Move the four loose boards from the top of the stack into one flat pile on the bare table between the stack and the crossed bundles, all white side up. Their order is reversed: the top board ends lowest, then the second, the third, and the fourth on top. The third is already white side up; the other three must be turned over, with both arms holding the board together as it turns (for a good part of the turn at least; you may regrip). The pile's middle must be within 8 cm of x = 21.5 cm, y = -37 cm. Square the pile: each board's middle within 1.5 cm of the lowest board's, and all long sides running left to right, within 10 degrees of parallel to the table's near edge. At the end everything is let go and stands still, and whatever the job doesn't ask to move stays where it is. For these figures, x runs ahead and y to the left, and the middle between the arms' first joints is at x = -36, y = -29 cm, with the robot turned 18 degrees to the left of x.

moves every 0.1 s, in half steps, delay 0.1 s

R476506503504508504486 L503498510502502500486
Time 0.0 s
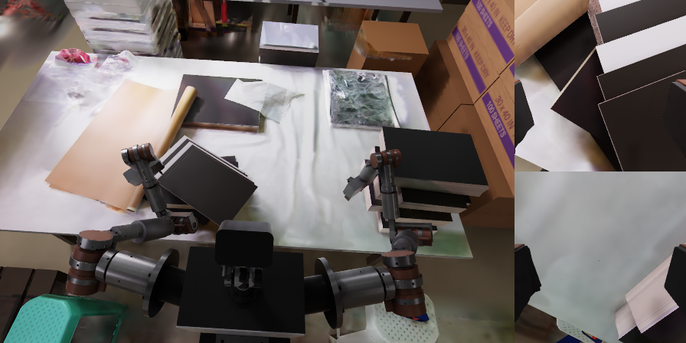C560 R620798397502600501581498559072e644769338 L392786410500596526579484559072e422773349

R447512511508514508486 L509494524506504498486
R411520515515522515494 L514492537510506495494
R385526517519530521500e437544480 L517488547514506495500
R375528513517530525500e432546470 L519488551516506493500
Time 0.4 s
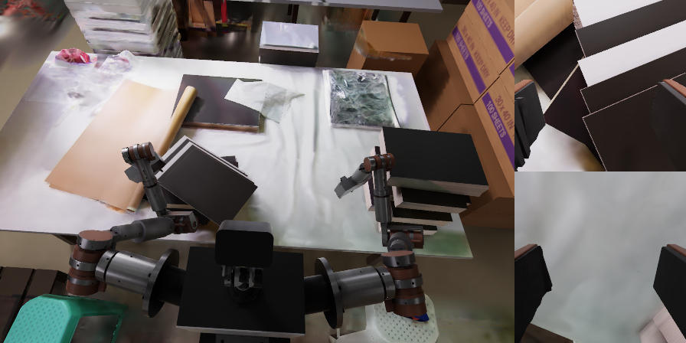C560 R608801400496599510588499547059e636774335 L394786416502595531581480556059e422773350

R376526511516528527500 L521488549516508491500e482504505
R374522507516528533500 L521488549518508491500e476508501
R372520503516528537500 L519490549520510491500
R374516497514528541500 L521492545519510487500
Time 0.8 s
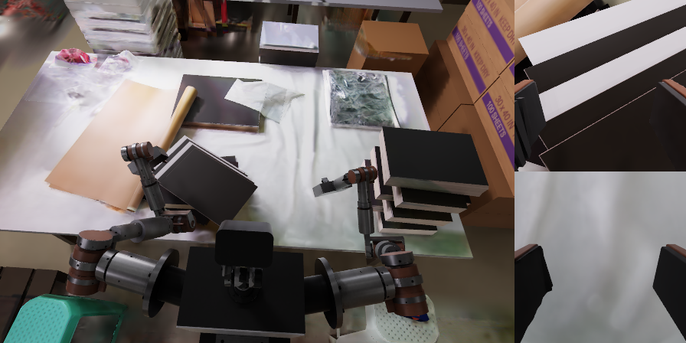C560 R582806402479594526595514527059e621784326 L398784426510590543582468548059e420773350

R373512493515528545500 L520492541519508487500
R373506485513526549500 L520492535521508487500e475520485
R373502479511526551500 L520492531521510485500e467524482
R378492471507524556500 L515494525519510487500
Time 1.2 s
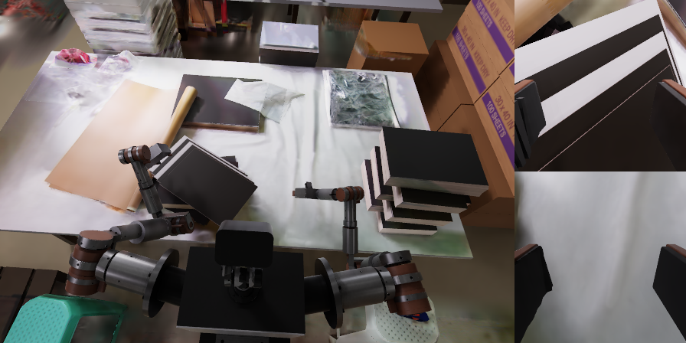C560 R556807401456579543589544511059e603792307 L403783435522581555581453536059e418776347

R380486461507522560500e429506374 L517492523519508487500
R387476452506522562500 L517492517519510485500
R392470440502520562500 L517492515519510485500e471522476
R406456433497516560500 L515492511519510485500e464526472
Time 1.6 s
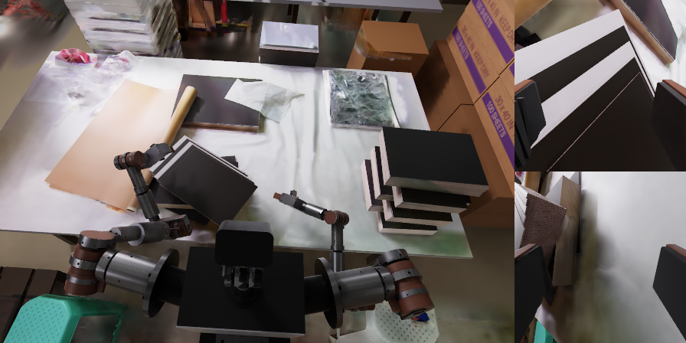C560 R532803393435551556563578501059e589793281 L406781440534569564577441523058e415779343

R416450427495514558500e502480394 L512494505517512487500
R430442424495512554500e529482404 L512490503515510487500
R437440413495506550500 L512488501515510487500
R456448432494504538500 L508490500511510489500e473514484
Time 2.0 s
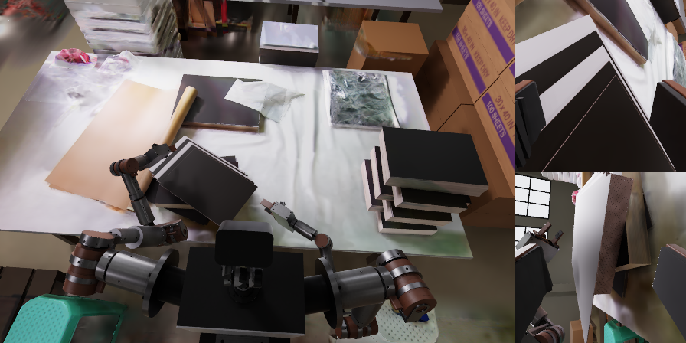C560 R516790378425522563525597496059e587789259 L409779441546556569572431509058e410783338

R469460450493502526500e526488458 L506492500508506492500e471512486
R485478477499502512500e527500486 L502496500
R494496492
L502496500
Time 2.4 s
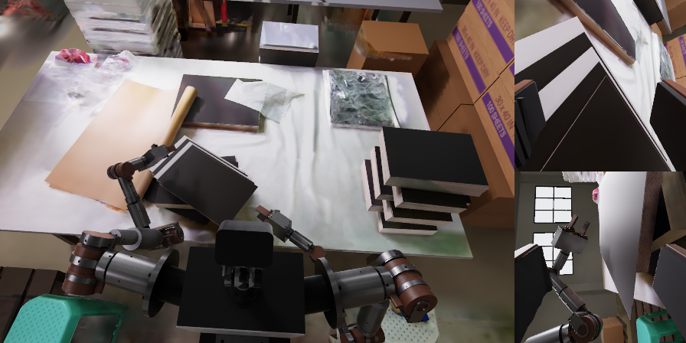C560 R510784369423512563509599493059e590786250 L409779441550551570569427503058e407785336

R498496502 L502496500
R498496502 L502494500
R498498502
hold
hold
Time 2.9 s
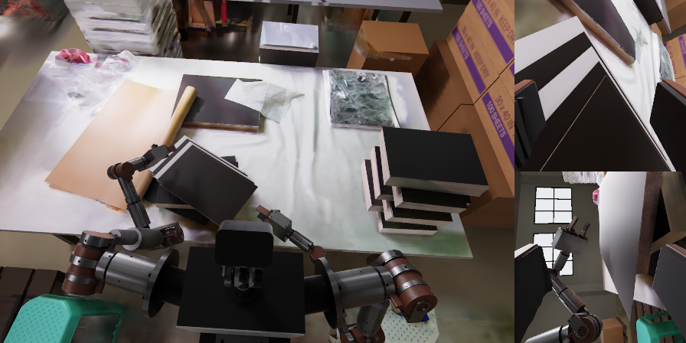C560 R511784369424512563509599493059e591787251 L409779441550551570569427503058e406785336

hold
R484516509502496504500 L504496498504504498500
R469532518504492508500 L506492496508508494500
R448548531509490512500 L509486489509514489500
R432560538511488513500e501524584 L509482485511520485500
R434542540505490510500e478516575 L505476480509522483500e456504501
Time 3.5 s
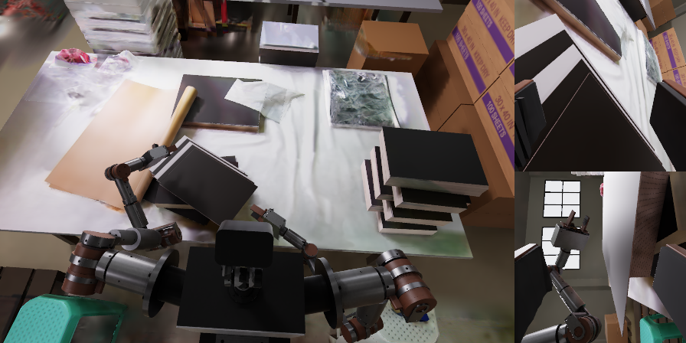C560 R504790373420505560504600498059e593789257 L412776440558544569565424495058e405785335

R440516539500496504500 L501472474507522484500
R456502533502500502460 L499476478503520490500
R467498524502500502460 L499482482502514492500
R485498513500500500462e501504522 L500488492502506496500
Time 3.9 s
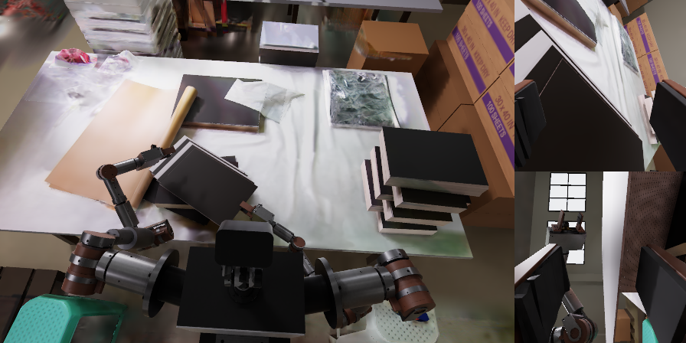C560 R491796381418500557500600501031e587791270 L413771435573533559553417481058e396786336

R496498504500500500477e515504513
hold
hold
hold
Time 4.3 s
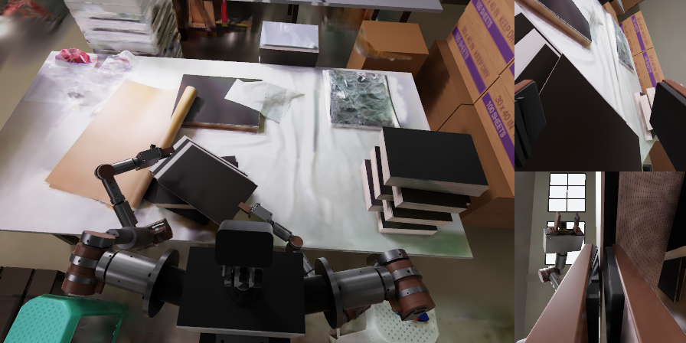C560 R490796382418500557500600500003e587792272 L413770434575532558551417479058e395785337

hold
R502484500 L499490490498508496500
R506468500 L499480482496514494500
R525444517500488500498e576518566 L494466472489522491500
R542428534500478500498e604518608 L494454462485530489500
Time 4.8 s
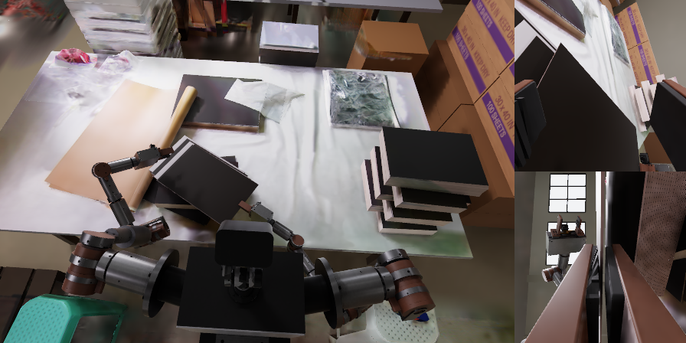C560 R491792382417500555499600499003e591792276 L413767431580531551547415478058e391784340

R559422553506470498498 L490448463483530491500
R563424558504466498498 L490448465479528491500
R570422564504468498498 L490446467477528491500e465456556
R568420562504468498498 L488446467476528493500e467452556
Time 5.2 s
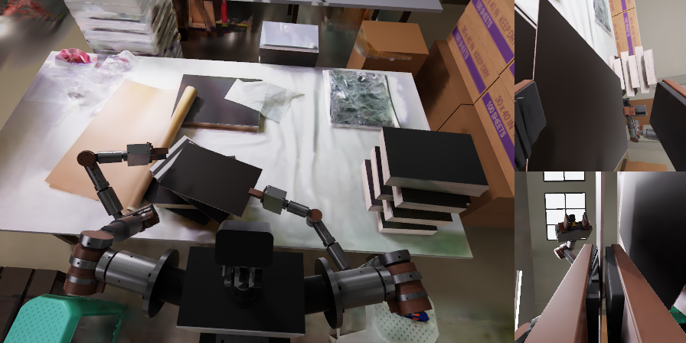C560 R503776391406500535500600499003e611792302 L412757422592530526535408482058e381777350

R568420562502468498498 L488442467474528493500
R568420564502468500498 L488444469472528496500
R553434551502474500498e512450597 L491456476476520497500
R538448540502482500498e500460570 L491466482482514497500e450476509
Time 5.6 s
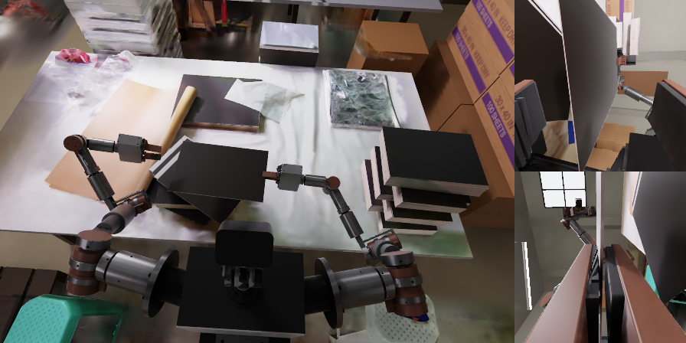C560 R516761403401501511501600499003e621783327 L410746415596528502528404495058e374767360

R519474521502492500498 L496482492492508498500e460490496
R505490510 L496500498
hold
hold
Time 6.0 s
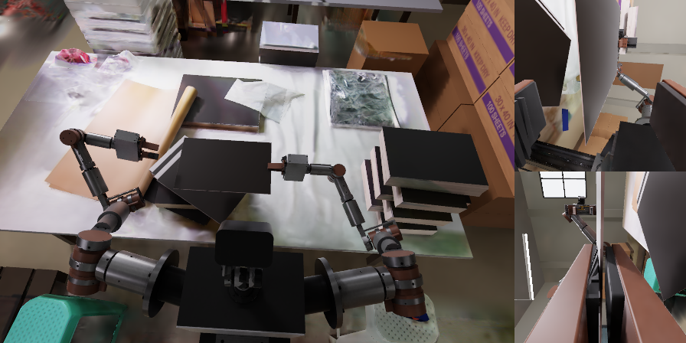C560 R520756407400501506501600500003e621779335 L409742413596527495527404499058e369765360

hold
L514512495500500492500
L528524492499500484500
L547542487497500474500
L559552485496498466500e551560443
L561546484496500472500e549550449
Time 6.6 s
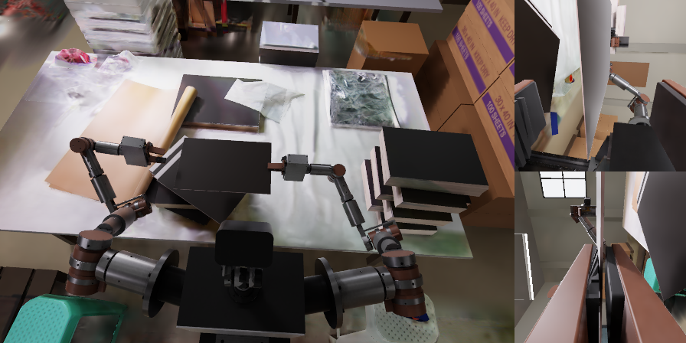C560 R520756407400501505501600500003e621779335 L416748412599514495514401500058e376771355

L557538487497500482500
L554518493499500490500
L550508493
L538502496500500500460
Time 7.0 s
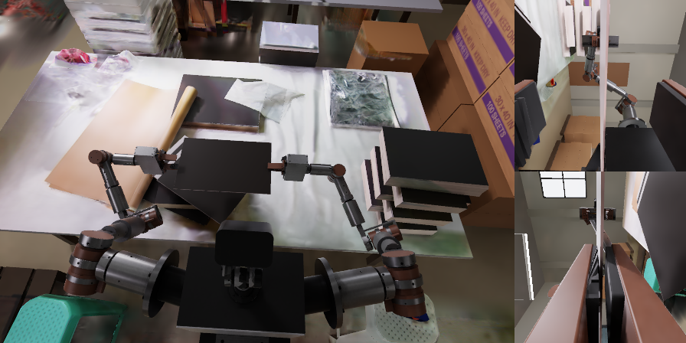C560 R520756407400501505501600500003e621779335 L427755410600501496501400501058e385779348

L530502498500500500460
L514500499500500500462
L504500500500500500477
hold
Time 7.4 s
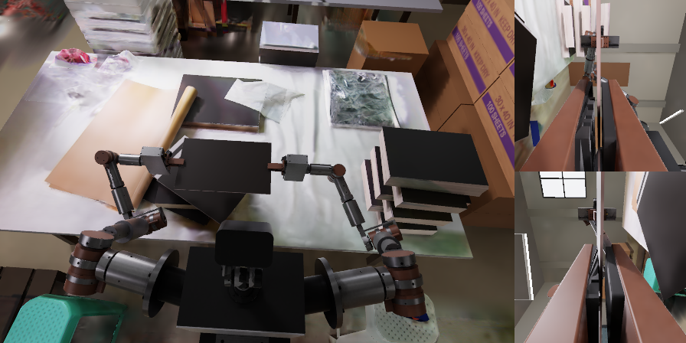C560 R520756407400501505501600500003e621779335 L432755409600502496502400500003e389780347

hold
hold
R500500500524500501498 L500500500524500499500
R500500500546500499498 L500500500548502499498
R500500500576502498498 L500500500576502498498
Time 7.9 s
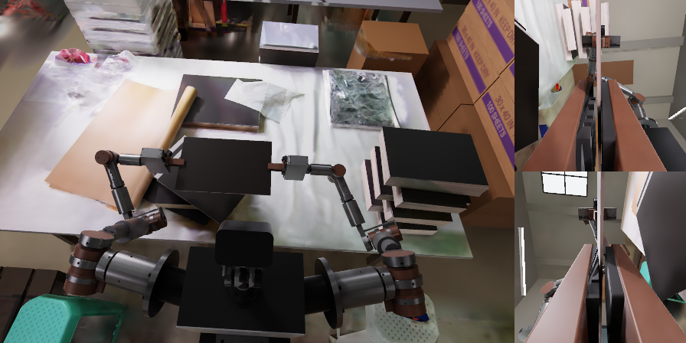C560 R520756407400501506501599513003e621779335 L433755410600502496501401487003e389780347

R500500500600502498498 L500500500598502496498
R500500500606502498498 L500500500604502496498
R500500500606502498498 L500500500604500496498
R500500500604502498498 L500500500604500498498e520498501
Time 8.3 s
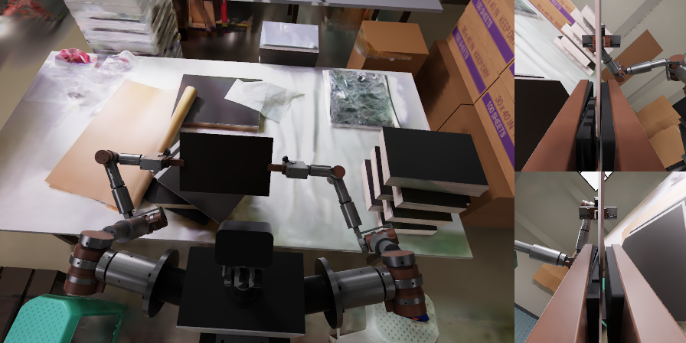C560 R520756407400498506503564577003e617781333 L433755410600503496499436423003e390779347

R500498500606502498498e466508496 L500500500606502498498e520498503
R500498500606502498498e466506498 L500498500606502496498
R498498500604502498498 L500500500604502496498
R500498500604502498498 L500500500604500496498
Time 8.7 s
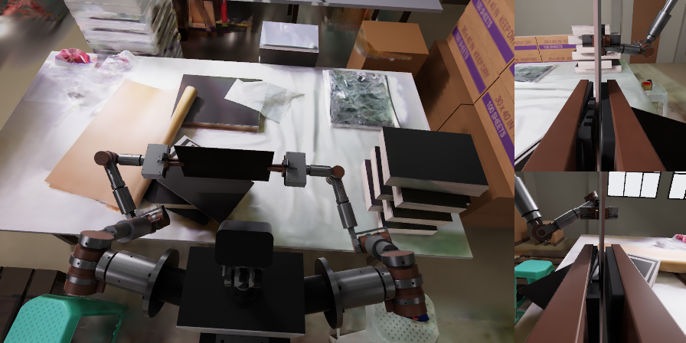C560 R520757407400496505505496600003e612782332 L433755410600504498497504400003e392779348

R500500500604502498498 L500500500604500496498
R500500500604502498498 L500502500604502498498
R500498500606502498498 L500500500604502498498
R500498500582502497540 L500500500582500497498e514498501
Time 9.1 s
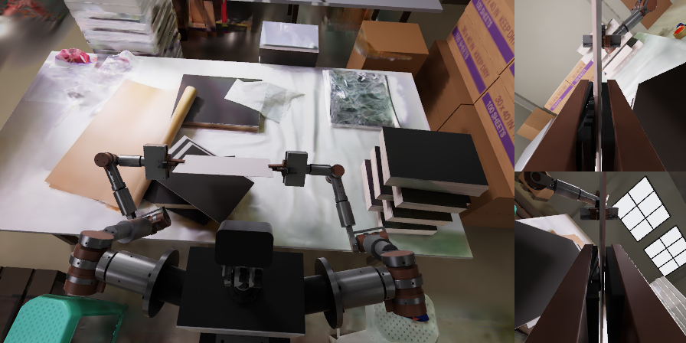C560 R520757407400496502505418557003e609782333 L433755409600502499498582443003e393780347

R500498500558502499540e482500501 L500502500558500499498e514498501
R516500499528500498538e490502499 L500500500530500498498
R530500500504500500516
R552502501482506501505 L502502504
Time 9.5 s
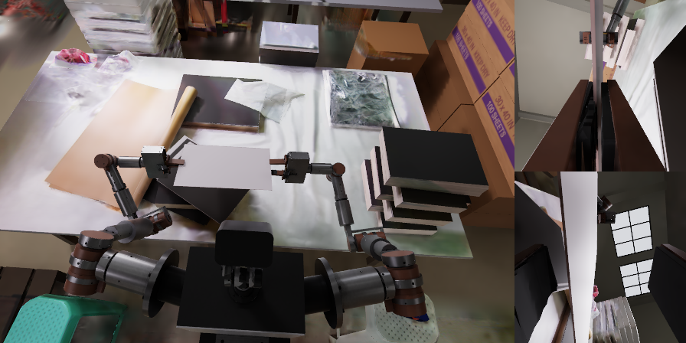C560 R522756406400496500504403524055e607782333 L433755409600502500498597475003e395780346

R566504500464510500500 L504504508
R566502496438514504500 L509510514502498500498
R562498494418520507500 L511514517504496500498
R556498493412520509500 L511514517504494500498
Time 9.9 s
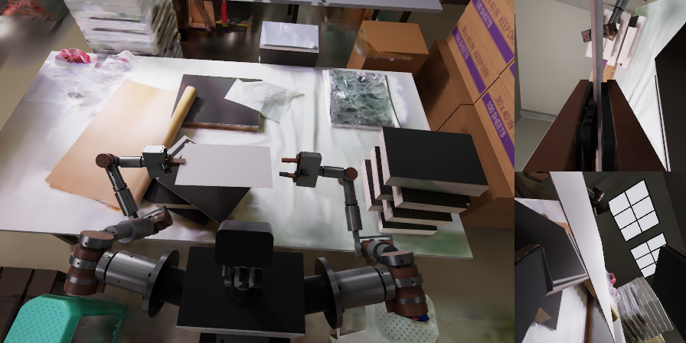C560 R535755406401495511510418557058e615785327 L433757412600502502499597475003e395780347

R552496491412520511500 L511514517504496500498
R543494490413520517500e515520447 L511516519504496500498
R539494488413518521500e507518450 L511516519
R533492490415518523500 L511514517502496500498
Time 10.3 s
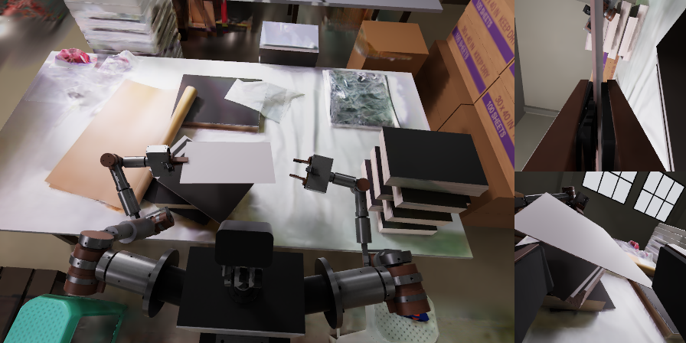C560 R545753404404498528527474593058e621789316 L436760416600502505499598478003e397780346

R529490490419518525500 L511514519504494502498
R524492491419516527500 L511514517
R518496493420514529500 L511514517502496500498
R512498495422514531500e489508481 L511514519504496500498
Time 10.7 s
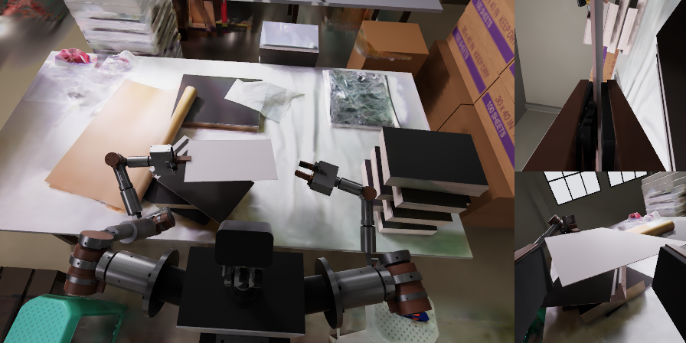C560 R550751403408501540537539584058e623791308 L438763420600502509499598480003e398780346

R508500498422514531500e483508485 L511514517504496500498
R500502502422514533500 L511514517
R496504504422514533500 L511516517502496500498
R490512509420512533500 L511514517504496500498
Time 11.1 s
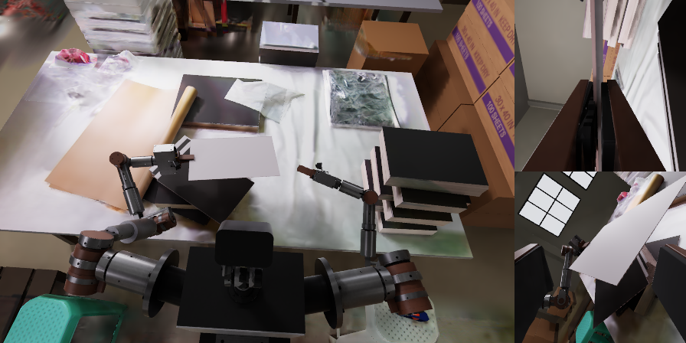C560 R552751403412507548528587540058e621792306 L440767424599502512500598482003e399780347

R487518513420512533500 L511514517504496500498
R487514513437510526500 L509512516
R487510511455508519500 L507508512502498500498
R492506506476504509500e476500507 L504504506e490504495
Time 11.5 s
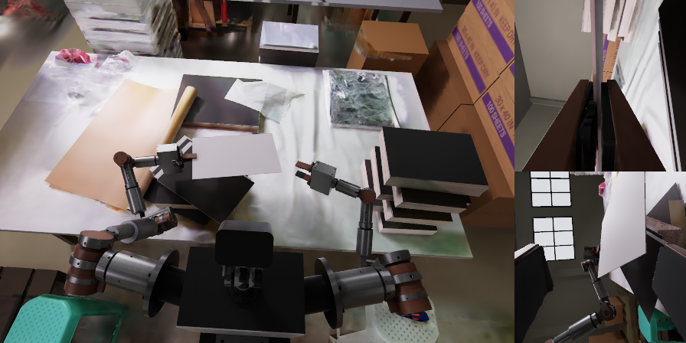C560 R549755405414514550509599488058e616792308 L442769427599502514501599484003e400780347

Re486500503 Le490506495
hold
hold
hold
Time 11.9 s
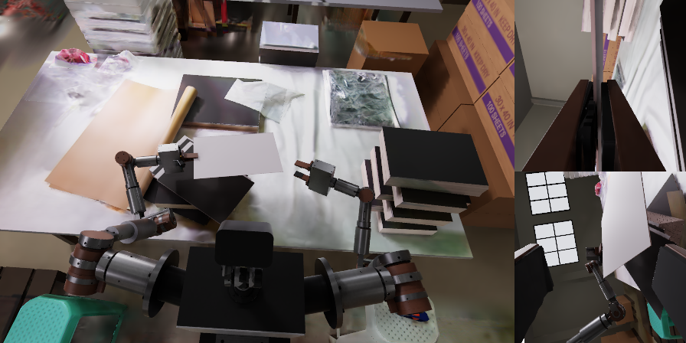C560 R548755405414515549507598482058e613792308 L443769428599502514501599484003e399780346

R490518503500502504500
R480536505502504506500
R466558508501504510500
R457568514501504512500
R453550519501502510500
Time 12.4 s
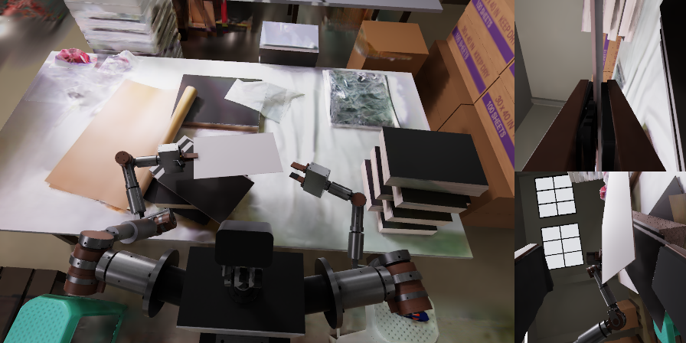C560 R544763408415510552501599484058e607794303 L443769428599502514501599484003e399780346

R451526523
R461510520500500502460
R471502516500500500460
R486500507500500500462
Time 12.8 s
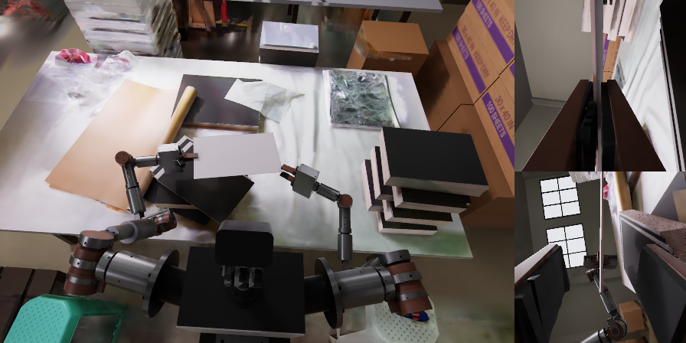C560 R535769412415507553498599484030e599794301 L443769428599502514501599484003e399780346

R496498502500500500478
hold
hold
hold
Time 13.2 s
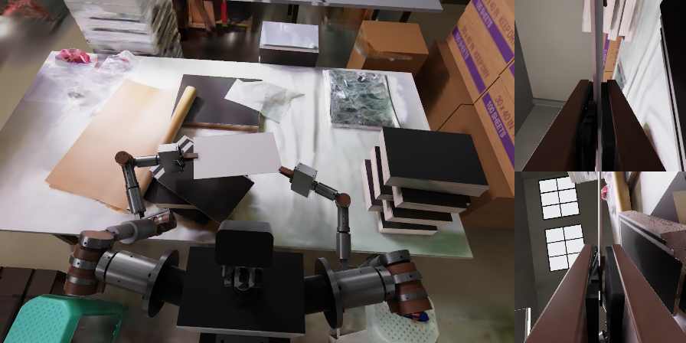C560 R534769413415507553499599484003e598794302 L443769428599501514501599486003e399780346

hold
L498500498500500500540
L498500498500500500540
R508504494 L480500497502500500538
R515506489 L464498496500500500516
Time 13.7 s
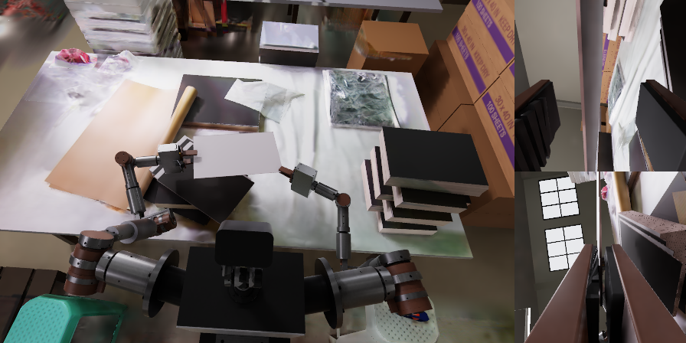C560 R534769412415507553498599484003e599794301 L442769428599501514501599484048e398780346

R551520473500502502498 L439498491488500501505
R582530457 L425496488476500499500
R597540448500502500498 L419488487442498499500
R601538446 L421482484412500499500
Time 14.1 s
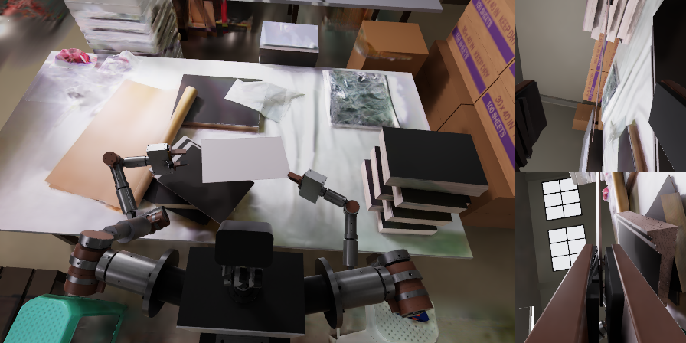C560 R546773406416505554497599485003e605795294 L429768425599503514502594467058e391779348

R603538444502504498498 L431476484404498497500
R603538444e540498434 L441472485402496500500
R601538444500502500498 L453468485402496500500
R603536446502504502498 L461466486402494500500
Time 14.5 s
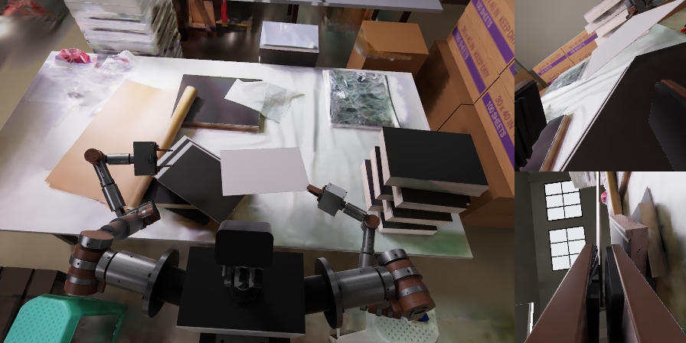C560 R567780394417505555497599487003e615795280 L416764421599510510504546411058e382776351

R603540446 L473464486404494501500
R601542444502502502498 L479462485406492503500
R597544446504504502498 L487460487406490505500
R595548446504506500498 L491458486406490505500
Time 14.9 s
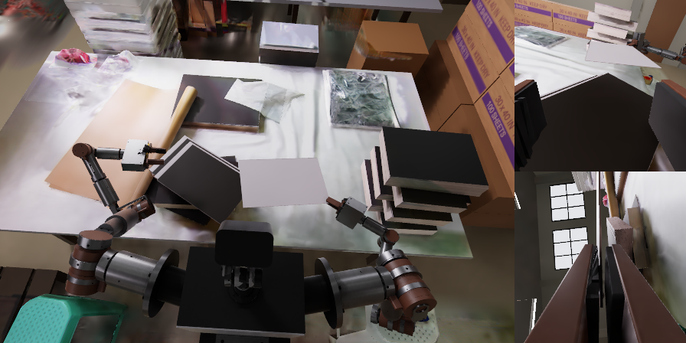C560 R589788383417502556495599490003e622793269 L410756418598517505510471405058e378772355

R577550452506508492498 L495458488408488505500
R562550460505512482498e494492460 L495460488408486507500e469482512
R535540474505514474498e482494461 L495460486406486509500e458482508
R515530485504514470498 L495462486404486511500
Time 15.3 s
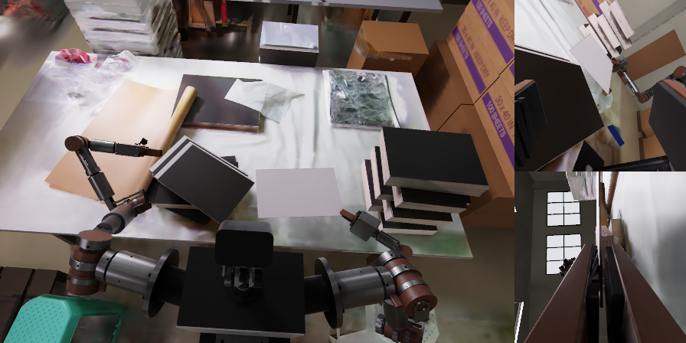C560 R604798374422507562505600494003e624791261 L409747416597523500520415450058e374768359

R503518490503510474498 L495470490426488510500
R502512494501508480498 L496478492450490507500
R500506498499504490498 L498490496474494503500e474496493
Le477500491
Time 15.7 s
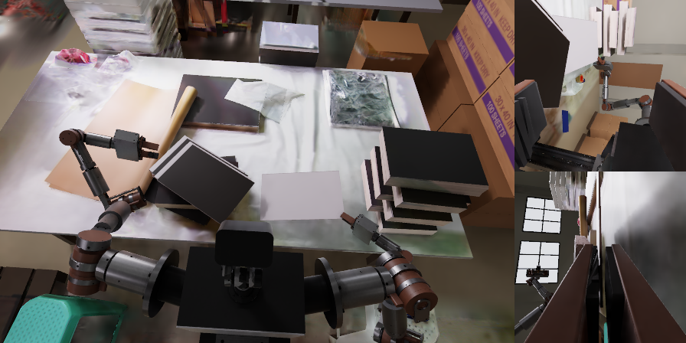C560 R605802372429519568521598495003e621790255 L409741414596527496527404499058e369764361

L498504498
hold
hold
R502510500
R502522500
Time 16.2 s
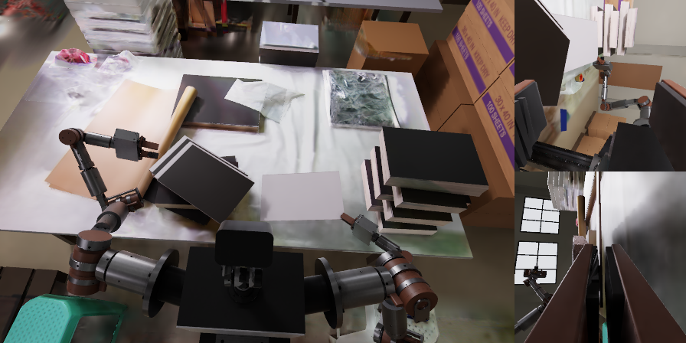C560 R605802372429520568522597495003e620790254 L409741414596527496527404500058e367764361

R502532500
R502538502498502502498
R502530502498502502527
R502518500500500502527
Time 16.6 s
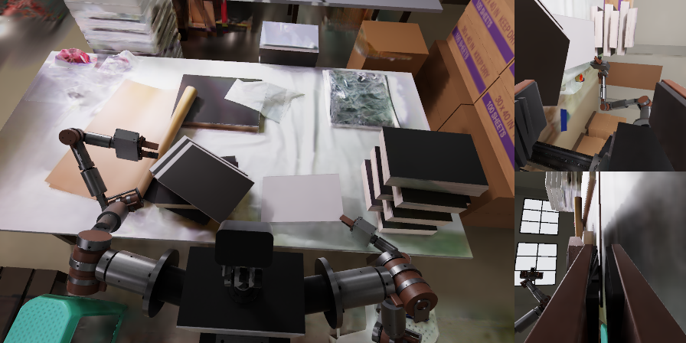C560 R606809372430520568521598494010e620790255 L409741414596527496527404500058e367764361

R502516500492500494512
R502522502483502489500
R504528502477502481500
R504534500469502478500
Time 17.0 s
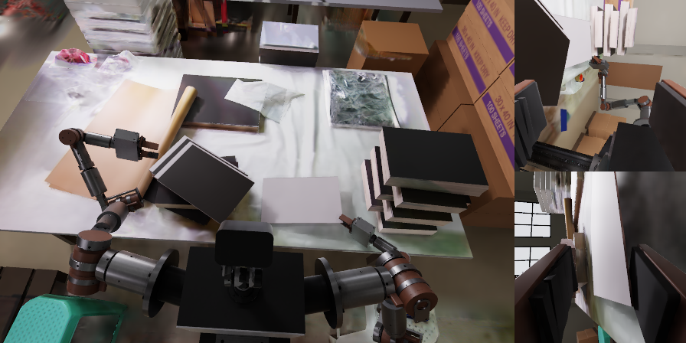C560 R606813373432529567526596485029e621790255 L409741414596527496527404500058e367764361

R504534500469500476500
R506534500469500476500
R510528497475500479500
R514522495481500483500
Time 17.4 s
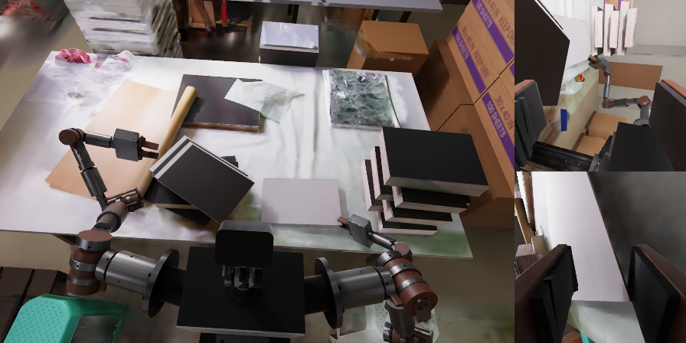C560 R608821372440555558540584463029e629788255 L409741414596527496527404500058e367764361

R521510487489500491500
R527500480e503496490
R525490481e501496488
R519478487
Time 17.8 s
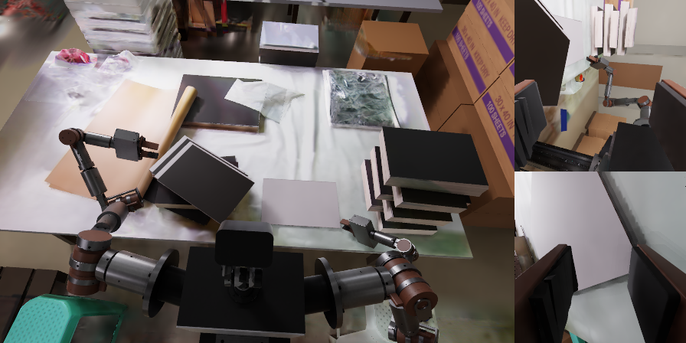C560 R611822370443562554546578458029e633787256 L409741414596527496527404500058e367764361

R512468493
R504460498
R500474500
R502494500
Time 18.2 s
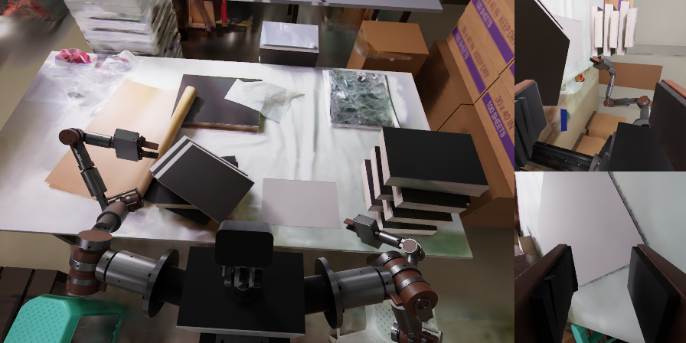C560 R613816368443562554545579458029e636786255 L409741414596527496527404500058e367764361

hold
hold
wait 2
R472494508500498506529
R445490513501496510529
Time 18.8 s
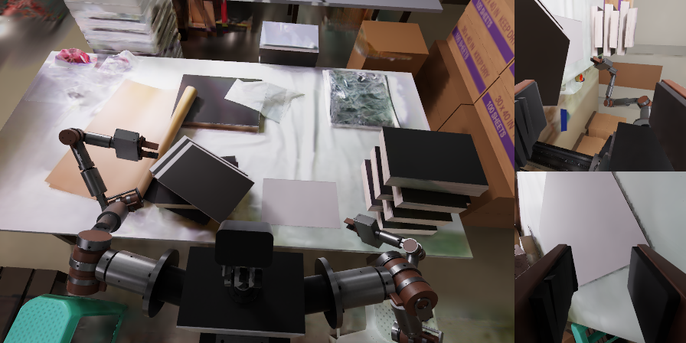C560 R613815368443562554545579458038e635786256 L409741414596527496527404500058e367764361

R409484521503494514510
R383478529505492518500
R371474529505492522500
R371474527505494520500e418524531
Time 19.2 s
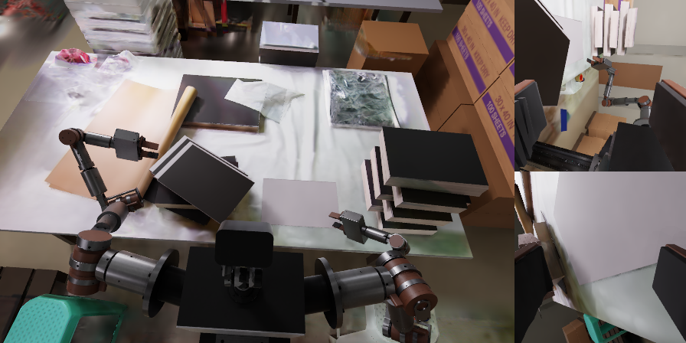C560 R593812373434554552538584461058e627790260 L409741414596527496527404500058e367764361

R371472523507494520500e409520525
R371468523507496520500
R373466517507496518500
R373464513509496516500
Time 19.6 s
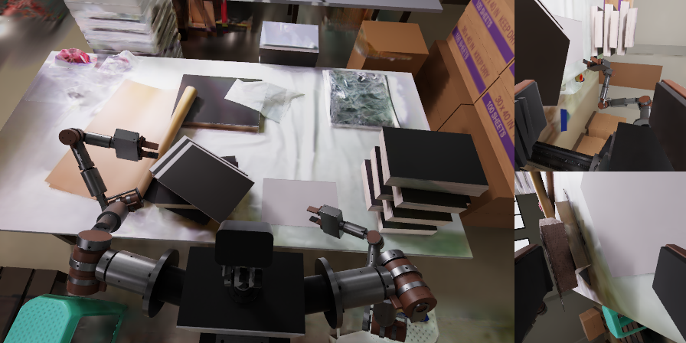C560 R566807377425542551527590466058e610793264 L409741414596527496527404500058e367764361

R372462509511498515500
R372458507511498515500
R374456501513498511500
R376452497515500509500
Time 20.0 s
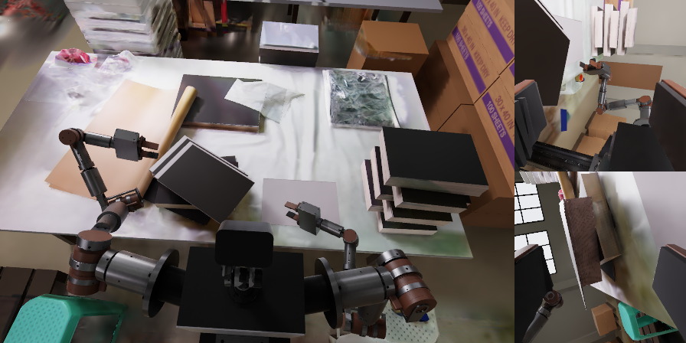C560 R540799379421530553518595474058e593792264 L409741414596527496527404500058e367764361

R379446487517500509500e458482474
R381442481518500507500e479484475
R407456479516498503500
R433464484512498501500
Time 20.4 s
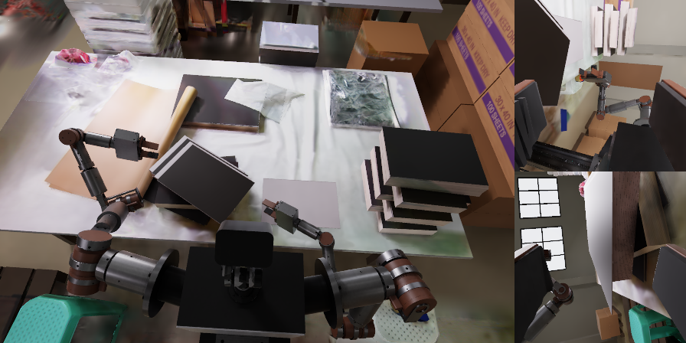C560 R515787377420518557513598487058e583789260 L409741414596527496527404500058e367764361

R467482492e508500498
R490494497e520506503
hold
hold
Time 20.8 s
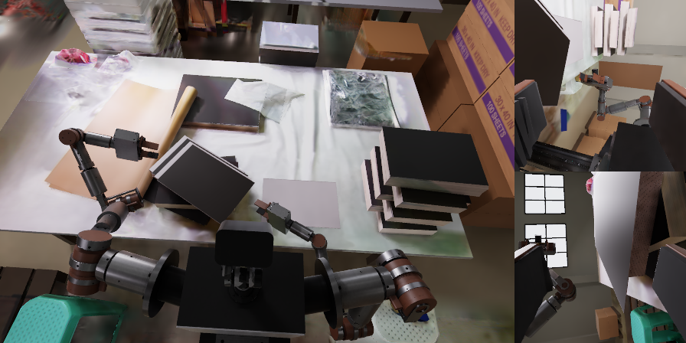C560 R509784376419516557513599491058e582788259 L409741414596527496527404500058e367764361

hold
R488512509502500504500
R475524515504498508500
R457540524507492514500e545522550
R444552533511490515500e542524570
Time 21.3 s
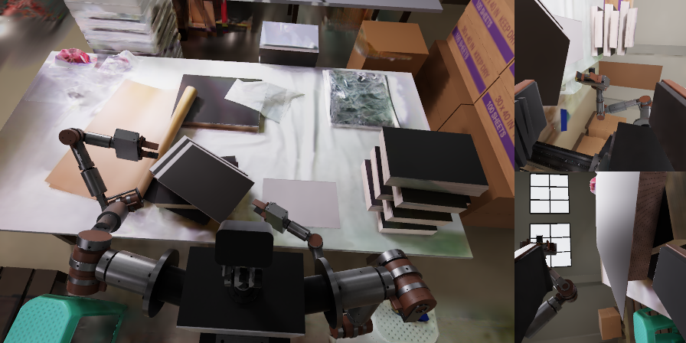C560 R505788378418511556509599494058e583789262 L409741414596527496527404500058e367764361

R444548533509492512500
R446534533505494512500
R452514531502498508500e479500547
R454504529e491502545
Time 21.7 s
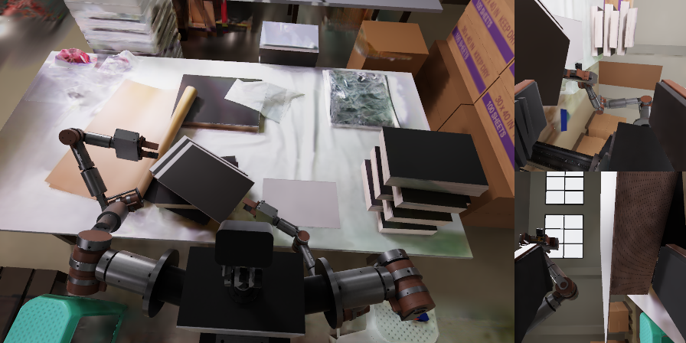C560 R494797385415501553500600499058e584791274 L409741414596527496527404500058e367764361

R463498520502498500460
R475500517502500500460
R488498509500500500462
R496498502500500500478e510502507
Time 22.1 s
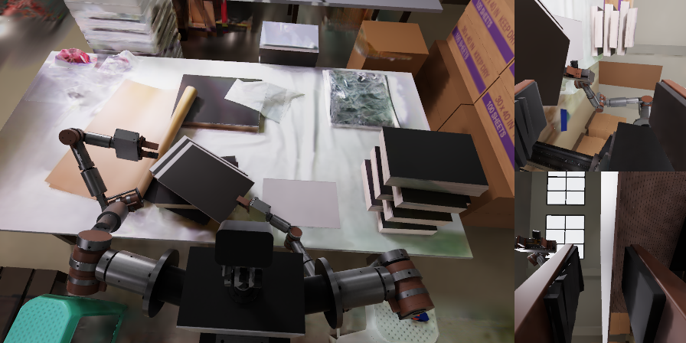C560 R488797389415500552500600500013e582791280 L409741414596527496527404500058e367764361

Re512504505
hold
hold
hold
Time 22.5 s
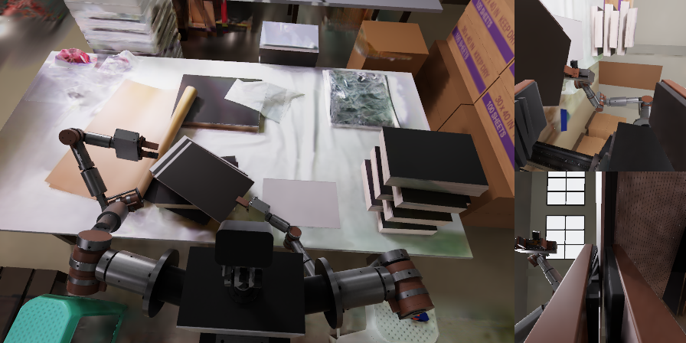C560 R487797389415500553500600500003e583792281 L409741414596527496527404500058e367764361

R504484500
R508468502
R527444512500488500498
R545424523500478500498e597514591
R564416538504472498498e605504618
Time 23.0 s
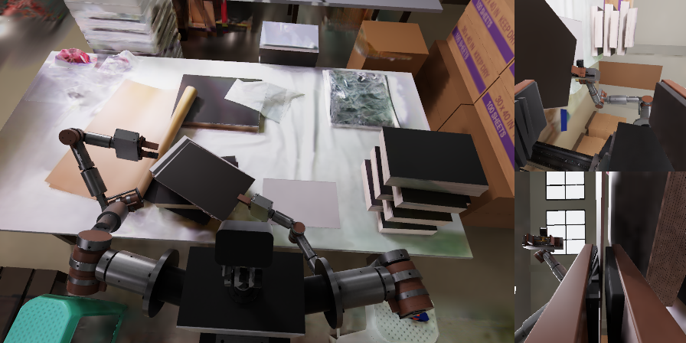C560 R491789390412500547499600498003e590793287 L409741414596527496527404500058e367764361

R570418540504466498498
R575416548504468498498
R573416546504468498498
R575416548504468500498
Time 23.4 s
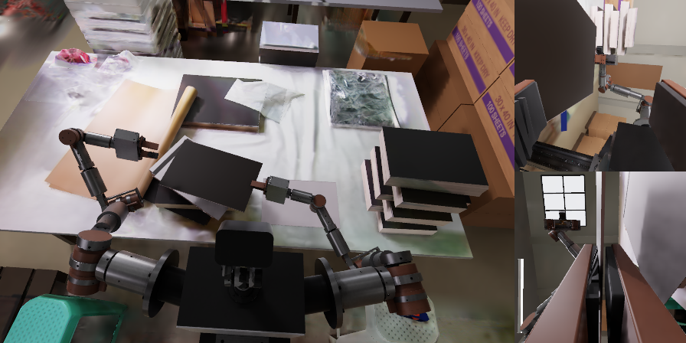C560 R505772397403500524500600499003e609790313 L409741414596527496527404500058e367764361

R575414548502468500498
R558430539502474500498
R542446532502482500498
R521472517502492500498
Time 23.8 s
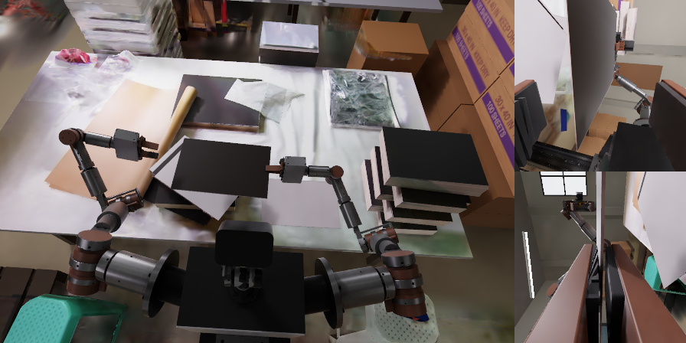C560 R518756405400500502500600500003e618780334 L409741414596527496527404500058e367764361

R504490506
hold
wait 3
L518514497499502490500
L538528492499502478500
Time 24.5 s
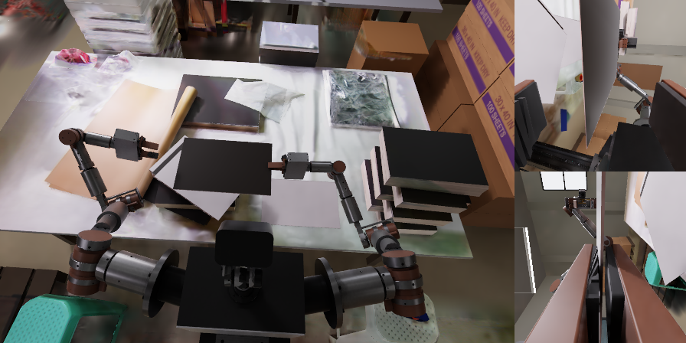C560 R520754407400500500500600500003e618778337 L409741413596526496526403500058e368765360

L561544488498502468500
L579554487498502462500
L577540488497500474500
L570520490497500490500
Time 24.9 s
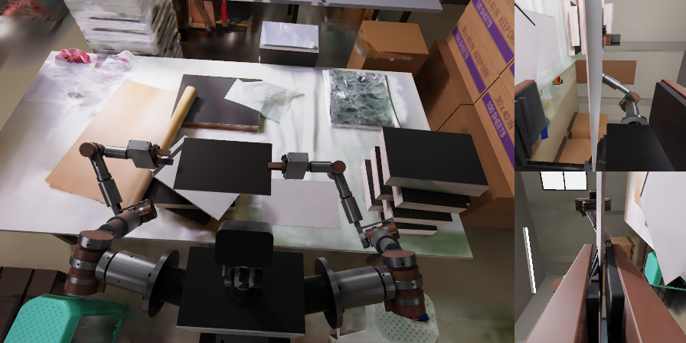C560 R520754407400500500500600500003e618778337 L423750411600505494505400500058e380775353

L552506495500500496460
L538504496498502498460
L520502499500500500462
L506500500500500500478
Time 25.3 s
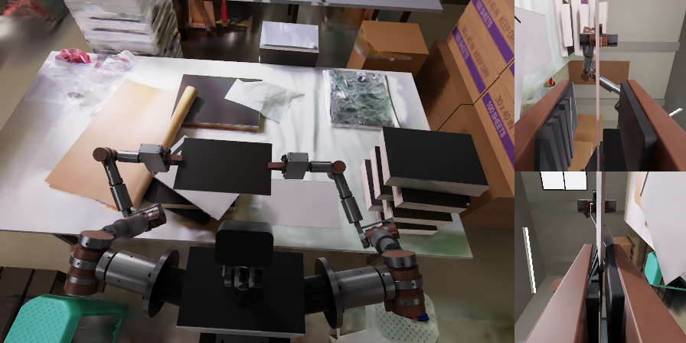C560 R520754407400500500500600500003e618778337 L432752410600501494501400501013e388778350

hold
hold
hold
R500500500522500499498 L500500500524500501500
R500500500546502497498 L500500500548502499498
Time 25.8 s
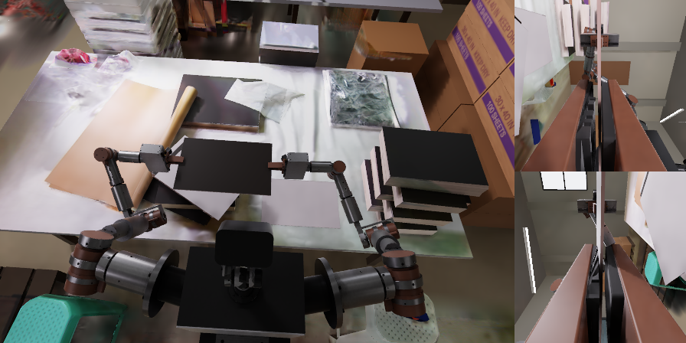C560 R520754407400500501501600504003e618778337 L432752410600502494502400497003e389778350

R500500500578502498498 L500500500576502498498
R500500500600502496498 L500500500600504496498
R500500500604504496498 L500500500604504496498
R500500500606504496498 L500500500604504496498
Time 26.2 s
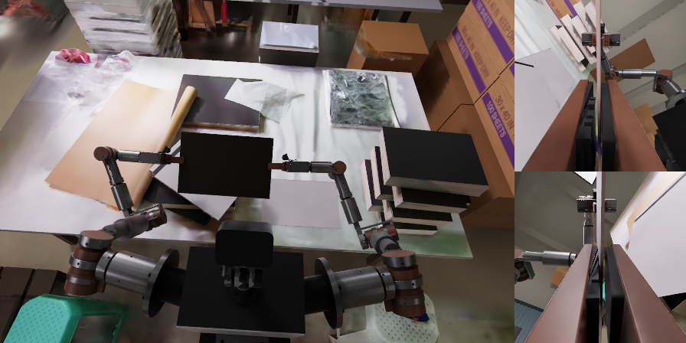C560 R520754407400502503504578562003e617779336 L433752411600504494500422438003e389778350

R500500500606504496498 L500500500606504496498e514496505
R500500500606502496498e473514486 L500500500604504496498e516498503
R500500500606502496498e471514486 L500498500604504496498
R500498500606504498498 L500500500606504496498
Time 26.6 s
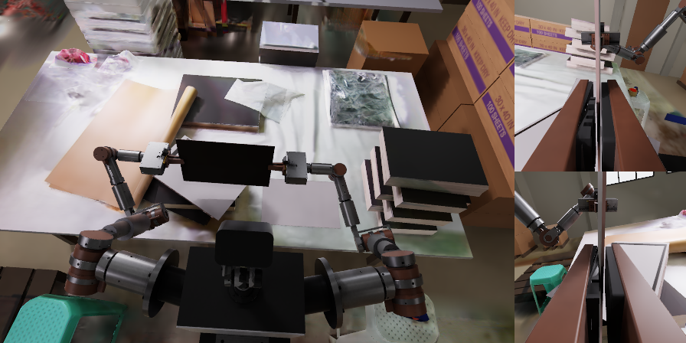C560 R520755407400502506506507600003e614781333 L433752411600505495496493400003e391777351

R500500500606504496498 L500502500606502496498
R500500500604504496498 L500500500604502496498
R500500500604502496498 L500500500604504496498
R500500500606502496498 L500502500606504496498
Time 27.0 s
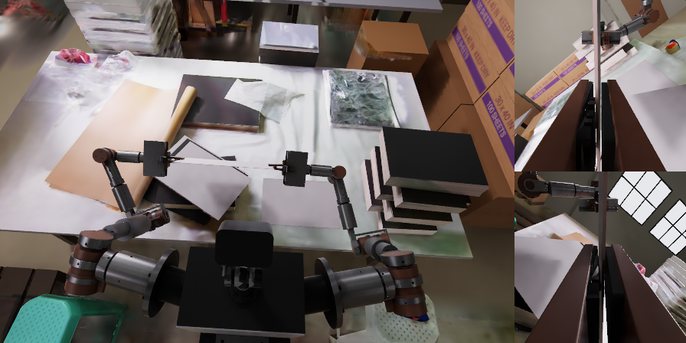C560 R520755407400498509508432573003e610783331 L433751411600505498495568427003e392778350

R498500498582502497540e478504495 L500502500582502497498
R498498498558502499540e478504495 L500500500558502499498e512500499
R518498499530502500538 L500500500530502500498e510498501
R536502498504500500516
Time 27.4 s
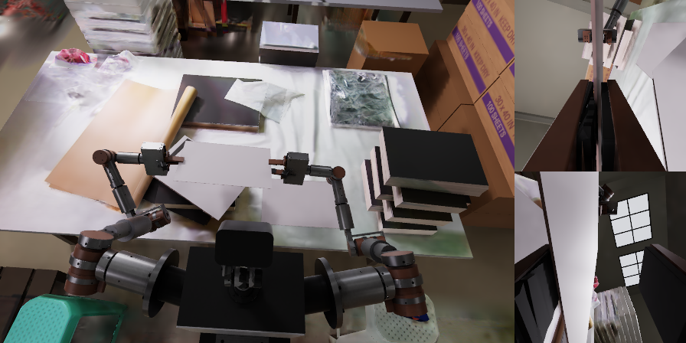C560 R520754406400495508507403525048e608784330 L433752411600506499494596474003e393778349

R558504497476506501500 L502506504500498500498
R572502496456510503500 L504510508
R572504492430516506500 L509514512502496498498
R568498490408520511500 L511518515504494498498
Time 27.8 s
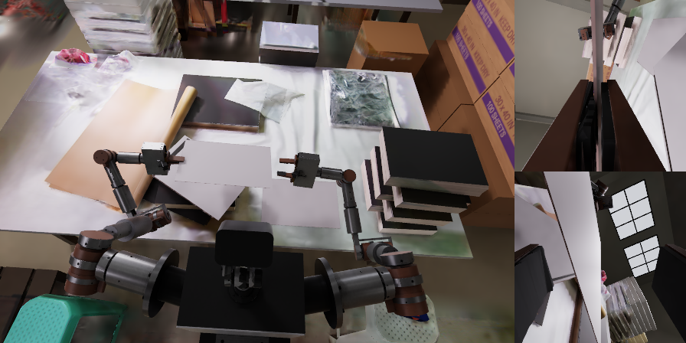C560 R533754406401496514511412547057e614786325 L433753412600506500495597476003e394778349

R559498487403520518500e527522440 L513522517504494498498
R553496489405520519500e519518447 L513522517
R545494489407518523500 L513522517502496500498
R539492490409518527500 L511520517504494500498
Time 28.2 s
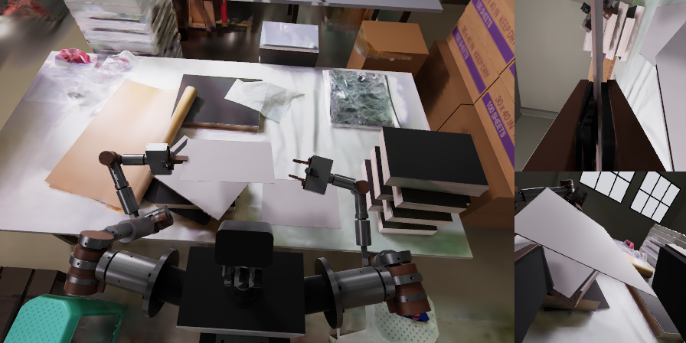C560 R544752403405499531530469590057e621790314 L435758416600505505497598478003e396779348

R531494490410518531500 L511520517504494498498
R526496493410516533500 L513520517
R518498495412516533500 L513520515502496500498
R512498497414516535500e485508487 L511520515504494500498
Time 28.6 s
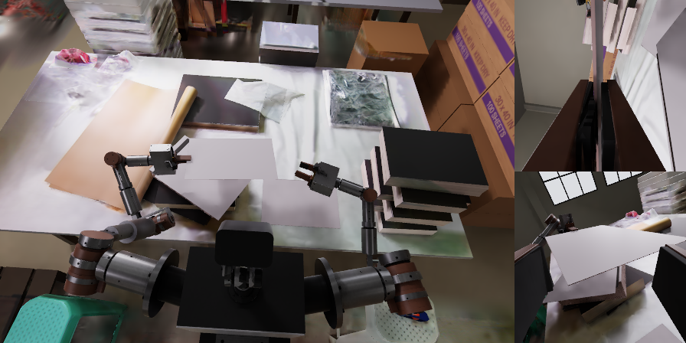C560 R551750402409502542539542582057e624791307 L438762420600504509498598481003e398780346

R504502502412514537500e472508494 L511520517504494498498
R498506506412514539500 L513520517
R491512511414516537500 L513520517502496500498
R483518515412516537500 L511520517504494500498
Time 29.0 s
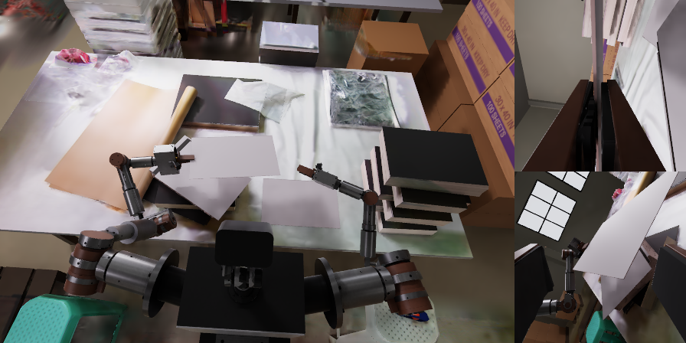C560 R552752403413510549527592529057e620792306 L440767423599503513499599483003e399780346

R483516513430512530500 L509516512
R485512511449508523500 L508512508502498498498
R492506506475504511500 L504506506
R498500504 Le490504495
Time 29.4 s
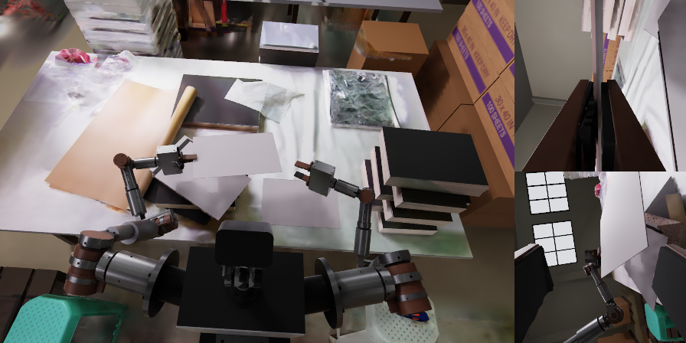C560 R548755405415516550508598482057e614792308 L442769426599502515501599485003e400781345

Le490504495
hold
hold
hold
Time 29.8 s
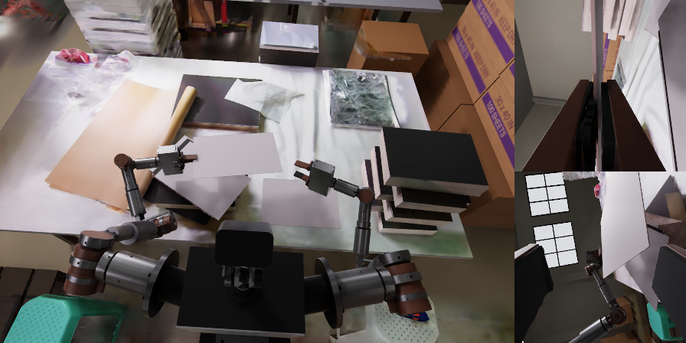C560 R548755405415516550507598481057e613793308 L442770426599501515501599485003e399781344

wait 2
R488518503502502504500
R478536507502502506500
R464558508501502510500
R457568514505504514500
R451550519501502510500
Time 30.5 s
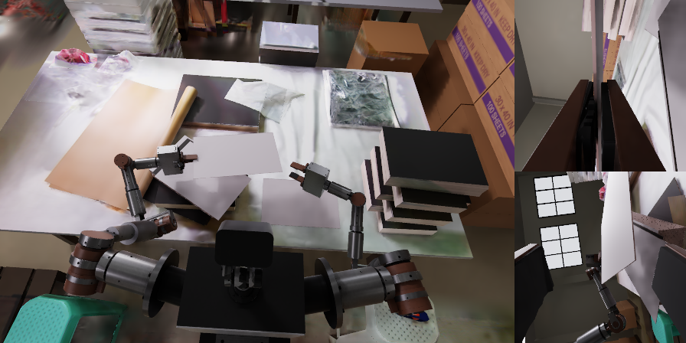C560 R543763408415510553502599485058e607794303 L442770426599501515501599485003e399781344

R451526523
R461508520500500502460
R471504516500500502460
R486500509500500500462
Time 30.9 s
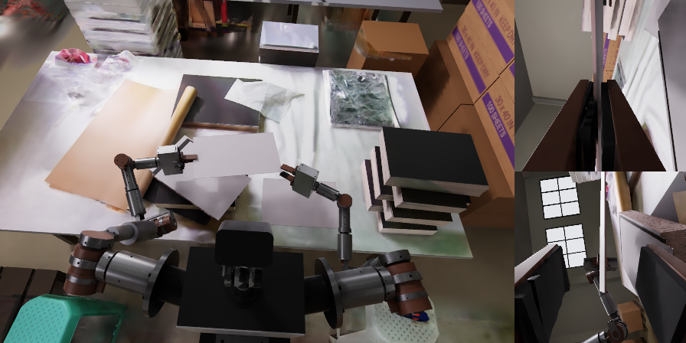C560 R535769412415507553498599485030e599794302 L442770426599501515501599485003e399781344

R496498502500500500478
hold
hold
hold
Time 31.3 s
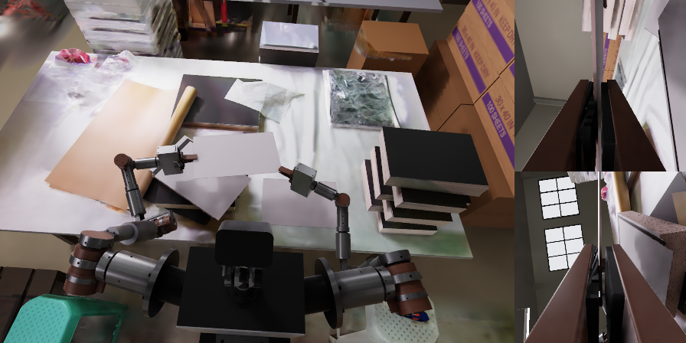C560 R534770413416508553499599484003e598794302 L442770426599501515501599486003e399781345

L500500500498500500540
L498500500498500500540
R510504493 L482500497502500500538
R521506489 L464500494502500500516
R558520469502502500498 L441498491488500501505
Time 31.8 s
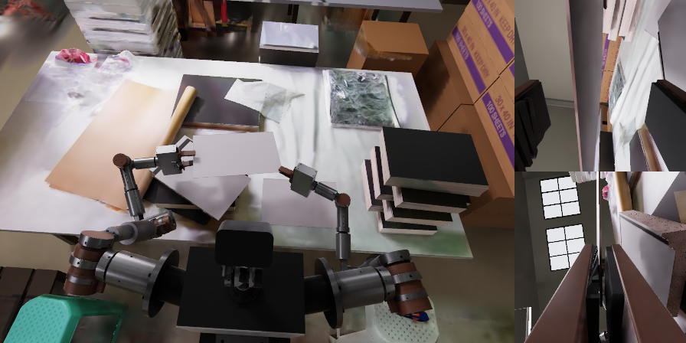C560 R535770412415507553498599484003e599794301 L440769426599501515501599485055e397781345

R589530453 L425496488476500501500
R605538444500504500498 L419492487442500499500
R607536444 L421488484410498497500
R607540442 L431486484402498500500
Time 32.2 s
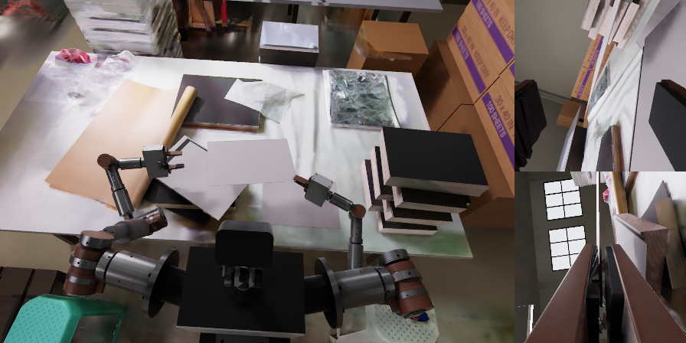C560 R553775402416505554497599486003e608795290 L425768422599505513502588452058e388780346

R609538442500502500498 L439484485400498500500
R609540442502504500498e534494434 L451480487398494500500
R607542442e527492438 L461478488398492502500
R605544442502506498498 L473478488400492502500
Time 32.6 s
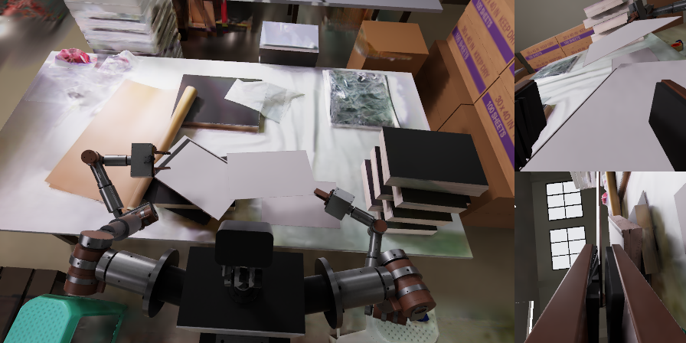C560 R573781392417504555497599488003e617795277 L414766419599512510505536407058e381777349

R605548444506508496498 L481476489400490502500
R595554446505508490498 L487476489400488504500
R585558451505510486498 L491478488400488506500
R564552460507512478498 L495478490400486506500
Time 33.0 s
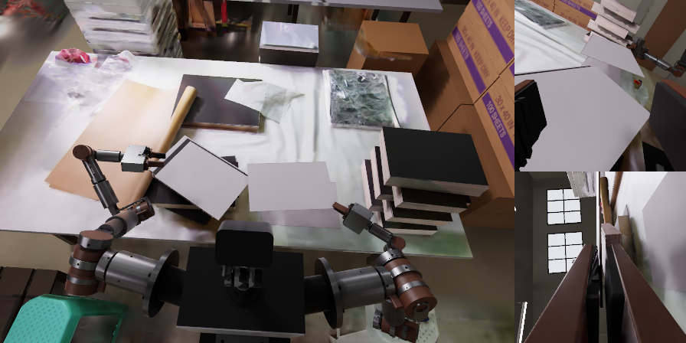C560 R596792379420506560502600493003e623792264 L410760416598520504514450414058e377773353

R546546469506514472498 L498478492400486508500
R527530480503510476498 L498482494422488506500e468490504
R515518487501508482498 L498486496444490505500e462494494
R506508494501504490498 L498498494470496506500
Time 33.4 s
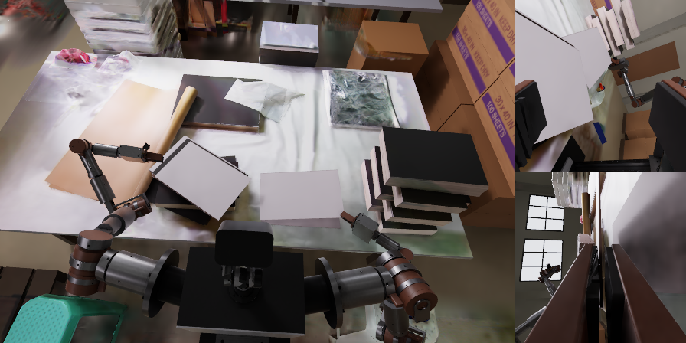C560 R605801373427517567520598496003e623790256 L409755415597524499522409464058e374770356

hold
hold
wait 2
R500512500 L498498498486498501500
R502522500498500502498 L498498496470494502500
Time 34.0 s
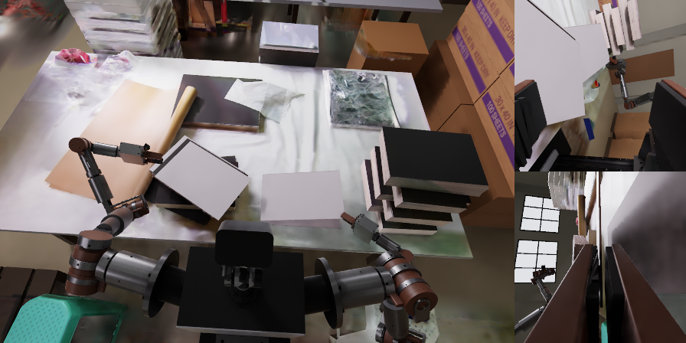C560 R605802373429519567522597496003e622789254 L409755414597526498524407472058e372770356

R504532502 L496496496464492504500
R502538500498500502498 L496496496464492504500e472496494
R500530500498502502527 L498496498482496501500e469498490
R500518500498502502527 L498504498
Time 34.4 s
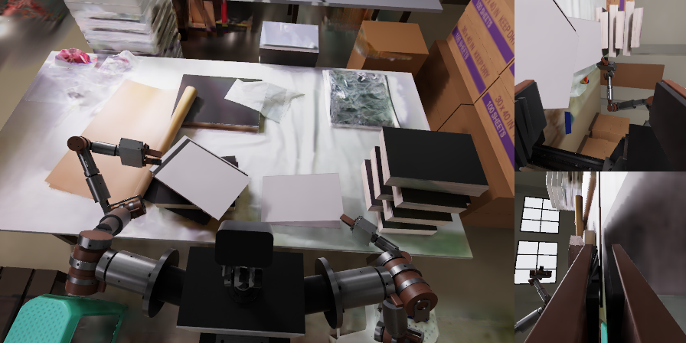C560 R606808373429519568521598494010e622790255 L408754414596527496527404498058e369769356

R502518500490500495512 L500502500
R502520502483500489500
R504530500477500481500 Le484500493
R506536500471502478500 Le480500493
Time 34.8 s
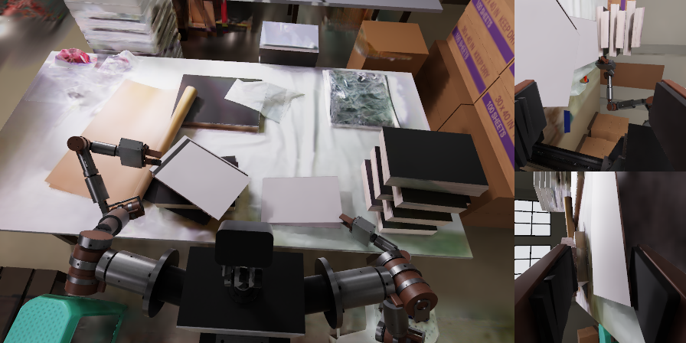C560 R607812373431529566525596485029e624789256 L408754413596527496527404499058e367770355

R506536500469502476500
R504536500469500476500
R508530498475500479500
R514524493479500483500
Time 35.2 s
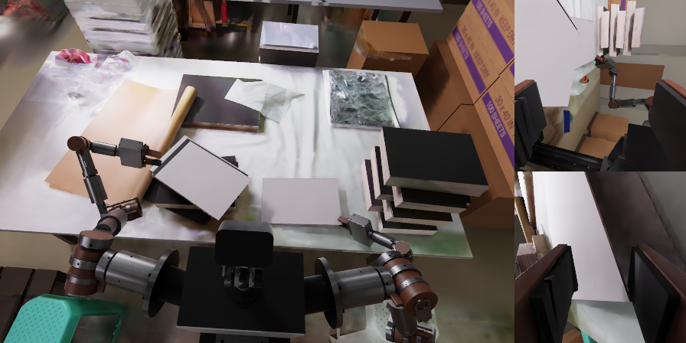C560 R608821373439554557540584463029e632788256 L408754413596527496527404499058e365770354

R521512487489500491500
R527502482e503496490
R525490481e501496490 Le486498495
R521478487 Le486498495
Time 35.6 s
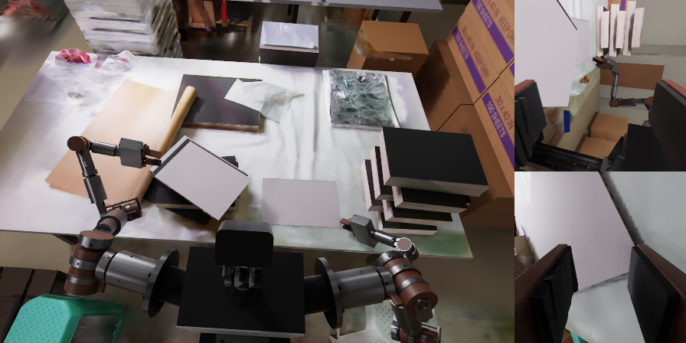C560 R612822370442562553545579458029e636787257 L408754413596527496527404499058e365770354

R512468491
R504460498
R500476500
R502494500
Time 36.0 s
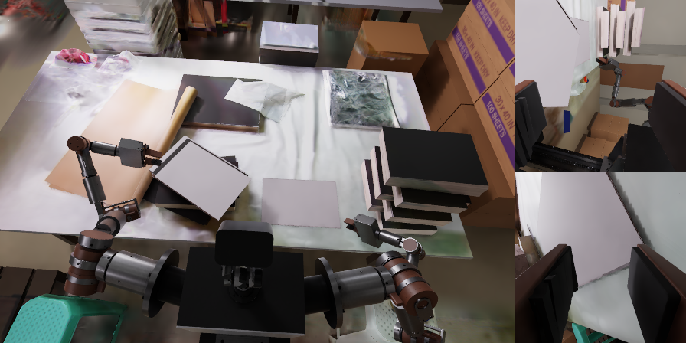C560 R614816369442562554545579458029e638786256 L408754413596527496527404499058e363770353

hold
hold
hold
R474494505502498504529
R451490511504494508529
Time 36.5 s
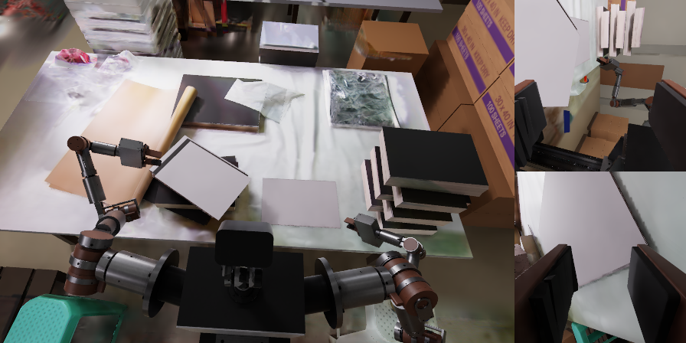C560 R613815369442561554545579458038e637786256 L408754413596527496527404499058e363770353

R417484519505492514510
R391476524507492520500
R383472525509492520500
R383474523507492518500
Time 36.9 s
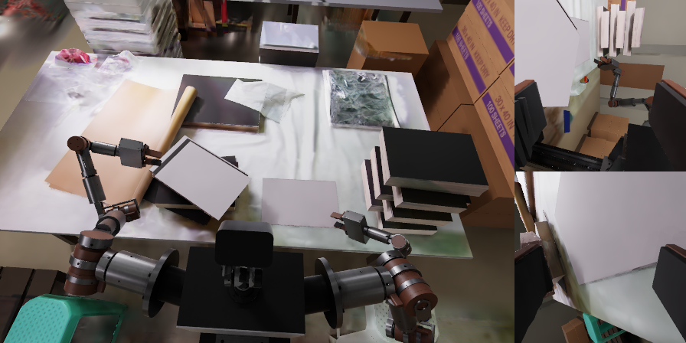C560 R595812372433552552538585464058e630789259 L408754413596527496527404499058e363770353

R383472521507492516500e423522526
R383470519507494516500e415518525
R383468519507496516500
R383470517507496514500
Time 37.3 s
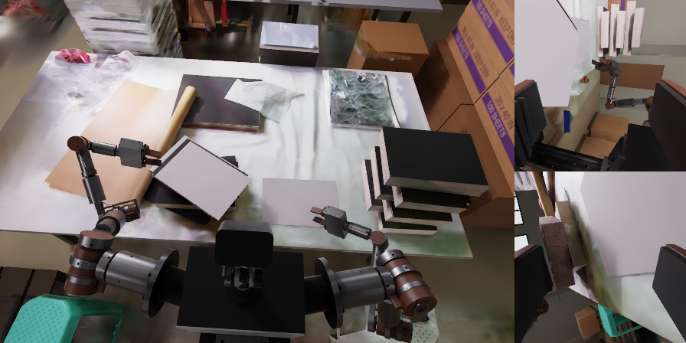C560 R571806376425542551530591470058e615793264 L408754413596527496527404499058e363770353

R383468515507496512500
R383466513509496512500
R382464511509498512500
R384464509509498510500
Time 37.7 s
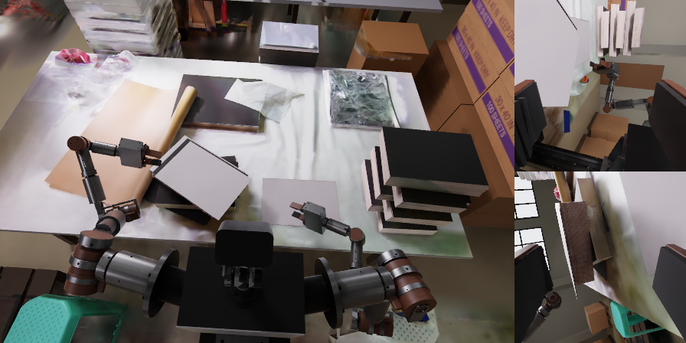C560 R546800379421533551523594476058e599793266 L408754413596527496527404499058e363770353

R384462507508498508500
R384460505510498507500
R384458501512498507500e466490500
R386458499512498507500e482494501
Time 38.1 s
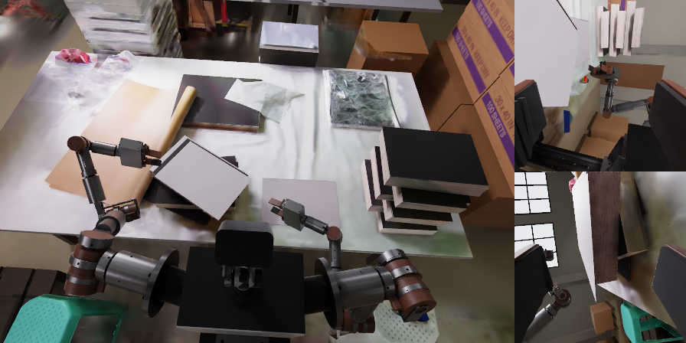C560 R522792381419524553518597483058e584791266 L408754413596527496527404499058e363770353

R410468495510498503500
R434474496508500504500
R468486500e510504507
R490496499e527510510
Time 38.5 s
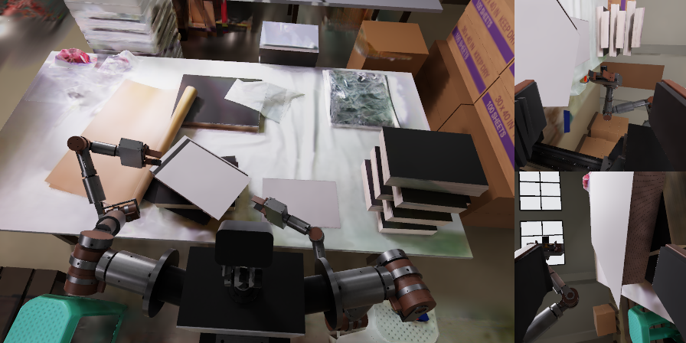C560 R505786381418518554515598490058e580789266 L408754413596527496527404499058e363770353

hold
hold
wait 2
R488510509502496504500
R477522517504494508500
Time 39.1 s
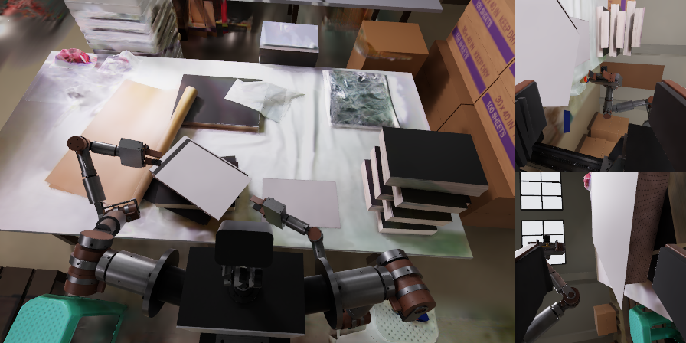C560 R504786381417517554514599491058e583791268 L408754413596527496527404499058e363770353

R462540530509492514500e541516556
R450552537511490517500e532514572
R448548535509490514500
R448530535505492512500
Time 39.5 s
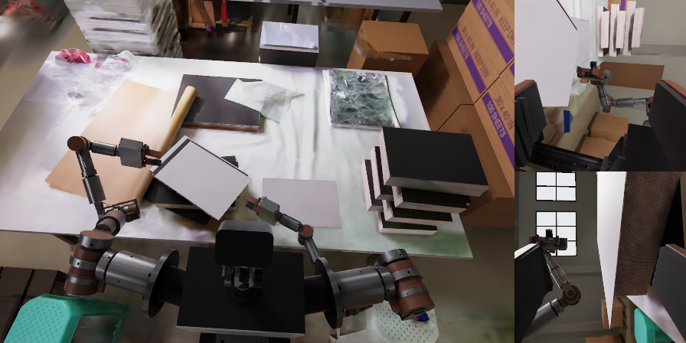C560 R496795387413505549505600498058e587793278 L408754413596527496527404499058e363770353

R452514531502496508500
R456504529
R465498520500500500460e500498536
R473496516500500500460e512502531
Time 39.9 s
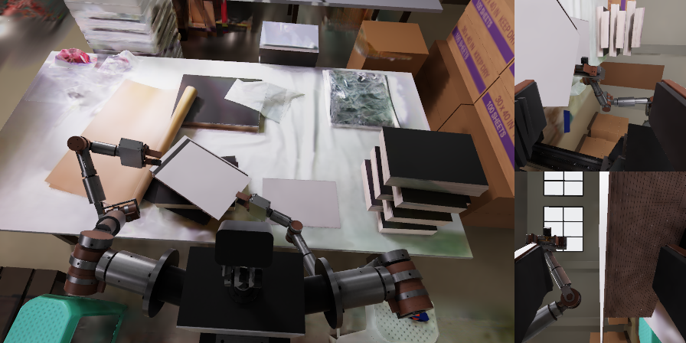C560 R486798393412500547501600500048e580791287 L408754413596527496527404499058e363770353

R486500505500498500462
R496500500500500500478
hold
hold
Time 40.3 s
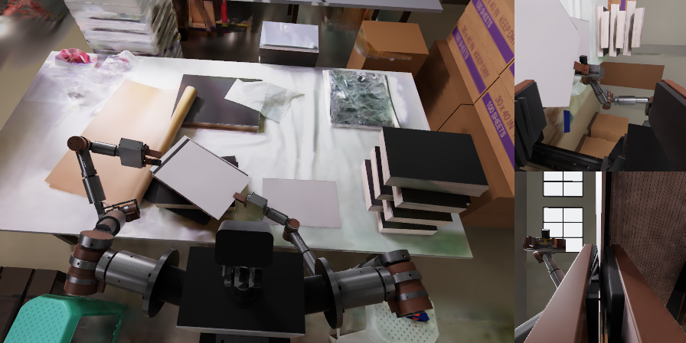C560 R484799395412501547501600500003e581791290 L408754413596527496527404499058e363770353

hold
hold
R504486502
R506472502
R526454507502490500498
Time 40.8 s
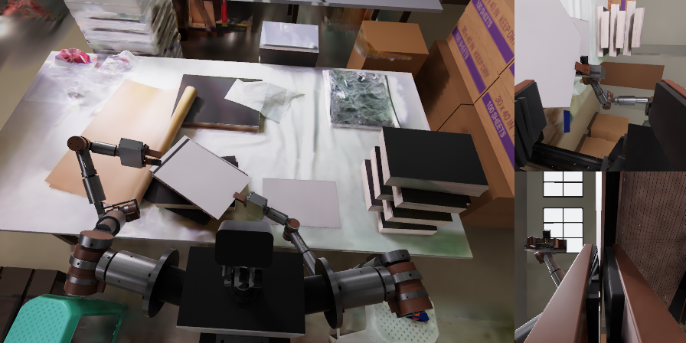C560 R484797394412501547501600499003e583792291 L408754413596527496527404499058e363770353

R547442513502480500498e584510565
R570442528502474498498e597502593
R580444529502468498498
R584442535504468500498
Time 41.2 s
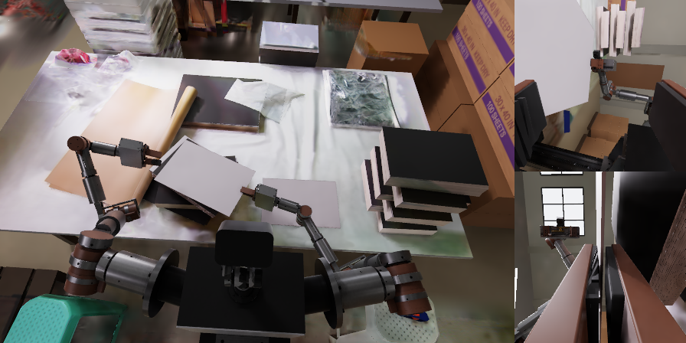C560 R492787396406501534500600499003e595793302 L408754413596527496527404499058e363770353

R584442535502468500498
R584444537502468500498
R584442537502468500498
R566452530502476500498
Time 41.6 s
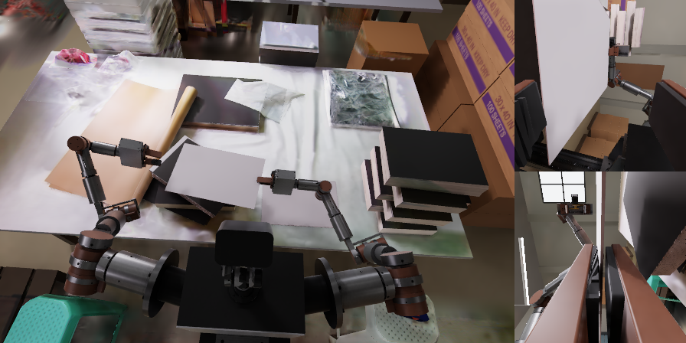C560 R512774402400500506500600500003e611785325 L408754413596527496527404499058e363770353

R547462523502484500498
R525480515502492500498
R504496506
R500500500
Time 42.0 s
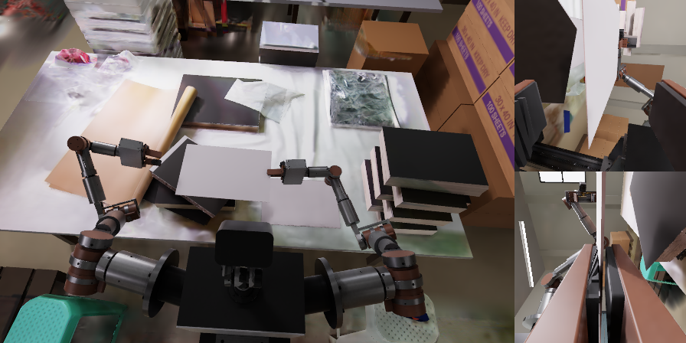C560 R520767406400500496500600501003e616779336 L408754413596527496527404499058e363770353

hold
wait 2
L518512493499500490500
L537526488499502480500
L561544480496502470500
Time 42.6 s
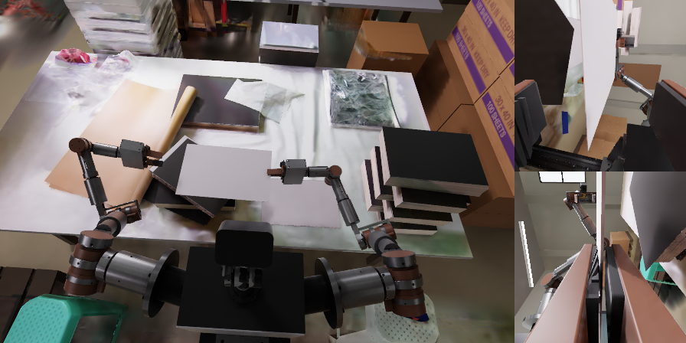C560 R520767407400500496500600501003e616779336 L411756412597523496523403498058e366772351

L577552478496502464500
L577538482497502476500
L569518488497500490500
L552506495500500496460
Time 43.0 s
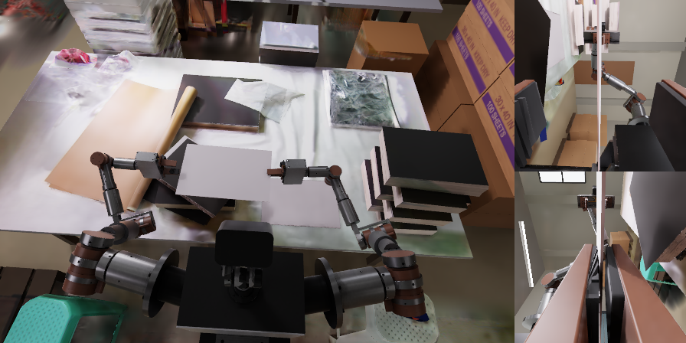C560 R520767407400500496500600501003e616779336 L424764409600504495504400500058e378780344

L538504496500500498460e538508496
L520502499500500500462e524502501
L508500500500500500478
hold
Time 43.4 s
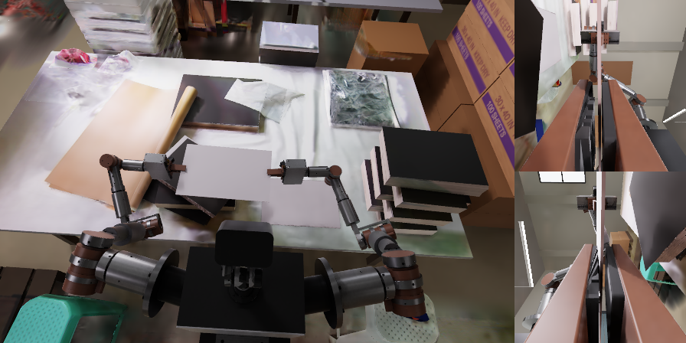C560 R520768407400500496500600501003e616779336 L432765408600502495502400500004e385782343

hold
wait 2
R500500500500500500540
R500500502500500500540
R500500500498500500538
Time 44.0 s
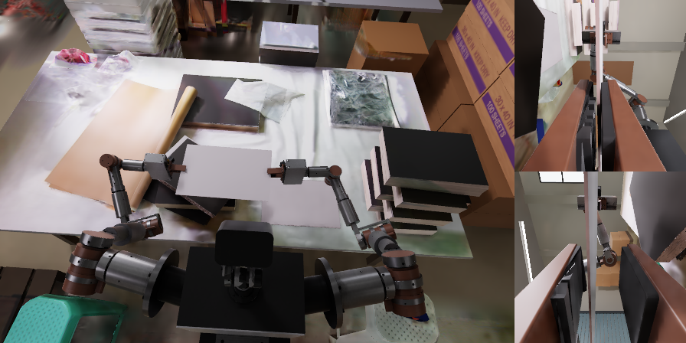C560 R520768407400500496500600501031e616779336 L432765408600503495503400500003e385782343

R500500500498500500516
R500500500500500500505
hold
hold
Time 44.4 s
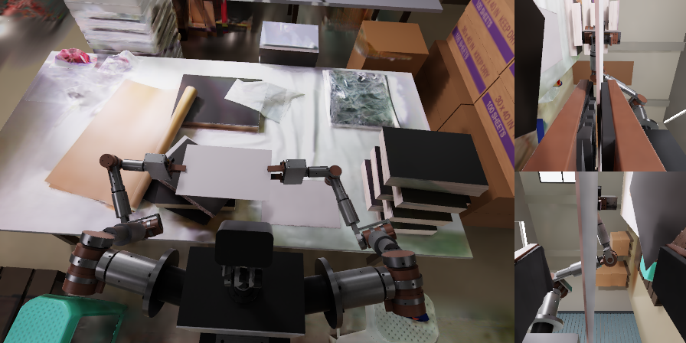C560 R520767407400500496500600501057e616779336 L432765408600503495503400500003e385782343

hold
R518500501
R536500502
R566498498500512498500 L504502500500496500498
R588494493498522496500 L508502502500494500498
R601488472498536494500 L514506501500488500498
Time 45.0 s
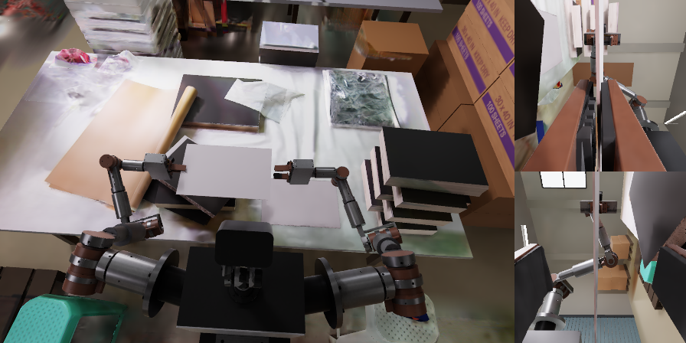C560 R530766406400500502500600500057e623780331 L433765409600503496503400500003e386783341

R604478460498546494500 L520506503500482500498
R585478439500544494500e570530356 L530510502500476498498
R564476432500542494500e552520359 L536512502502470498498
R525492452498532496500 L532514500500474498498
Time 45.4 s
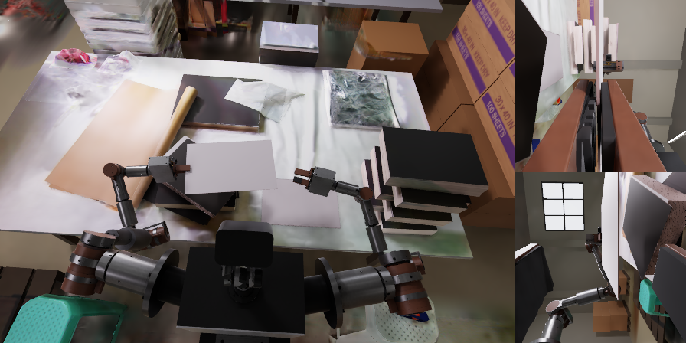C560 R549760398406504533503600499058e639786307 L438767410599503512503400499003e393787334

R495508474500520496500 L526510501500480498498
R491506490500510498500 L514504499500490500498
R498502496 L504502498
hold
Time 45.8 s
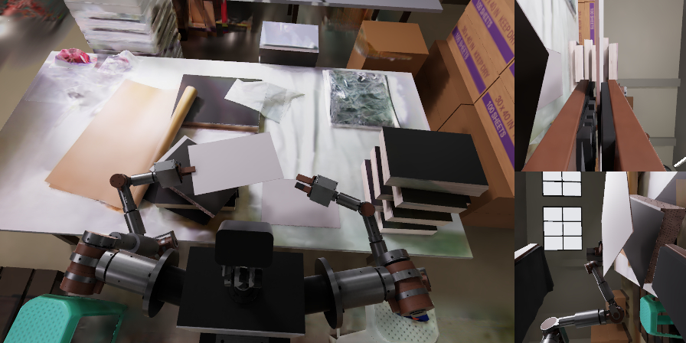C560 R549759393411506545505600498058e640788295 L442768410597502524502400500003e402789326

hold
hold
R489512511500500504500
R479522521502500506500
R464532534502500508500
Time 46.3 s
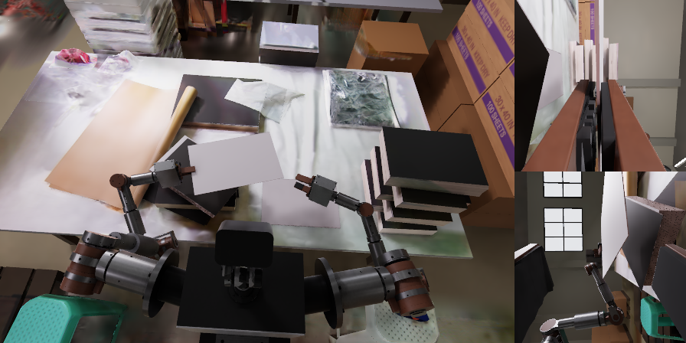C560 R548762394411504546504600498058e638789295 L442768410597502524502400500003e402789326

R454536543503500510500
R450522537502500508500
R452508529
R463500520500500502460
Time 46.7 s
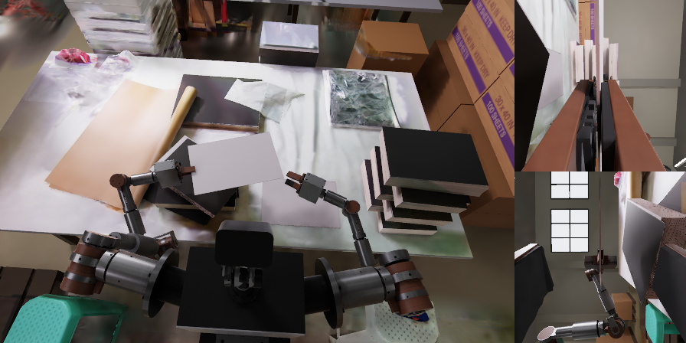C560 R539768402411499546499600500058e626792298 L442768410597502524502400500003e402789326

R475500513500500500460
R486498507500500500462
R496498502500500500478
hold
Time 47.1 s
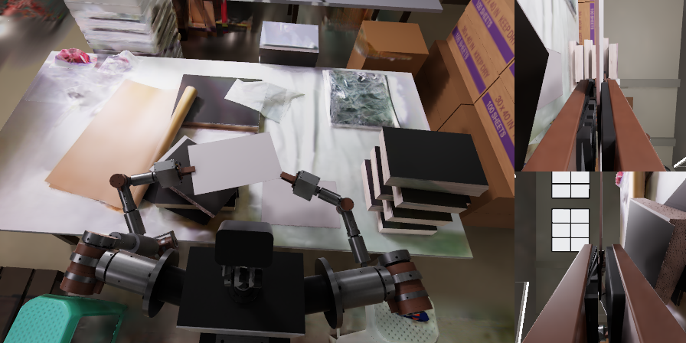C560 R535768404411499546499600501003e622792301 L442768410597502524502400500003e402789326

hold
hold
L500500500500500500540
L500500500500500500540
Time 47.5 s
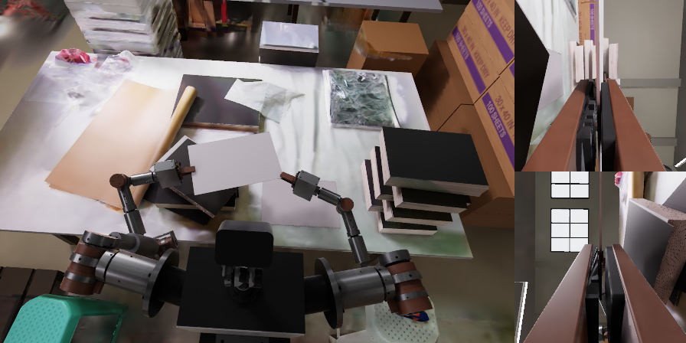C560 R535768405411499546500600501003e623792300 L442768410597502524502400499011e401789326

R514504495 L488500497500500500538
R527508488 L476500493500500500516
R569522474498504498498 L453498491e456504495
R602534462498508496498 L437496488e444504495
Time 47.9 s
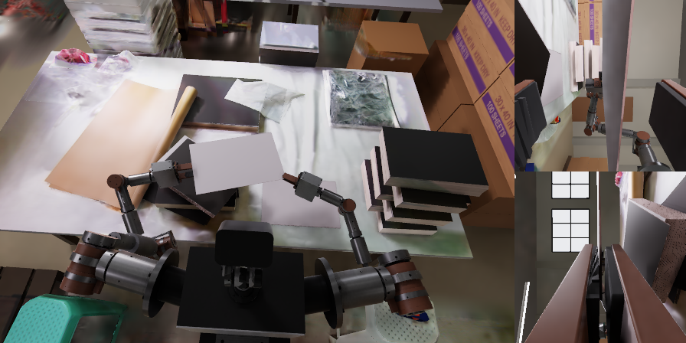C560 R540769403411499546499600500003e625792297 L438768409597502524502400499058e398789326

R616542455496508496498 L419484489498508508500
R619542451496508498498 L407470491499516514500
R619546451496510498498e531488410 L410444505499520520500
R617548451496510496498e519488415 L421426515497522522500
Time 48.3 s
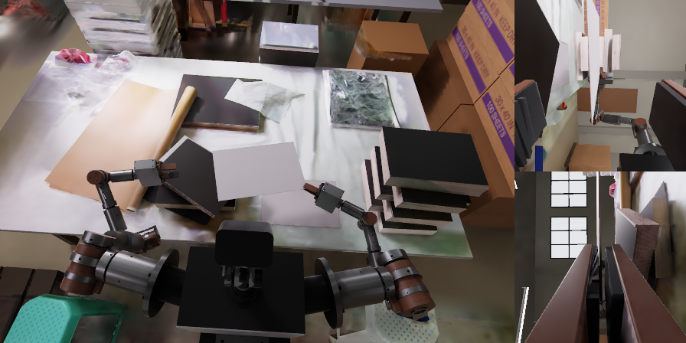C560 R564776394414501551500600498003e636790281 L421763406598509516509400501058e381786332

R613552449498510494498 L443408527499522522500
R611554450498512494498 L460400534499522520500e440406612
R601558450495514490498 L472416528501516516500e461418588
R591560451497514486498 L479436521503512512500
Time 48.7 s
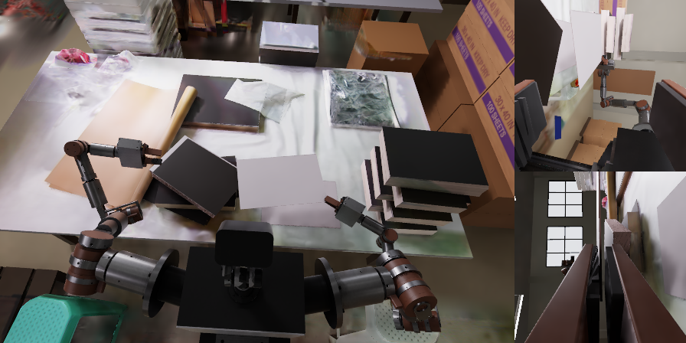C560 R584785385418504557503600497003e640787266 L411747411597522501522403501058e366772351

R578558455499514482498 L491470511500506506500
R568556460499514480498 L498488504
R548542469499510482498
R531530478499506484498
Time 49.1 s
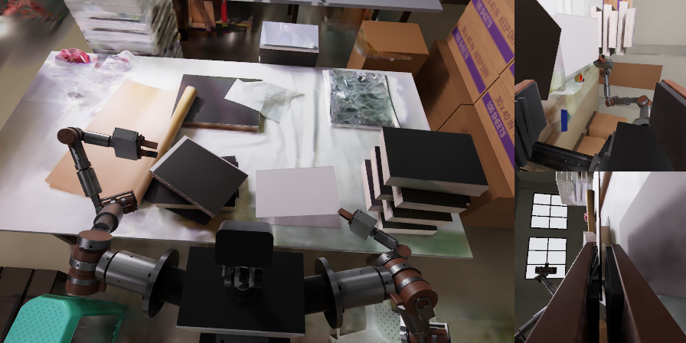C560 R602798375426516565517598495003e641783252 L408739414596527496527404499058e362763359

R513514489502502492498e487500489
R504504496e486506499
hold
hold
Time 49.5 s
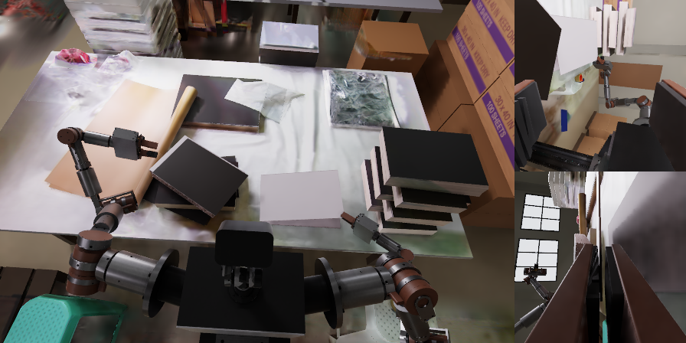C560 R605801373428519567522598495003e639782249 L408739414596527496527404499058e362763359

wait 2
R502512500
R504522498498502500498
R504532498498504502498
R504538498
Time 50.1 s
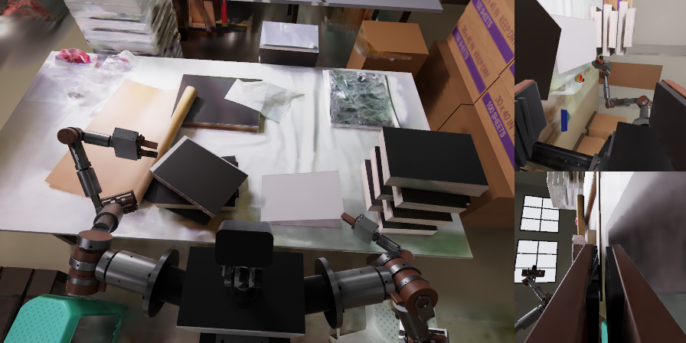C560 R606804373429519567522597495003e638782249 L408739414596527496527404499058e362763359

R504530498498502502527
R504520498498502502527
R502520500492502494512
R502522502483502489500
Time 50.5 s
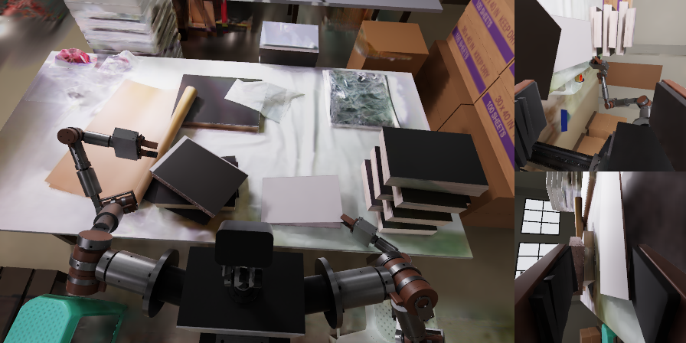C560 R607810372430520568521597493029e637783249 L408739414596527496527404499058e362763359

R504528500475500483500
R504536498471500478500
R504538498468500474500e557478513
R504538498469500476500
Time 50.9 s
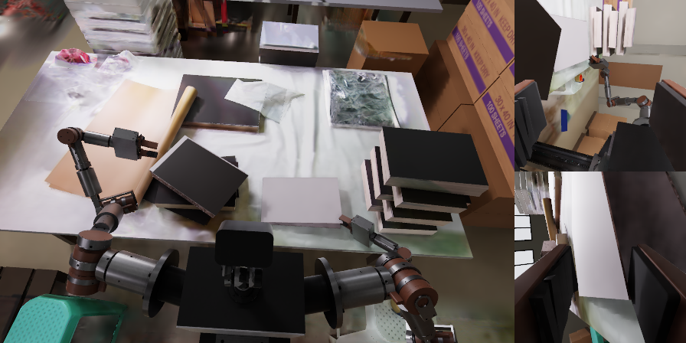C560 R608817373435542563533591473029e645779250 L408739414596527496527404499058e362763359

R510530497475500479500
R514524495479500483500
R521514487489500491500
R527502480
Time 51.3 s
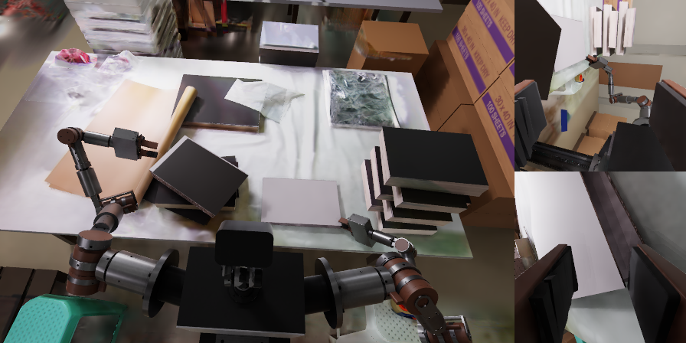C560 R610823372442561555543579458029e654776254 L408739414596527496527404499058e362763359

R525490481
R521480485
R512468491
R504460496
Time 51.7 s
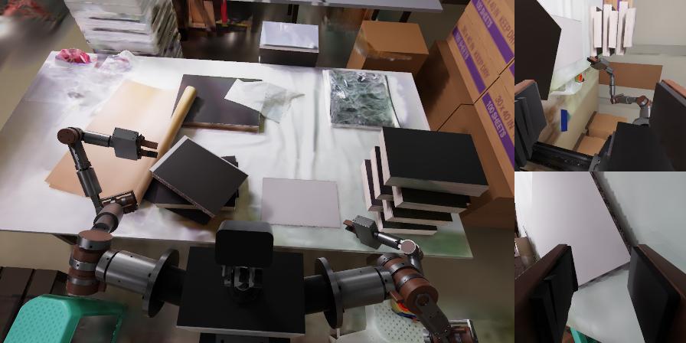C560 R614820368443562554545579457029e657773251 L408739414596527496527404499058e362763359

R502476498
R502494500
hold
hold
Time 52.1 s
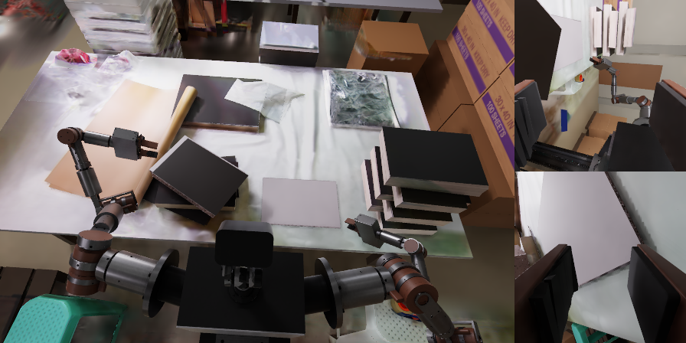C560 R615815368443562554545579458029e659772251 L408739414596527496527404499058e362763359

R474494503504498504529
R448490509506496508529
R415480515511496513510
R389474520515494517500
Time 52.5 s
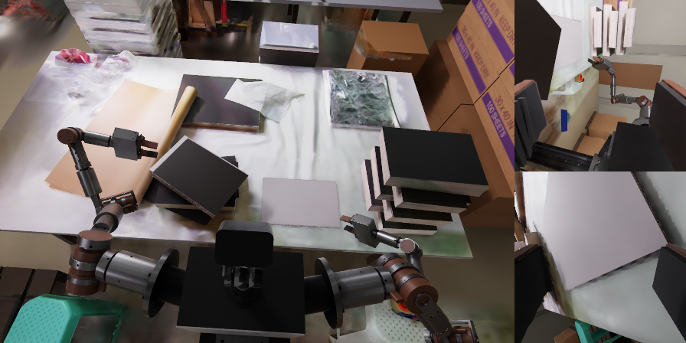C560 R610815369440559554543581460058e657773252 L408739414596527496527404499058e362763359

R379472523515492519500e423550516
R381470525515492519500e417550519
R381468525515494517500
R381468523513496515500
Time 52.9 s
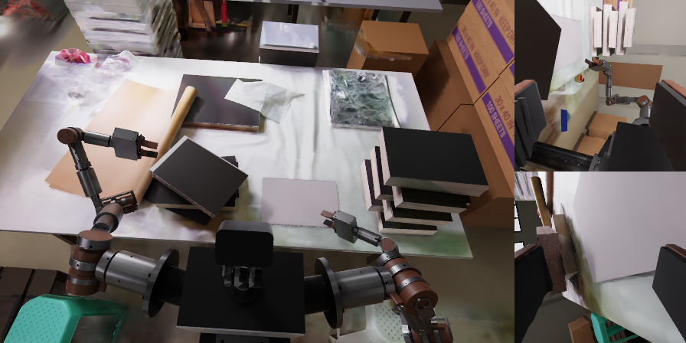C560 R583809374430543557533590472058e641783255 L408739414596527496527404499058e362763359

R379468523513494515500
R379468523511494513500
R381466525511496513500
R381464523509496512500
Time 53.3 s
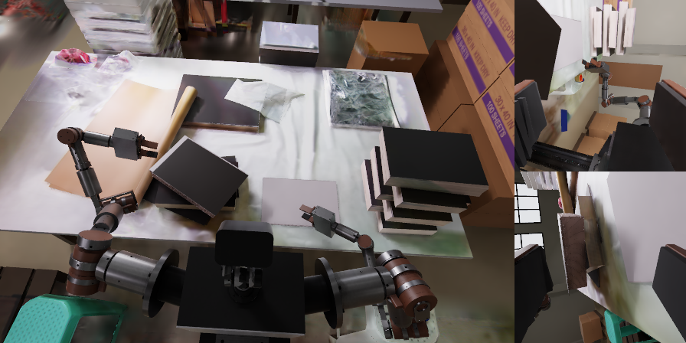C560 R558802378424531557525595482058e626790260 L408739414596527496527404499058e362763359

R381466523507496510500
R381464523509496510500e402514532
R381464523507496510500e398508530
R383464525505496510500
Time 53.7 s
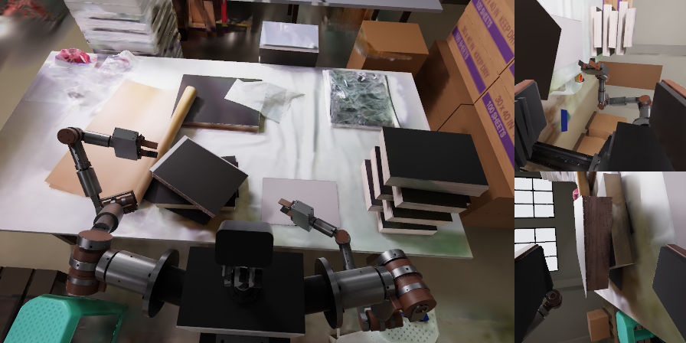C560 R536796382421523557519597487058e610793266 L408739414596527496527404499058e362763359

R383464525504498508500
R381464523504498506500
R405468517
R433476514
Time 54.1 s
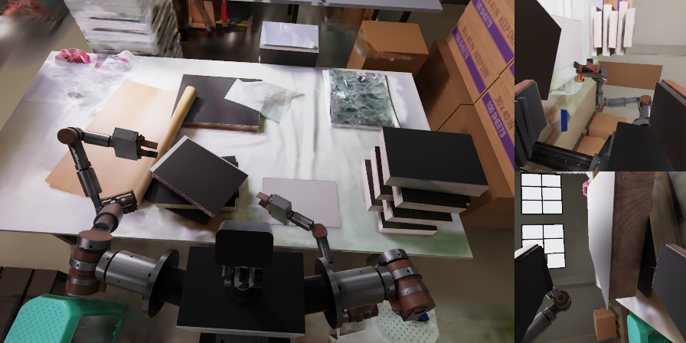C560 R509789388419517556514599491058e590793273 L408739414596527496527404499058e362763359

R466486508e497500518
R490494501e517504511
hold
hold
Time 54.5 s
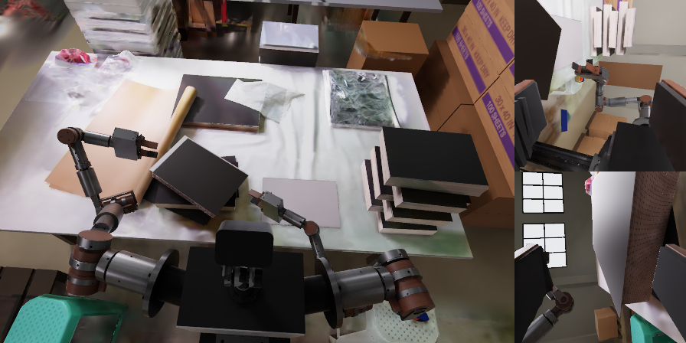C560 R503787389419517556514599491058e587793277 L408739414596527496527404499058e362763359

hold
R491512511502496506500
R479522521505494510500
R466540534507490512500
R456548545511486517500e504500574
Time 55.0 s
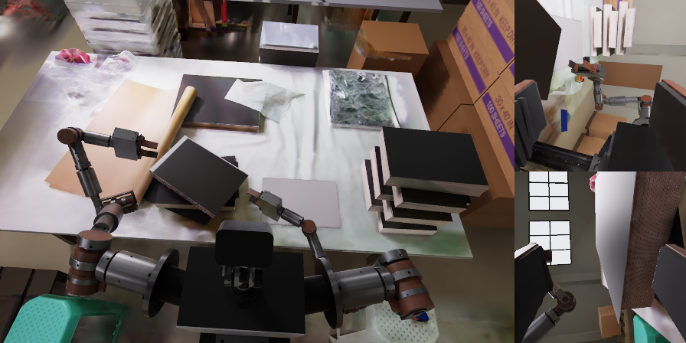C560 R500790392416511554509599494058e588793281 L408739414596527496527404499058e362763359

R454540545507490516500e484494571
R454528541505492510500
R454510533504496506500
R456502529
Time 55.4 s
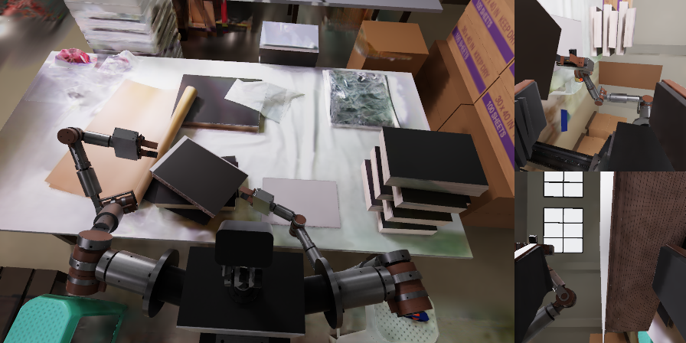C560 R490799400412501547501600500058e585792294 L408739414596527496527404499058e362763359

R465498518500500500460
R475498513500500500460e497496526
R486498507500500500462e507498518
R496500500500498500478
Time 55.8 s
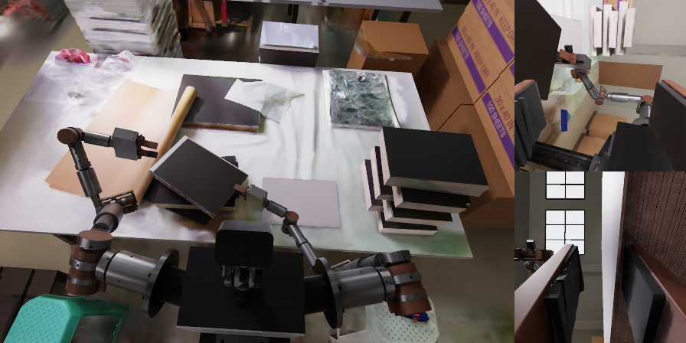C560 R483798404412500548500600500013e580790299 L408739414596527496527404499058e362763359

hold
hold
hold
hold
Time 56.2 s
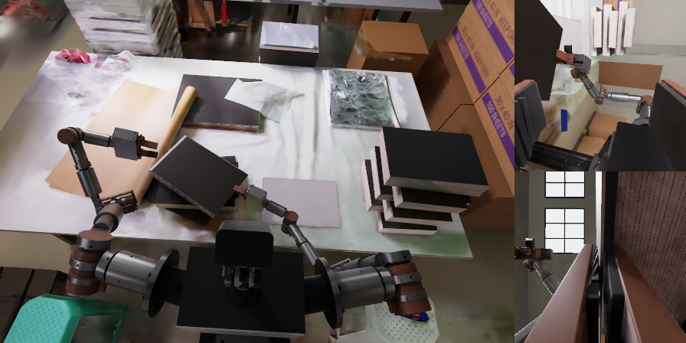C560 R483798404412500547500600500003e581790300 L408739414596527496527404499058e362763359

R504484500
R508466500
R530440502500490500498
R552422503500478500498
R573414508504472498498e607496582
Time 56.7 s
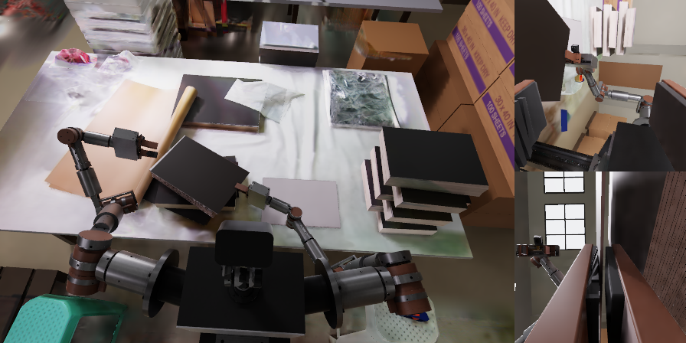C560 R487789404409500542499600498003e588791304 L408739414596527496527404499058e362763359

R579414508504470498498
R581412511504468498498
R581412511502468498498
R583410513502470498498
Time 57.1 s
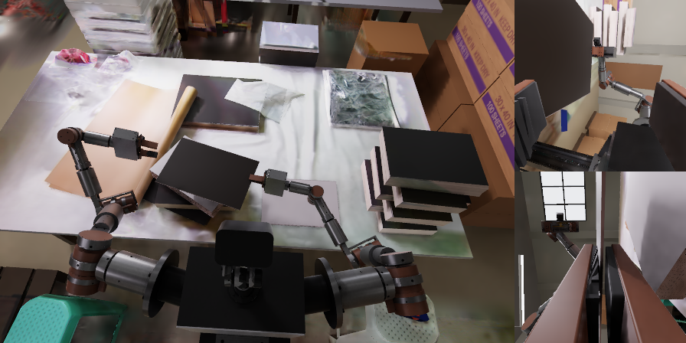C560 R503771404402500519500600499003e608787322 L408739414596527496527404499058e362763359

R583410511502468500498
R565428512502476500498
R547446511502484500498
R524472507502492500498
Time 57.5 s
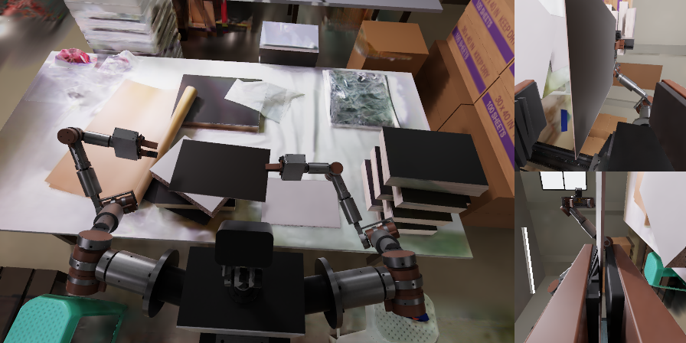C560 R518755406400500499500600500003e619778337 L408739414596527496527404499058e362763359

R506492504
Re492504498
Re492504496
hold
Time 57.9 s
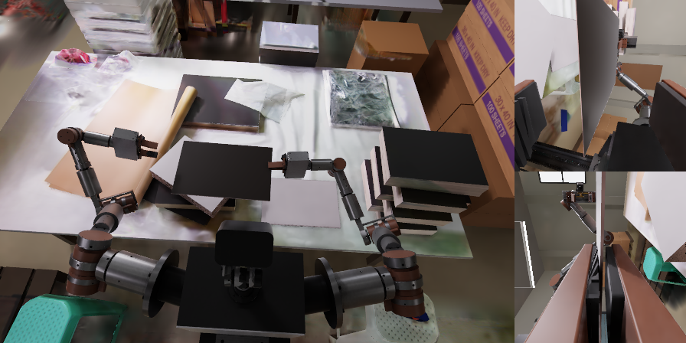C560 R520753406400501497501600501003e619776340 L408739414596527496527404499058e362763359

hold
hold
hold
hold
hold
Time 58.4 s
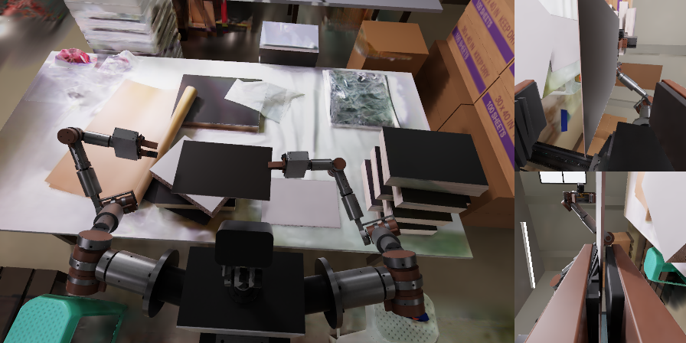C560 R520753406400501497501600501003e619776340 L408739414596527496527404499058e362764358

hold
L512512495500500492500
L526524491499500486500
L545540485499502476500
L559550481498502468500
L561546480496500472500
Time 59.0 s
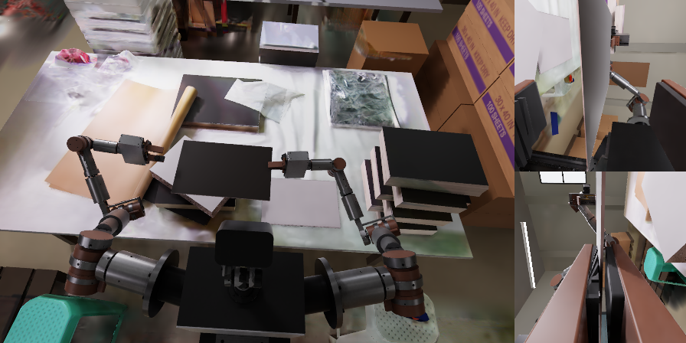C560 R520753406400501497501600501003e619776340 L416745411599514495514401499058e369771354

L557534485499500480500
L554518491499500490500
L552508495
L540504496500500500460
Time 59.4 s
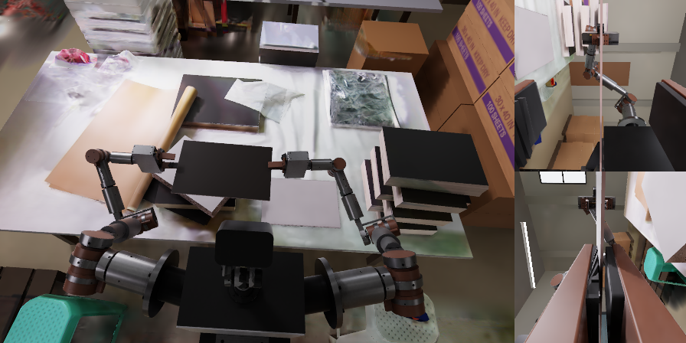C560 R520753406400501497501600501003e619776340 L427751409600502495502400500058e380779347

L530502496500500500460
L514500499500500500462
L504500500500502500478
hold
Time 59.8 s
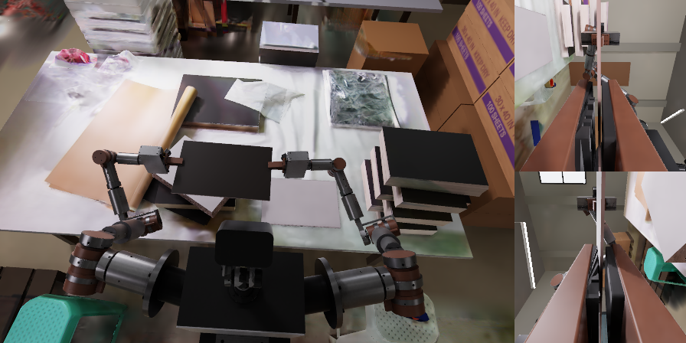C560 R520753407400501497501600501003e619776340 L432751408600502495502400500003e384780346

hold
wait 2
R500500500524500501498 L500500500524500501498
R500500500548500499498 L500500500548500499498
R500500500576502498498 L500500500576500498498
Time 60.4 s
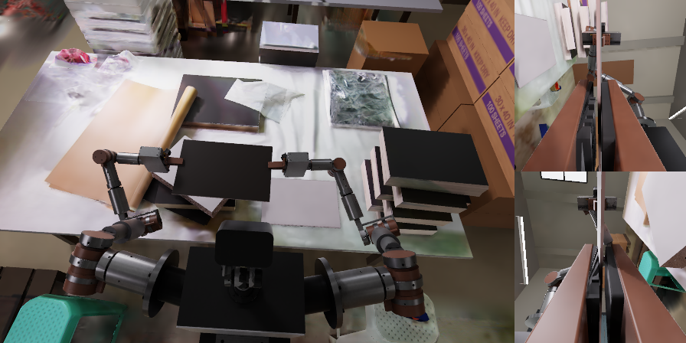C560 R520753407400502497501599513003e619776340 L432752409600503495502401487003e384780346

R500500500600502498498 L500500500600502498498
R500500498606502498498 L500500500604502500498
R500500500606502498498 L500500500604502500498
R500500500606502498498e477514485 L500500500606502498498e526500503
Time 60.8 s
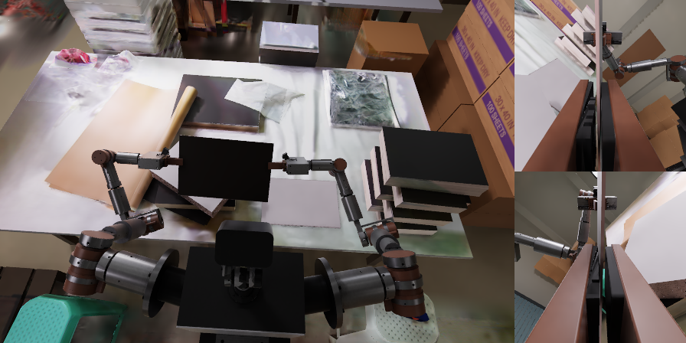C560 R520753407400504500503563577003e617777338 L432752409600505497501437423003e386780347

R500500500606502500498e475514483 L500500500606502498498e528500502
R500498500606502500498 L502498502604502498498
R500500500604502498498 L500500500604502498498
R500500498606502498498 L500500500604502498498
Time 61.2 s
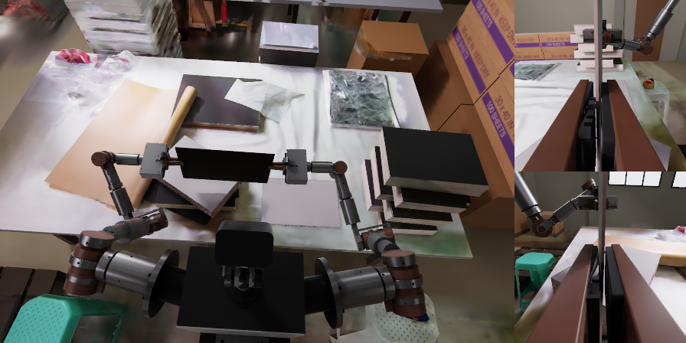C560 R520754407400504505504486599003e614780335 L432751409600506500499514401003e390780346

R500500498606502498498 L500500500606502498498
R500500498606500498498 L500500500604500498498
R500500500604500498498e473508490 L500502500604500498498e522502497
R500500500582502499540e473508492 L500502500582502499498e520498501
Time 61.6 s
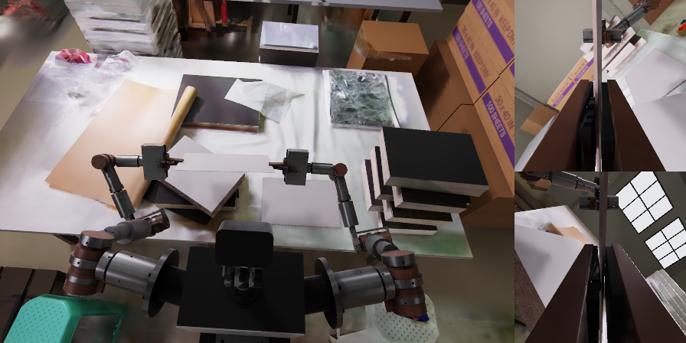C560 R521753407400501507504424565003e612782333 L433751408600503502499576435003e392781345

R498498498558502501540 L500498502558500499498
R516500497528500500538 L500500500530500500498
R534500498504500500516
R556502497478506501505 L502504504
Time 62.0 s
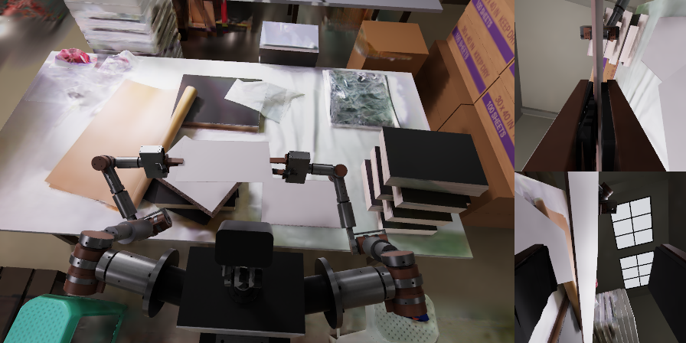C560 R522753406400497506504403524055e610783331 L432752409600503504498597476003e394781345

R572504496456510503500 L504508508502498500498
R570504494428518506500 L509514512
R564500492408522511500 L511520515502496500498
R557500489405522515500e523524441 L513520517
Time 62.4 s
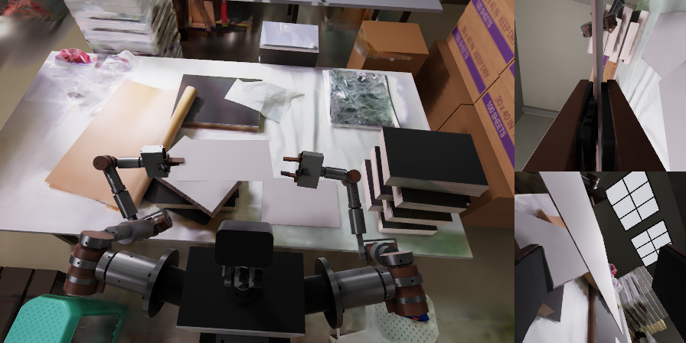C560 R536752405402498517512422561057e618786324 L433754411600503505499597477003e395781345

R551498489405522519500e517520447 L513520517504498500498
R543494490407522525500 L513520517504496500498
R537496490409520527500 L513522515
R530496492410518529500 L511520515502498498498
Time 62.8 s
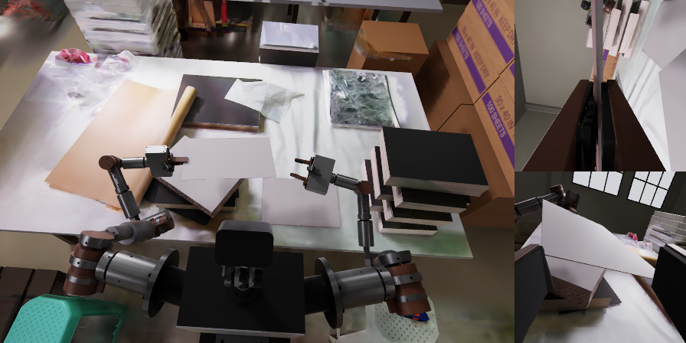C560 R546750403406500534533486593057e623789314 L436758415600502508499598479003e397781344

R526496493410518531500 L511520515504496500498
R518500495412516533500 L513520515
R512502497414516535500e479510483 L513520515504498500498
R504506502412516537500e467510490 L511520515
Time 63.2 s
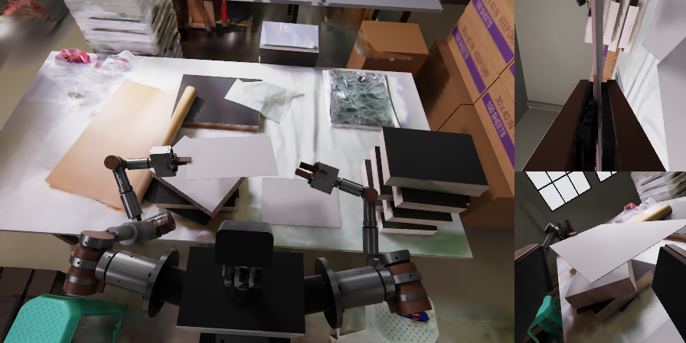C560 R551750402410505544539556573057e625791308 L438763418599502510500598481003e398782344

R498508504412516539500 L511520515502496500498
R491516511412516539500 L513520517504496500498
R485520515410516539500 L513522515504496500498
R485520513428512530500 L509518514
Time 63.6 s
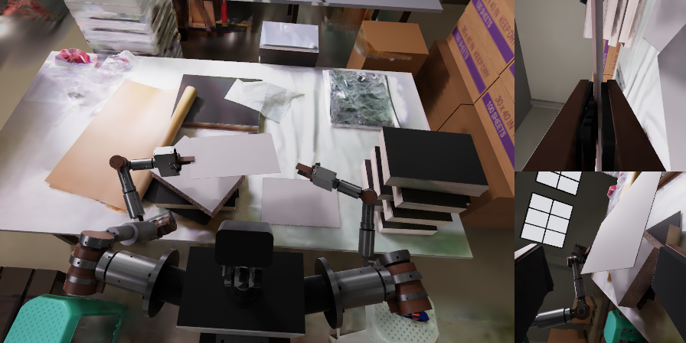C560 R550753404414512549521597513057e618792307 L440767422599502513501599484003e399782343

R485514511449510523500 L507512510
R490508507475506511500e472502504 L504506504
hold
hold
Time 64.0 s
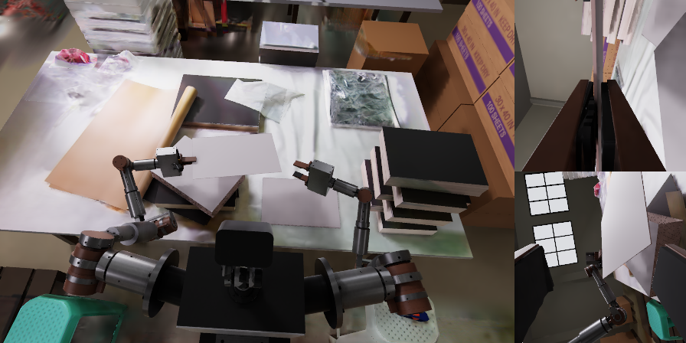C560 R547755405415516550508598481057e612792309 L442770423599502514501599483003e400782343

hold
hold
R490518505500500504500
R482536509500502508500
R467558512501502512500
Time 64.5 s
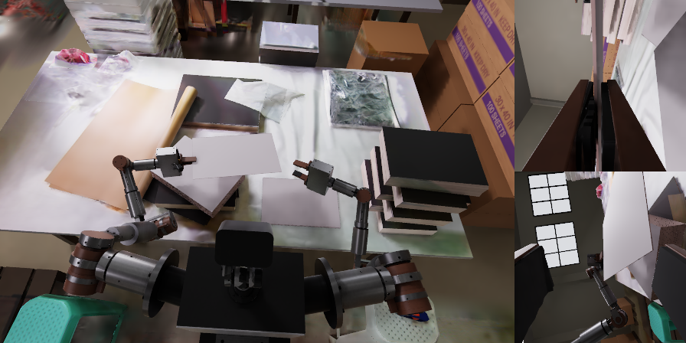C560 R547757407415514551506598483057e610793307 L442770423599502514500599484003e400782343

R457570516501502514500
R451552519499502510500
R449526523
R461508520500500502460
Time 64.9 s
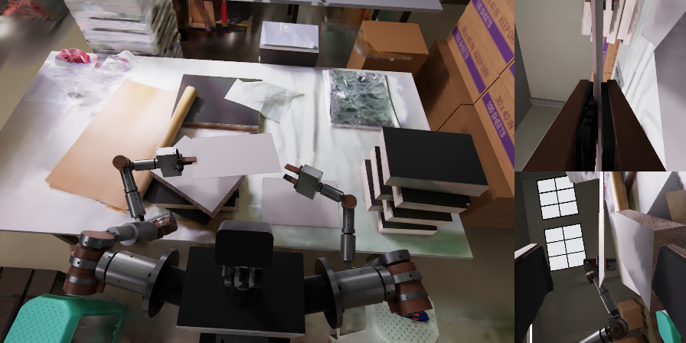C560 R538769411415508552498598483057e601794301 L442770423599502514500599484003e400782343

R471502516500500502460
R484500509500500500462
R496498502500500500478
hold
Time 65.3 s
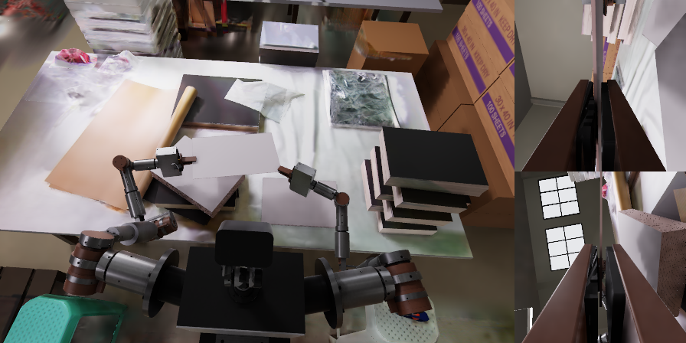C560 R533770413415507552498599483003e597793303 L442769423599502514501599484003e400782343

hold
hold
L500500500500500498540
L498498500500500498540
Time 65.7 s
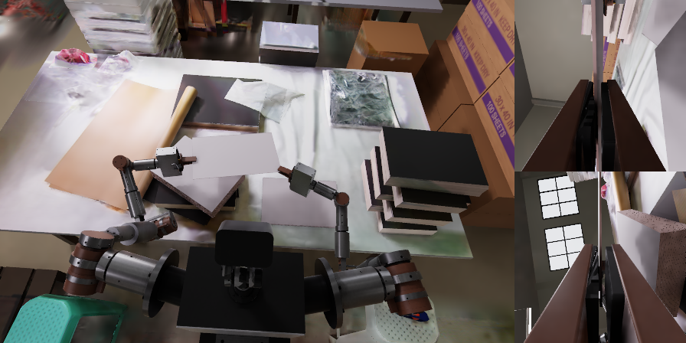C560 R533770413415508552498599483003e597793303 L442769423599502514501599485003e400782343

R506504496 L482500497502500500538
R514506491 L468500496502500500516
R551514475504502496498 L446496495500498500505
R582524459506506494498 L429494492
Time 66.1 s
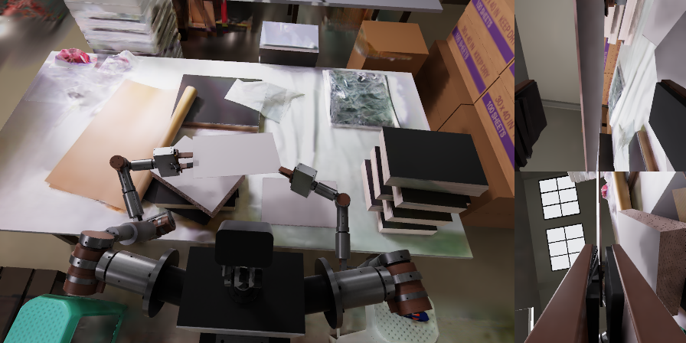C560 R536770412415507552498599483003e598794301 L437769422599501514501599485057e397782344

R597532450506506494498 L423486490e444498503
R599532446504504496498 L425476490
R603534446504504496498 L442480493
R601536444 L458484496
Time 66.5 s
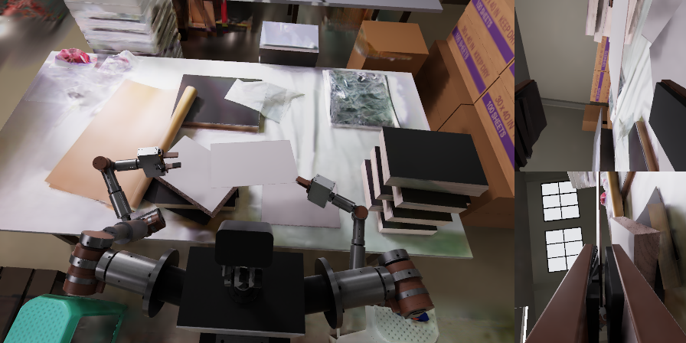C560 R556776402417507556500599488003e609795288 L423765420599501514501599485058e387781344

R599538444502504498498e534496432 L478490499
R599540444504506496498e526494434 L492498500
R599542444504506494498
R597546444504506492498
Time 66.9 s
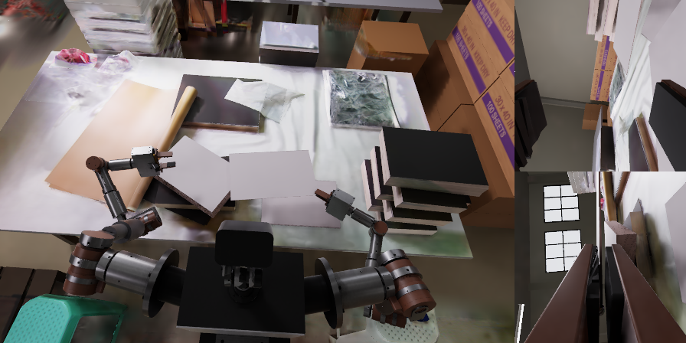C560 R576783390419507558503600491003e617794274 L419764420599501514501599484058e384780345

R591548447503508488498
R587550449503510486498
R579550453503510484498
R572548458503510482498
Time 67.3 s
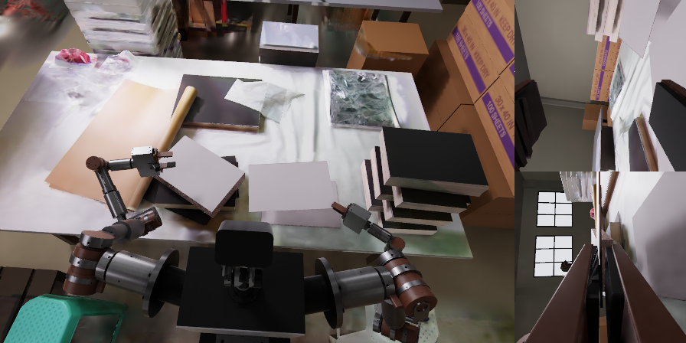C560 R595793379424513563512599494003e622792262 L419764420599501514501599484058e384780345

R552536467503506484498
R535526474501504488498e493494478
R515512487500504494498e487500491
R504504498
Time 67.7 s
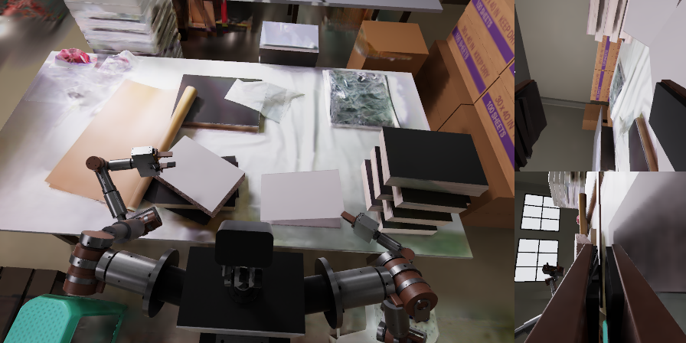C560 R605800373428520567522597495003e623790255 L419764420599501514501599484058e384780345

hold
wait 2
R500512500
R502522498
R502534498500500502498
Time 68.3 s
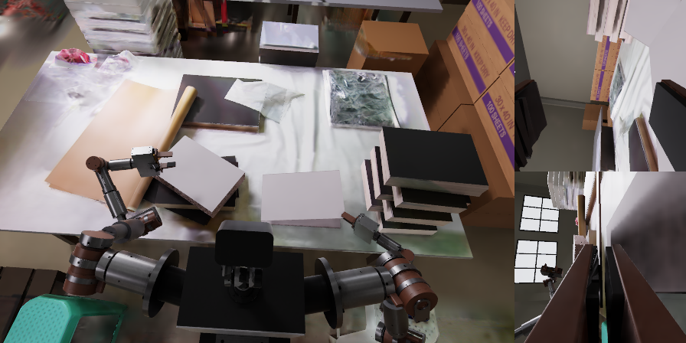C560 R606801373429520567522597495003e622790255 L419764420599501514501599484058e384780345

R502540500498502504498
R502530500498502504527
R500518500500500502527
R500520500490500493512
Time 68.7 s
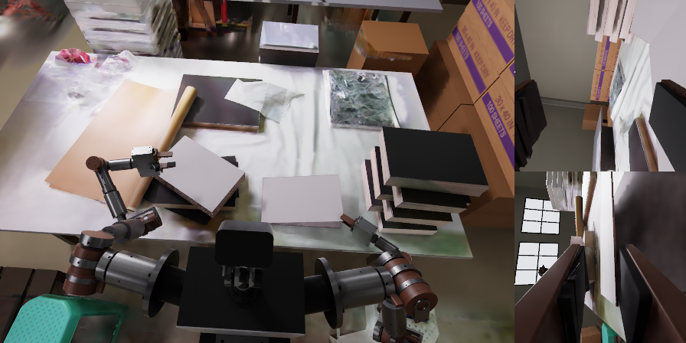C560 R606808373429519568520598494023e621790256 L419764420599501514501599484058e384780345

R502526500481502485500
R504532502475502479500
R506540502469502476500
R506540500468500474500
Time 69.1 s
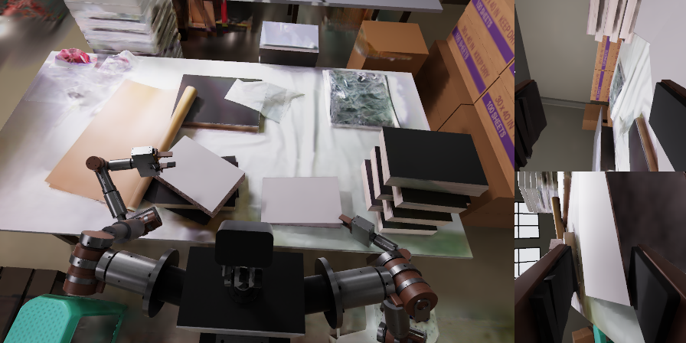C560 R607815373433537565530593478029e625789255 L419764420599501514501599484058e384780345

R506540500468500474500
R512528495477500481500
R518516491485500487500
R525510485492500494500
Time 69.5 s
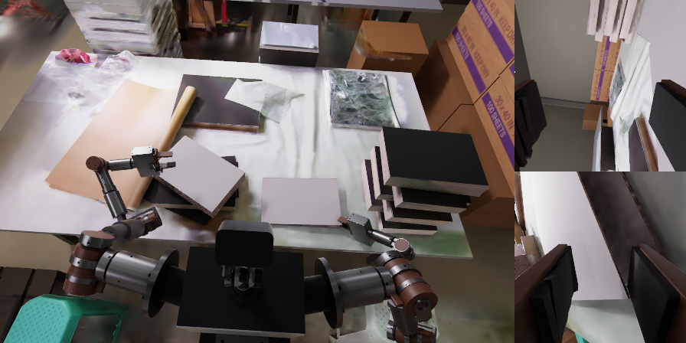C560 R609822372441559555544581460029e633788257 L419764420599501514501599484058e384780345

R529502478e503496490
R523482483500500500529e503496490
R514460491500502500529
R506442496500500498510
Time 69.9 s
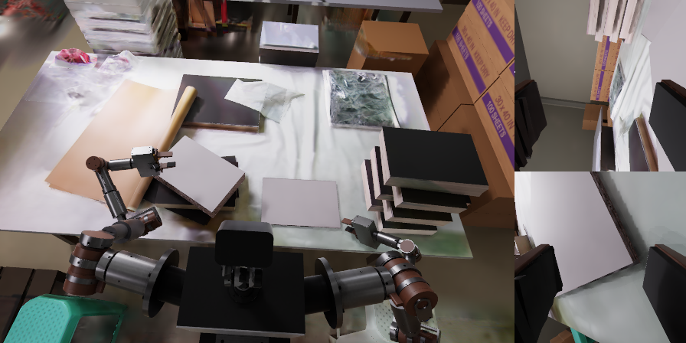C560 R613820369442561554545579458053e635786256 L419764420599501514501599484058e384780345

R504434498
R502440500
R502450500
R500474500
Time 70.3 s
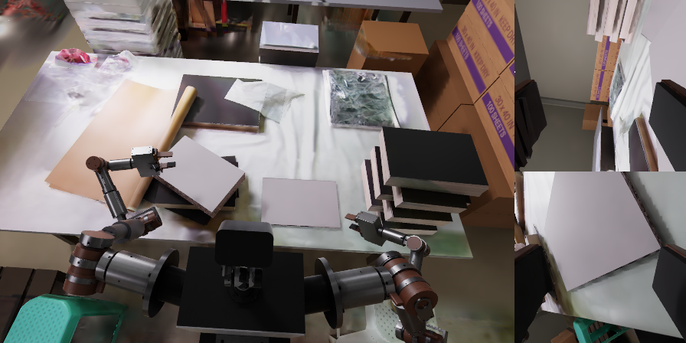C560 R614807368442562554545579458058e640785257 L419764420599501514501599484058e384780345

R500494500e494504504
Re490506505
hold
hold
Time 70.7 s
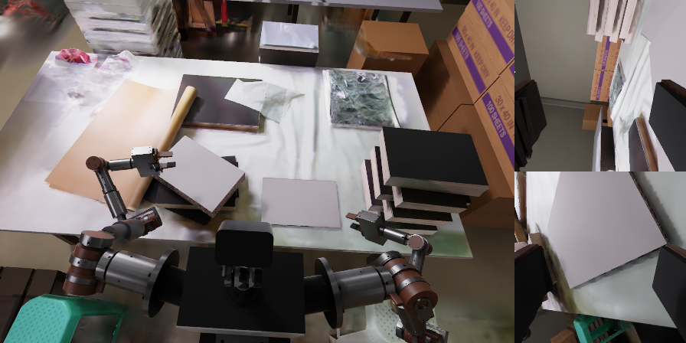C560 R614805368442562553546579458058e640785257 L419764420599501514501599484058e384780345

hold
hold
hold
hold
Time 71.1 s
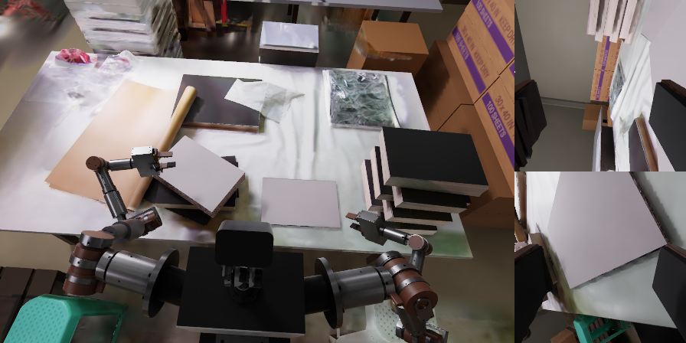C560 R614805368442562553546579458058e640785257 L419764420599501514501599484058e384780345

hold
hold
hold
hold
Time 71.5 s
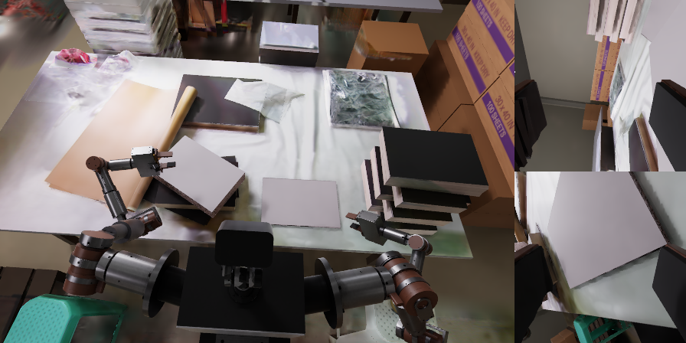C560 R614805368442562553546579458058e640785257 L419764420599501514501599484058e384780345

hold
hold
hold
hold
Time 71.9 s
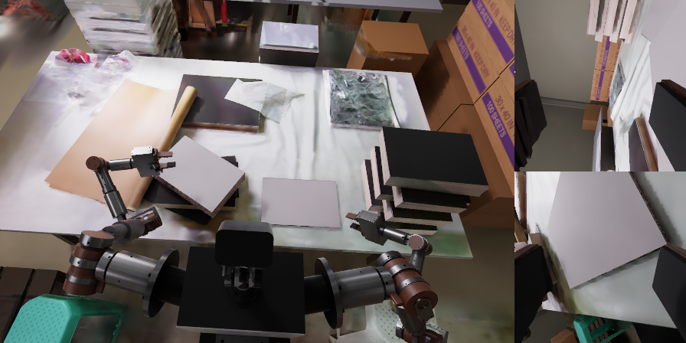C560 R614805368442562553546579458058e640785257 L419764420599501514501599484058e384780345

done
